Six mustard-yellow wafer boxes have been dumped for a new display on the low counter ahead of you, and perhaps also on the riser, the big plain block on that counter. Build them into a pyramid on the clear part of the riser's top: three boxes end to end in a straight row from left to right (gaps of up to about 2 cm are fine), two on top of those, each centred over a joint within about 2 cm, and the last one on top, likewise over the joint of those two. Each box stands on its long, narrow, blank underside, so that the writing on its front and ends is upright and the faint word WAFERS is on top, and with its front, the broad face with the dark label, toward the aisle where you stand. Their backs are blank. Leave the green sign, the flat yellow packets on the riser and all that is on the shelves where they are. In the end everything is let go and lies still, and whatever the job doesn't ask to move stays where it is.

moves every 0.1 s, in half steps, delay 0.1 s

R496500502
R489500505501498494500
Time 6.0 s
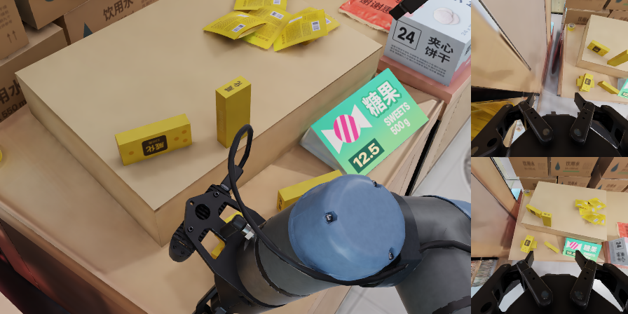C549 R578647469455585528554501584087 L490652322459588523550500587087

R473498511502496488500
R460496519505494479500
R445500525507492475500
R429504531508488469500
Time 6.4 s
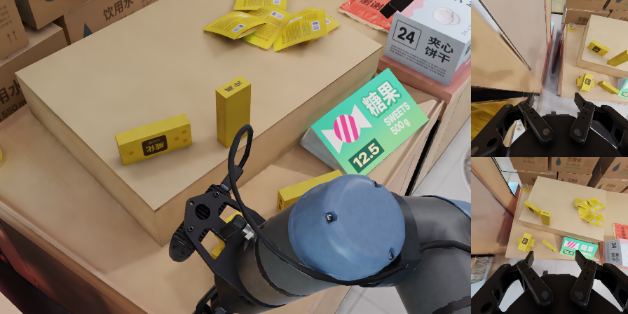C549 R572647472464589529551493586087 L490652322459588523550500587087

R416510535508486465500
R404516538509482459500
R394526541508480455500
R382538543508478451500
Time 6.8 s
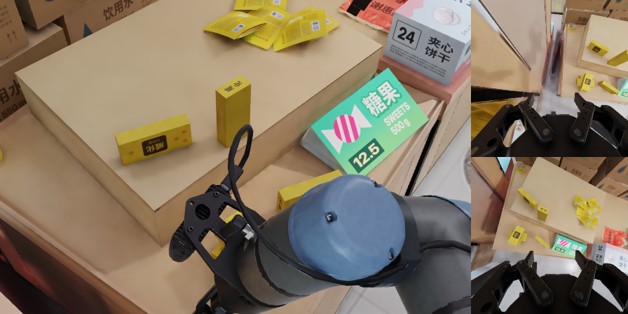C549 R555649478484594531538477590087 L490652322459588523550500587087

R375554546508476449500
R368568545507474447500
R366582543507472445500
R368598539505470443500
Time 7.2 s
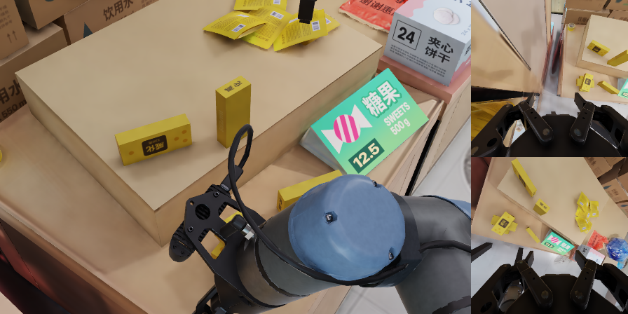C549 R532661487511593535513464592087 L490652322459588523550500587087

R371614536503470441500
R377628533501468441500
R385640530501470441500
R397648527499468442500
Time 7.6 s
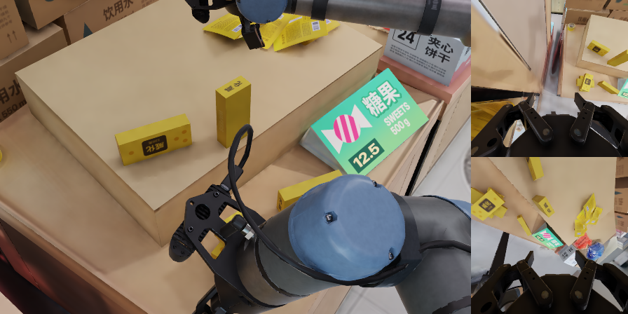C549 R510683493537584541481464591087 L490652322459588523550500587087

R408654521499470444500
R422656518495470446500
R435654514496474450500
R449648512494476452500
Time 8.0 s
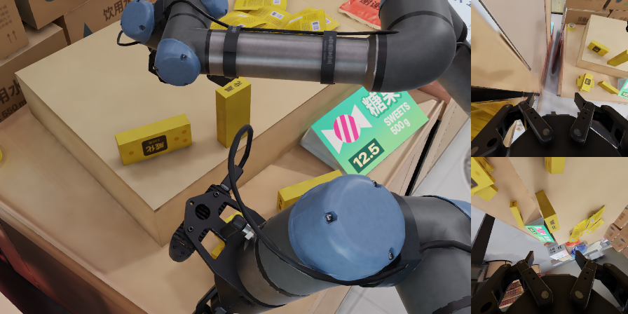C549 R495711497555569548454477586087 L490652322459588523550500587087

R461638507495478456500
R470624506495480462500
R478608505496482468500
R486588504497486474500
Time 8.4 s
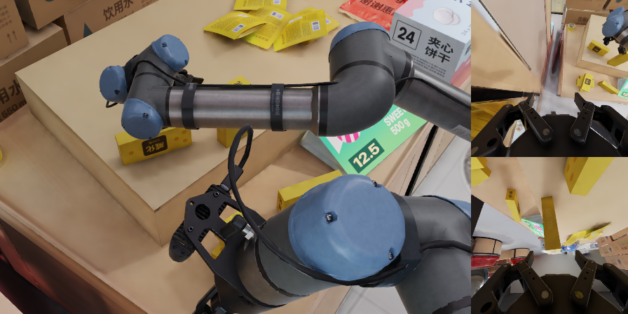C549 R489734498564555554440493579087 L490652322459588523550500587087

R492566501496490480500
R496540500499494488500
R498518500499498494500
R498506500
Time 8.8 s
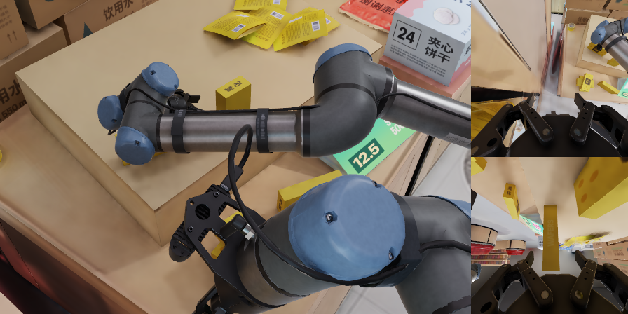C549 R488742498566550556436500577087 L490652322459588523550500587087

hold
hold
hold
hold
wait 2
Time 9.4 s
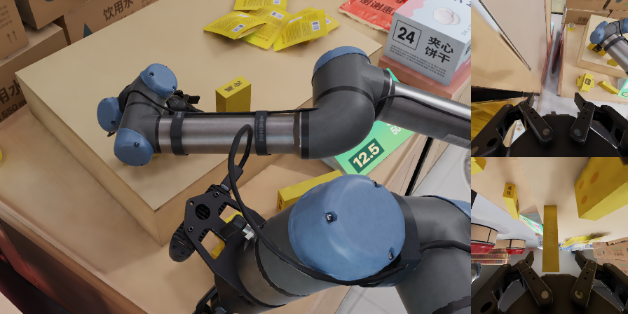C549 R488743498567550556436500577087 L490652322459588523550500587087

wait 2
R510504503500498500500
R519508506500496500500
R527508507500494500500
R523504507500494502500
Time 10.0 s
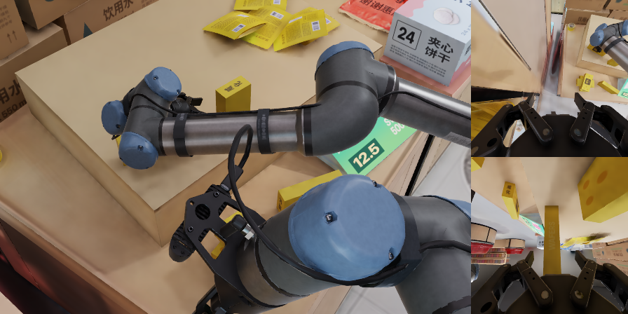C549 R490745499566549557434501575087 L490652322459588523550500587087

R522506511
R518506514
R516506516
R516506516
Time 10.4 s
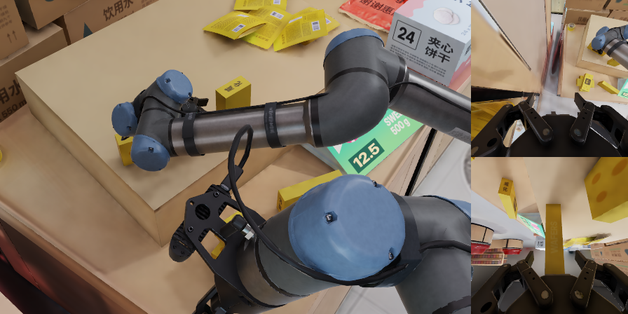C549 R494747501565550558433500574087 L490652322459588523550500587087

R516506516500500502487
R516506516500500502487
R516506514500500500477
R516506516500500500489
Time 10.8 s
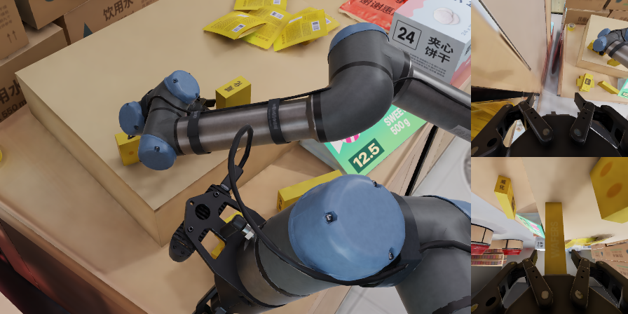C549 R497749504565550558433500574073 L490652322459588523550500587087

R511504511500500500460
R505500507500500502460
R500496502500500502460
R500496502500500500460
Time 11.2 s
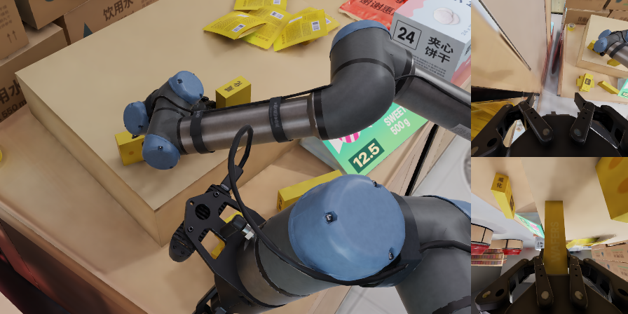C549 R498751505564550558433500574035 L490652322459588523550500587087

R502494502500500500464
R500492502500500500466
R502484502500500500466
R498470500500500500466
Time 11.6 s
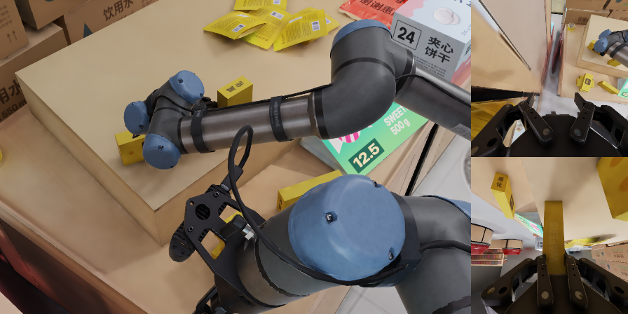C549 R499750505565550558433500574034 L490652322459588523550500587087

R498456500
R498454500
R501440506505504507490
R503432510508510513490
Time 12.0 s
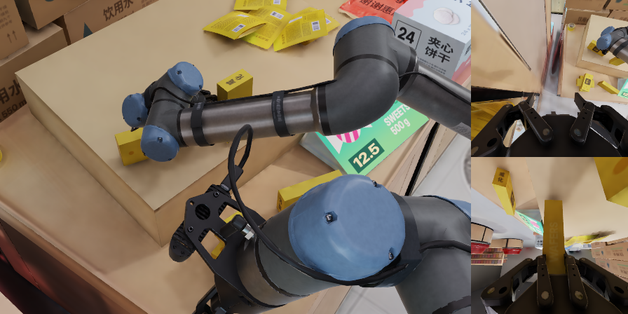C549 R499742505565550558433500575034 L490652322459588523550500587087

R508424519515516522490
R511426521517520526490
R508450515512514519490
R503476506505508507490
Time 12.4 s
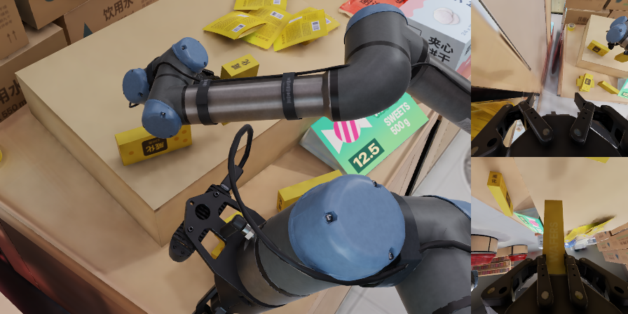C549 R500730509564553556443484581033 L490652322459588523550500587087

R500496500
hold
hold
hold
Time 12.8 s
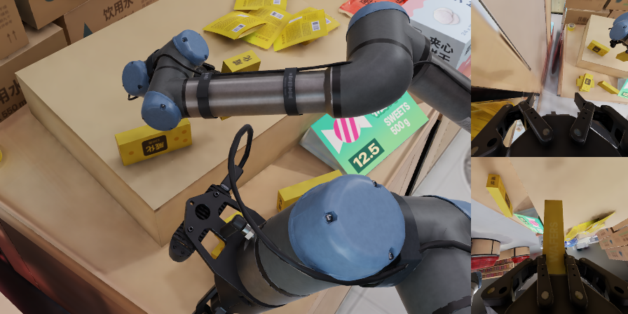C549 R500730509564553555444484581033 L490652322459588523550500587087

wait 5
R498500502
R493500505502504504490
R487502512507508509490
R482504518512514517490
R477504525515518520490
R471504530517524526490
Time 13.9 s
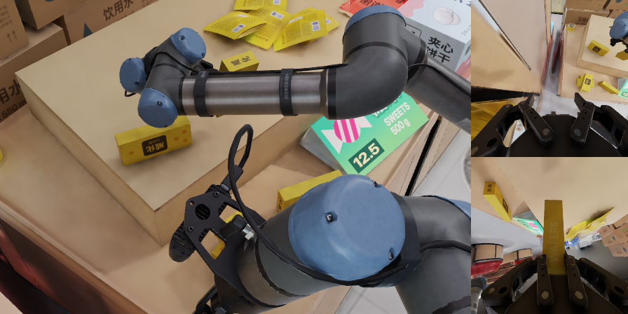C549 R497730512564555554452474584033 L490652322459588523550500587087

R470506536522528530490
R471510542526532533490
R471510546528536535490
R474512550529540539490
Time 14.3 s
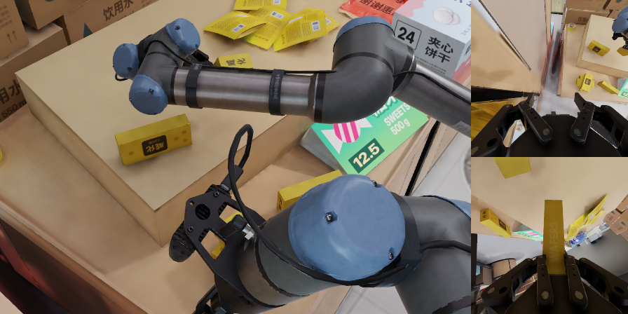C549 R492731519562560551476453585033 L490652322459588523550500587087

R478514553529544541490
R485516556531546542490
R491516558534548544490
R499518559536552544490
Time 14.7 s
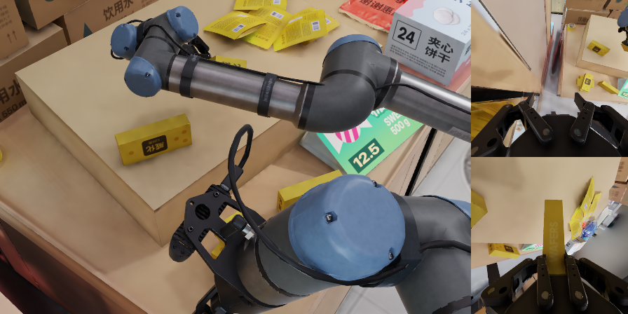C549 R489734529559567546514436575033 L490652322459588523550500587087

R505518560536554546490
R513518559536556546490
R523520556536558546490
R533510552536558546490
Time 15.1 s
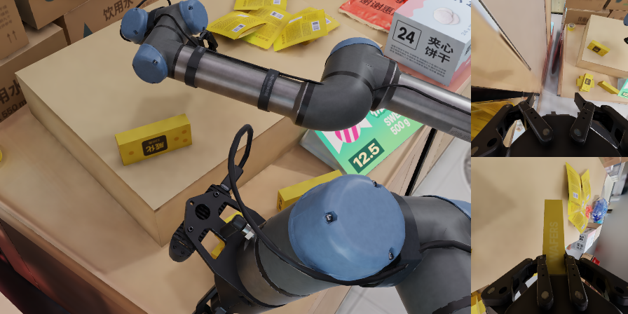C549 R491739540554573541556432547033 L490652322459588523550500587087

R540512549534558546490
R548514544532558544490
R555514539531558542490
R561512535531558540490
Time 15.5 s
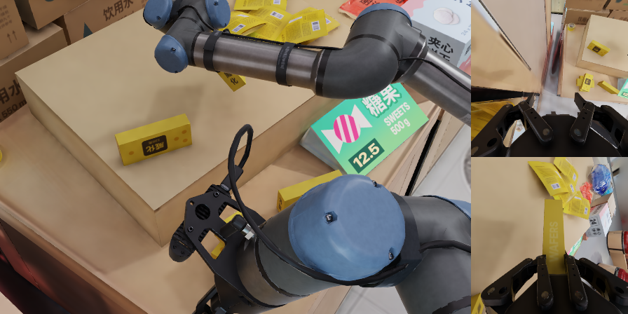C549 R499743548548579538584446507033 L490652322459588523550500587087

R566512530529556539490
R568510526527554539490
R567510520525550535490
R568510516522548534490
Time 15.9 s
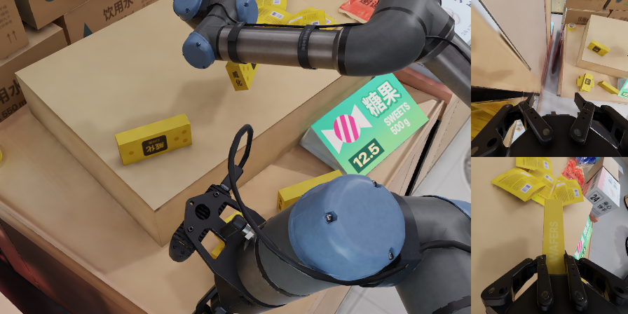C549 R512746553542583537590469468033 L490652322459588523550500587087

R564508512520544530490
R562506508518540528490
R555506503517534524490
R547502502515530520490
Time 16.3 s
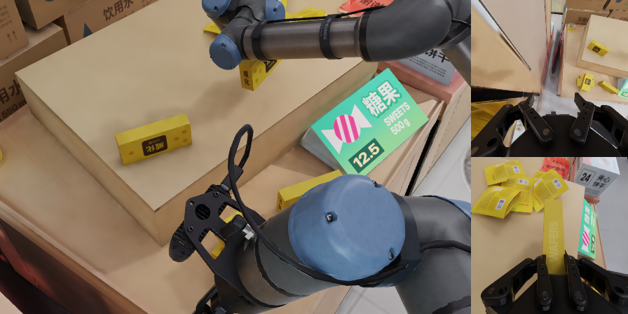C549 R523749554537586536582489443033 L490652322459588523550500587087

R538502501510524517490
R529498503507518511490
R518498500505510507490
R506494501502504504490
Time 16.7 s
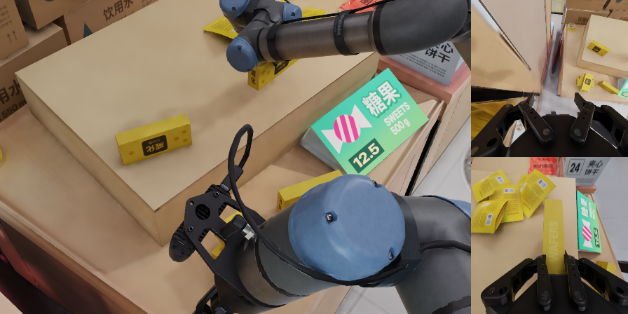C549 R529750555535586537574499433033 L490652322459588523550500587087

R500494500
R498494500
R498494500
R498494500
R498494500
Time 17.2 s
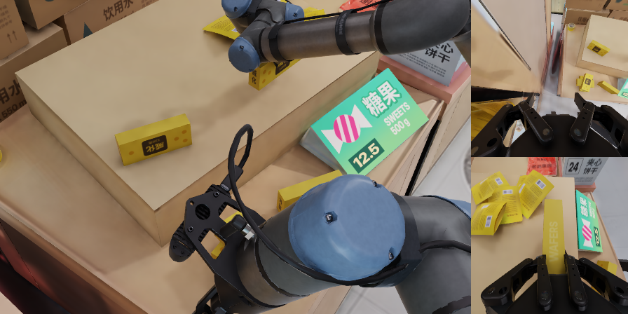C549 R529749555534587537574499433033 L490652322459588523550500587087

hold
hold
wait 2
R500524500
R500566500
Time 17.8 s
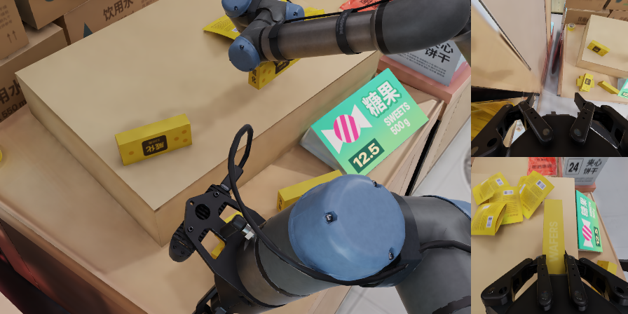C549 R529749555534587537574500433033 L490652322459588523550500587087

R502588500
R504564498
R502524500
R502508500
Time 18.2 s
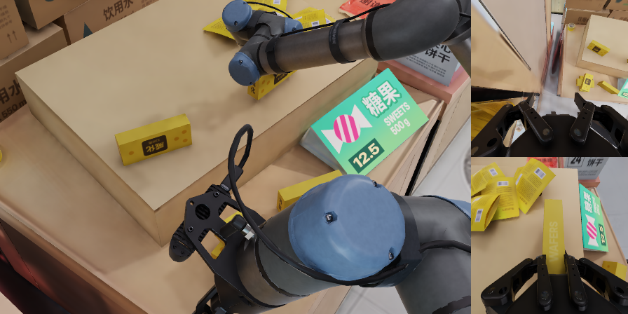C549 R529759555534587537574500433033 L490652322459588523550500587087

R502506500
R502508500
R502506500
R502506500
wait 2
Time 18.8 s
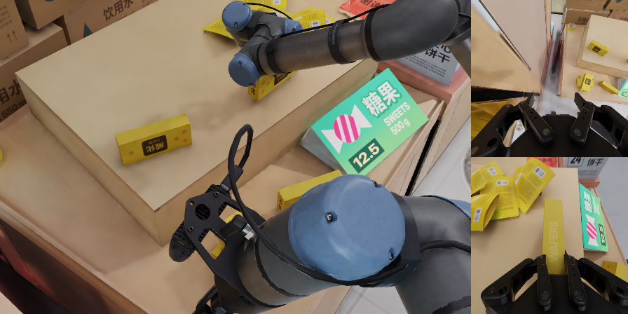C549 R529760555534587537574500433033 L490652322459588523550500587087

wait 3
R500502500
R500504500
R500506500
R500506500
R500506498
R500506498
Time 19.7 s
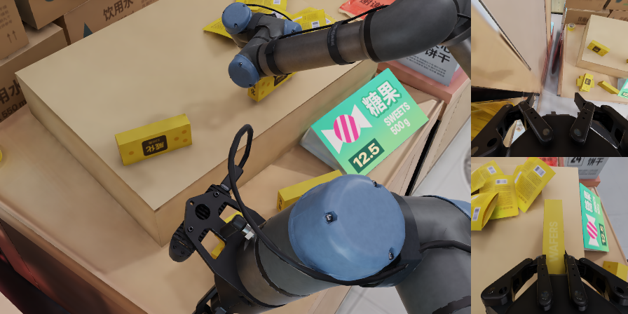C549 R529761555534587537574500433033 L490652322459588523550500587087

R500504500
R500504500
R500504500
R500504500
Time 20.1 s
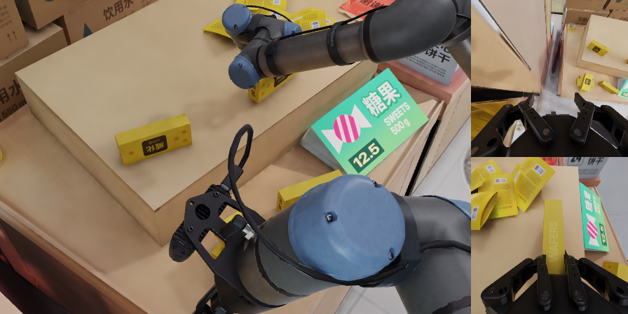C549 R529762555534587537574500433033 L490652322459588523550500587087

R500506498
R500506498
R500506500
R498506500
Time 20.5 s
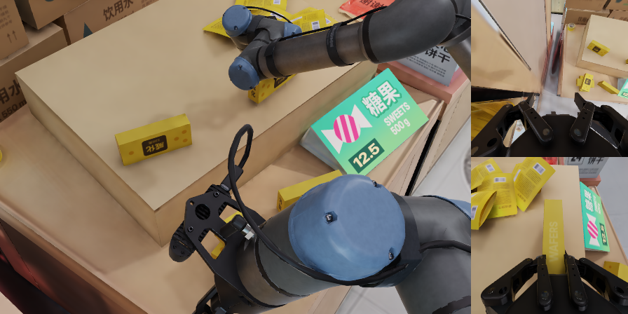C549 R529763555534587537574500433033 L490652322459588523550500587087

R498506500
R498504500
R498504500
R498504500
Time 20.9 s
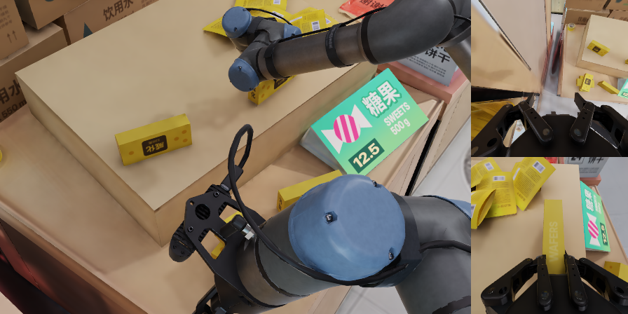C549 R529764555534587537574499433033 L490652322459588523550500587087

R500504500
R500504500
R500506498
R500506498
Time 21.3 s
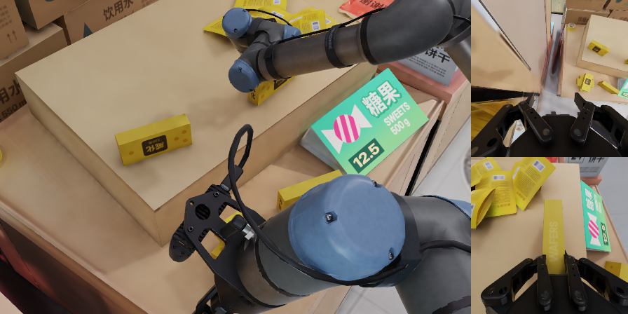C549 R529765555534587537574500433033 L490652322459588523550500587087

hold
R498504500
R498506500
R500506500
R500500500
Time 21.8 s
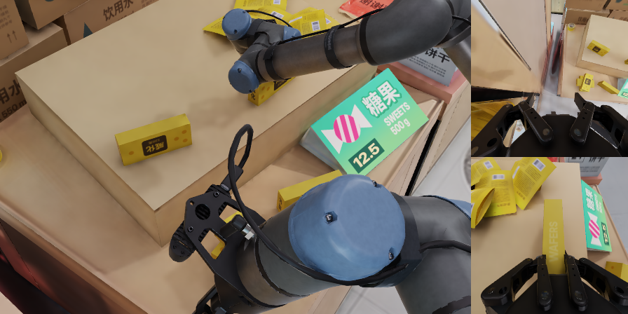C549 R529765555534587537574500433033 L490652322459588523550500587087

hold
R500498498
hold
hold
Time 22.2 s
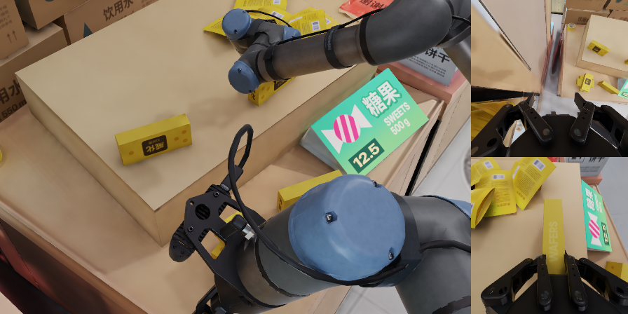C549 R529765555534587537574500433033 L490652322459588523550500587087

R500498500500500500540
R500498500500500500540
R500496500500500500540
R500494500500500500540
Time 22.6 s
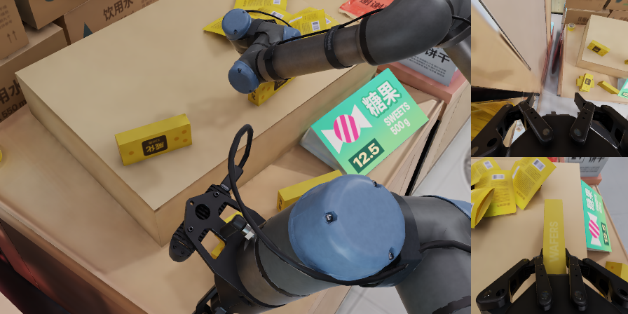C549 R529766555534586537574499433056 L490652322459588523550500587087

R498482500500500500532
R498470500500500502519
R498430502500500502506
R500398502
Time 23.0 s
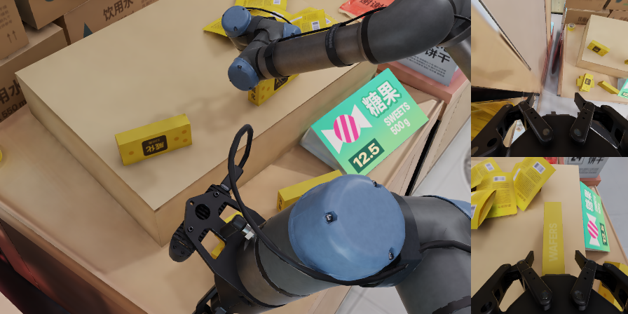C549 R529761555534587537574499433087 L490652322459588523550500587087

R485392492499504506500
R470410482496506515500
R474452483498506512500
R489478493499502506500
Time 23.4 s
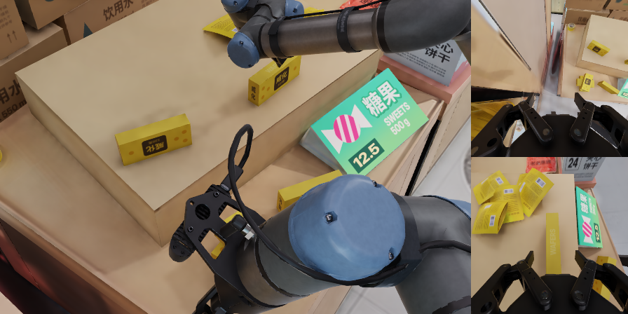C549 R526745552530589534572502431087 L490652322459588523550500587087

hold
hold
hold
R491502495499502504500
R469518480496506515500
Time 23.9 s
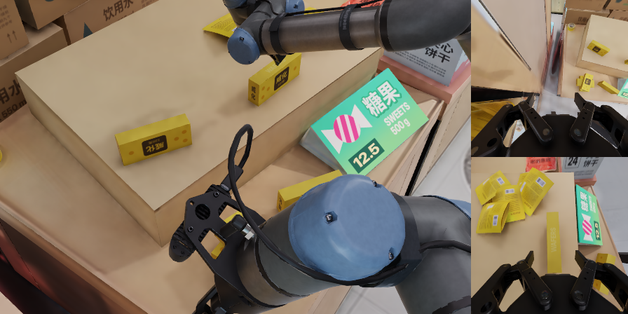C549 R525745552529589534572503431087 L490652322459588523550500587087

R434536456490514530500
R401554432481520543500
R374560413474524552500
R356556397467524559500
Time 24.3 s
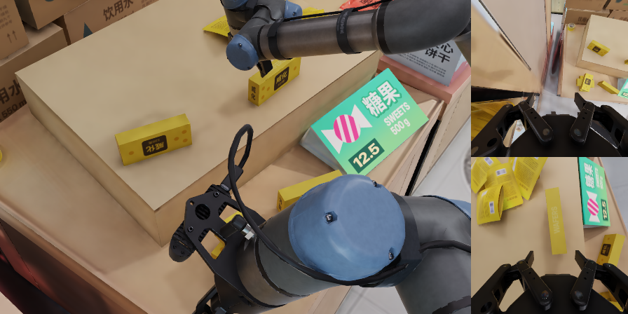C549 R509752542510597522562512422087 L490652322459588523550500587087

R347544384463524559500
R350528378457522558500
R360510378456518554500
R379496384458514548500
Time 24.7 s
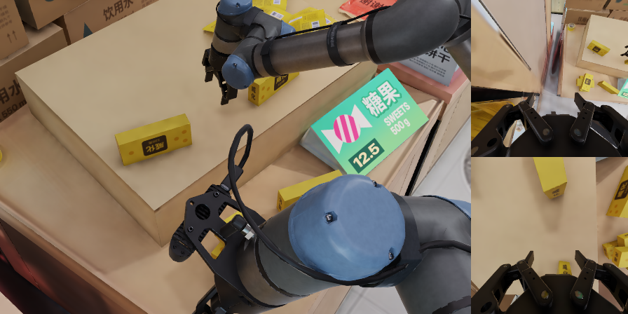C549 R482757520474597498545510411087 L490652322459588523550500587087

R403488397463510539500
R431486418469506528500
R459492449480502517500
R483500476491500507500
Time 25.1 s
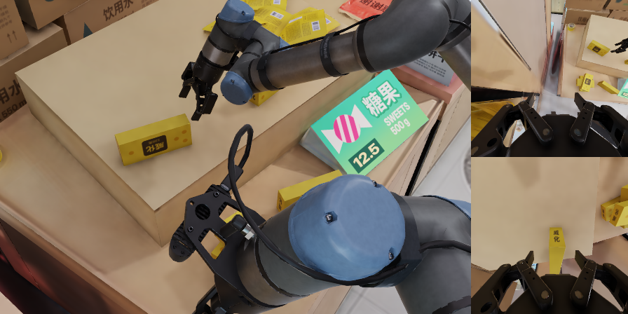C549 R467754505455587481540501408087 L490652322459588523550500587087

R495504495
hold
R502504500
R502504498
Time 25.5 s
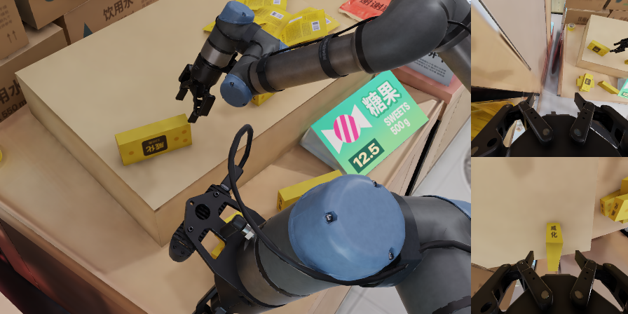C549 R467754504454586480540500408087 L490652322459588523550500587087

R500504498
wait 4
R500506498
R498512496
R496516497500500498500
R495518495
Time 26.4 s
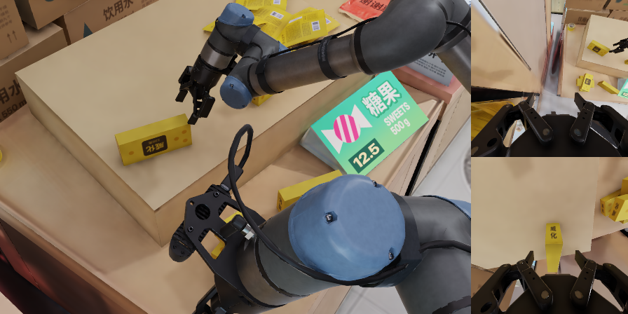C549 R466756503454587480540500408087 L490652322459588523550500587087

R491520495
R489522495
R487522496
R489520495
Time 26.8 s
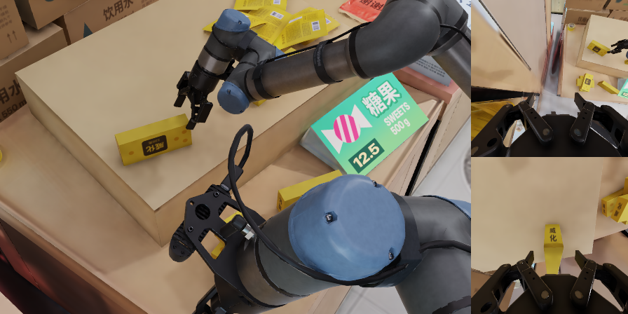C549 R465760503455587480540500408087 L490652322459588523550500587087

R489522495502500500487
R487522496502500500487
R487522496500500500477
R487520496500500500489
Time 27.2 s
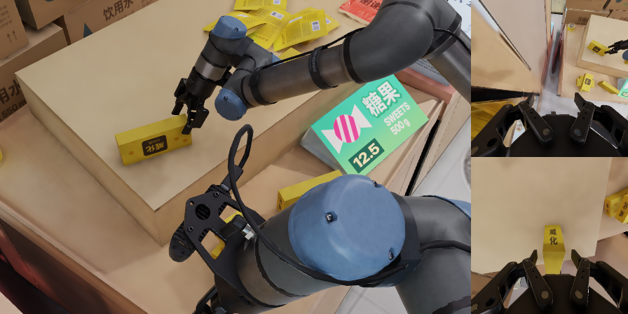C549 R463764502455587480540500408073 L490652322459588523550500587087

R492514497500500500460
R494506499500500500460
R498502500500500500460
R500502500500500500460
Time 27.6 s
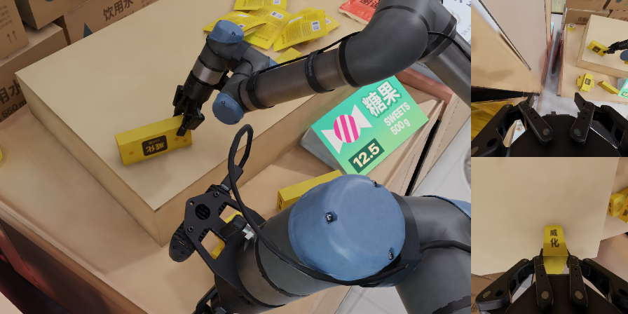C549 R461765501455587480540500408039 L490652322459588523550500587087

R500500502500500500461
R500498502500500500461
R500486502500500500461
R500474500
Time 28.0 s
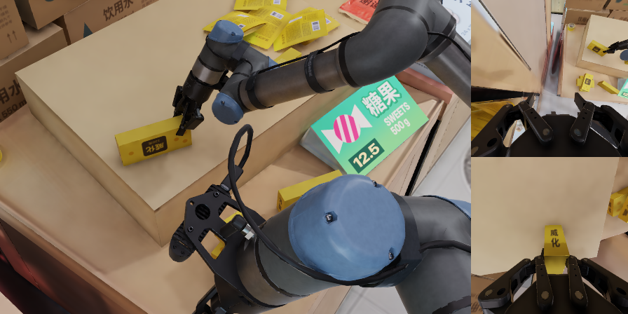C549 R461765501455587480540500408039 L490652322459588523550500587087

R500458500
R500450502
R504418503505500493490
R511386505510500485490
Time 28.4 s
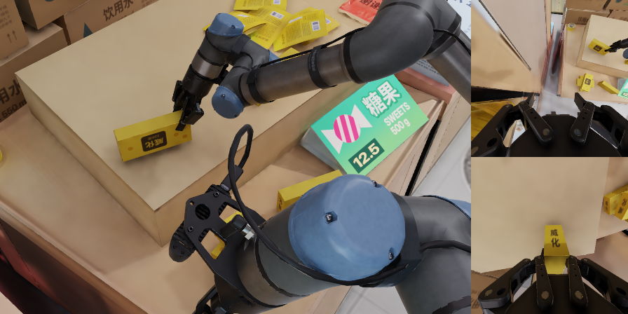C549 R462758501456588480540499408039 L490652322459588523550500587087

R517382506517500476490
R523404505521498471490
R529422506522496467490
R533420508522494467490
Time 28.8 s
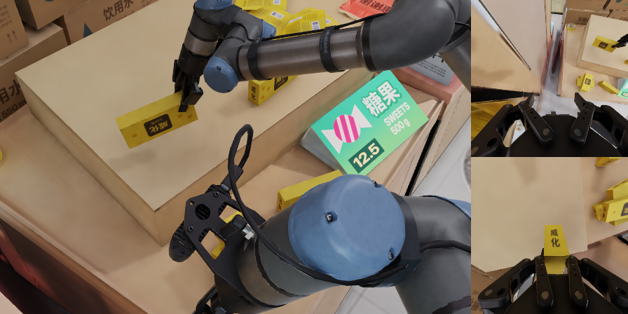C549 R466740502474596491541502409039 L490652322459588523550500587087

R535420510524494467490
R537420509524494469490
R537418509526492469490
R538420511524490467490
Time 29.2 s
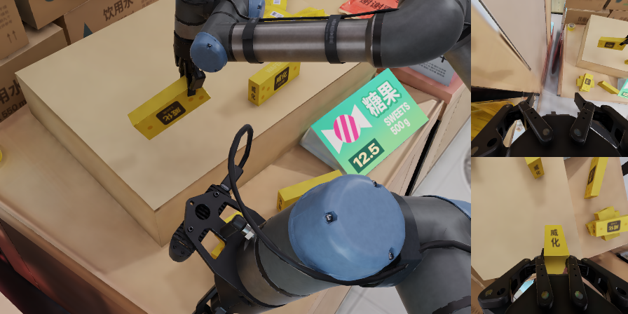C549 R473727504495600505545507411039 L490652322459588523550500587087

R536420512524488469490
R534420514523488471490
R523454507516492482490
R506472503507496493490
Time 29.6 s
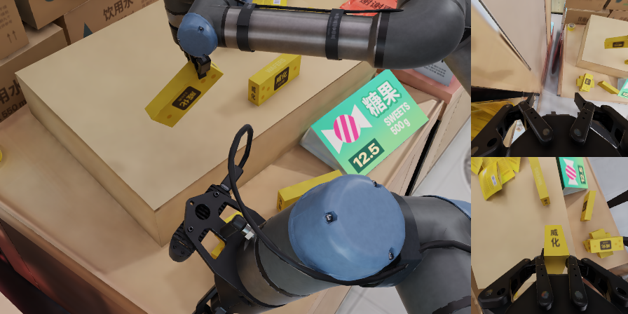C549 R479714506513597519553510416039 L490652322459588523550500587087

hold
R498494500
hold
hold
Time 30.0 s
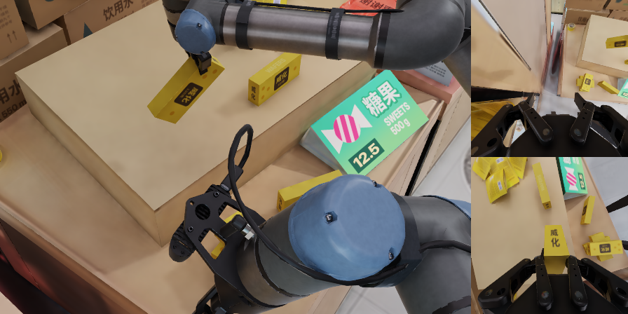C549 R479714506513597519554510416039 L490652322459588523550500587087

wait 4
R504506501503500496490
R515530508512494484490
R528562515524486467490
R537590522536476451490
R535592524543468442490
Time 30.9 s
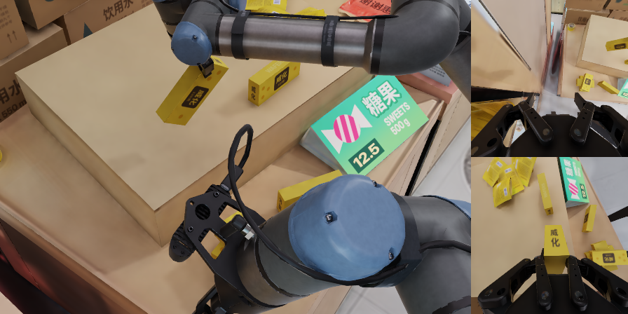C549 R483722508526591533561511422039 L490652322459588523550500587087

R525580525547462438490
R513566521547458440490
R498550514544460446490
R489536507533466458490
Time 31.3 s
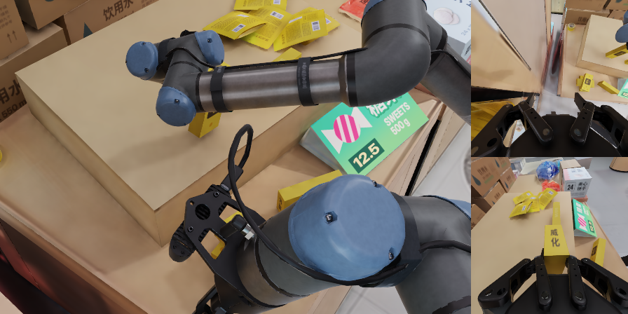C549 R486734513542562566582505443039 L490652322459588523550500587087

R488524501521478471490
R494514501508488487490
R498508500
R502506500
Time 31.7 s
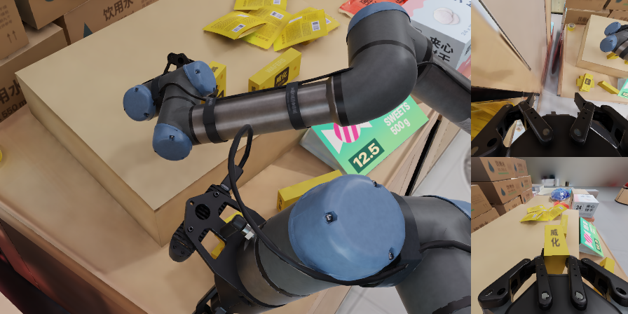C549 R485737513542551575587499451039 L490652322459588523550500587087

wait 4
R500502500
R500504500
R500506500
R500508500
R500510500
R500510500502500500490
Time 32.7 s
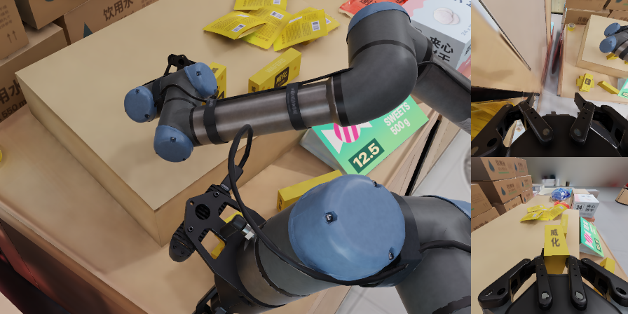C549 R485737513542551575587500452039 L490652322459588523550500587087

R500512500
R500512500
R500512500
R500512500
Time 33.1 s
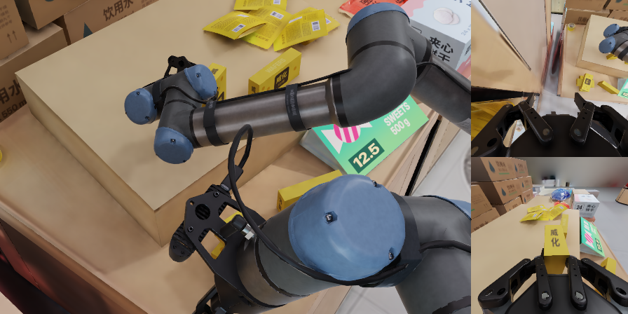C549 R485738513542550576587500451039 L490652322459588523550500587087

R500512500
R500512500
R500512500
R502512500
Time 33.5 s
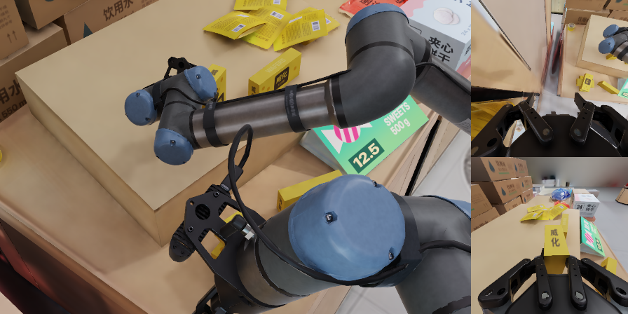C549 R485739513542550576587500451039 L490652322459588523550500587087

R502512500
R500500500
hold
hold
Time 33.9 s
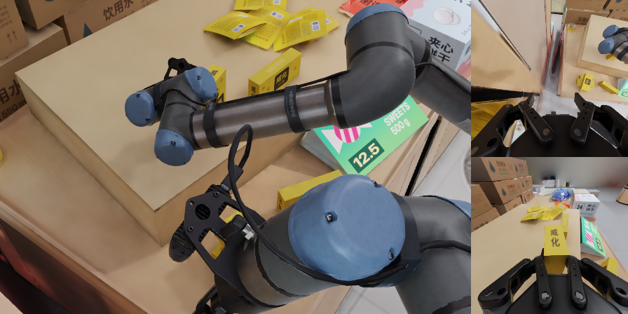C549 R485739513542550576587500452039 L490652322459588523550500587087

hold
hold
R500502502500500500540
R500502502500500500540
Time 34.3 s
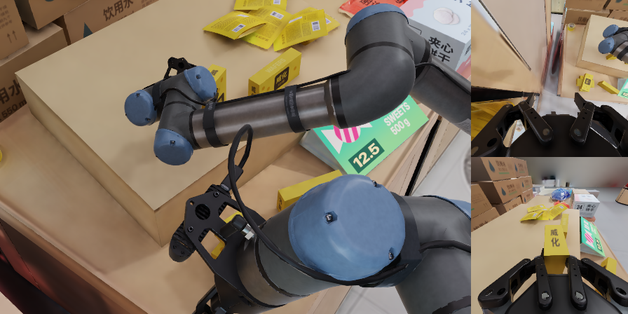C549 R485739513542550576587500452039 L490652322459588523550500587087

R500500500500500500540
R500500500500500500539
R500488500500500500526
R500476500500500500514
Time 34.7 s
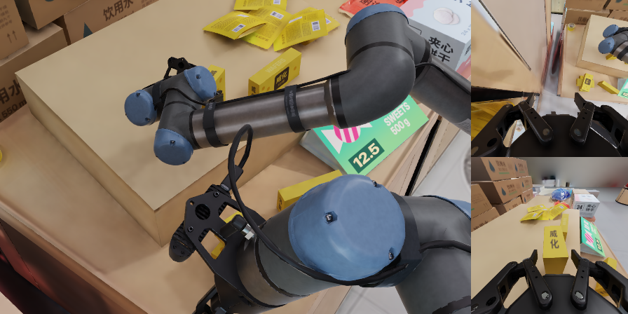C549 R484738513542550576587500452086 L490652322459588523550500587087

R500434500
R500398500
R500376500
R500378500
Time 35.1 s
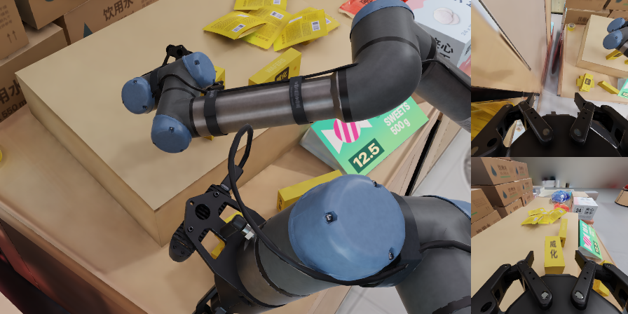C549 R485724513542550576587499452087 L490652322459588523550500587087

R512394502494504499500
R525412507486508498500
R541424509473512495500
R546426510469514494500
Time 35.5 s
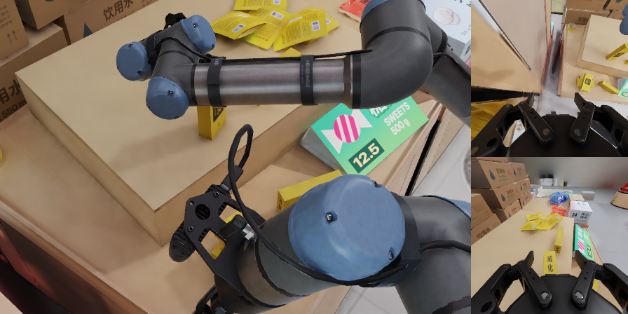C549 R488708514546555570585494448087 L490652322459588523550500587087

R531450506479510497500
R512478502492504499500
hold
hold
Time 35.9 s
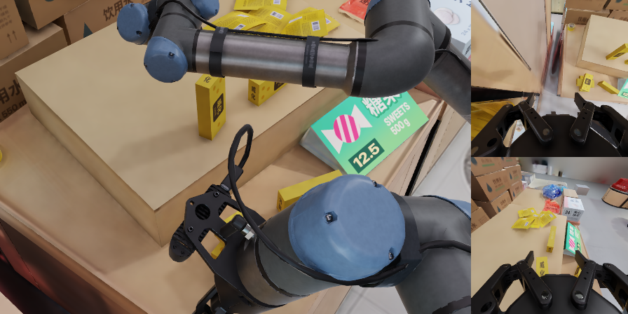C549 R492702515550560562583487446087 L490652322459588523550500587087

hold
hold
R511502505496504499500
R539516523484510498500
R580536544467520496500
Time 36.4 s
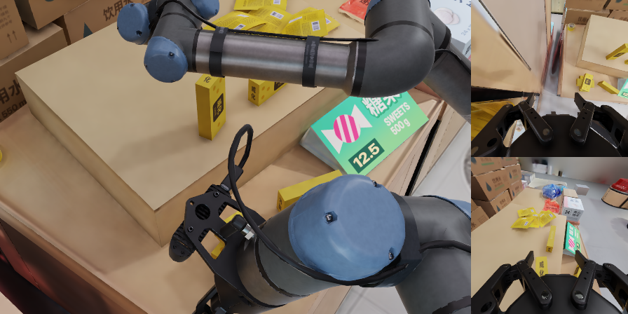C549 R494702516552562559582485444087 L490652322459588523550500587087

R617556562449528494500
R637556564437534500500
R643558563428536507500
R638556555427536515500
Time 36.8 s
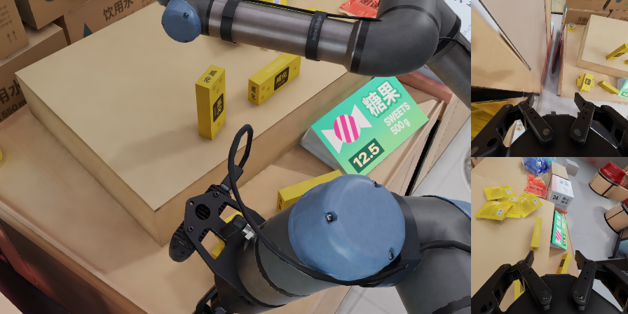C549 R517713527560577522570463439087 L490652322459588523550500587087

R625540549428534523500
R604530542437530528500
R583520536447526531500
R560510529461520529500
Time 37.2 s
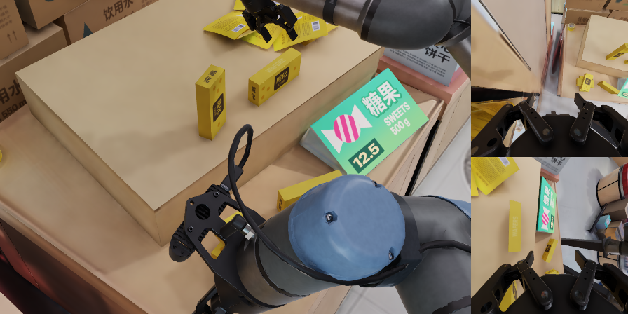C549 R537718535546586477566449444087 L490652322459588523550500587087

R537506520476514519500
R515504510489506509500
R502500504
hold
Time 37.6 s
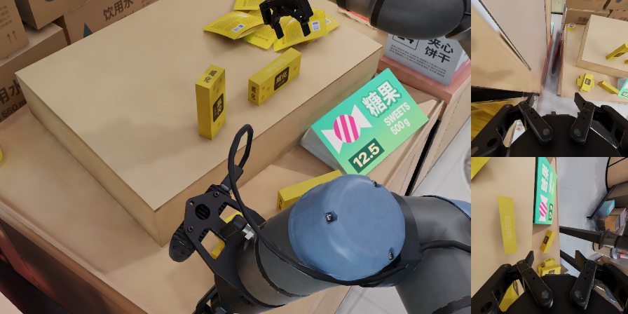C549 R542718537537586465567450445087 L490652322459588523550500587087

hold
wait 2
R496506499
R483516490491500507500
R461528481482502518500
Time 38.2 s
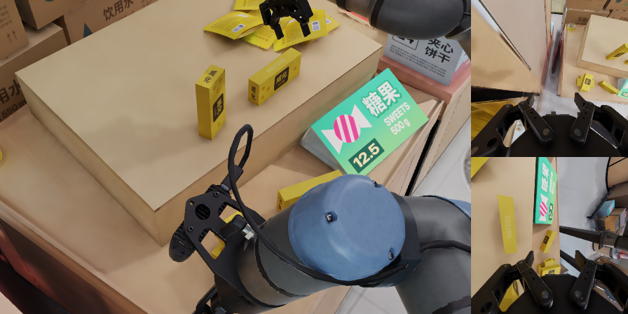C549 R541720536536586464567449446087 L490652322459588523550500587087

R438540471473504529500
R421546467468506536500
R407548465463504545500
R397544468462506551500
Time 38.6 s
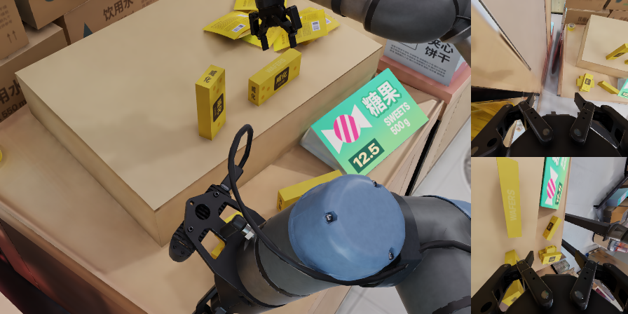C549 R527727530516583447576455453087 L490652322459588523550500587087

R392536477463506557500
R391526485467508559500
R394518493469508560500
R405508500473510556500
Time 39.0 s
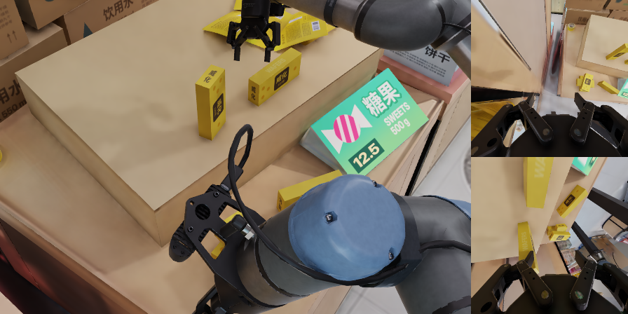C549 R508733527485569430587476457087 L490652322459588523550500587087

R418502508478510551500
R435498512483508544500
R451496512488508536500
R471498510493504521500
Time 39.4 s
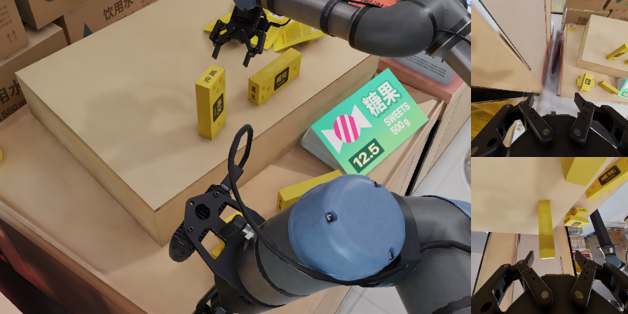C549 R495733528462552424589497454087 L490652322459588523550500587087

R489498505497502508500
hold
hold
hold
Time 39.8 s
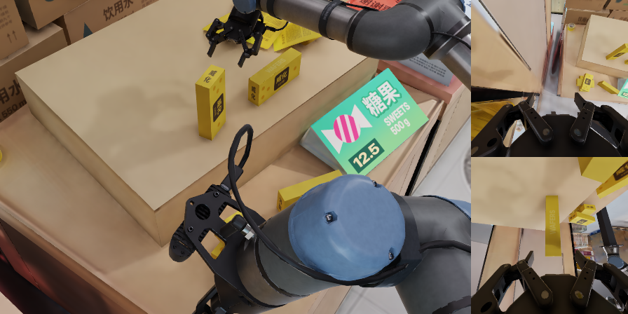C549 R493732529460550423588500453087 L490652322459588523550500587087

hold
R497506494
R492510487
R490512483
R486504482502502502500
R488504481
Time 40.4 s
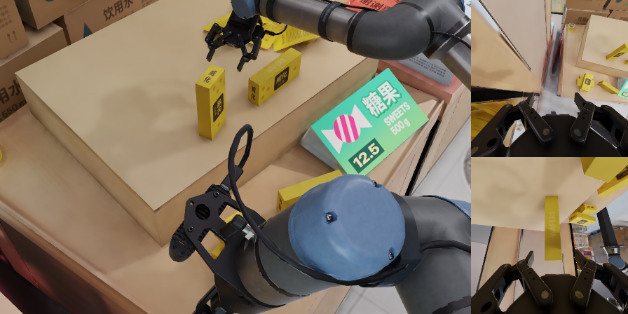C549 R492735527460550423588500453087 L490652322459588523550500587087

R487504479
R488506481
R488506481
R487506479500500500487
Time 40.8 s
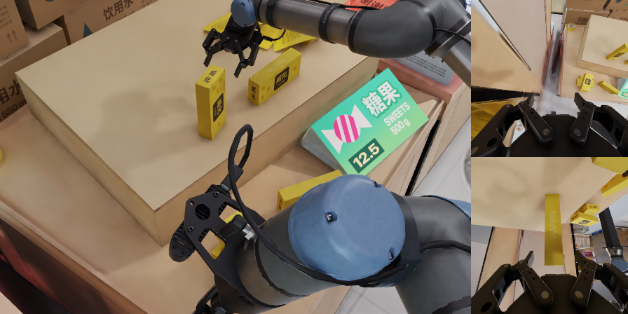C549 R490738524459550424588500452087 L490652322459588523550500587087

R487506479500500500487
R487506479500500500477
R487506479500500500489
R490500485500500500460
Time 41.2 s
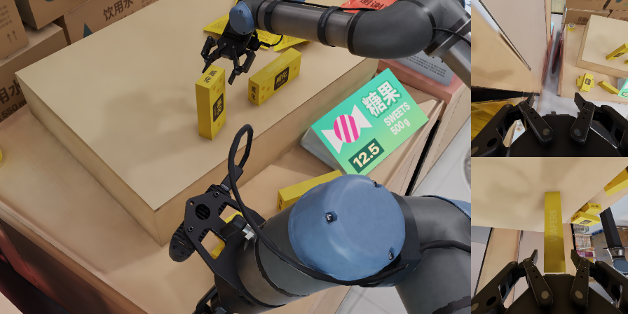C549 R488740520459550424588499452063 L490652322459588523550500587087

R495498493500500502460
R498494496502498502460
R498494496502498502460
R498494498502500500464
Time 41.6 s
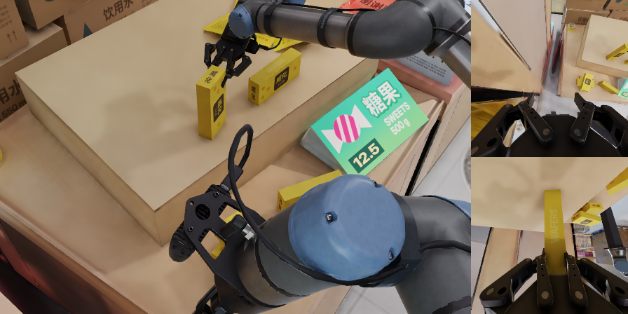C549 R488740519459550424588500453034 L490652322459588523550500587087

R498492500500500500466
R498480500500500500466
R498468500500500500466
R500460498
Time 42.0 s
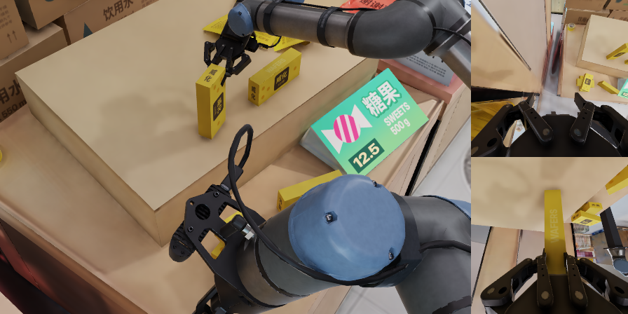C549 R488739519459550424588499453034 L490652322459588523550500587087

R498450500
R501438488505496493490
R501428476510494483490
R505420461515490472490
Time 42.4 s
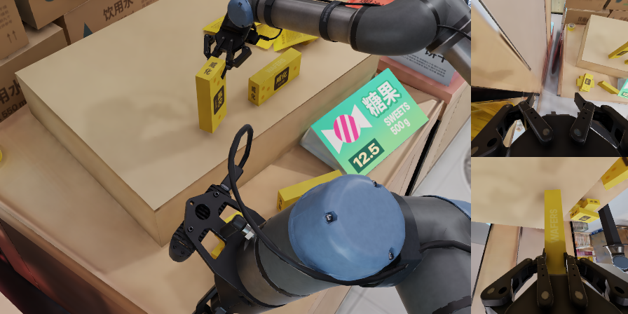C549 R488729517463554424589496454034 L490652322459588523550500587087

R507422459516490468490
R505450473511494478490
R501474490507498491490
R498494500
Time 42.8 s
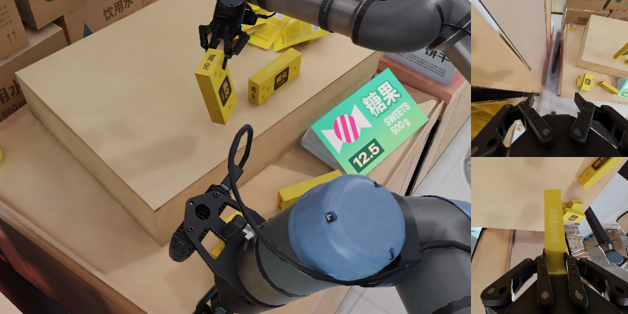C549 R489721512475564427589486457034 L490652322459588523550500587087

R498492500
R498492498
R498492498
R500496498
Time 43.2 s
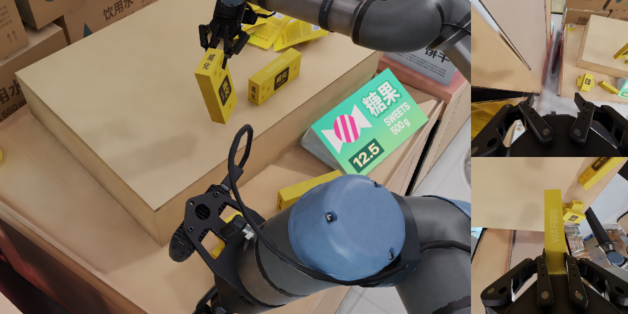C549 R489720512475564427589487457034 L490652322459588523550500587087

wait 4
R500502498500500498490
R503512492505498491490
R506528481512496480490
R511544472518494470490
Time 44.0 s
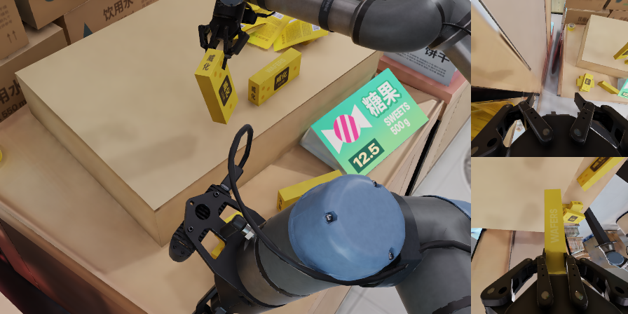C549 R489722510479567429589483458034 L490652322459588523550500587087

R514550470526494463490
R517554474533494458490
R517554478543496454490
R516550486549496454490
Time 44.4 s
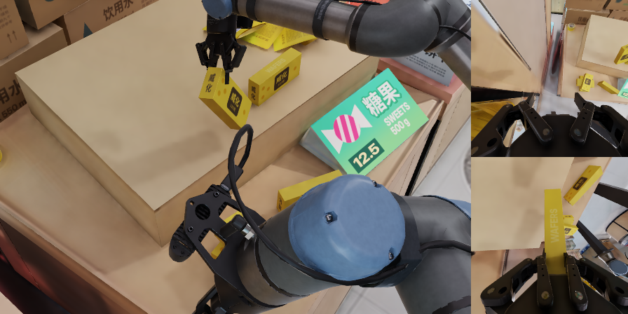C549 R492731506501583444584469456034 L490652322459588523550500587087

R515542494555498455490
R509530505560500460490
R501518512564502466490
R494504517567502472490
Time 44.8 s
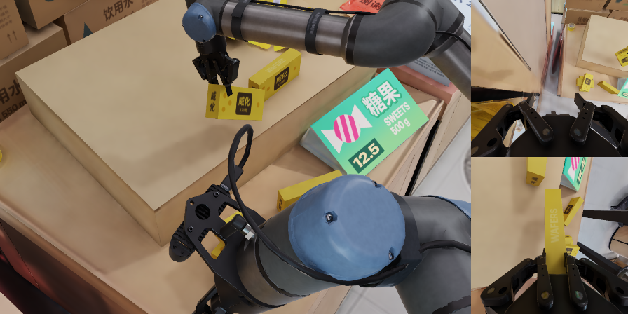C549 R494738506525594477576467444034 L490652322459588523550500587087

R486492520566504478490
R478480521565504486490
R474472519560502493490
R472468516552500498490
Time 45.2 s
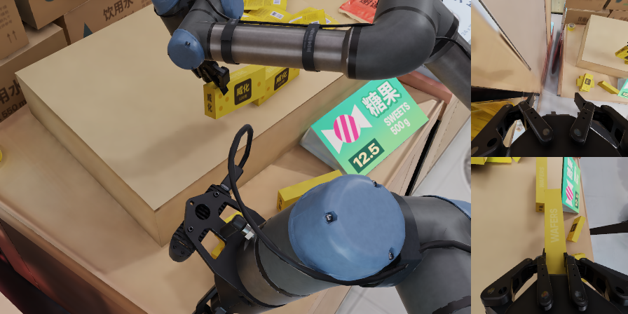C549 R491735509535592516572484432034 L490652322459588523550500587087

R473468511542500499490
R477474509532502500490
R486482504520502502490
R494492503508500501490
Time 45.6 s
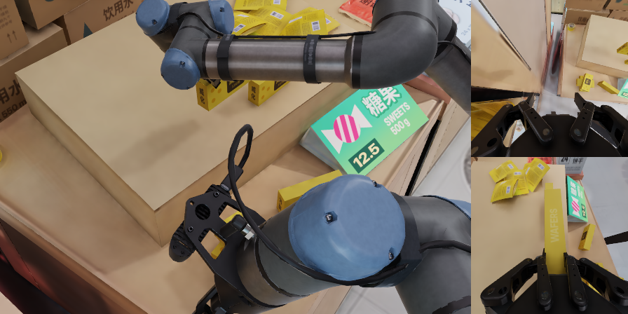C549 R487730511536586536571500430034 L490652322459588523550500587087

hold
hold
hold
hold
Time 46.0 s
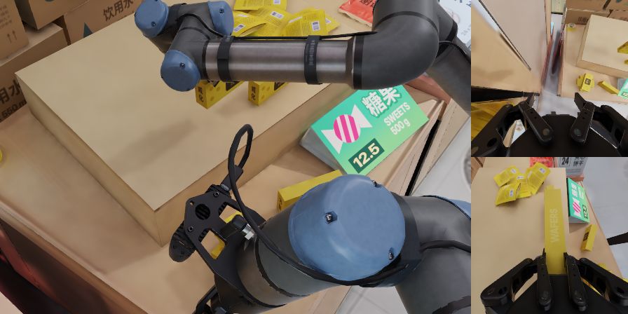C549 R486729511535586537571501430034 L490652322459588523550500587087

R496544500
R494634503
R498712500
R508700499
R508608499
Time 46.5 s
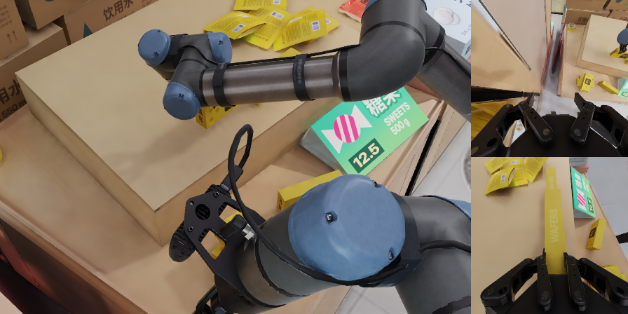C549 R486758511535586537571501430034 L490652322459588523550500587087

R504532500
hold
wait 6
R500502500
R502504502
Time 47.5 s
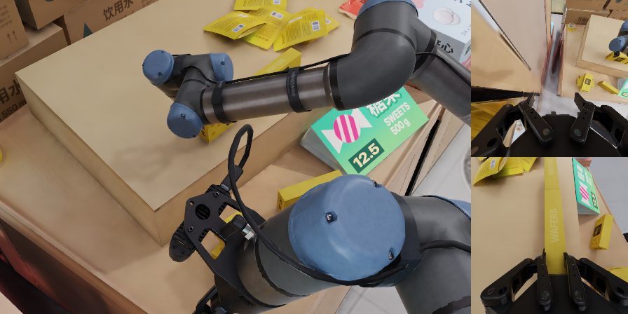C549 R486762511535586537572500430034 L490652322459588523550500587087

R502504502
R502504504
R502504502
R502506502
R502504502
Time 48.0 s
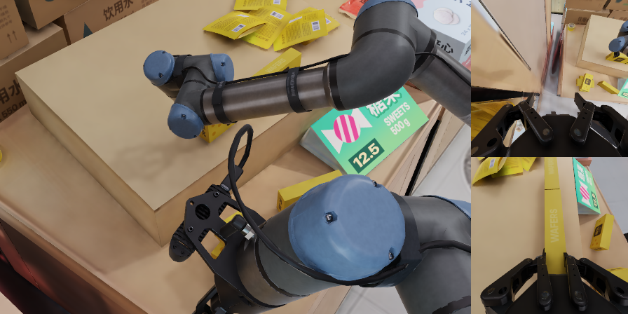C549 R487763511535586537571500430034 L490652322459588523550500587087

R502504500
R502506500
R500506500
R500506500
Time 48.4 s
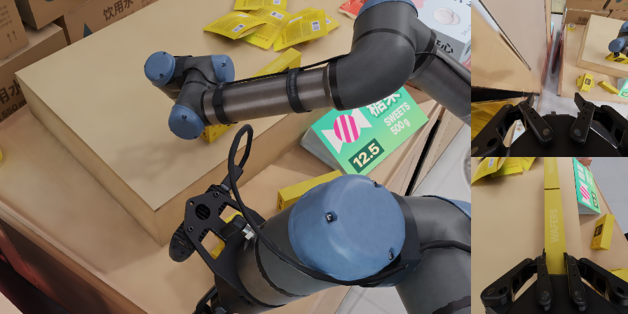C549 R487764512535586537572500430034 L490652322459588523550500587087

R500506500
R500500500
hold
R502498500
hold
R502498500500500500540
R500498500500500500540
R500496500500500500540
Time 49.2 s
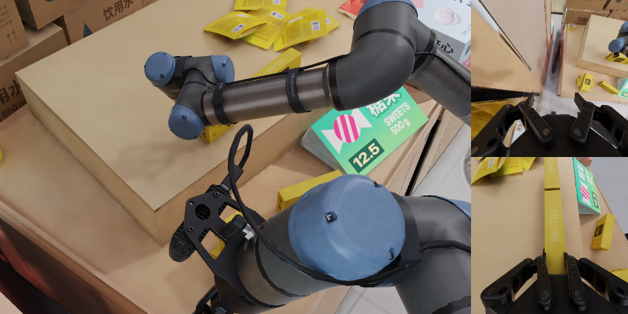C549 R487764512535586537572500430044 L490652322459588523550500587087

R500494498500500500540
R500484498500500500531
R500472500500500500518
R498434500500500500505
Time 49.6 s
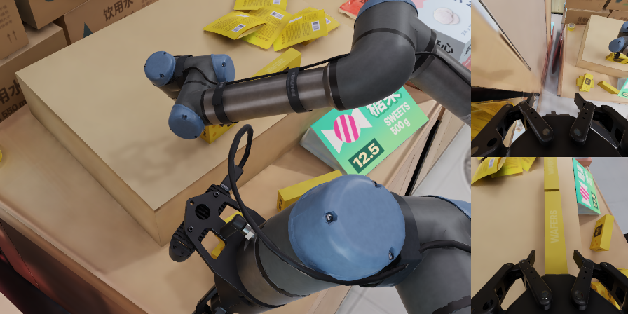C549 R488762512536586537572500430087 L490652322459588523550500587087

R496402500
R504396483494498497500
R514412468487496492500
R513450472489496493500
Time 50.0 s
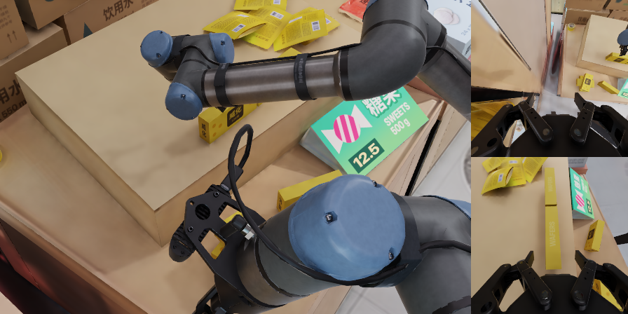C549 R489747509538586534572495431087 L490652322459588523550500587087

R502476488
R498496498
R498498498
hold
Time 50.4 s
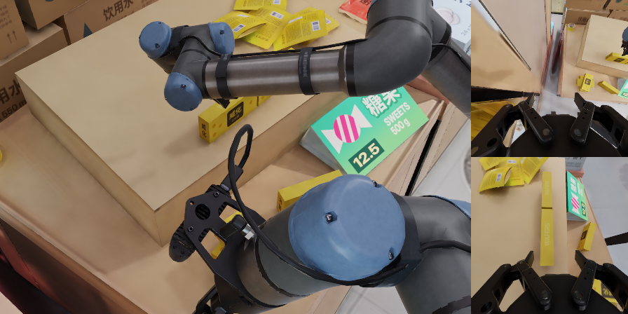C549 R489744508538586533573494432087 L490652322459588523550500587087

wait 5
L500522514502502498500
L504582548503506490500
L519652588506512481500
L544698613505516475500
L564690611503514477500
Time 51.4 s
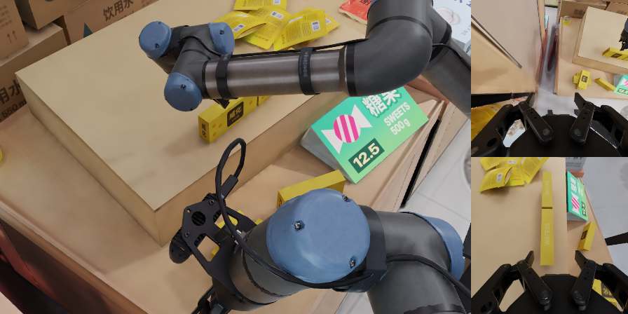C549 R489744508538586533573494432087 L493674335469591528555493583087

L558640579500510484500
L531564536499504494500
L507516507
hold
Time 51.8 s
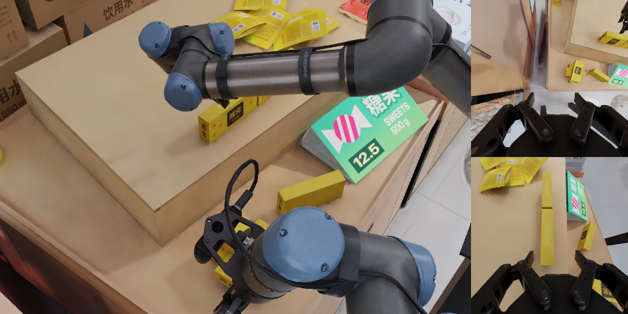C549 R489744508538586533573494432087 L501692345476593529558489581087

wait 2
L497504504500502498500
L488512516
L476522533499506494500
L466536553499508492500
L459554572499510488500
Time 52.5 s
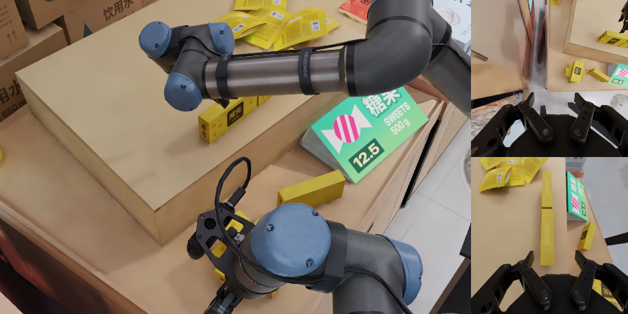C549 R489744508538586533573494432087 L497695350480593529560488579087

L457576592496512486500
L459598612496514484500
L470620631494516483500
L485642643492514483500
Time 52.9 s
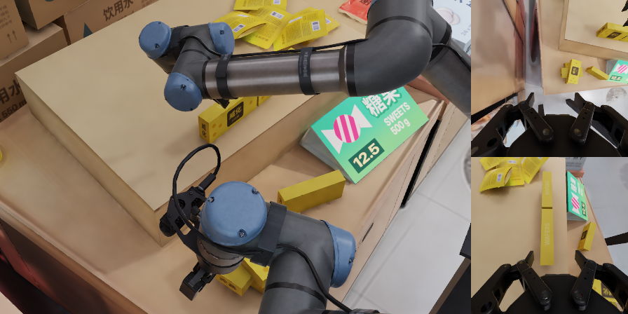C549 R489744508538586533573494432087 L490712369492595528565484574087

L504662649490516483500
L527680650490516485500
L548692645488516485500
L569698635488516487500
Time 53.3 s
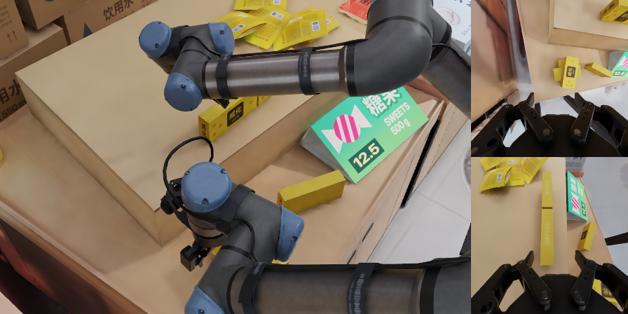C549 R489744508538586533573494432087 L493743397504597522570482569087

L585694614489514489500
L594686595489514491500
L594668575489512493500
L583640554491510495500
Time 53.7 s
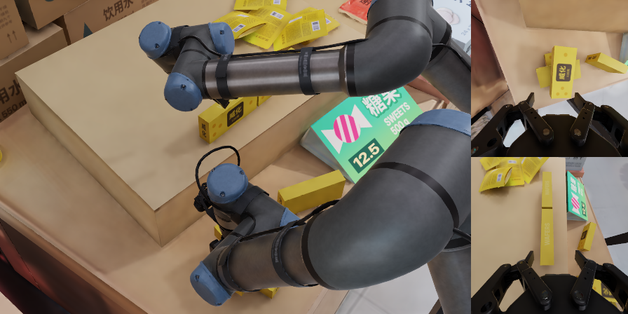C549 R489744508538586533573494432087 L509777415511598514575482563087

L567606534493506495500
L543566519496504497500
L519530510
L504508503
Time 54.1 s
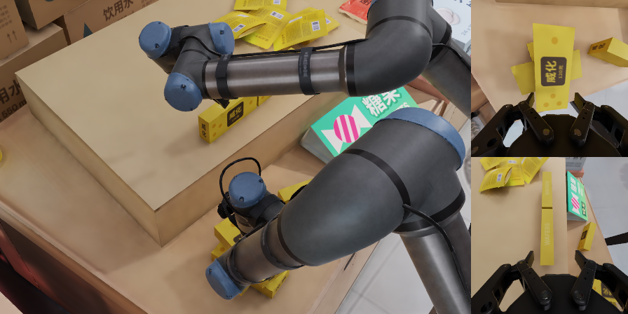C549 R489744508538586533573494432087 L518792420514598511577482561087

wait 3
L500502500
L498502500
L496504499500502502500
L494504499
L496504499
L498504498
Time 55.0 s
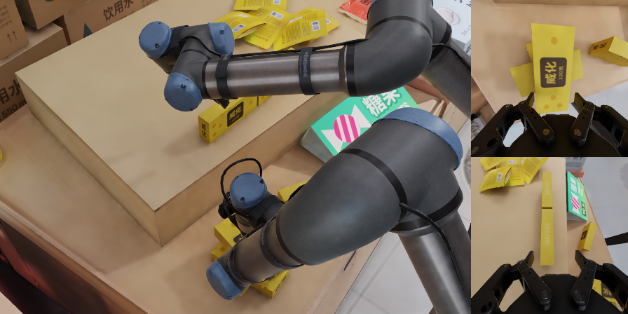C549 R489744508538586533573494432087 L518792420513599511578483561087

L496504500
L494504501500502500500
L494504501
L496502499
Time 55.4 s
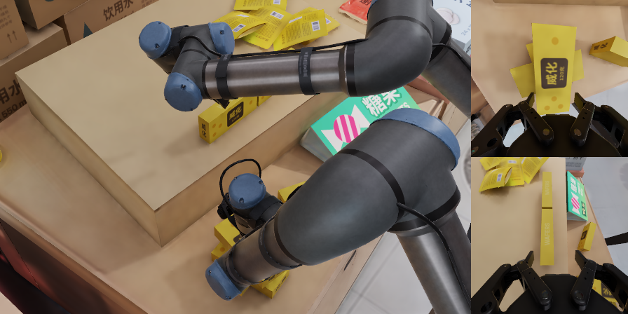C549 R489744508538586533573494432087 L517793420513599511578483560087

L498504498
L500504498
L500506500
L500506500
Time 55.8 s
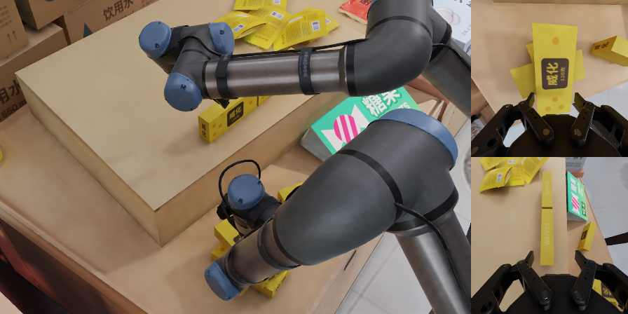C549 R489744508538586533573494432087 L517794420513599511578483560087

L500506500
L500506500
L500506500
L500504500
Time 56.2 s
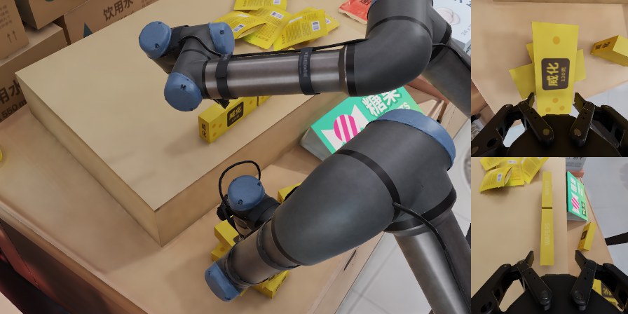C549 R489744508538586533573494432087 L517795420513599511578483560087

L502502502
L502502502
L504504503
L504504503
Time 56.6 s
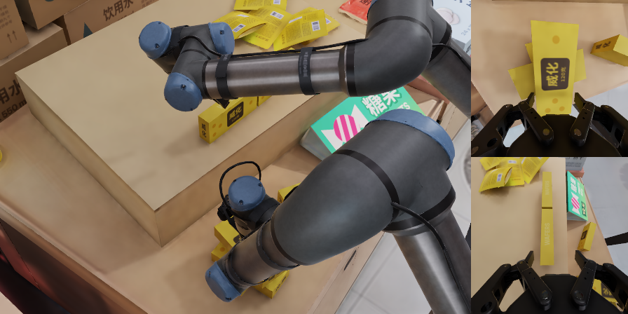C549 R489744508538586533573494432087 L517795420513599511578483560087

L504504503
L502502504
L502502502
L502502502499502504500
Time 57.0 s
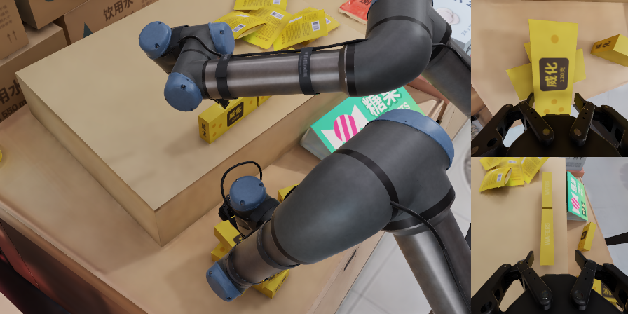C549 R489744508538586533573494432087 L518796421513599511578483560087

L502504500495502507500
L502506500493500509500
L502506500493500509500
L502506500495500509500
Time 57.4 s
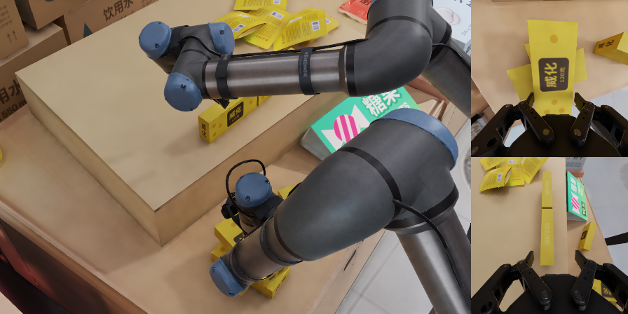C549 R489744508538586533573494432087 L518797421508599507579489560087

L500504502495500507500
L500506502495500507500
L500506500495500505500
L502506498495500507500
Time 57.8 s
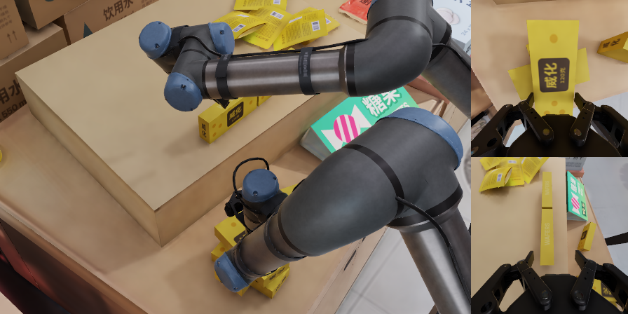C549 R489744508538586533573494432087 L518798421504600504580495560087

L500506500497500506500
L502506500497500506500
L500506500
L500504500
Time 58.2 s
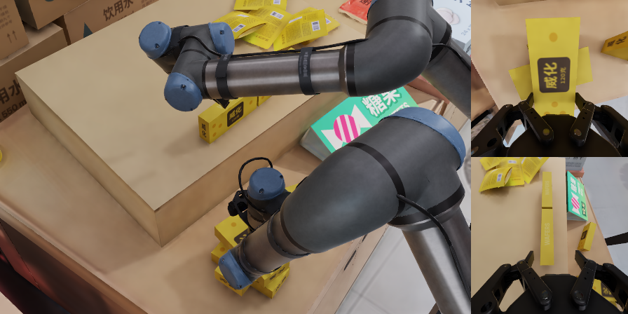C549 R489744508538586533573494432087 L518798421500600502580499561087

L500506500498500500500
L500506500
L500506500498500502500
L500504500
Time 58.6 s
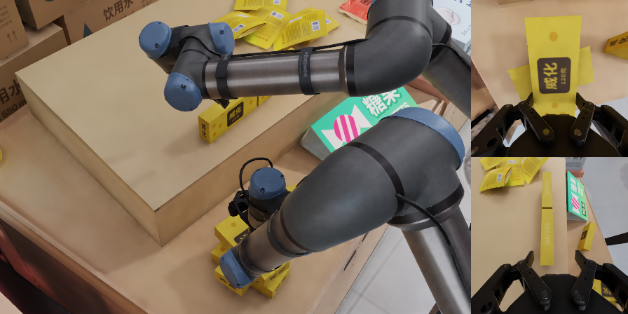C549 R489744508538586533573494432087 L518799421500600501580499561087

hold
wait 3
L502506500
L500512500498498498500
L500516500
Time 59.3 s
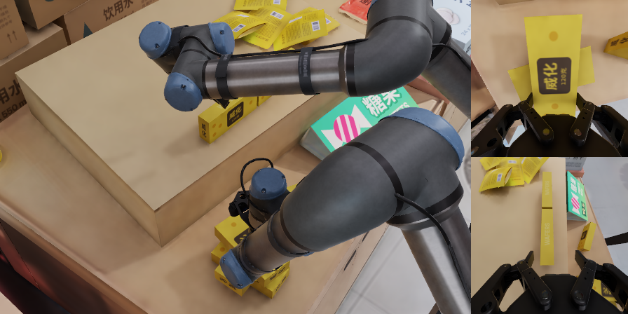C549 R489744508538586533573494432087 L518801421500600501579500561088

L500516500
L500512498
L498508500
L498502500500498500460
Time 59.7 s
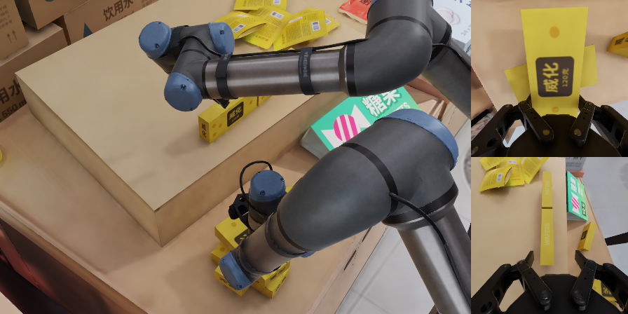C549 R489744508538586533573494432087 L518803421500600500579500561088

L498502500500498500460
L498502500500498500460
L498502500500500500460
L498500498500500500460
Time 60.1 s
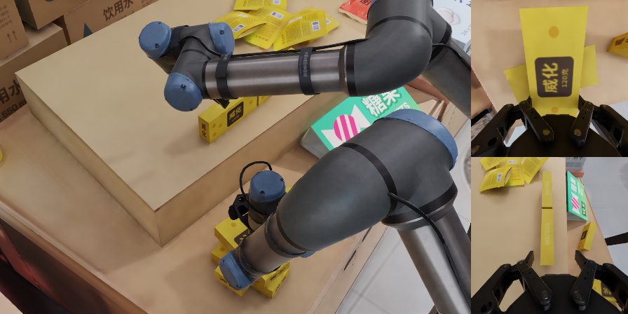C549 R489744508538586533573494432087 L518803421500600500579500562085

L498498498500500500460
L498486498
L498474498
L498460500
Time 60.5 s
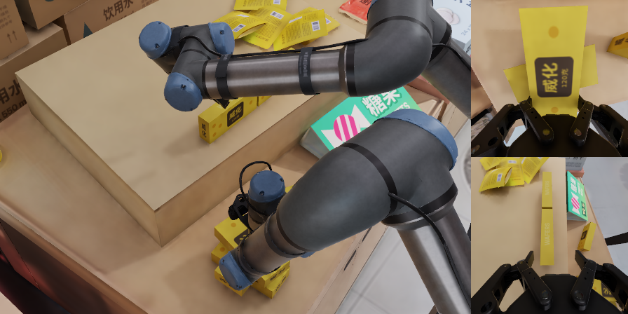C549 R489744508538586533573494432087 L518801420501600500579499562085

L496454502
L493420507501508508490
L490390513503516512490
L491414511503514510490
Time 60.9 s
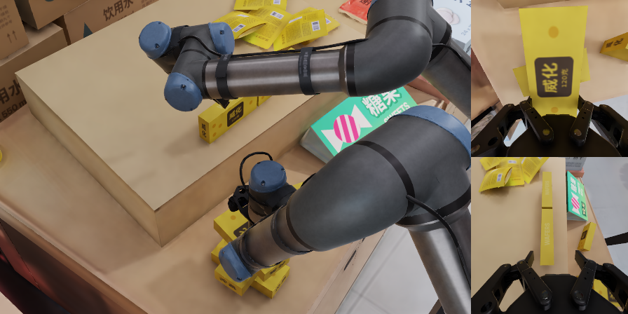C549 R489744508538586533573494432087 L518789421497600501581502558085

L497462504502506504490
hold
hold
L498498502
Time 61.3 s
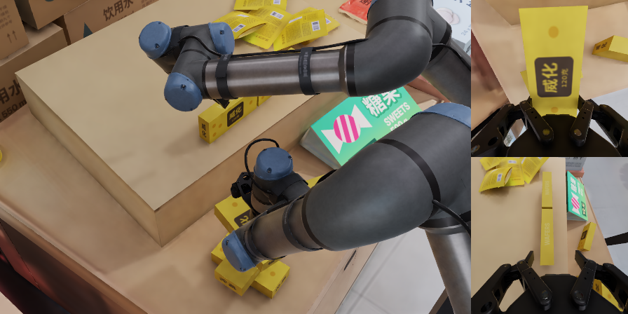C549 R489744508538586533573494432087 L517784422496600502583503556085

L498498502
L498498502
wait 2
L497498504500504504490
L492498513501514512490
L483496526503530524490
L478496537504546534490
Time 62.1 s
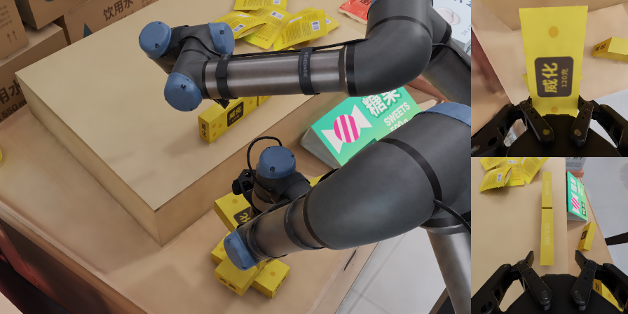C549 R489744508538586533573494432087 L515783425489599504587508549085

L477490543503556544490
L480480547500562552490
L484468548499562557490
L492456545495558559490
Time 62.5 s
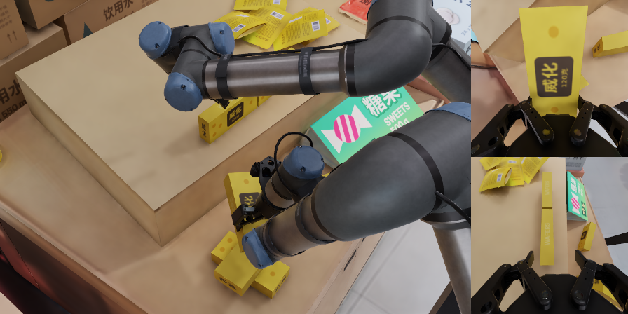C549 R489744508538586533573494432087 L511779434461591515592537515085

L499450538495552557490
L506448532493544553490
L509454521492536545490
L510462513492524535490
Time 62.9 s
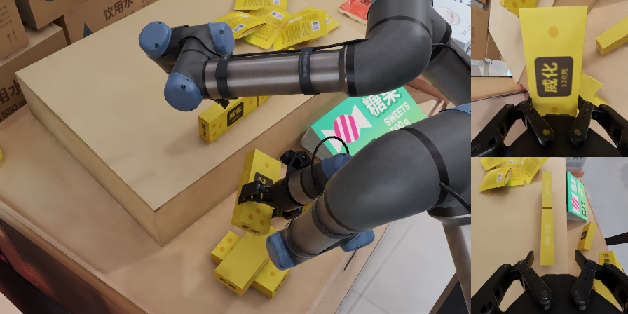C549 R489744508538586533573494432087 L511769440439574527574566488085

L508478503495514521490
L504494500497506508490
L502504498
L500504498
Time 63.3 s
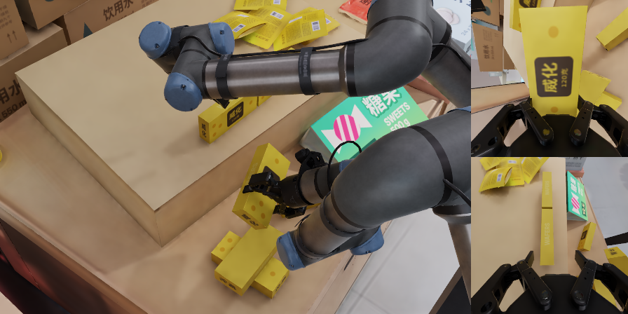C549 R489744508538586533573494432087 L512766441434569529567572482085

L500504498
L500504498
L500504498
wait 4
R510508481491498495500
R538528431470492482500
R572544368443484465500
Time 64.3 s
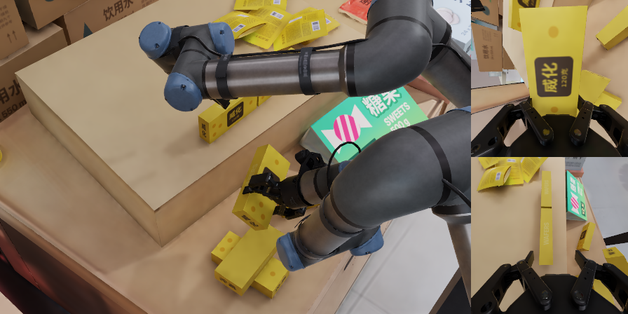C549 R491745504541587528573487433087 L512766441434569529567572482085

R601544320422482453500
R605524310418484454500
R594508329426492459500
R562500383450496474500
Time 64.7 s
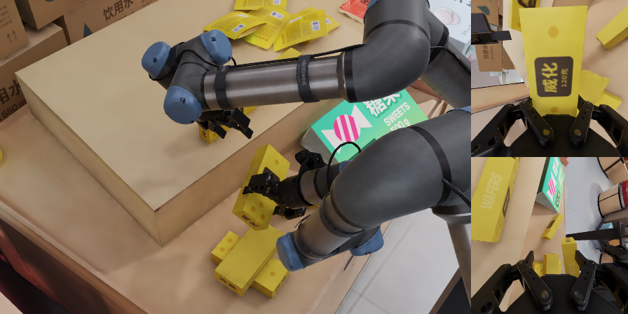C549 R509750471564577492568439460087 L512766441434569529567572482085

R528500446476500487500
R508502487494500497500
hold
hold
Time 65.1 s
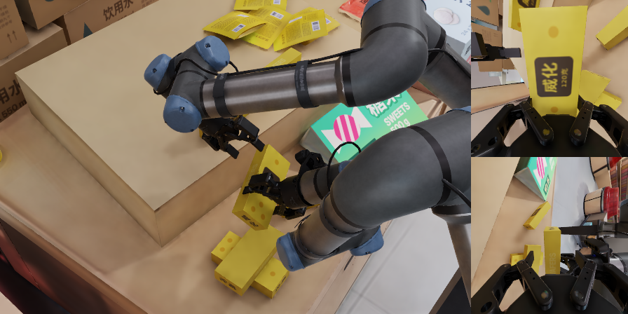C549 R513749464568572484565432466087 L512766441434569529567572482085

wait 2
R516524496
R549564488500496498500
R565574484
R545546488
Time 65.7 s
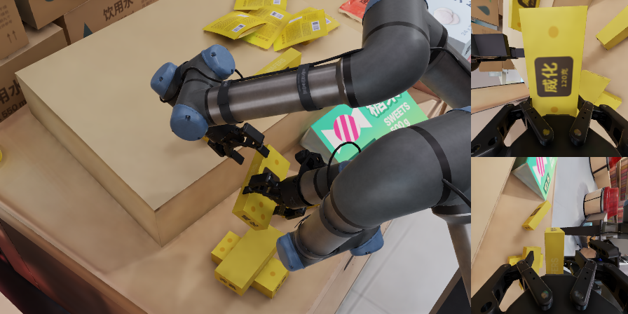C549 R520759463569571485564431467087 L512766441434569529567572482085

R514510496
hold
hold
hold
R500498500502500500460
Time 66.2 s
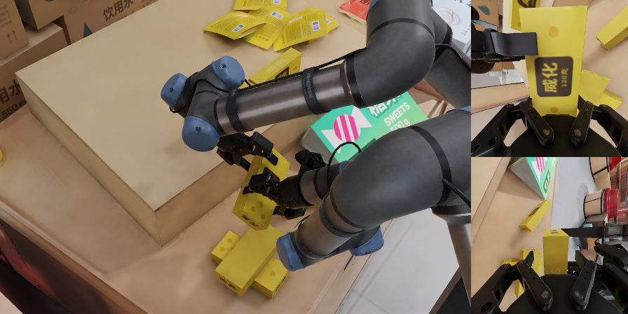C549 R522760462568571485565431467087 L512766441434569529567572482085

R500500500502500500460
R500502500500500500460
R502502500500500500460
R500502500500500500460
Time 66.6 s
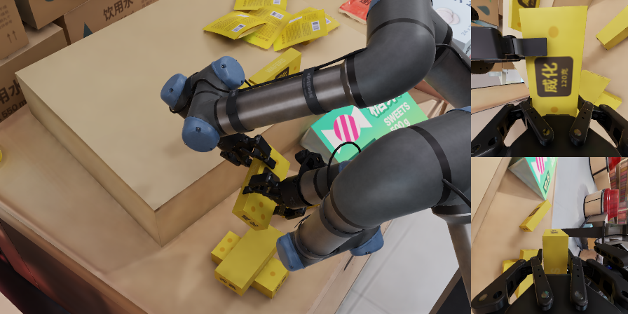C549 R522760462569571485565431467043 L512766441434569529567572482085

R502502502500500500460
R500500502500500500462
R500500500500500500463
R500500500500500500463 L500498500500500500514
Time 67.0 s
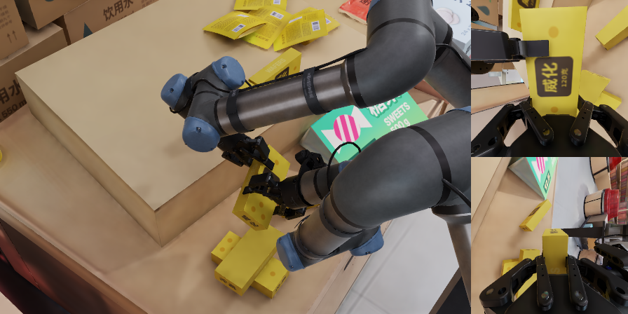C549 R522760462568571485565431467036 L512766441434569529567572482085

hold
hold
hold
hold
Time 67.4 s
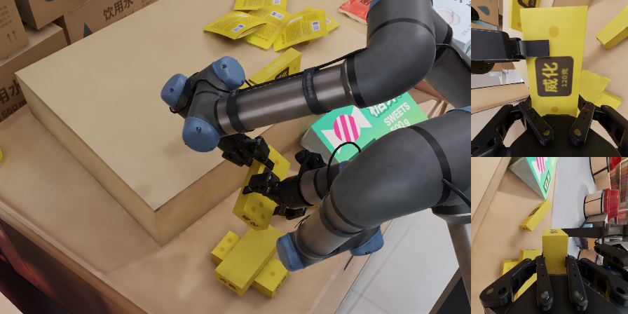C549 R522760462568571485565431467036 L512766441434569529567572482087

hold
L504496500
L508494497
L512490497
L512488497
L514486496
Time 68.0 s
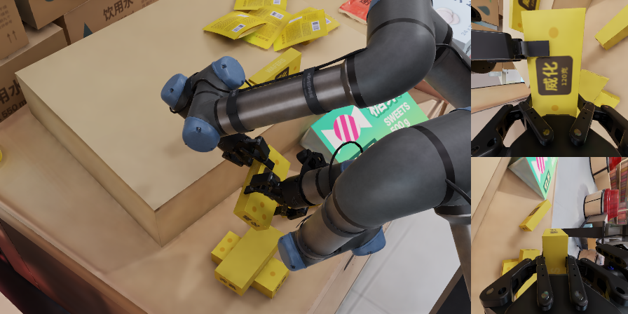C549 R522760462569571485565431468036 L513765440434569529567572482087

L514486496
L515484494
L515484494
L531470488
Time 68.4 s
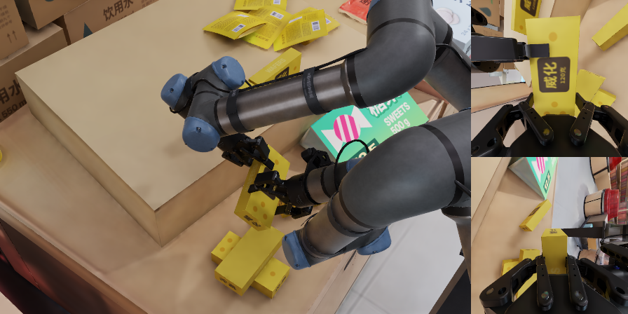C549 R522760462568571485565431468036 L516762439434569529567572482087

L542456483
L563434472
L573422469
L554446477
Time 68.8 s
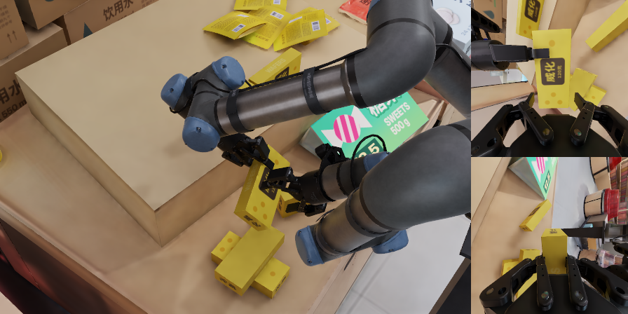C549 R522760462568571485565431468036 L526752434434569529567572482087

L523476491
hold
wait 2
R487498508503502506490
R447492527511510521490
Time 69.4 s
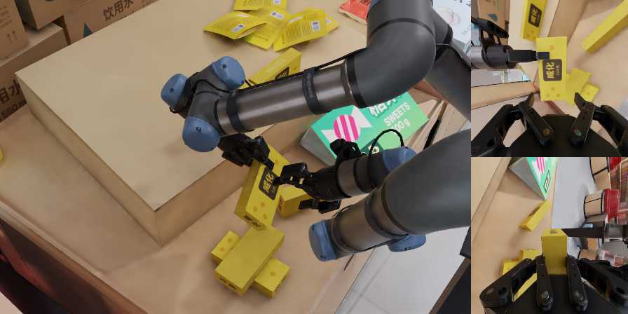C549 R521760462568572485565432467036 L529749433434569529567572482087

R392476556519520542490
R343450582528528561490
R319422603531534571490
R316394611529536575490
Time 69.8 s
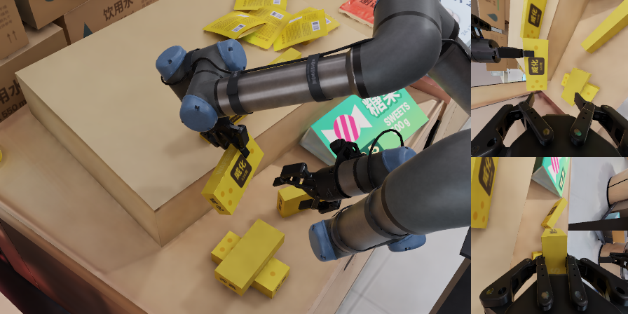C549 R497753475539592490576462448036 L529749433434569529567572482087

R334376611525536569490
R370380593519530558490
R419414560513520537490
R463458527506508517490
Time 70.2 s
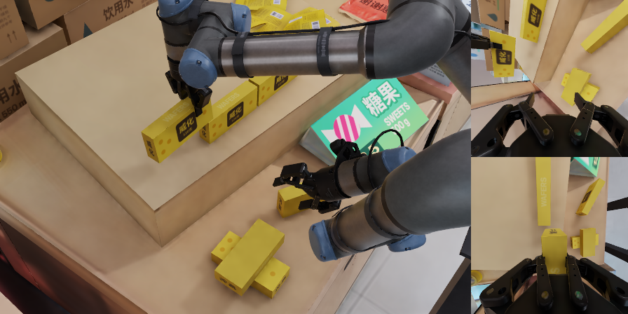C549 R472733493501600499572499430036 L529749433434569529567572482087

R491488507
R498496500
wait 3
R496538500
R492628503
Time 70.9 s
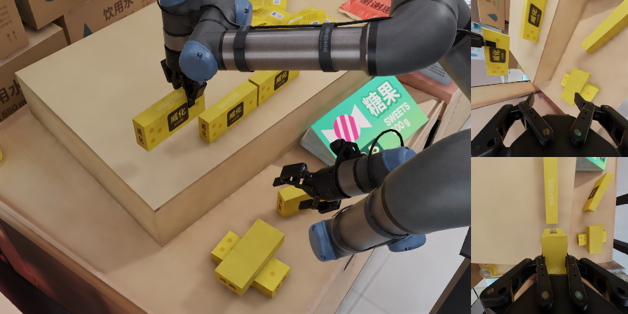C549 R470732494498600500571501430036 L529749433434569529567572482087

R498714500
R508706497
R510612497
R504534500
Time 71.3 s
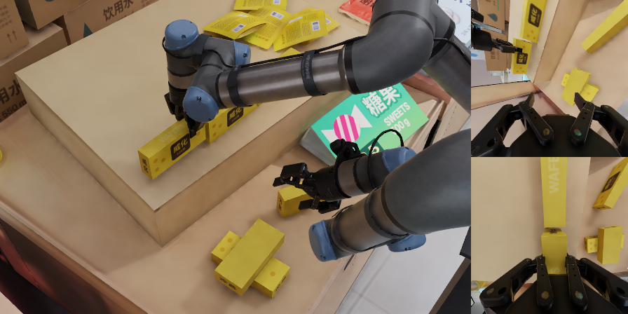C549 R470763494498600500571501430036 L529749433434569529567572482087

R502508500
R502506500
R502508500
R502508500
R502506500
hold
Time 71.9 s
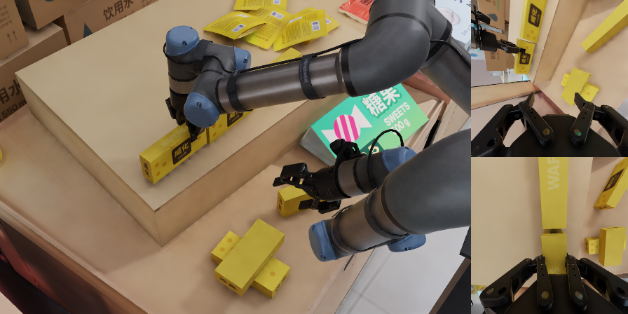C549 R470764493499600500571501430036 L529749433434569529567572482087

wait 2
R502504500
R502504502
R502506502
R502504502502500500490
hold
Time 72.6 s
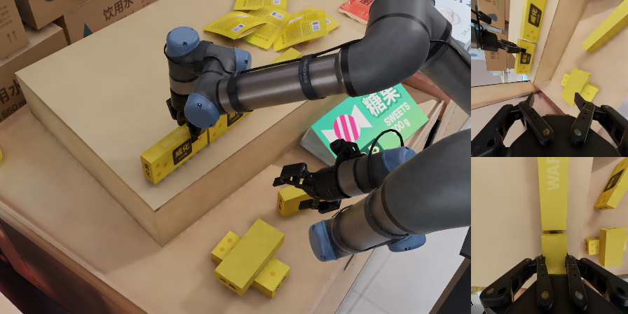C549 R471765494499600500571501430036 L529749433434569529567572482087

R502502502
R498500500502500498490
R500502500
R500504500
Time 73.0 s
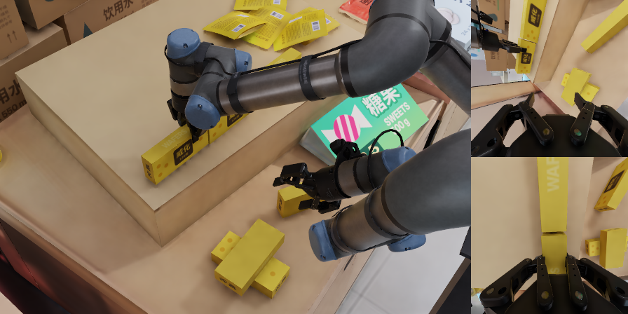C549 R471766494500600501571501430036 L529749433434569529567572482087

hold
R500504500
R500504500
R500506498
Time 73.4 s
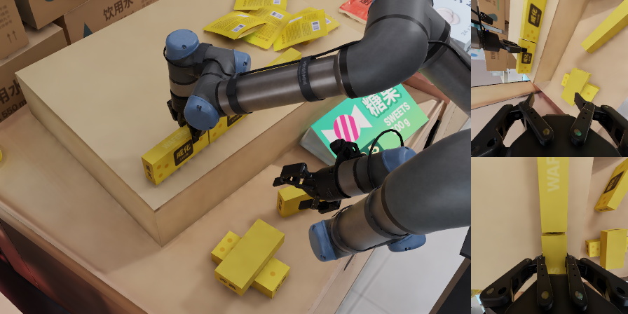C549 R471766494500600501571501430036 L529749433434569529567572482087

R500506500
R500506500
R500506498
R500500500
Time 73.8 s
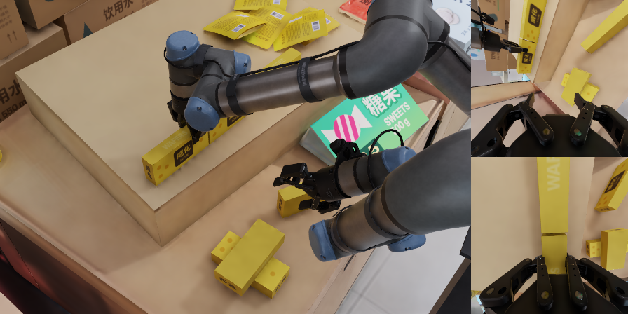C549 R471767494500600501571501430036 L529749433434569529567572482087

hold
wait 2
R500498500500500500540
R500498500500500500540
R500496500500500500540
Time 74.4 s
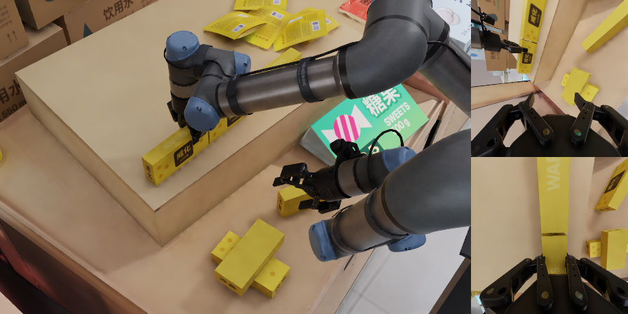C549 R472767494500600501571501430046 L529749433434569529567572482087

R500494500500500500540
R500482500500500500529
R498470500500500502516
R498448500
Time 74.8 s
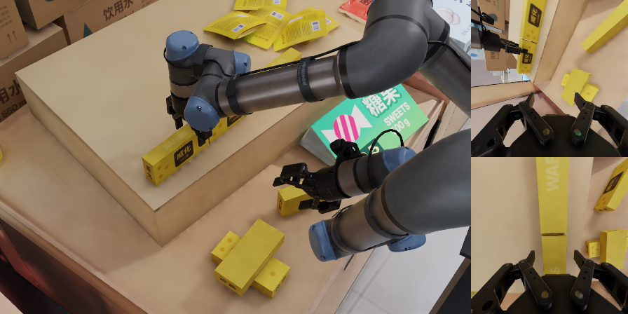C549 R472765494501600501571500430087 L529749433434569529567572482087

R498438500
R503408490496492502500
R502384480493482507500
R506366465490472513500
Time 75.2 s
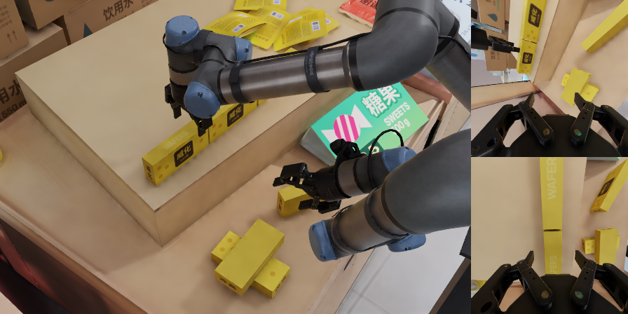C549 R472751493499600499574500433087 L529749433434569529567572482087

R509370459488466518500
R515392456488464518500
R513412458488464518500
R515426458490466519500
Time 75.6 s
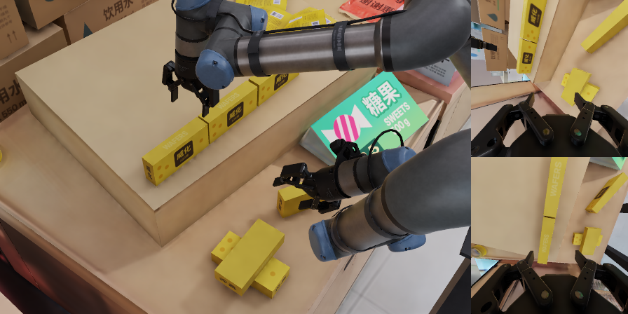C549 R474731485489599490587504451087 L529749433434569529567572482087

R515424456491466521500
R519424455491466521500
R519424455493466521500
R521426457493466521500
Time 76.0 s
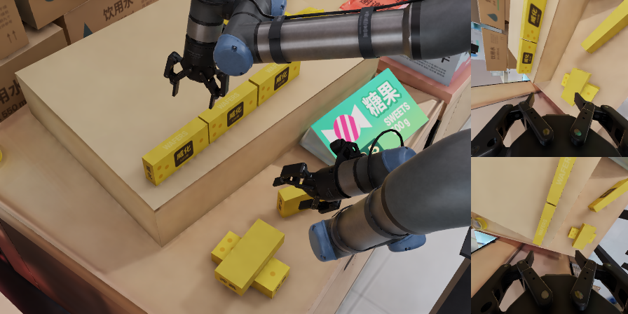C549 R477718477480596481594514470087 L529749433434569529567572482087

R521424455495466523500
R523426455495466523500
R525426455495466525500
R527426456497466525500
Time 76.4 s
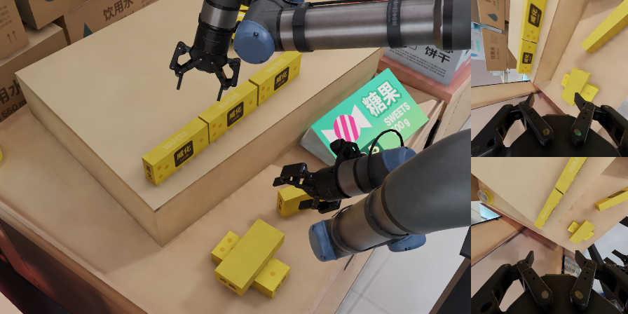C549 R481705469472592472596527490087 L529749433434569529567572482087

R529424456497466527500
R519450471498480516500
R508478487499492508500
hold
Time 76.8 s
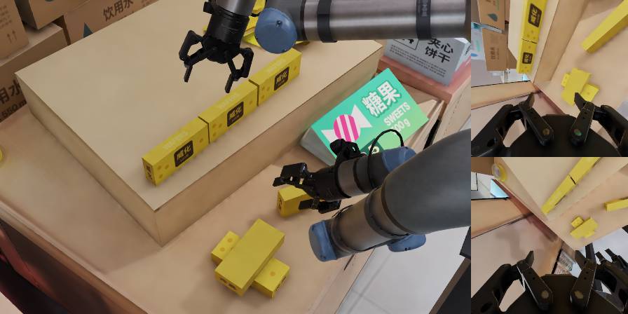C549 R485695463466588466593537503087 L529749433434569529567572482087

hold
hold
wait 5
L496508502498500498500
L484528504489504493500
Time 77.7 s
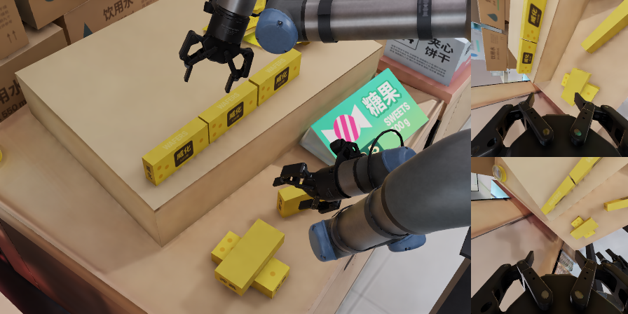C549 R485695463466588466593538503087 L529749433434569529567572482087

L468558506478508487500
L452586506467512480500
L444608501462514470500
L438620492457514463500
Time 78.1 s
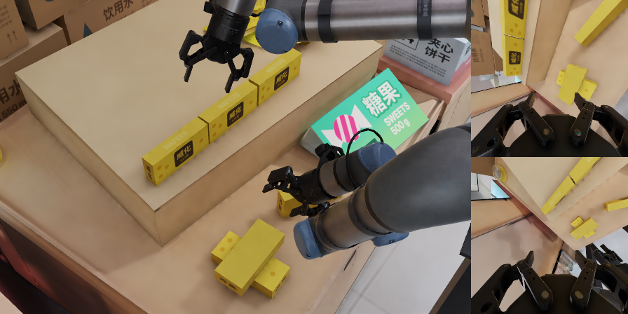C549 R485695463466588466593538503087 L521763434444581520573559465087

L439626479458516455500
L442624471460516451500
L449616462467516446500
L457602459471514445500
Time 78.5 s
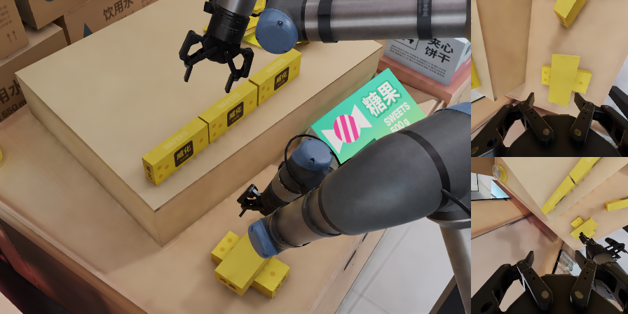C549 R485695463466588466593538503087 L511785430473596501581523447087

L464586456479510446500
L473568459484508450500
L479552464491504457500
L485534474496504466500
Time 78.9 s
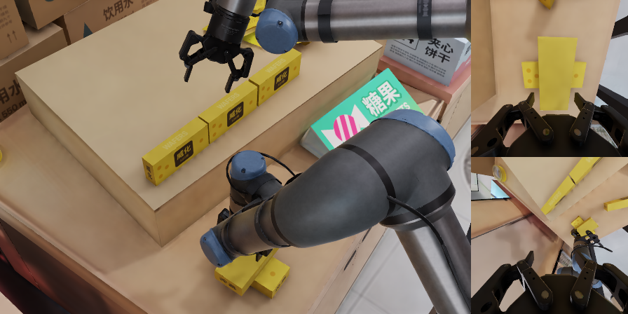C549 R485695463466588466593538503087 L505799422505599490580490441087

L492520483498502480500
L497508492499500490500
hold
hold
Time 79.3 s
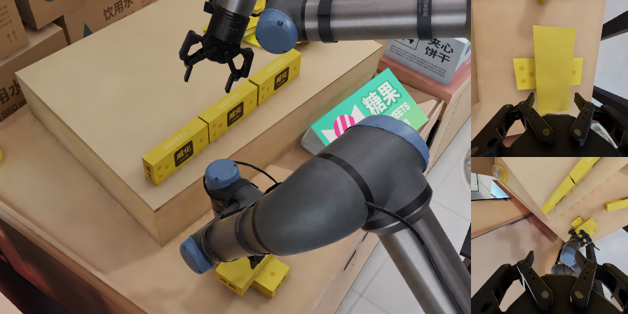C549 R485695463466588466593538503087 L504801420514598489579482441087

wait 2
L500502498
L500504498
L500506498
L500506498
L500506498502502500500
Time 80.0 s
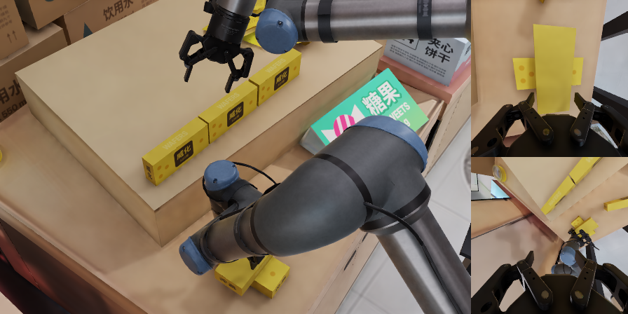C549 R485695463466588466593538503087 L504802420514598489579482441087

L500506498
L500506500
L500504500
L500504500
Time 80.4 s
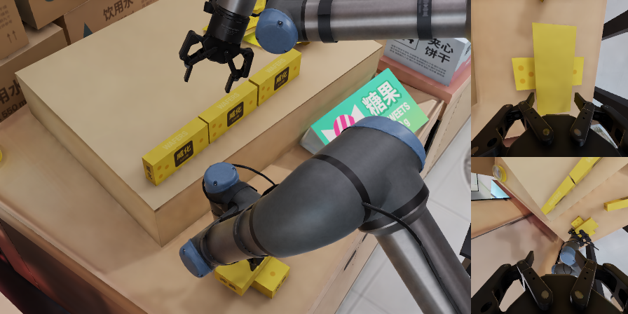C549 R485695463466588466593538503087 L504803420514598490578482440087

L500504500
L500506500
L500506500
L500506500
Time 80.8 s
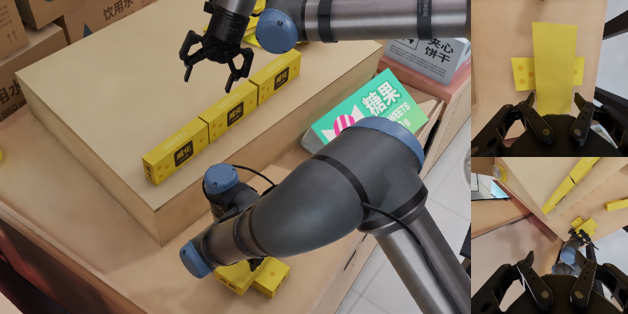C549 R485695463466588466593538503087 L504804419514598490578482440087

L500506500
L500506500
L500504500
L502502498
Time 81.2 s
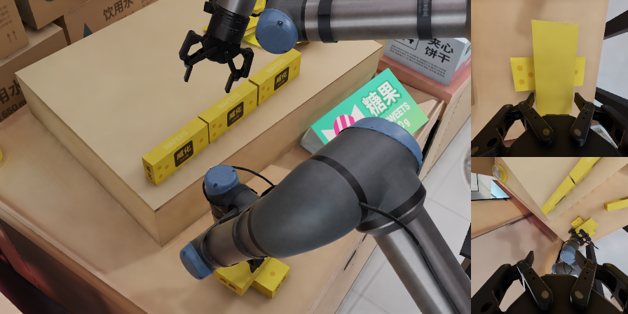C549 R485695463466588466593538503087 L504805419514598490578483440087

L504502498
L504504498
L504502498
L504502498
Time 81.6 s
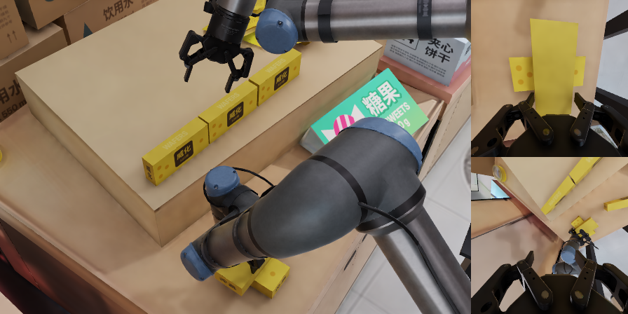C549 R485695463466588466593538503087 L505805419514598490578483440087

L506502497
hold
L504502500502500504500
L502504500505500507500
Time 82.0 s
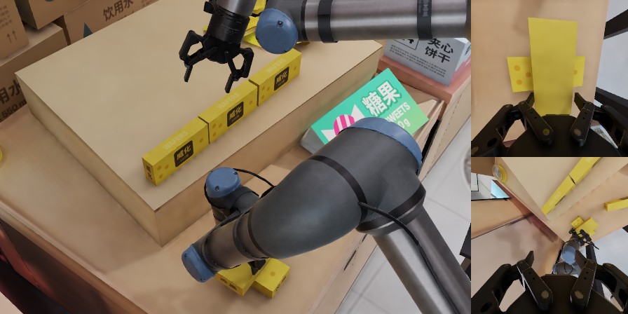C549 R485695463466588466593538503087 L505806419514599490578483440087

L502504500507500511500
L500502500507500511500
L500500502507500509500
L500502502505500507500
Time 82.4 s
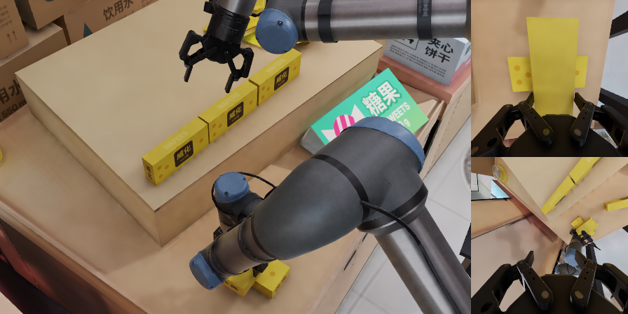C549 R485695463466588466593538503087 L506807418508600495579491440087

L500502502505500505500
L500502500505500505500
L500504500505500505500
L500504500505500507500
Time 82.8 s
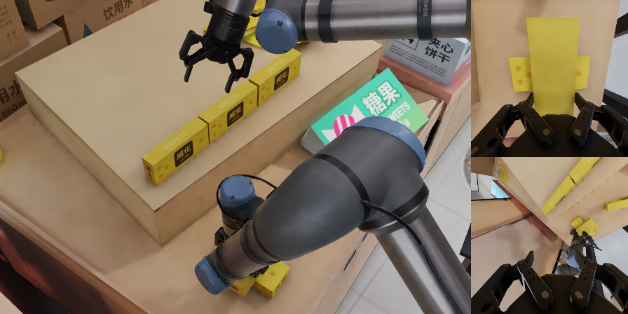C549 R485695463466588466593538503087 L506808418504600498580495440087

L500504500505500505500
L502504500
L500506500502500502500
L500506500
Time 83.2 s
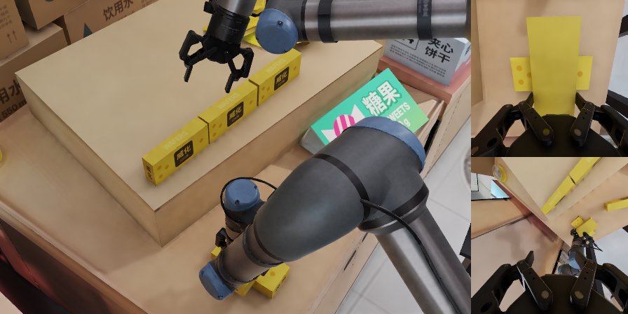C549 R485695463466588466593538503087 L506809419502600500580498440087

L500506500
L502506500500500502500
L500504500
hold
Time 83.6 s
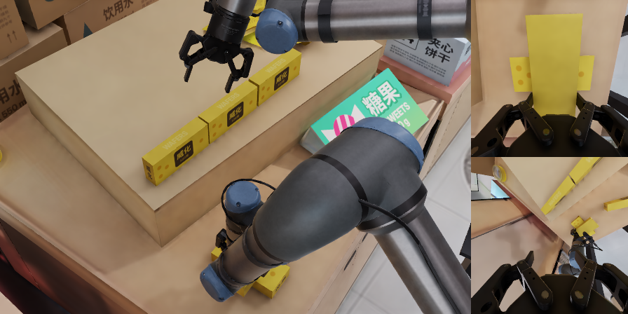C549 R485695463466588466593538503087 L506810419500600500580500440087

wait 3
L500506500
L500512500
L500516500500498500500
L500518500
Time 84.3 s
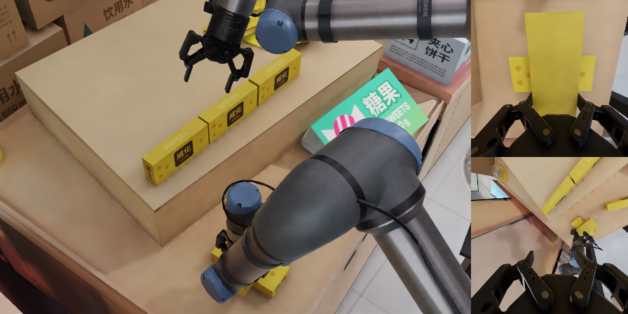C549 R485695463466588466593538503087 L505811419500600500580500440088

L502512500
L502508500
L502502500500498500460
L502502500500498500460
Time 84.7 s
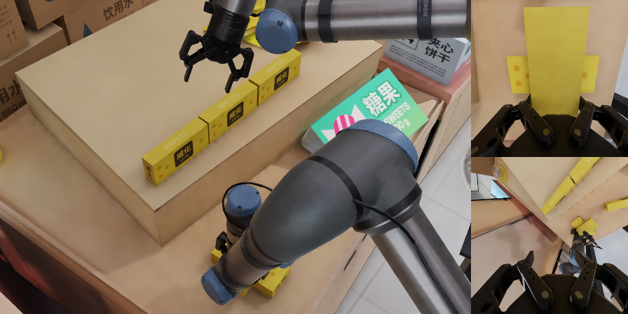C549 R485695463466588466593538503087 L505813419500600500581500441087

L502502500500500500460
L502504500500500500460
L502502498500500498460
L502500498500500498460
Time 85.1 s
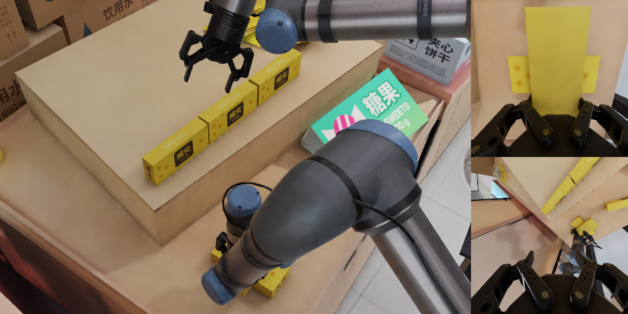C549 R485695463466588466593538503087 L505813419500600501581501441085

L504488498
L504476498
L502440500
L498414502
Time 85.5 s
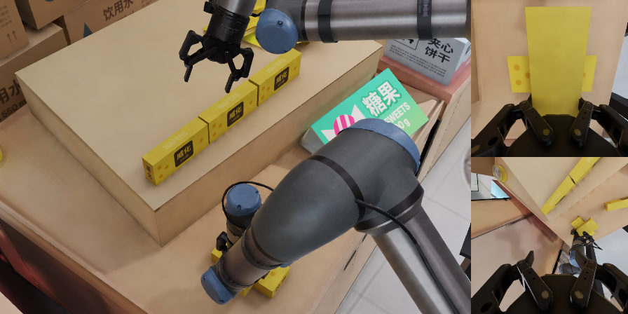C549 R485695463466588466593538503087 L506809418501600500581499441084

L503386512501494496490
L510376519505486489490
L510414517505488491490
L503460508503494496490
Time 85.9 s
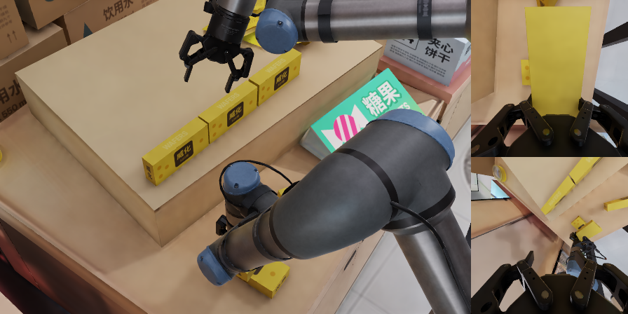C549 R485695463466588466593538503087 L507789420505600502584497446084

hold
hold
hold
hold
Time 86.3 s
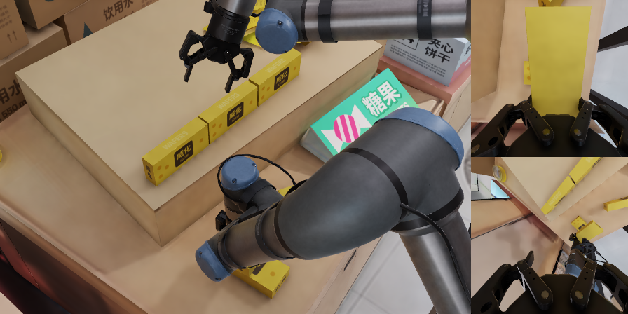C549 R485695463466588466593538503087 L507789420506600502584496446084

hold
L503494506502496498490
L514482514502486488490
L529462527507470475490
L543438539509456461490
L554416548508444451490
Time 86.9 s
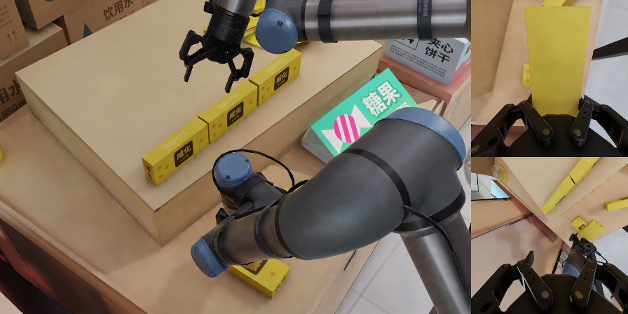C549 R485695463466588466593538503087 L512784424519598508590486459084

L555392556505438443490
L554374558502434437490
L548360559500434437490
L539360556497438440490
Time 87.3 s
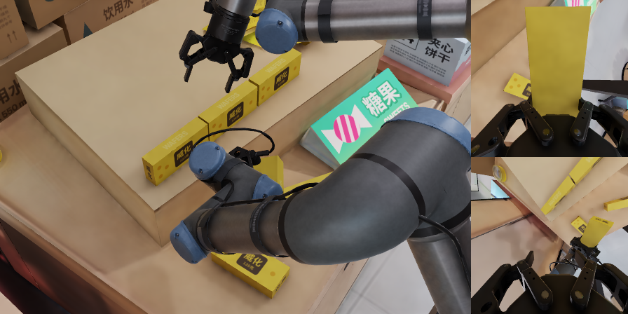C549 R485695463466588466593538503087 L522762435548584523587451496084

L528368549495446446490
L515394536497458456490
L507430523497474472490
L503468510499490488490
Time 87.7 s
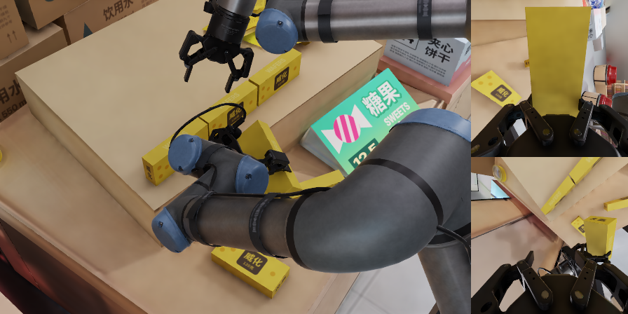C549 R485695463466588466593538503087 L526742442562569537567429520084

L500490504
hold
hold
hold
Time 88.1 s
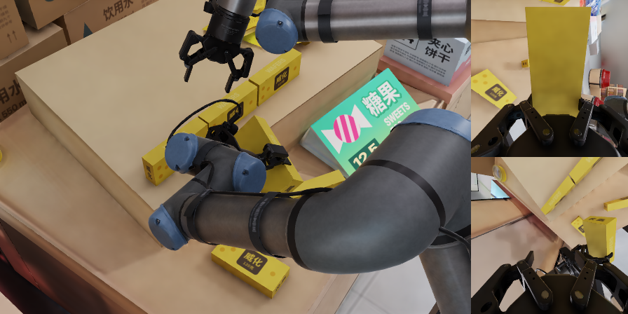C549 R485695463466588466593538504087 L526741442563568538566428521084

R504504501500498500500
R517520508499492504500
R538542517497482510500
R558562527498476518500
R574574529499472522500
R588580527499470526500
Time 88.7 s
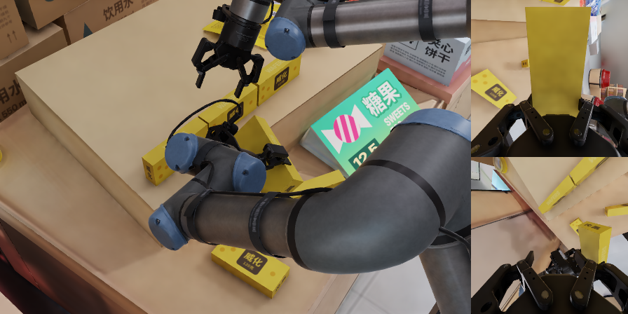C549 R494705467463584460587546515087 L526741442563568538566428521084

R597578522500468530500
R601572516502468532500
R598564510502472532500
R587552505503478528500
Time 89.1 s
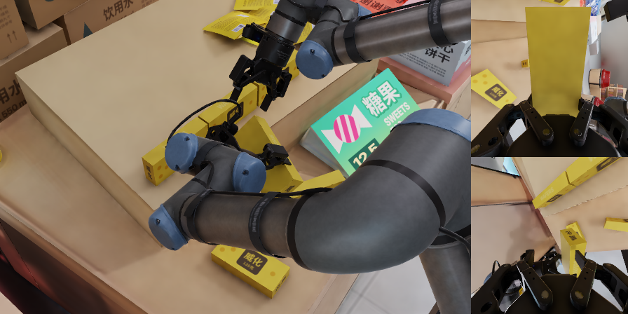C549 R512719470456576453572561532087 L526741442563568538566428521084

R571538501503484524500
R546522498502490516500
R520508500501494506500
R506502501
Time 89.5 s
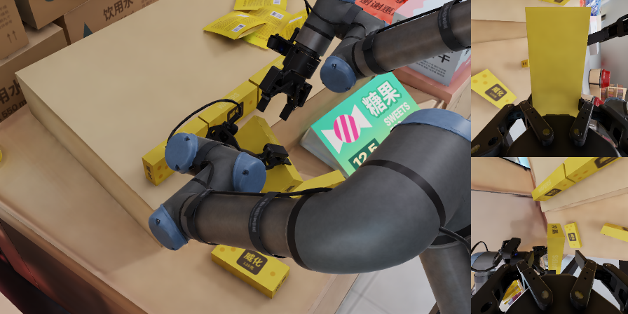C549 R521724470452572450562569538087 L526741442563568538566428521084

R500498502
hold
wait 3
R484520488
R459560465496500500500
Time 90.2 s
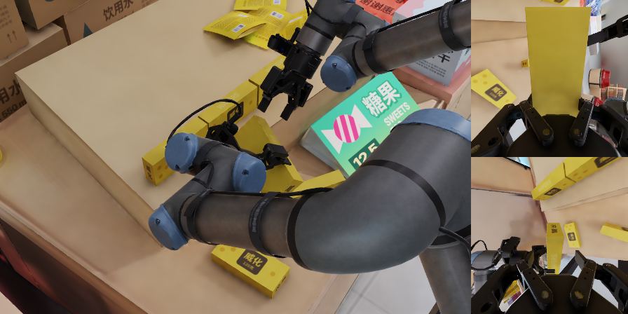C549 R521724470452572450562568538087 L526741442563568538566428521084

R452578452
R470556467
R493520489
R502506500
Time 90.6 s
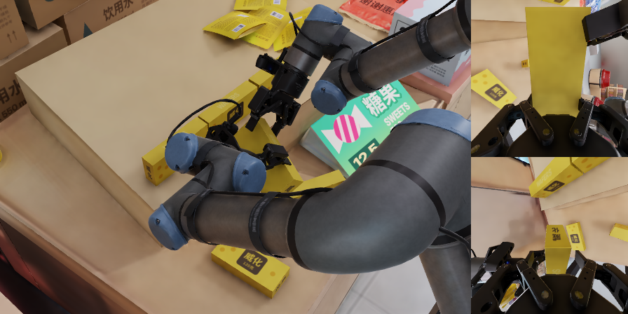C549 R515734464452571448562569537087 L526741442563568538566428521084

R502504500
R502504500
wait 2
R500502500498500500460
R500502500498500500460
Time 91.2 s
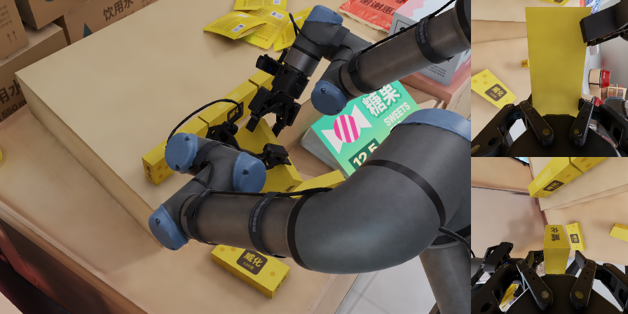C549 R515734464452571448562569537085 L526741442563568538566428521084

R498502498500500500460
R498500498500500500460
R498498498500500500460
R500498500500500500460
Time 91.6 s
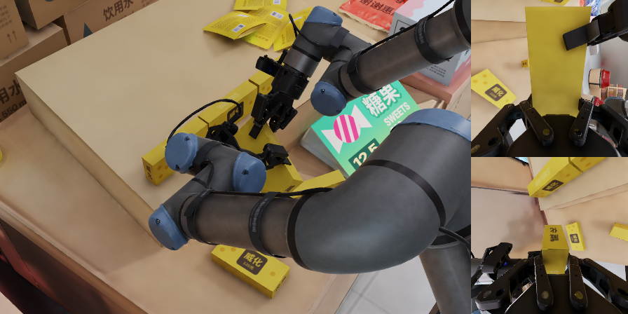C549 R515734464452571448562569536040 L526741442563568538566428521084

R500498498500500500460
R498498500500500500461
R498498500500500500461 L500500500500500500514
L500498500
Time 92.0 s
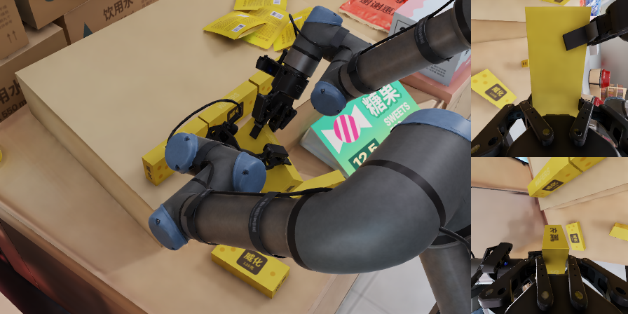C549 R515734464452571448563569536038 L526741442563568538566428521084

hold
hold
hold
hold
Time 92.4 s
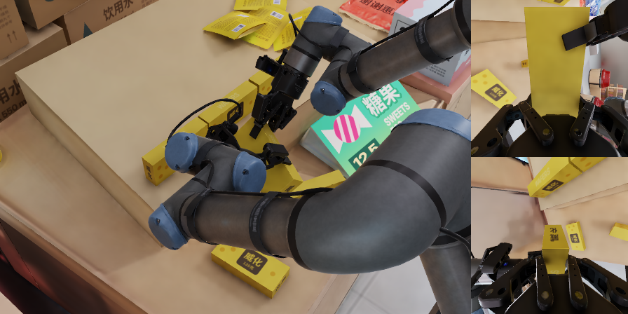C549 R515734464452571448563569536038 L526741442563568538566428521087

L498498496
L493496495
L491492493
L489490493
L487486494
L485486492
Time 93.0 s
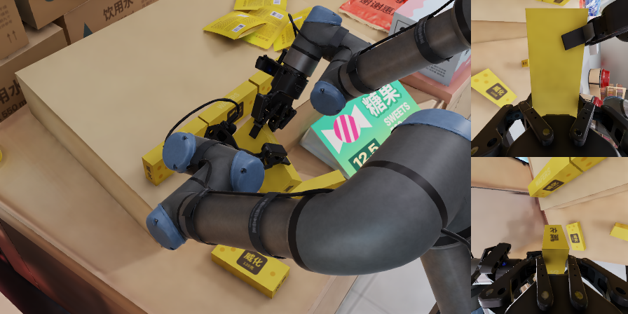C549 R515734464452571448563569536038 L525739441563568537566428521087

L483484492
L483482490
L470470484
L459456475
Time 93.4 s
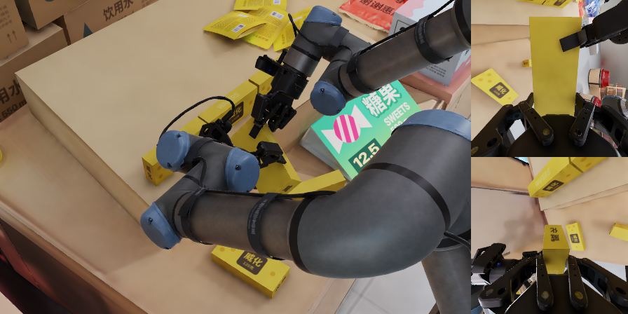C549 R515734464452571448563569537038 L522736439563568537566428521087

L439436463
L430424458
L450446470
L478478487
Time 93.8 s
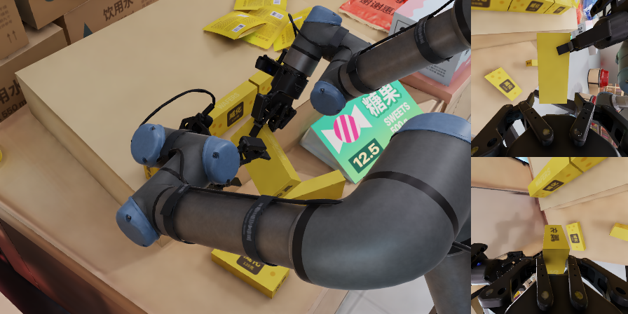C549 R515734464452571448563569536038 L510724433563568538566428521087

hold
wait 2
R497500508500502498490
R490502533497512490490
R479504575493526479490
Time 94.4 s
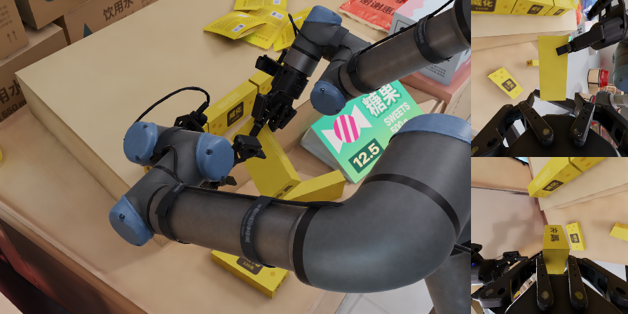C549 R514734465452571449564568535038 L510724433563568538566428521087

R472510614490540469490
R472508647489550461490
R480506668488558455490
R493502684486566449490
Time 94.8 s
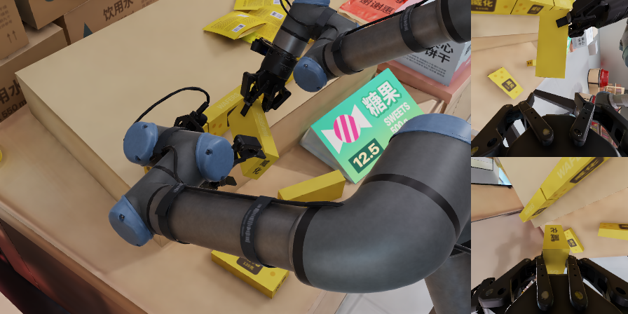C549 R509735490456579457585552509038 L510724433563568538566428521087

R508500693486570449490
R524496693486572449490
R541494682486570453490
R551490667489568457490
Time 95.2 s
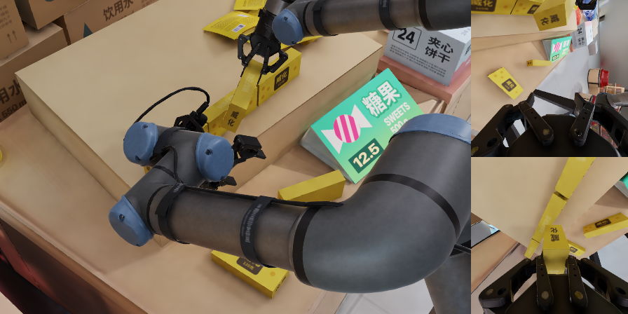C549 R513733524466588468591522465038 L510724433563568538566428521087

R556490646491562461490
R555488618492552467490
R547492587495540474490
R531496553496524486490
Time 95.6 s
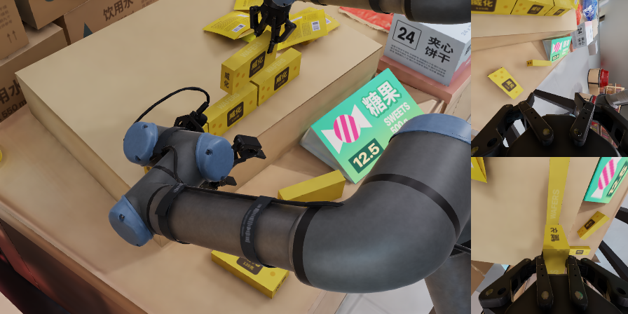C549 R523731547475593473576501435038 L510724433563568538566428521087

R513502525499510494490
R503504508
R500504500
hold
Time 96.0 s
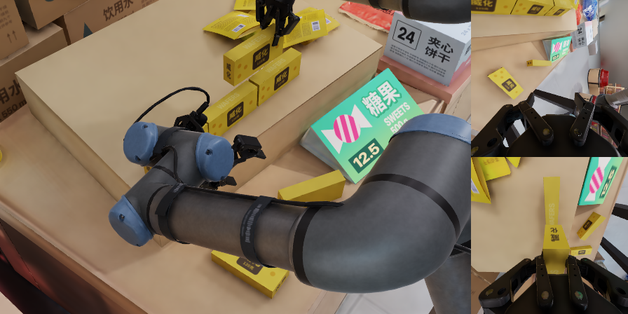C549 R525731550476594474573499431038 L510724433563568538566428521087

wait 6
R498524500
R498566502
R500584500
R502556500
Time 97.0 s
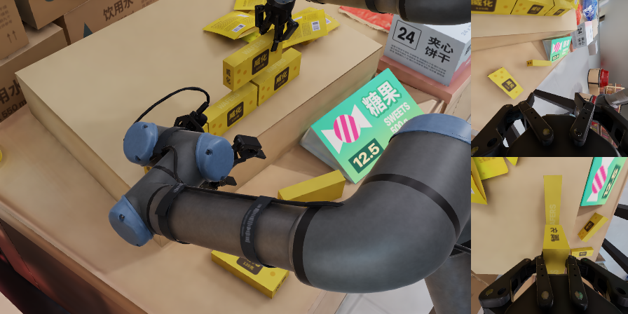C549 R524740551476594474573499431038 L510724433563568538566428521087

R502518500
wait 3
R502502500
R502504500
R500506500
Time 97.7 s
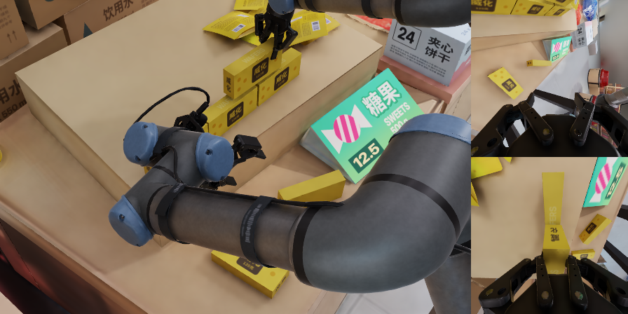C549 R525742550476594474573499431038 L510724433563568538566428521087

R500504500
R500506500
R500506500
R500504500
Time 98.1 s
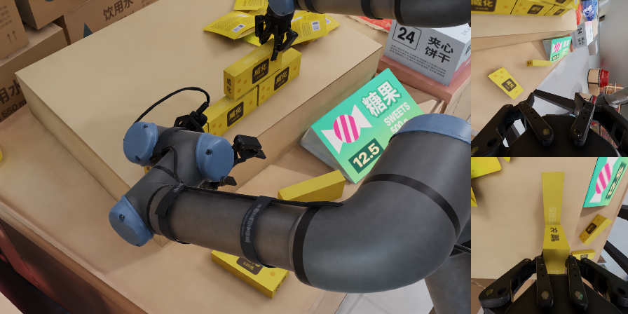C549 R524743550476594474573499431038 L510724433563568538566428521087

R500506500
R500506500
R500506500
R500506500
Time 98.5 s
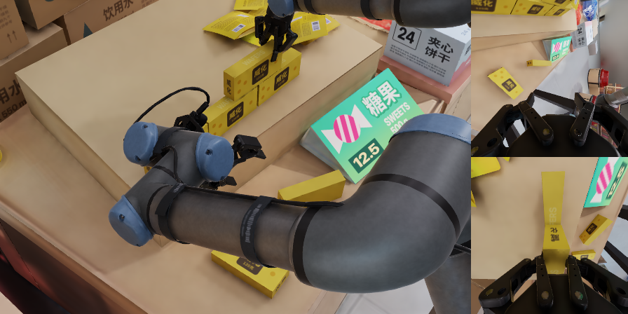C549 R524744550476594474573499431038 L510724433563568538566428521087

R500506500
R500506500
R500506500
R500500500
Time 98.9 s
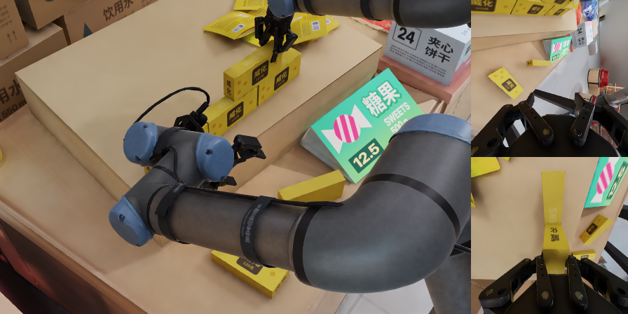C549 R524745551476594474573499431038 L510724433563568538566428521087

hold
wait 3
R500500500500500500540
R500500500500500500540
R500498500500500500540
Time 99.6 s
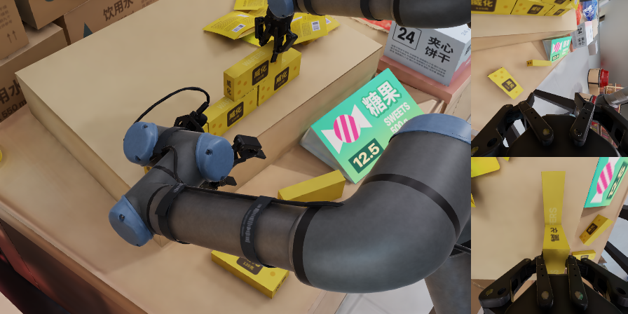C549 R524745551476594474573499431047 L510724433563568538566428521087

R500496500500500500540
R500484500500500500528
R500474500500500500515
R498450500
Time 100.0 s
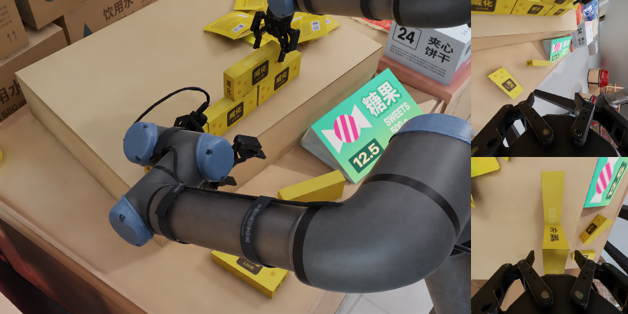C549 R525743550477594473573499431087 L510724433563568538566428521087

R498434502
R492422485498502498500
R486422467493502495500
R477420442487504492500
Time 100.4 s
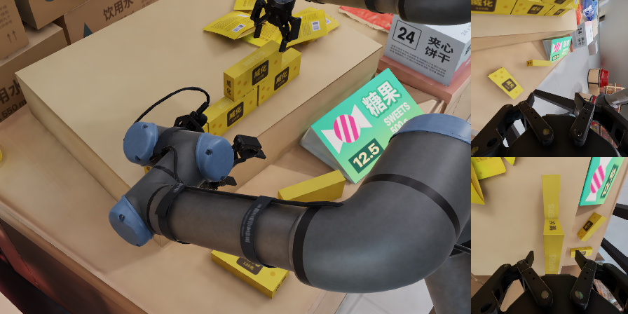C549 R524732548478593472572496431087 L510724433563568538566428521087

R471422431482504488500
R480448450489504491500
R489474479
R500494500
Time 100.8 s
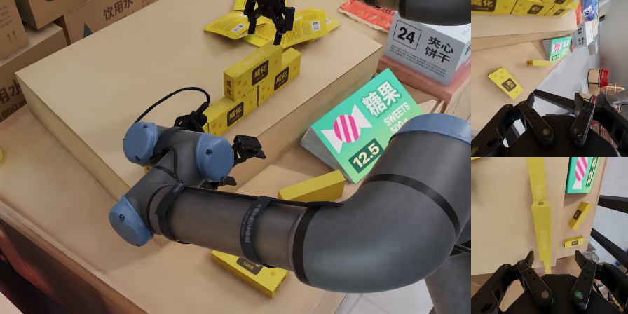C549 R520723539483592465570487430087 L510724433563568538566428521087

R500494500
R500494500
R500496500
hold
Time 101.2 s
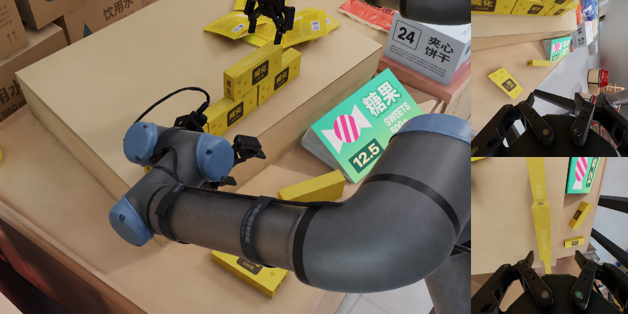C549 R520722539483592466570487430087 L510724433563568538566428521087

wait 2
L498508502498498500500
L495534505492498503500
L491572507485494506500
L487612510477492511500
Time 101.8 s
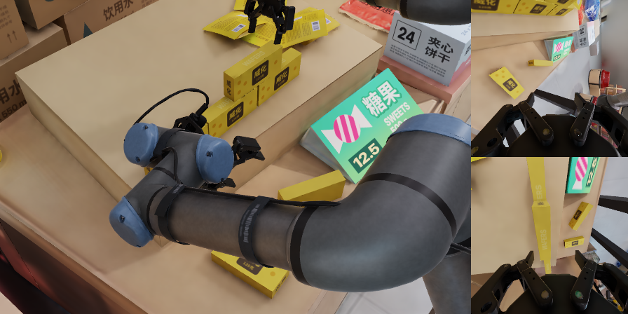C549 R520722539482592466570487430087 L509730433561571536567430525087

L483640510472488516500
L481664510468484518500
L481678510466480522500
L483686510467474524500
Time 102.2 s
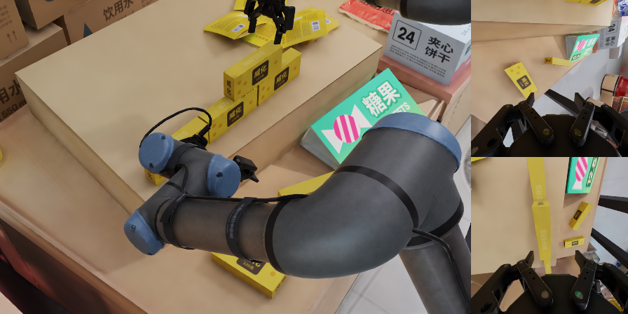C549 R520722539482592466570487430087 L506758435549583526570444544087

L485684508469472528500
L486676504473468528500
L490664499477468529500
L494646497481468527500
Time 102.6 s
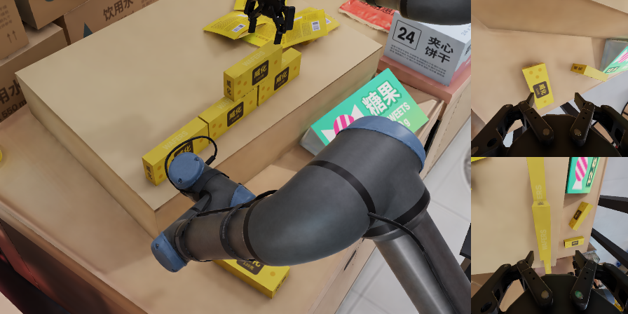C549 R520722539482592466570487430087 L503790436529594518568466566087

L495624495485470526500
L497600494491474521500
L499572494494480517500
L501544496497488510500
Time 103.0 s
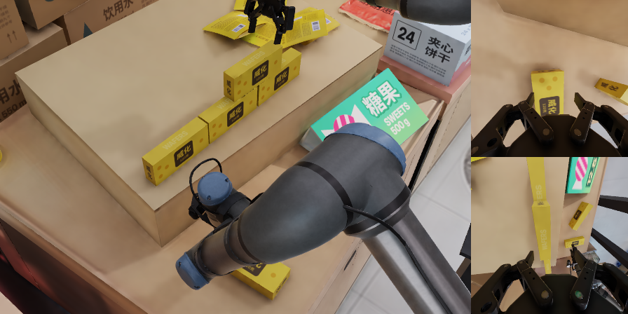C549 R520722539482592466570487430087 L502810435513598515559481578087

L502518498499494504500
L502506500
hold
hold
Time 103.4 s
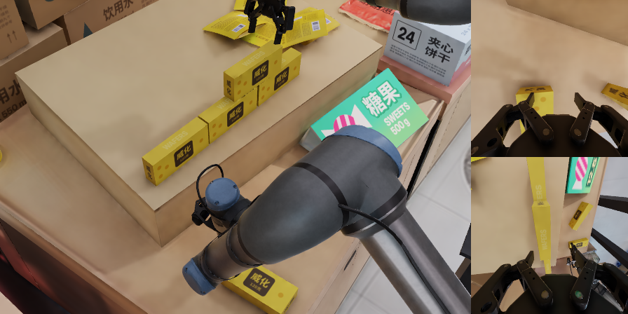C549 R520722539482592466570487430087 L502812435510598514557482580087

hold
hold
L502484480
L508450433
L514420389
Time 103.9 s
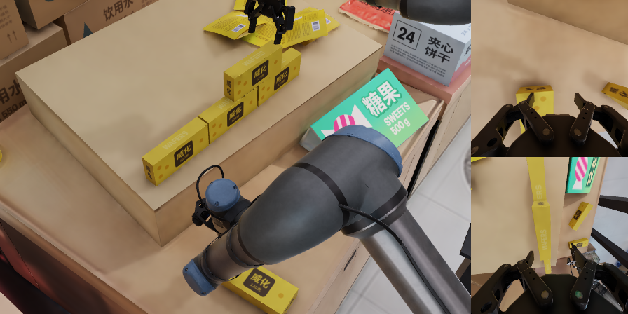C549 R520722539482592466570487430087 L503810431511598514557482580087

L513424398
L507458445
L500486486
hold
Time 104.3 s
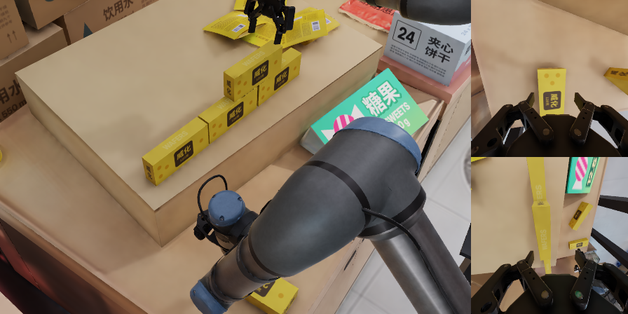C549 R520722539482592466570487430087 L505801417511598514557482580087

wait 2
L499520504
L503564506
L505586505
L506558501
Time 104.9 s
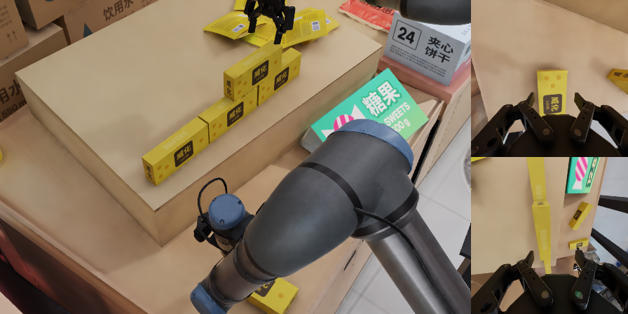C549 R520722539482592466570487430087 L505809418510598514557482580087

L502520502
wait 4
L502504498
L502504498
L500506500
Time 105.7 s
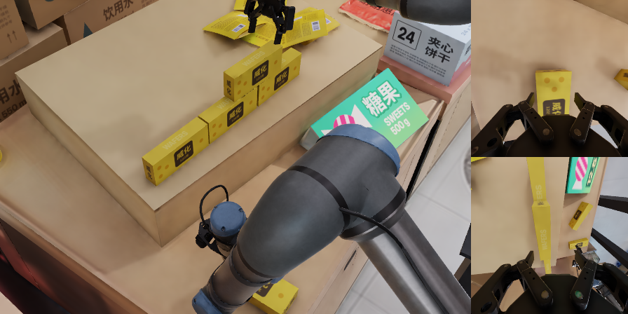C549 R520722539482592466570487430087 L505812418510598514557482580087

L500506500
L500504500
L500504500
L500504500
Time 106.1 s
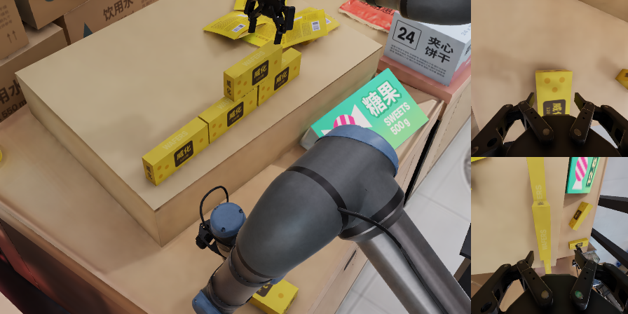C549 R520722539482592466570487430087 L505812418510598514557482580087

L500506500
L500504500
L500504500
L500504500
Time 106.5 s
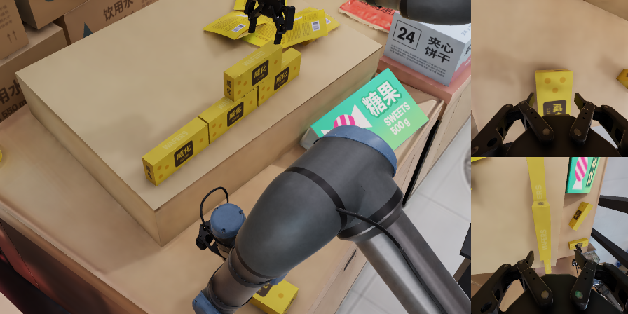C549 R520722539482592466570487430087 L505813418510598514557482580087

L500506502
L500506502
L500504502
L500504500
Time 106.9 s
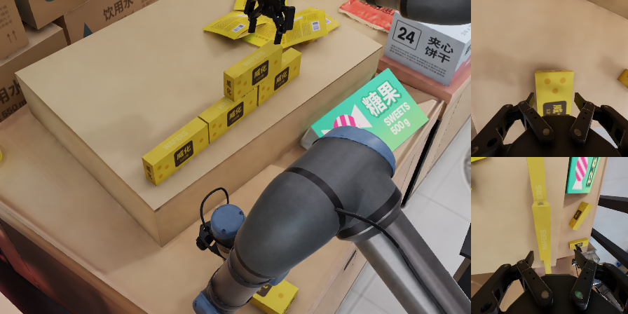C549 R520722539482592466570487430087 L506814419510598514557482580087

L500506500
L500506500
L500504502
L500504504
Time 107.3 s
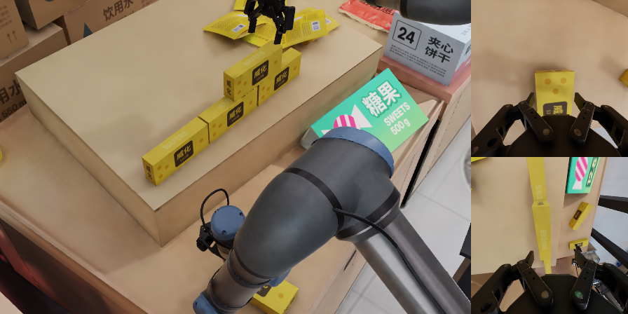C549 R520722539482592466570487430087 L506815418510598514557482580087

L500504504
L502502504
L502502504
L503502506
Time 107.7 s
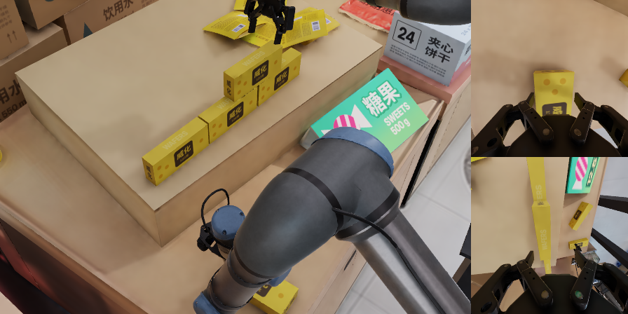C549 R520722539482592466570487430087 L506816419510598514557482580087

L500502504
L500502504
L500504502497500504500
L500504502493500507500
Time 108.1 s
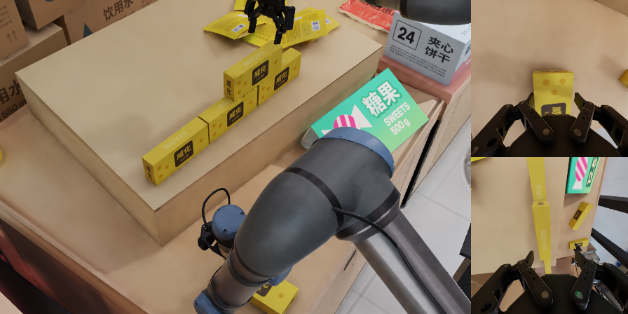C549 R520722539482592466570487430087 L506816420510599514557483580087

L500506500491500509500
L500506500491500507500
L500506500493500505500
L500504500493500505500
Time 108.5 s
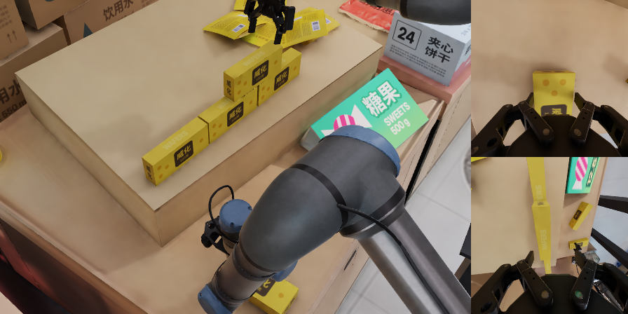C549 R520722539482592466570487430087 L506817420505600508558490581087

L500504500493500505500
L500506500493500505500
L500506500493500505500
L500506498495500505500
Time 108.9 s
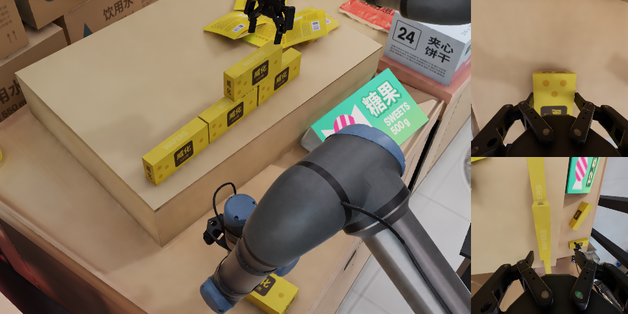C549 R520722539482592466570487430087 L506818420502600504558495581087

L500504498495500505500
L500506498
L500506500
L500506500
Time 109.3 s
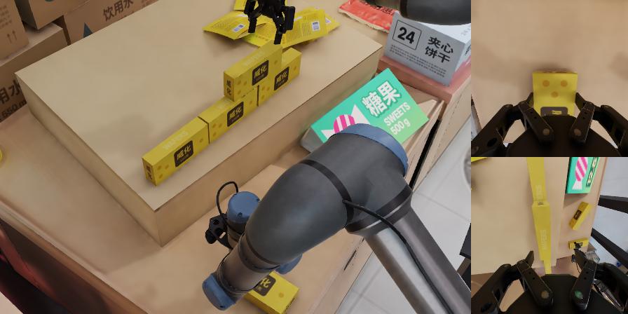C549 R520722539482592466570487430087 L507819420500600502558498581087

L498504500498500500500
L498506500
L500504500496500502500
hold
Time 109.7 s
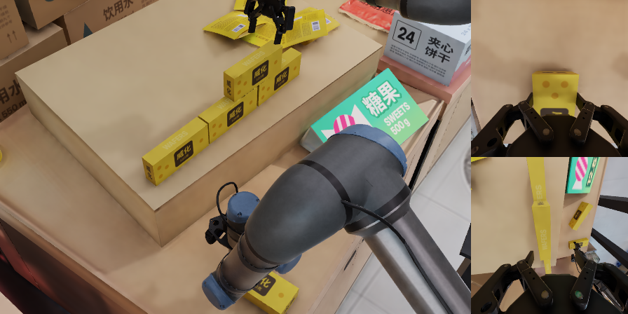C549 R520722539482592466570487430087 L506820420500600501558499581087

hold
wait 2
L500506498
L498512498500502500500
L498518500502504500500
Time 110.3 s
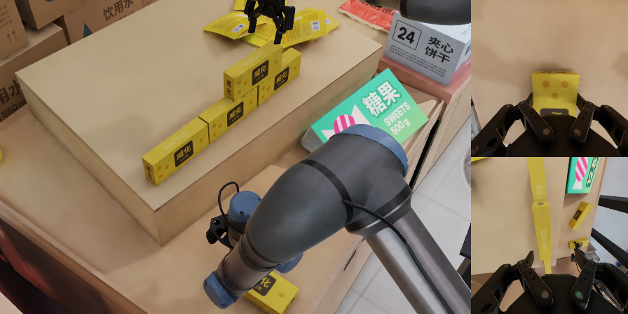C549 R520722539482592466570487430087 L507821420499600500558500581087

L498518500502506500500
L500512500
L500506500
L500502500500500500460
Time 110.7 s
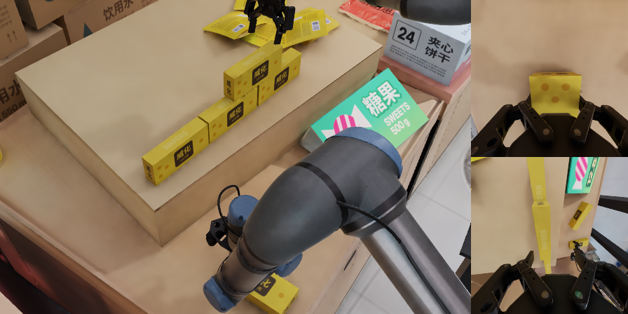C549 R520722539482592466570487430087 L506823420500600501560500580088

L500502500500500500460
L500502500500500500460
L500504500
L502502500
L502500500
L502486500
L502474500
L500440500
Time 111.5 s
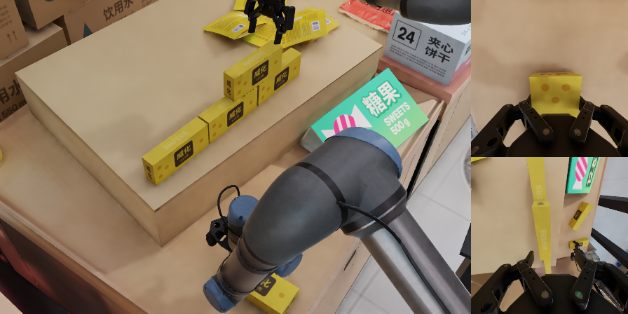C549 R520722539482592466570487430087 L506822420500600501560500580086

L500416502
L490390517504492503490
L482382532511484507490
L485420528509486507490
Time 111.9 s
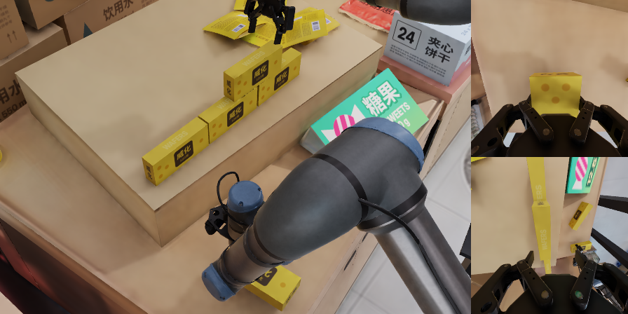C549 R520722539482592466570487430087 L505804422498600503557499582086

L496464513504494503490
hold
hold
hold
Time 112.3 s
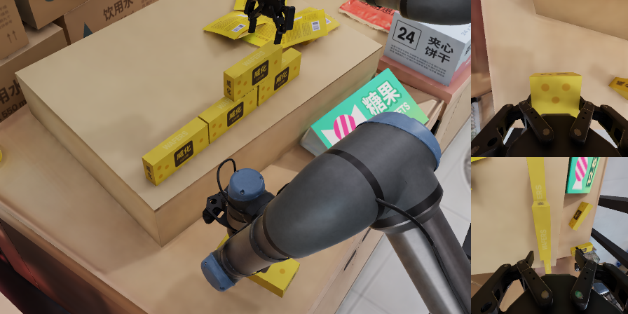C549 R520722539482592466570487430087 L504800424496600505555498584086

L499494504502498500490
L492484517506490503490
L482464536515480506490
L471444558524470511490
L467424573530462512490
L464410581536456512490
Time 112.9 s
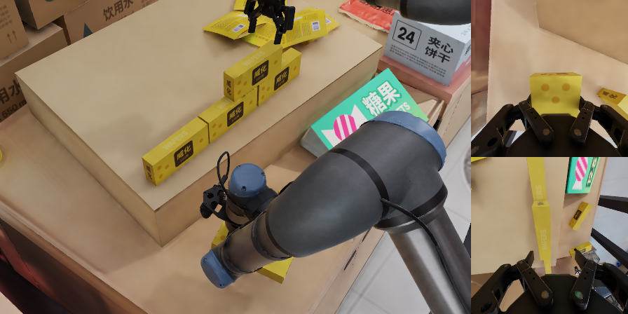C549 R520722539482592466570487430087 L500792432489598516540490591086

L462394587542452511490
L465382589547450508490
L469370589551450504490
L474366582552452500490
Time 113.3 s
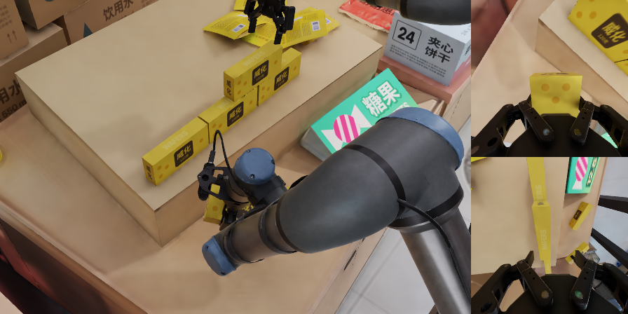C549 R520722539482592466570487430087 L494772448476590537512465593086

L479364575552458498490
L486370564550462496490
L489380554546468494490
L493398543538474495490
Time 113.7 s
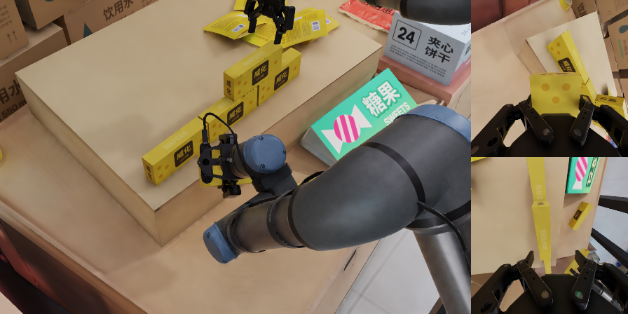C549 R520722539482592466570487430087 L491749460466576556488438577086

L496420533530482496490
L500448520518490498490
L499474508508496499490
L500488502
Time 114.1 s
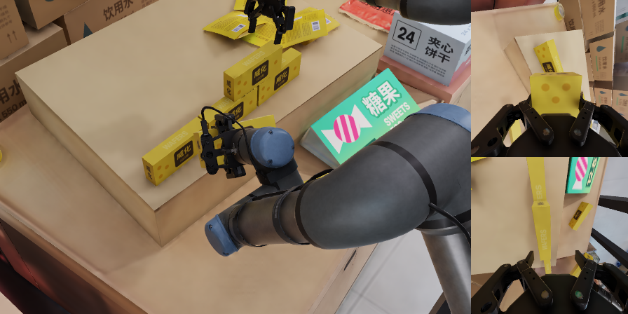C549 R520722539482592466570487430087 L490739464463569562481429567086

L500494502
L500494502
hold
hold
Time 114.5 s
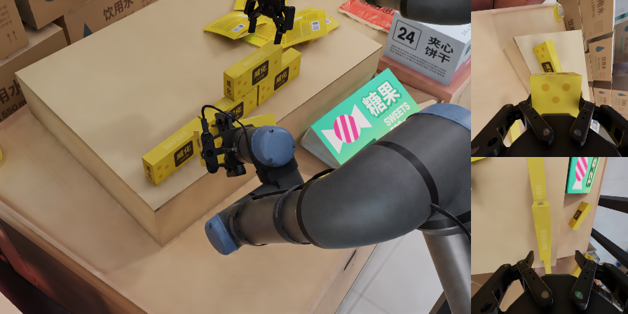C549 R520722539482592466570487430087 L490738464463569563481428567086

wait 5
R491506473493502495500
R472520405477506481500
R453534318459512461500
R448540257450516442500
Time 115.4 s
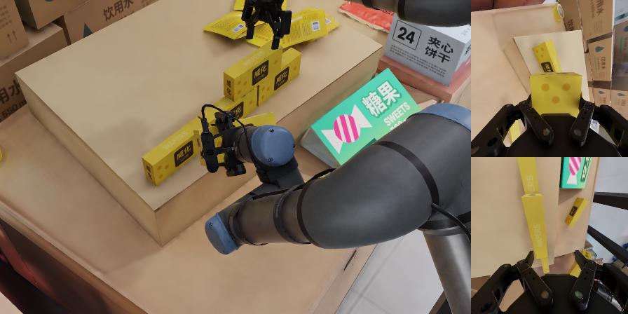C549 R516724524491589455566471430087 L490738464463569563481428567086

R460532243453518431500
R476520271463516432500
R491510344476510451500
R497506428489504477500
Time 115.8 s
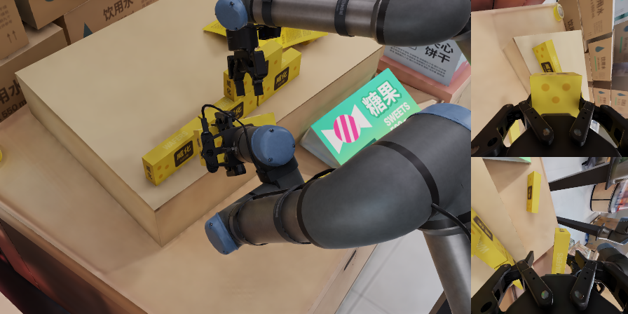C549 R511728483518573434539433437087 L490738464463569563481428567086

R500504484
R500504500
hold
hold
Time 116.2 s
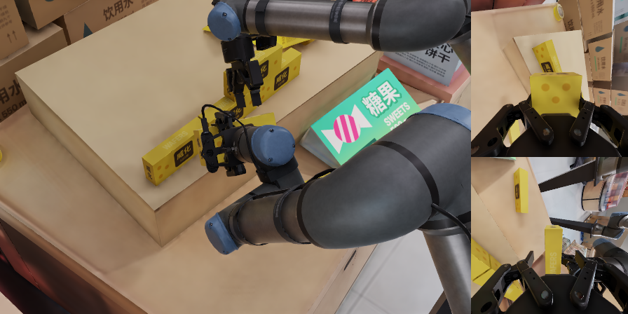C549 R511728481520572433537431438087 L490738464463569563481428567086

hold
R506518487500500498500
R519550459498498496500
R525562444
R517538462
R505510489
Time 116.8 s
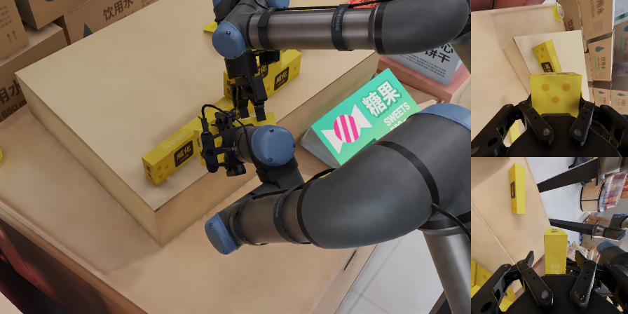C549 R514737474521571432537430439087 L490738464463569563481428567086

hold
hold
hold
R500500500500500498460
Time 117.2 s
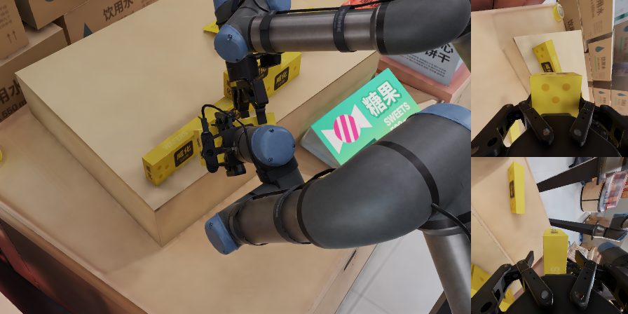C549 R514737474521571432537430439087 L490738464463569563481428567086

R500500498500500498460
R500502498500500498460
R502504498500500500460
R502504498500500500460
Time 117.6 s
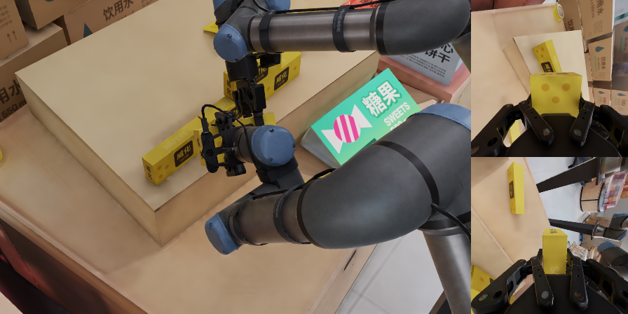C549 R514737474522571433536430439044 L490738464463569563481428567086

R502502498500500500460
R500500500500500500460
R500498500500500500460
R500498500500500500460 L500500500502500500514
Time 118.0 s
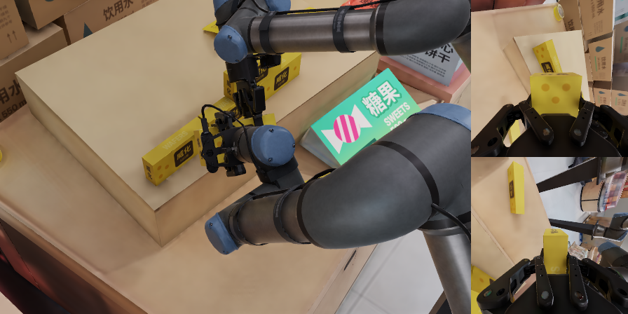C549 R514737473522571432536430439042 L490738464463569562481428567086

L500498500
hold
hold
hold
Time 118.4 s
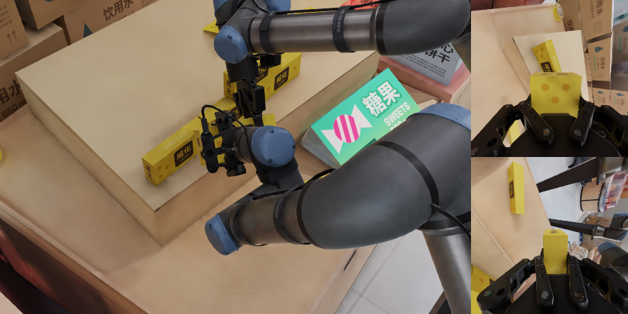C549 R514737473522570432536430439041 L490738464463568563481428567087

hold
L501498496
L503496494
L505492489
L507490489
L506488487
L506488487
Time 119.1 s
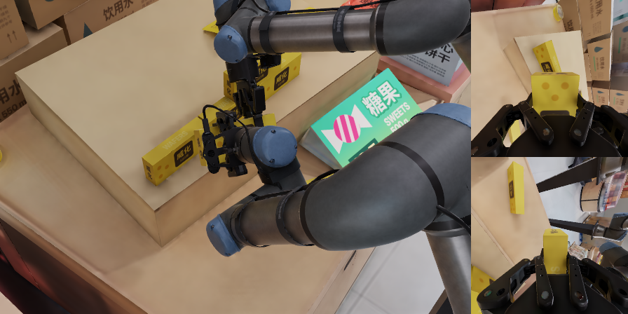C549 R514737473522570432536430439041 L491736463463568563481428566087

L508488485
L510486485
L517472472
L523458459
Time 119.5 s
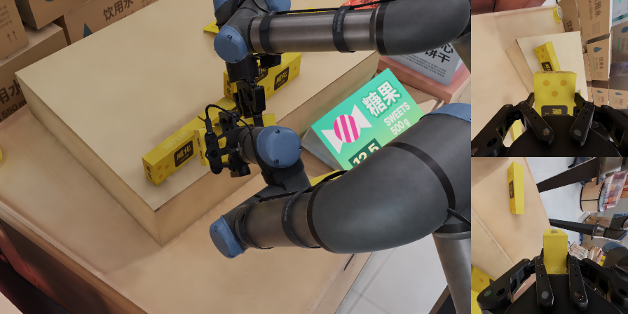C549 R514737473522570432536430439041 L493733460463568563481428566087

L535436439
L542426430
L528448450
L511480478
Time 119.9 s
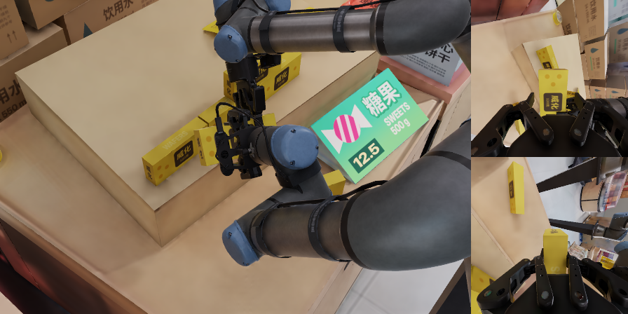C549 R514737473522570432536430439041 L500721449463568563481428566087

hold
hold
hold
hold
hold
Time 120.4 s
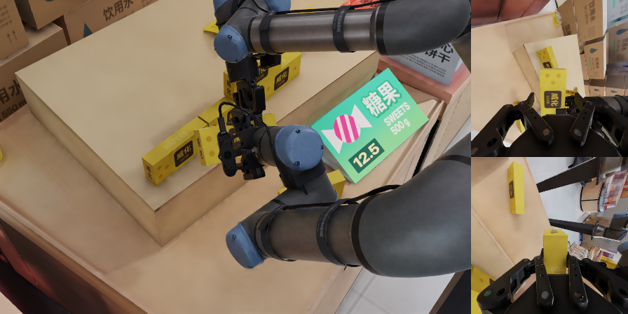C549 R514737473522570432536430439041 L500721449463568563481428567087

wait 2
R495504509506496503490
R482510534520486512490
R462516569537476524490
R438512604555468534490
R417498629565466538490
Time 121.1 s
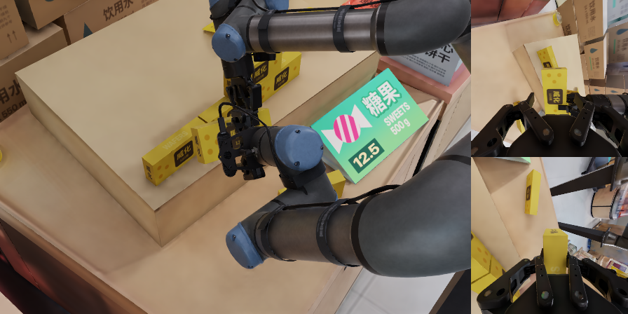C549 R508739484519585451552449432041 L500721449463568563481428567087

R402476639571466538490
R402458633567472534490
R417450609556480527490
R444462571536490518490
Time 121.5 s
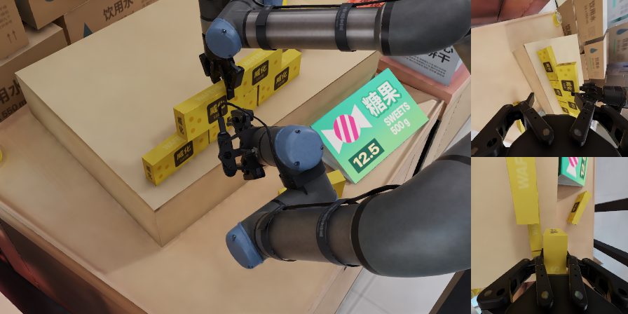C549 R491733508504600493572493431041 L499721449463568563481428567087

R475480529515496508490
R495496507
hold
hold
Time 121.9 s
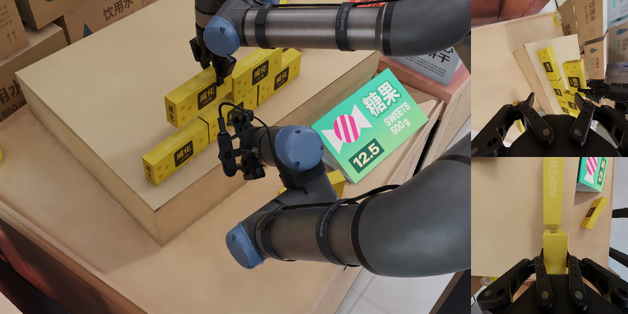C549 R488731512500600500573500432041 L499721449463568563481428567087

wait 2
R500524500
R500568500
R500586500
R502564500
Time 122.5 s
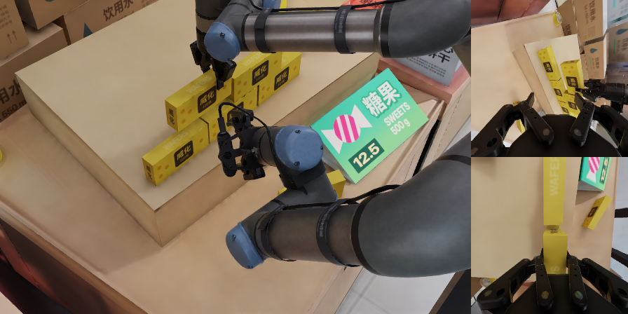C549 R488739512500600500573500432041 L499721449463568563481428567087

R502524500
R502508500
R502508500
R502506500
R502506500
R500504500
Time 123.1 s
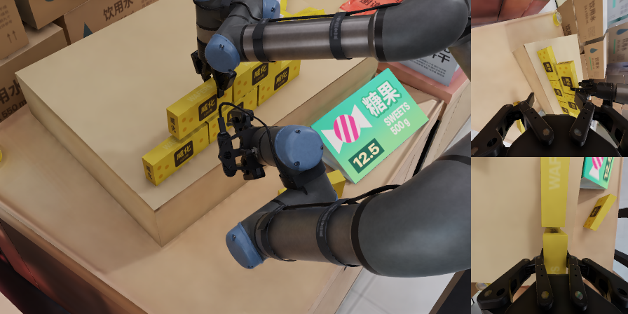C549 R488742512500600500573500432041 L499721449463568563481428567087

R500504500
hold
hold
hold
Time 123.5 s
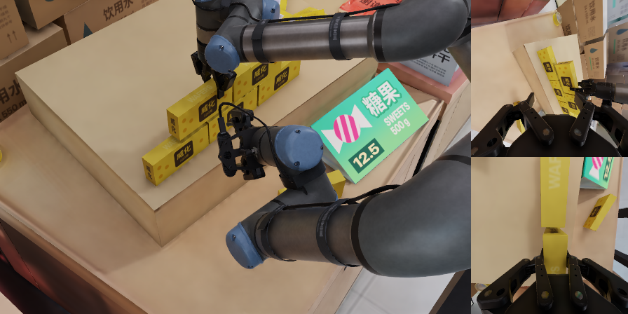C549 R488742512500600500573500432041 L499721449463568563481428567087

R500486500
R500472500
R500466500
R498468500
R500456500509502493490
R500436500516504486490
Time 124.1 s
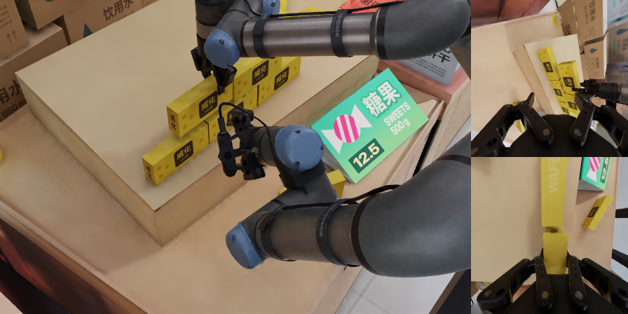C549 R489737512502600500573499432041 L499721449463568563481428567087

R498446500515504488490
R498474498506500497490
R498494498
R498494498
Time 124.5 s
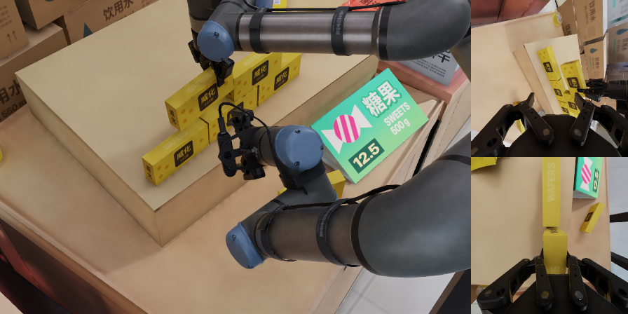C549 R488732512507600506572500431041 L499721449463568563481428567087

R498494500
R498494500
R500494500
R500496500
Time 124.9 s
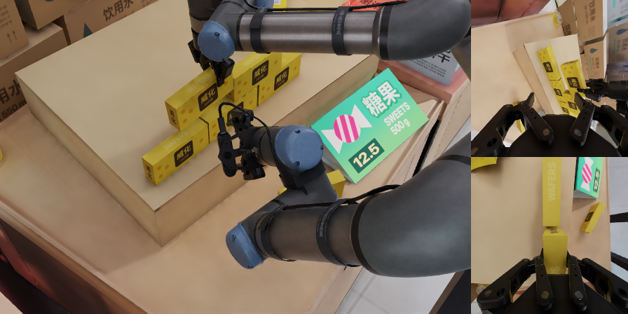C549 R488731512506600507572500431041 L499721449463568563481428567087

hold
hold
R500524502503500496490
R502568502513500488490
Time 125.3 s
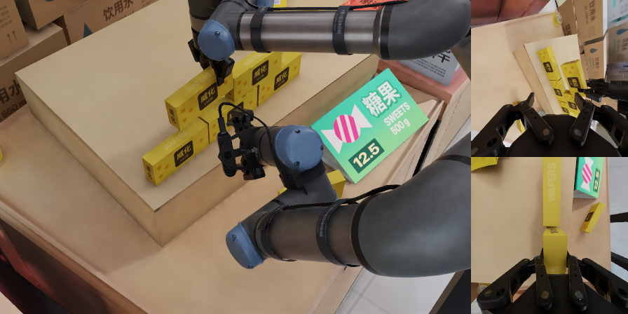C549 R488731512507600507572500431041 L499721449463568563481428567087

R502586502516500484490
R502562500511500489490
R500522500
R500506498
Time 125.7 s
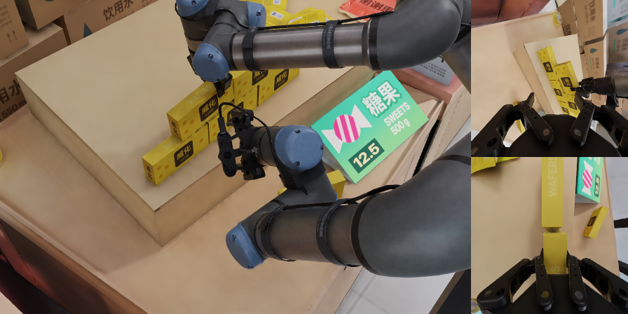C549 R489741513513598514572500431042 L499721449463568563481428567087

R500506498
R500506498
R500506498
R500506498
hold
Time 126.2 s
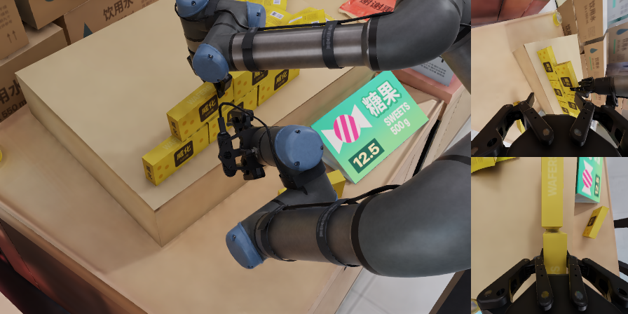C549 R489741513513598514572500431042 L499721449463568563481428567087

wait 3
R500502502
R500504502
R502504502
R502504504
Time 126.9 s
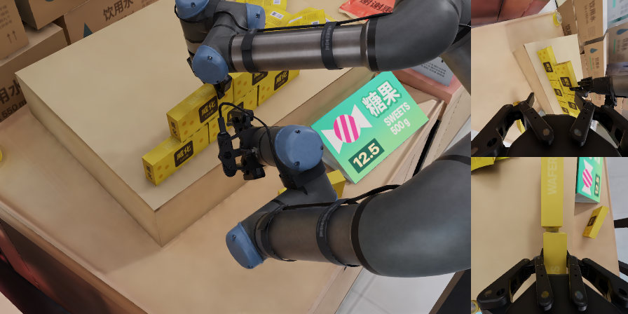C549 R489742513513598514572500431042 L499721449463568563481428567087

R502502504
R500502504
R502502504500498500490
R503504506
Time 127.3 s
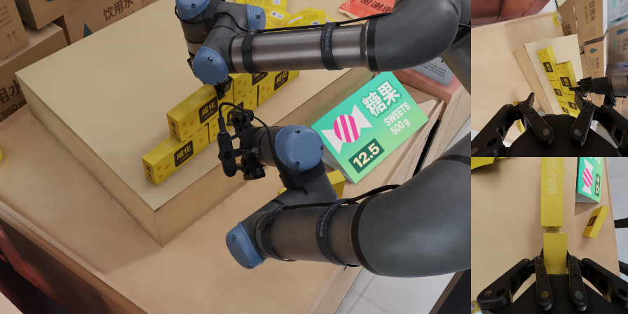C549 R489743513513598514573500431041 L499721449463568563481428567087

R503504506
R503502506
R502502504
R502504502
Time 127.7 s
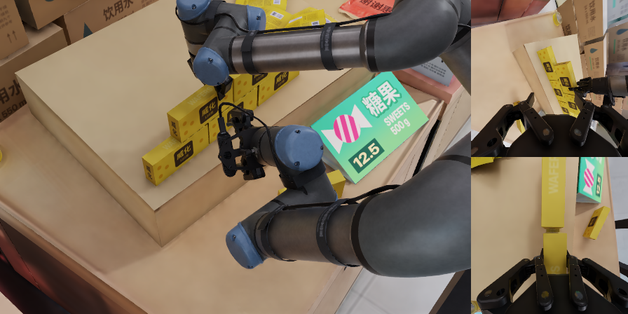C549 R489744513513598514573500432041 L499721449463568563481428567087

R502504502
R502506502
R500506502
R500506502
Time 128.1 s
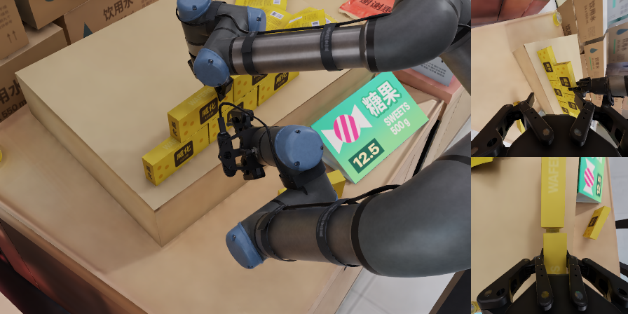C549 R489745513513598514573500432041 L499721449463568563481428567087

R500506502
R500500500
hold
R502498500
R502496500
R502494500
R502492502
R502492502
R500492502
R500492502
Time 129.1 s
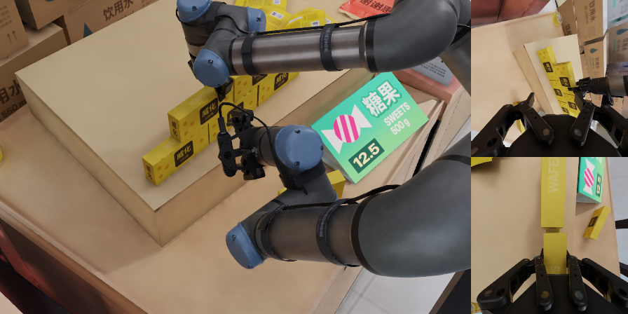C549 R489745513514598514573500432041 L499721449463568563481428567087

R500492502
R500494502
R500494502
R500492502500500500540
R500494502500500500540
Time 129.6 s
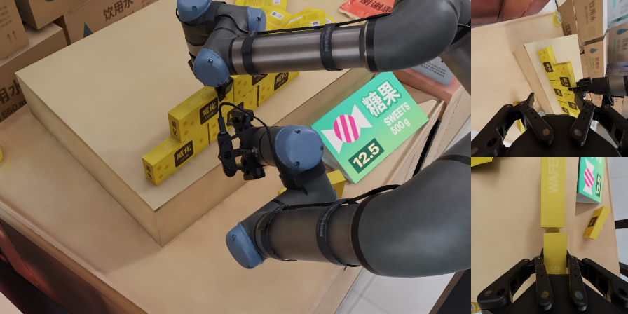C549 R489744513514598514573500432041 L499721449463568563481428567087

R500494502500500500540
R500496500500500500537
R500484500500500500525
R500474500500500500512
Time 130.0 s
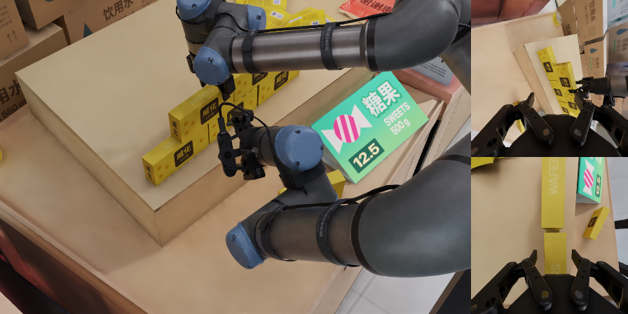C549 R489743513514598514573499432087 L499721449463568563481428567087

R500436500
R500406500
R507378491494496497500
R516374482487490494500
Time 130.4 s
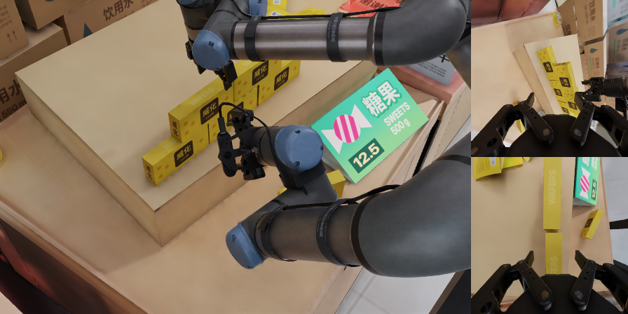C549 R490728513514598513573499432087 L499721449463568563481428567087

R514420484489492495500
R505466493496496499500
hold
hold
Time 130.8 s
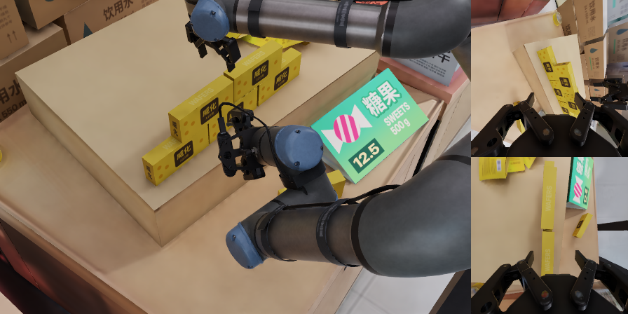C549 R491718511515598509576494435087 L499721449463568563481428567087

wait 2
L500508504498500498500
L504532518495504491500
L511568539488510481500
L521602556482516470500
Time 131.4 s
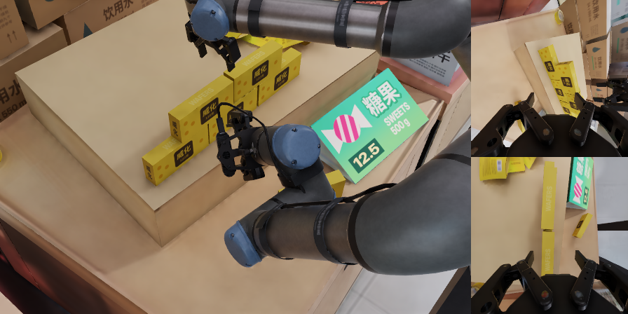C549 R491718511515598509576494435087 L500727451468572562478431569087

L530630565479518462500
L543650567476518455500
L555664566474518449500
L564668559473518443500
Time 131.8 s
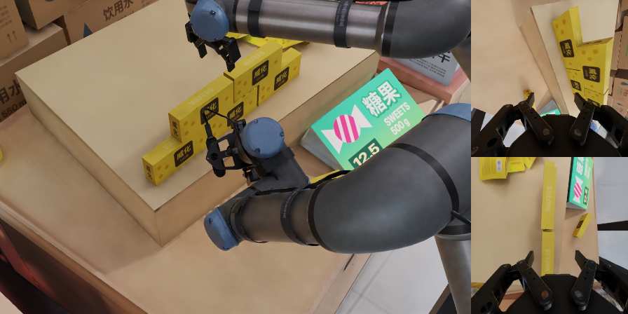C549 R491718511516598509576494435087 L507753463496586551471450581087

L573666549475516441500
L579658539475514441500
L582642530475510443500
L579624520477508444500
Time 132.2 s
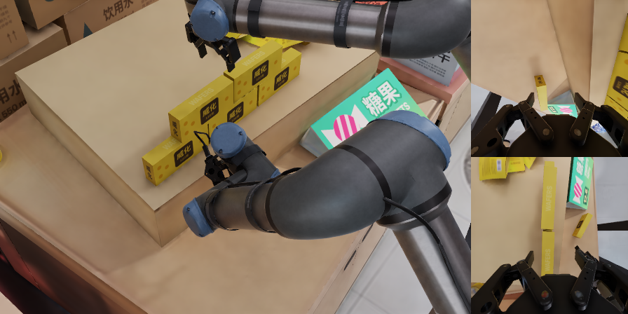C549 R491718511516598509576494435087 L521782471534587535464477591087

L570604513480504452500
L560584509483502460500
L547560506486500469500
L531536504492500481500
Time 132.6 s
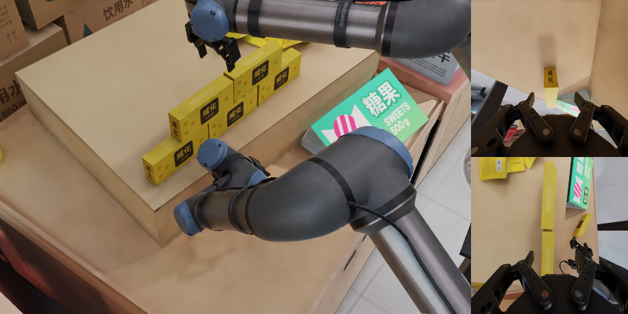C549 R491718511516598509576494435087 L532798473557578525462498593087

L514516502497500492500
L504504501
hold
hold
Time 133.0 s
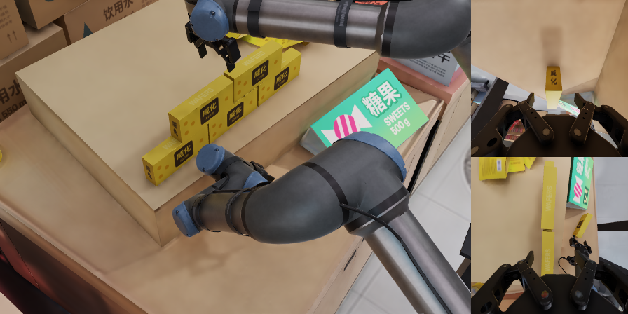C549 R491718511516598509576494435087 L534801473560577524462501593087

hold
L502508502
L506516501502500502500
L511524505
L517524504
L519524506
L517522508
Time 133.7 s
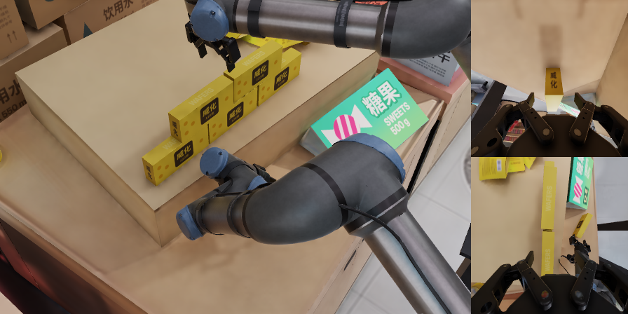C549 R491718511516598509576494435087 L536805474559577525462499593087

L517524508500500500487
L517522508500500500487
L519522506500500500477
L517522508500500500489
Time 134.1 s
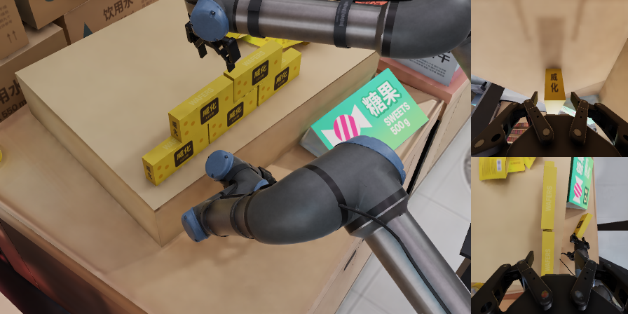C549 R491718511516598509576494435087 L539809475559577525462500593074

L511516507500500500460
L506508503500500500460
L502502502500500500460
L502502500500500500460
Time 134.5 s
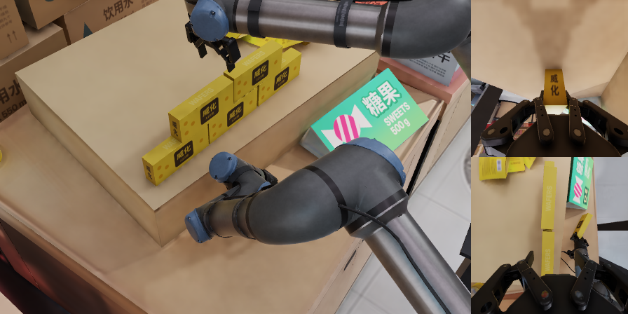C549 R491718511516598509576494435087 L540811476559577525462499593041

L502500500500502500460
L502500500500502500460
L502486500500500500460
L502474500
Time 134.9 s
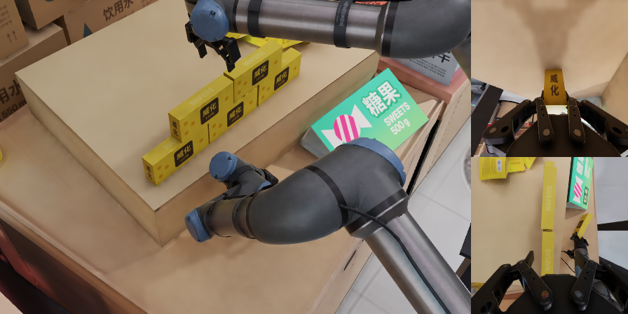C549 R491718511516598509576494435087 L541811476559577524463500593041

L500440500
L498414502
L488384503509506505490
L479374507517510508490
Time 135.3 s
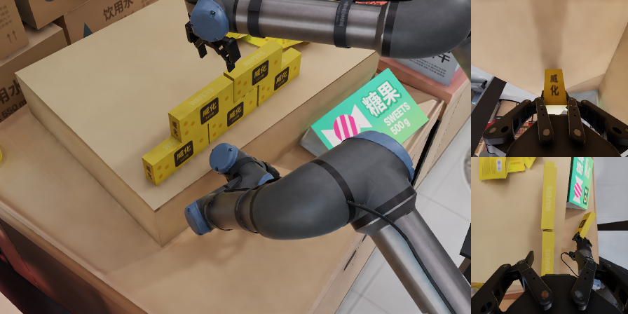C549 R491718511516598509576494435087 L541798476559577525463499593041

L480414504515508506490
L490462503506504501490
hold
hold
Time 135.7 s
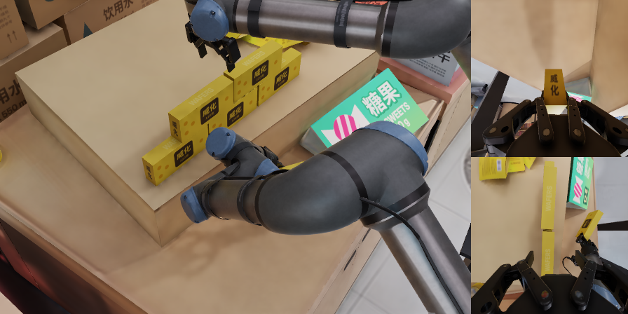C549 R491718511516598509576494435087 L538787476558577527467492594041

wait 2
L496496500502500502490
L490484499507504505490
L482464500515508508490
L472442499524514513490
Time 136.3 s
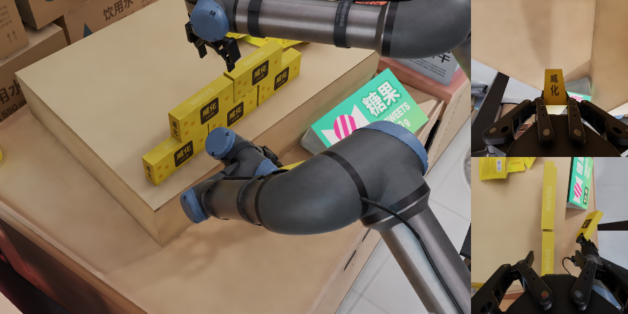C549 R491718511516598509576494435087 L537785476557577529469488594041

L466426498530518518490
L459410495537522524490
L455396494542526527490
L452386488546528531490
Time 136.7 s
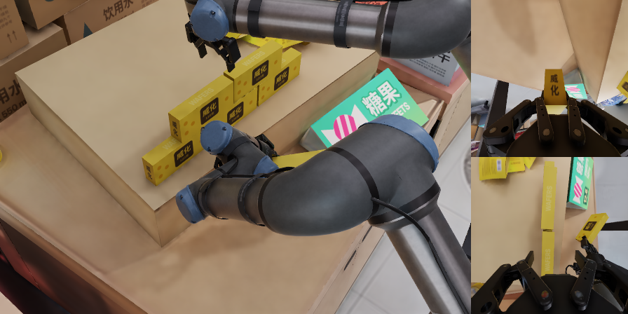C549 R491718511516598509576494435087 L530770475551577539485464592041

L451380482547532537490
L453374476549532540490
L454368469550534546490
L457366465548534548490
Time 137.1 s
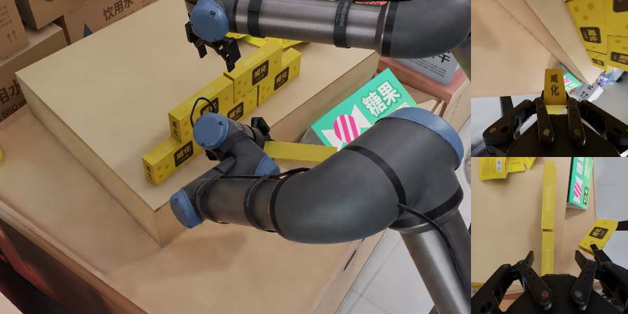C549 R491718511516598509576494435087 L522748471542574553514438577041

L463366458547536553490
L468372456545534555490
L474376451543534557490
L478382450539530558490
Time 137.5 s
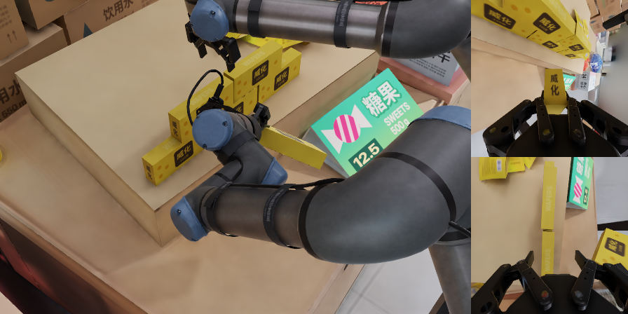C549 R491718511516598509576494435087 L516725463530569566552431550041

L483390448535530556490
L490400449531526553490
L494410452528524551490
L497420456524520545490
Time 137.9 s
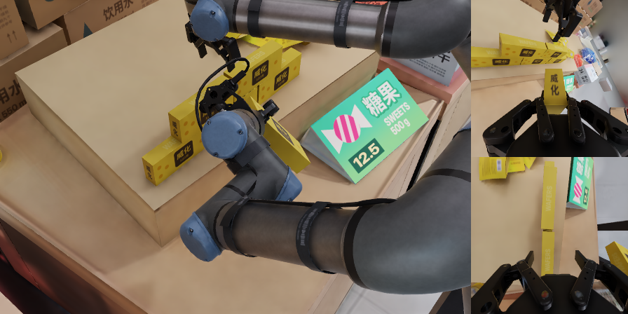C549 R491718511516598509576494435087 L513707454519563575580446525041

L499434462519518540490
L500446468514514534490
L501460476511510525490
L500474486508506515490
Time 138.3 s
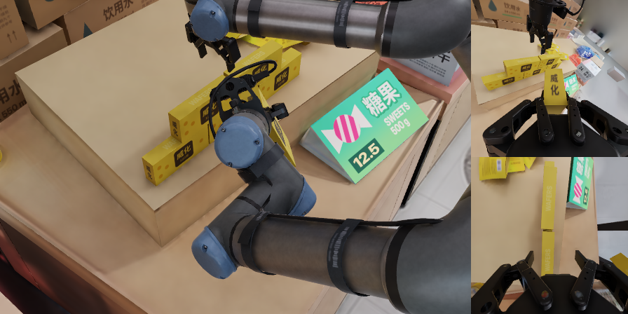C549 R491718511516598509576494435087 L513697448513559580592463512041

L501488494503502508490
L502496498
hold
L500496500
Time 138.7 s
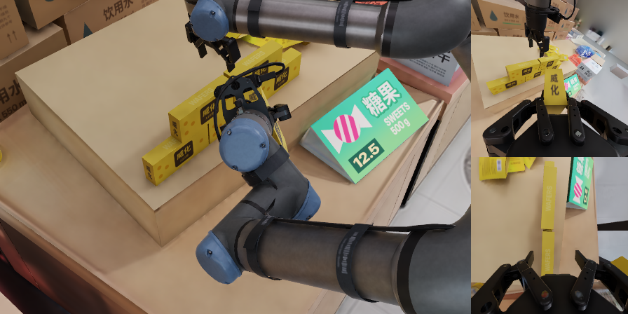C549 R491718511516598509576494435087 L513696447512558580593466511041

hold
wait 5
R504502498498498498500
R514510486489494493500
R529520470476486489500
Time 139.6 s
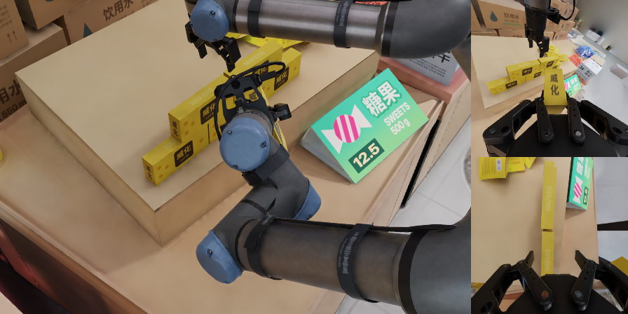C549 R492719510517598507577492436087 L513696447512558580594466511041

R544526452464478486500
R555528439454474484500
R563524426444470485500
R566516415436470486500
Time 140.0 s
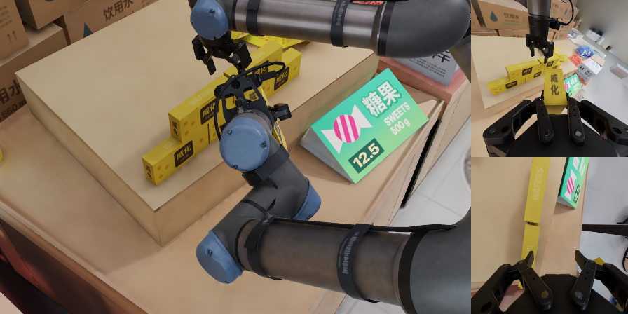C549 R501724499527595484583469454087 L513696447512558580594466511041

R567502409428472491500
R563490408425478495500
R553478411424482501500
R542466414424488507500
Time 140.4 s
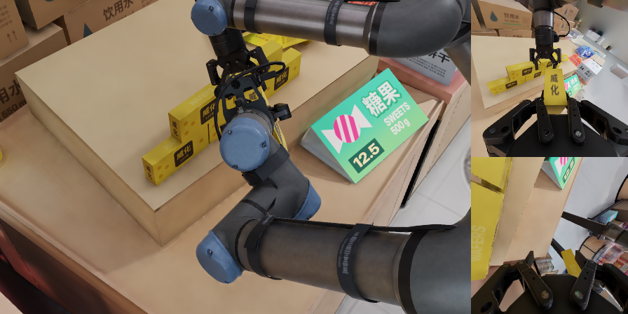C549 R513722482536577448587451487087 L513696447512558580594466511041

R529456424429494511500
R518450437435502512500
R506450451443506515500
R497456462451510514500
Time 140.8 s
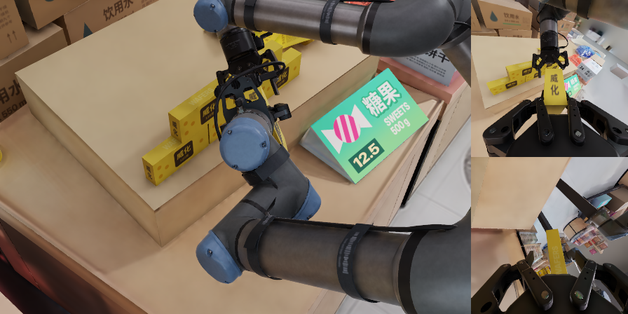C549 R517714469531551420590457508087 L513696447512558580594466511041

R495462472461512513500
R494472483473510509500
R495482493485506508500
R498494498492502503500
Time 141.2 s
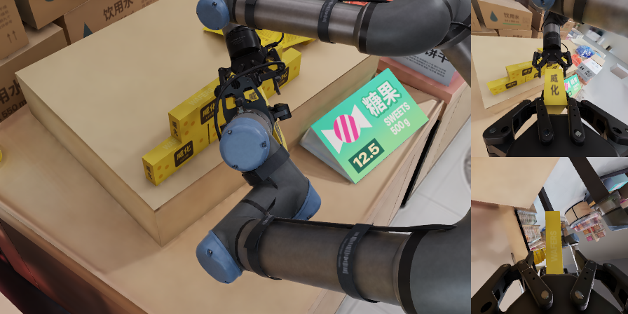C549 R515708465523537410593466510087 L513696447512558580594466511041

hold
hold
hold
hold
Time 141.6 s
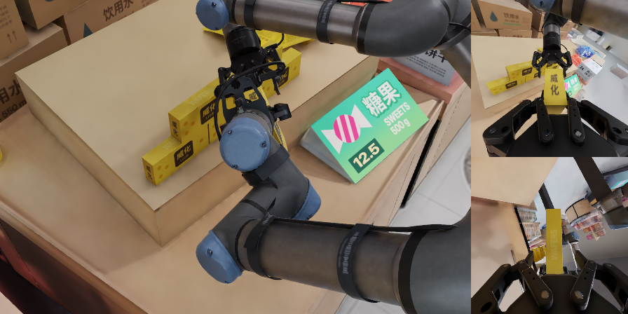C549 R515708465523536409593466510087 L513696447512558580594466511041

R502506486500502500500
R508520455500506500500
R519532423500508500500
R521526427500508500500
R515512460
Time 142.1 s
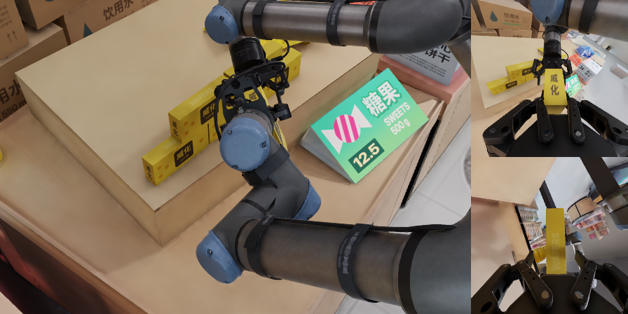C549 R518713455519535408594466507087 L513696447512558580594466511041

R505500489
hold
hold
hold
R500498498502500500460
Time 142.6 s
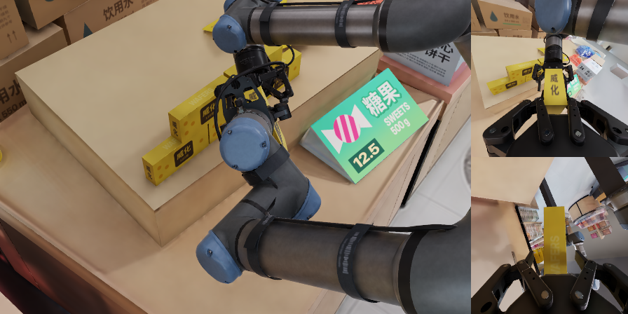C549 R519713454518535408594466506087 L513696447512558580594466511041

R500498498502500500460
R500500498500500500460
R500502498500500500460
R500502500500500500460
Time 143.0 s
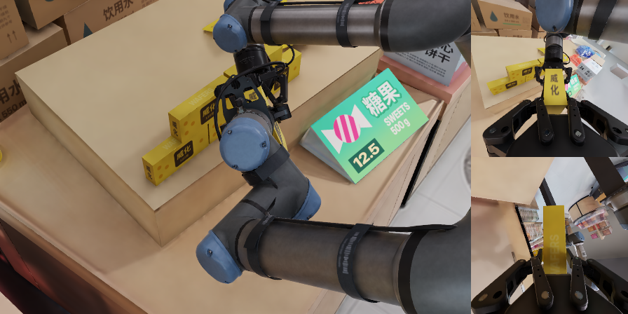C549 R519713454518536408594466506044 L513696447512558580594466511041

R500504500500500500460
R500502500500498500461
R500502500500500500462
R500502500500500500462 L500498500502500500540
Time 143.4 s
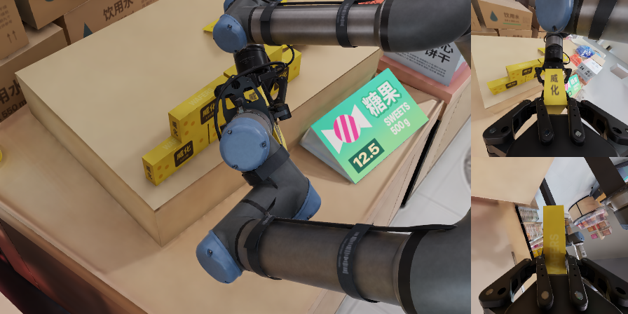C549 R519713454519536409594466506038 L513696447512558580594466511041

L500500498502500500540
L500498498502500498540
L500502496498500498538
L497486478498500500525
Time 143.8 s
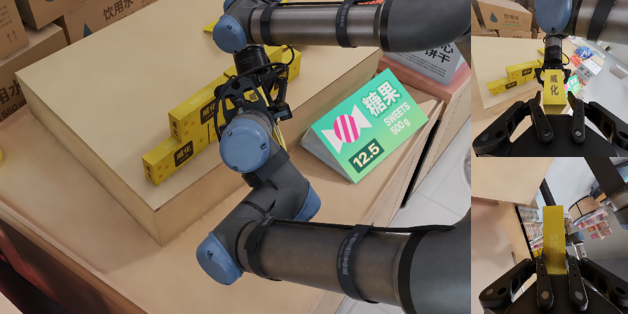C549 R518713453519536409594466506037 L513696446512558581593465511074

L493470459500500502513
L491458441
L490458439
L488446423
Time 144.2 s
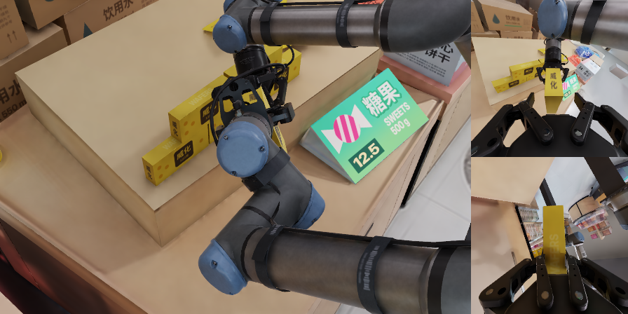C549 R519713453519536409594466506037 L512689438512558581594466510087

L487438409
L490456437
L497482474
hold
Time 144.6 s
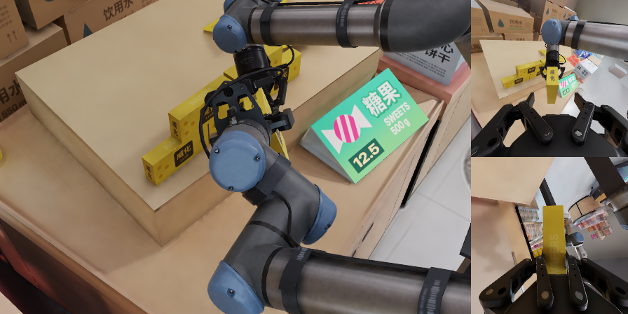C549 R519713453519536409594466506037 L510681426512558581594466510087

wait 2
R502502502502498498490
R505506507507496495490
R510514519519490492490
R512524531531488486490
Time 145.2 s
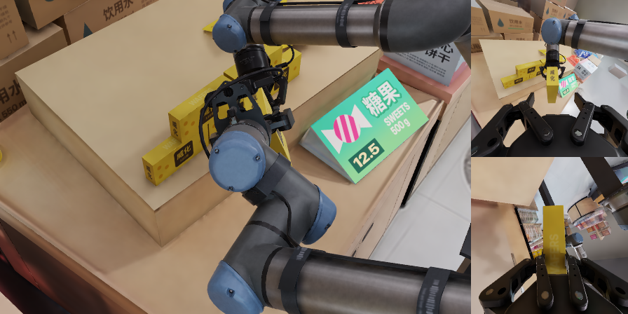C549 R520715455522539411593463506037 L510681427512558581594466510087

R514528545540486483490
R510530561550486482490
R502530578560488482490
R491528594568492483490
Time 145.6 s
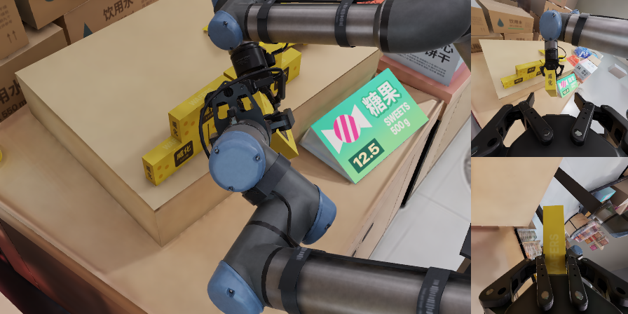C549 R522721466535560428587451502037 L510681427512558581594466510087

R479522609575500487490
R467512621581506490490
R454498631584512496490
R444482634585518502490
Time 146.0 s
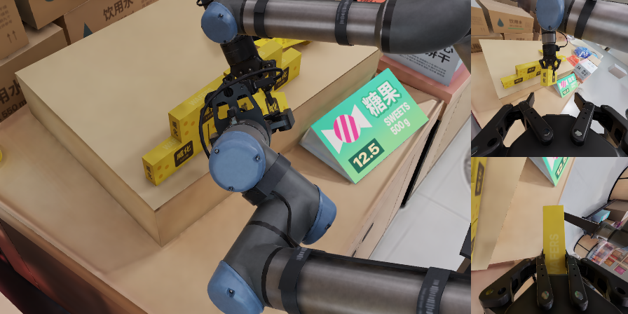C549 R517725487539585464583451474037 L510681427512558581594466510087

R438468633582522508490
R437454625576526513490
R437444613568526516490
R444438598561526517490
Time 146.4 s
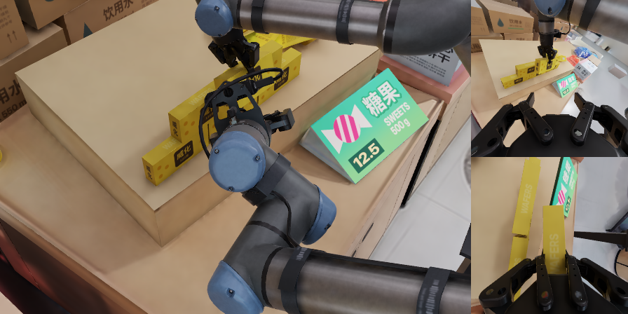C549 R506718511532595504579476443037 L510681427512558581593466510087

R451442579550522516490
R463450557536518514490
R476466533521510509490
R490480513509504505490
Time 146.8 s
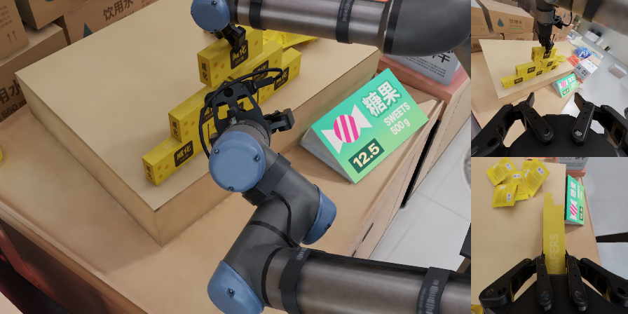C549 R499710522525594525572499431037 L510681427512558581593466510087

R496494502
hold
R498496500
R498496500
R498496500
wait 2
R498520500
R500564500
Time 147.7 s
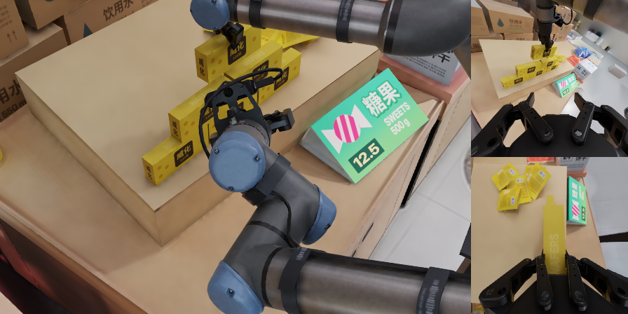C549 R498710523525593526572500431037 L510681427512558581593466510087

R502586498
R502562498
R500524500
R500506500
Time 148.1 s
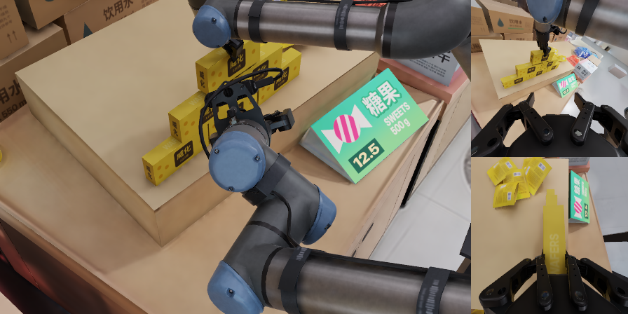C549 R498720523524594526572500431037 L510681427512558581593466510087

R502506500
R502506500
R502506500
R502506500
R502504500
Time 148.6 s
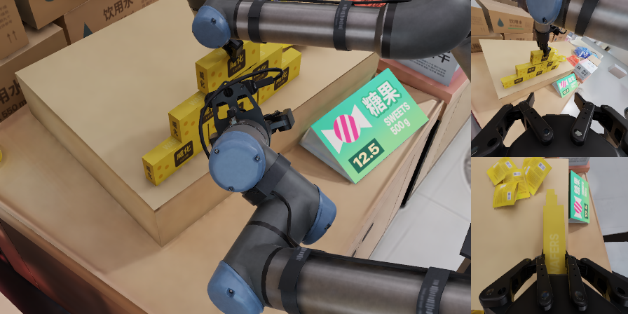C549 R498720523525593526572500431037 L510681427512558581593466510087

hold
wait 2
R500502500
R498504500
R498506500
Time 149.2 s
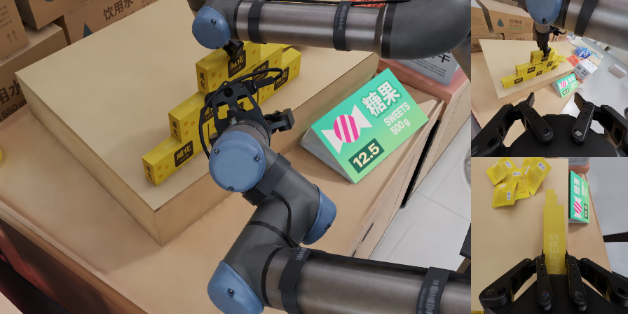C549 R498721523525593526572500431037 L510681427512558581593466510087

R498506498502500500490
R498504498
R500504498
R498502500
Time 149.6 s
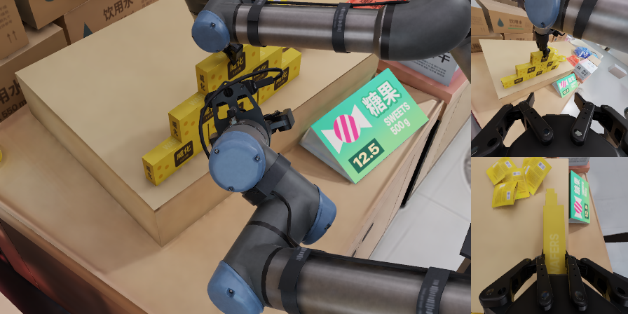C549 R498722523525593526572500431037 L510681427512558581593466510087

R500504500
R500504500
R500504498
R500500500
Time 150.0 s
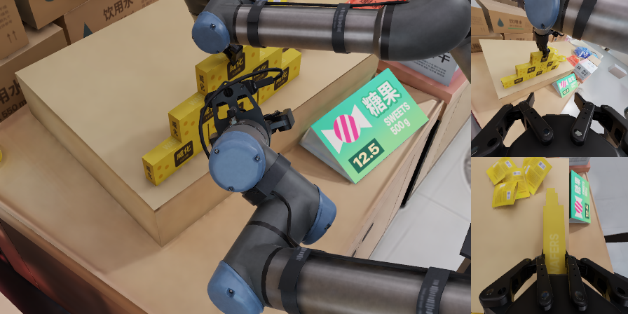C549 R498723523525593527572501431037 L510681427512558581593466510087

hold
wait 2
R500500500500500500540
R500500500500500500540
R500498500500500500540
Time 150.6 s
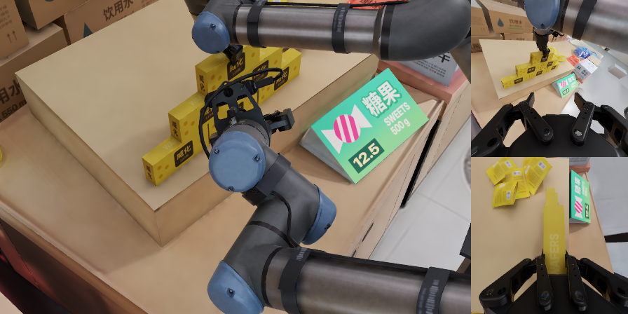C549 R498722523525593527572501431046 L510681427512558581593466510087

R500496500500500500540
R500484500500500500528
R500474500500500500515
R500446500
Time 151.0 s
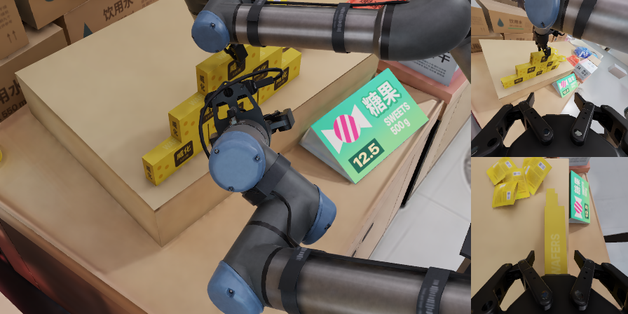C549 R498721523525593526572500431087 L510681427512558581593466510087

R500424500
R513394490
R528382478
R550380462
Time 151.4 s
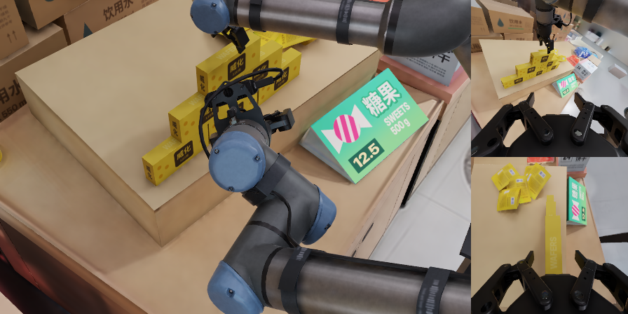C549 R500705521526593526572500431087 L510681427512558581593466510087

R561392452
R575408440
R581416438
R584422433
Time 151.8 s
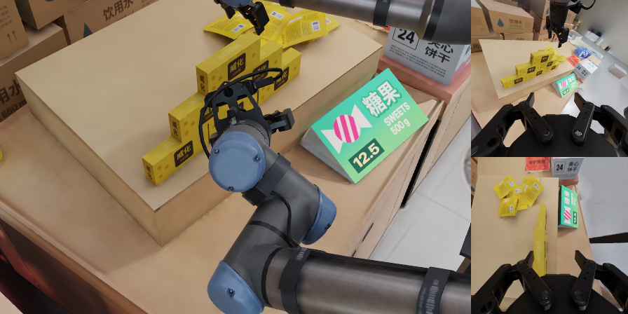C549 R513688512525593526572500431087 L510681427512558581593466510087

R587422435
R555450457
R524476483
hold
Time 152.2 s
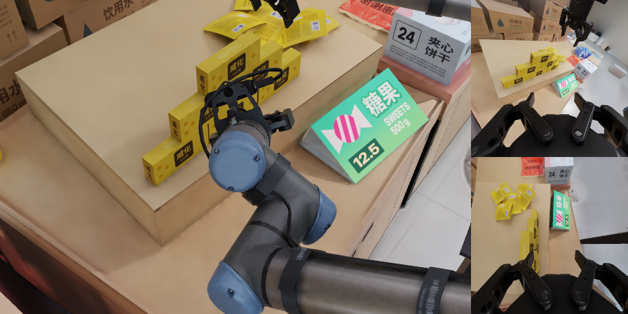C549 R524678503525593526572500431087 L510681427512558581593466510087

hold
hold
hold
hold
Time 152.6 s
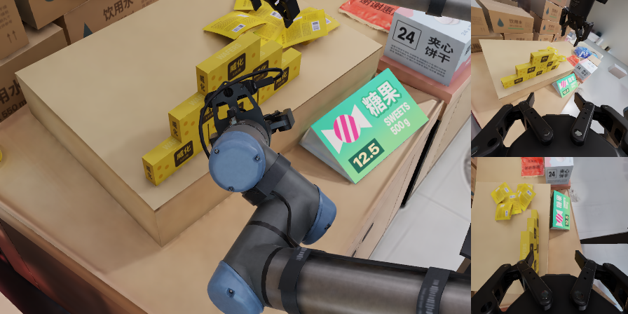C549 R524678503525593526572500431087 L510681427512558581593466510087

hold
hold
hold
hold
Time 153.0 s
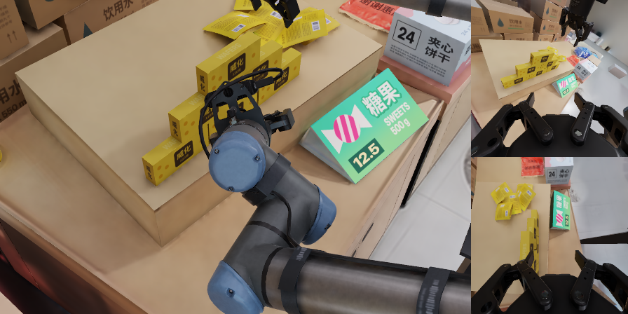C549 R524678503525593527572500431087 L510681427512558581593466510087

hold
hold
hold
hold
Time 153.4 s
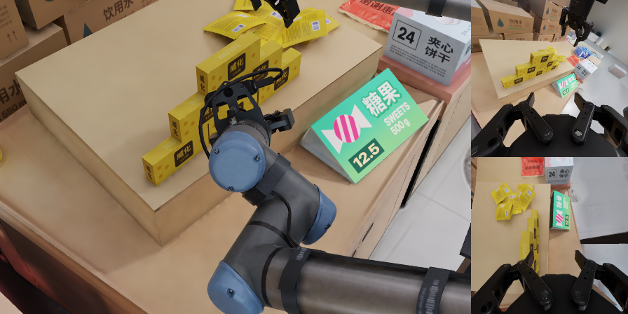C549 R524678503525593527572500431087 L510681427512558581593466510087

done
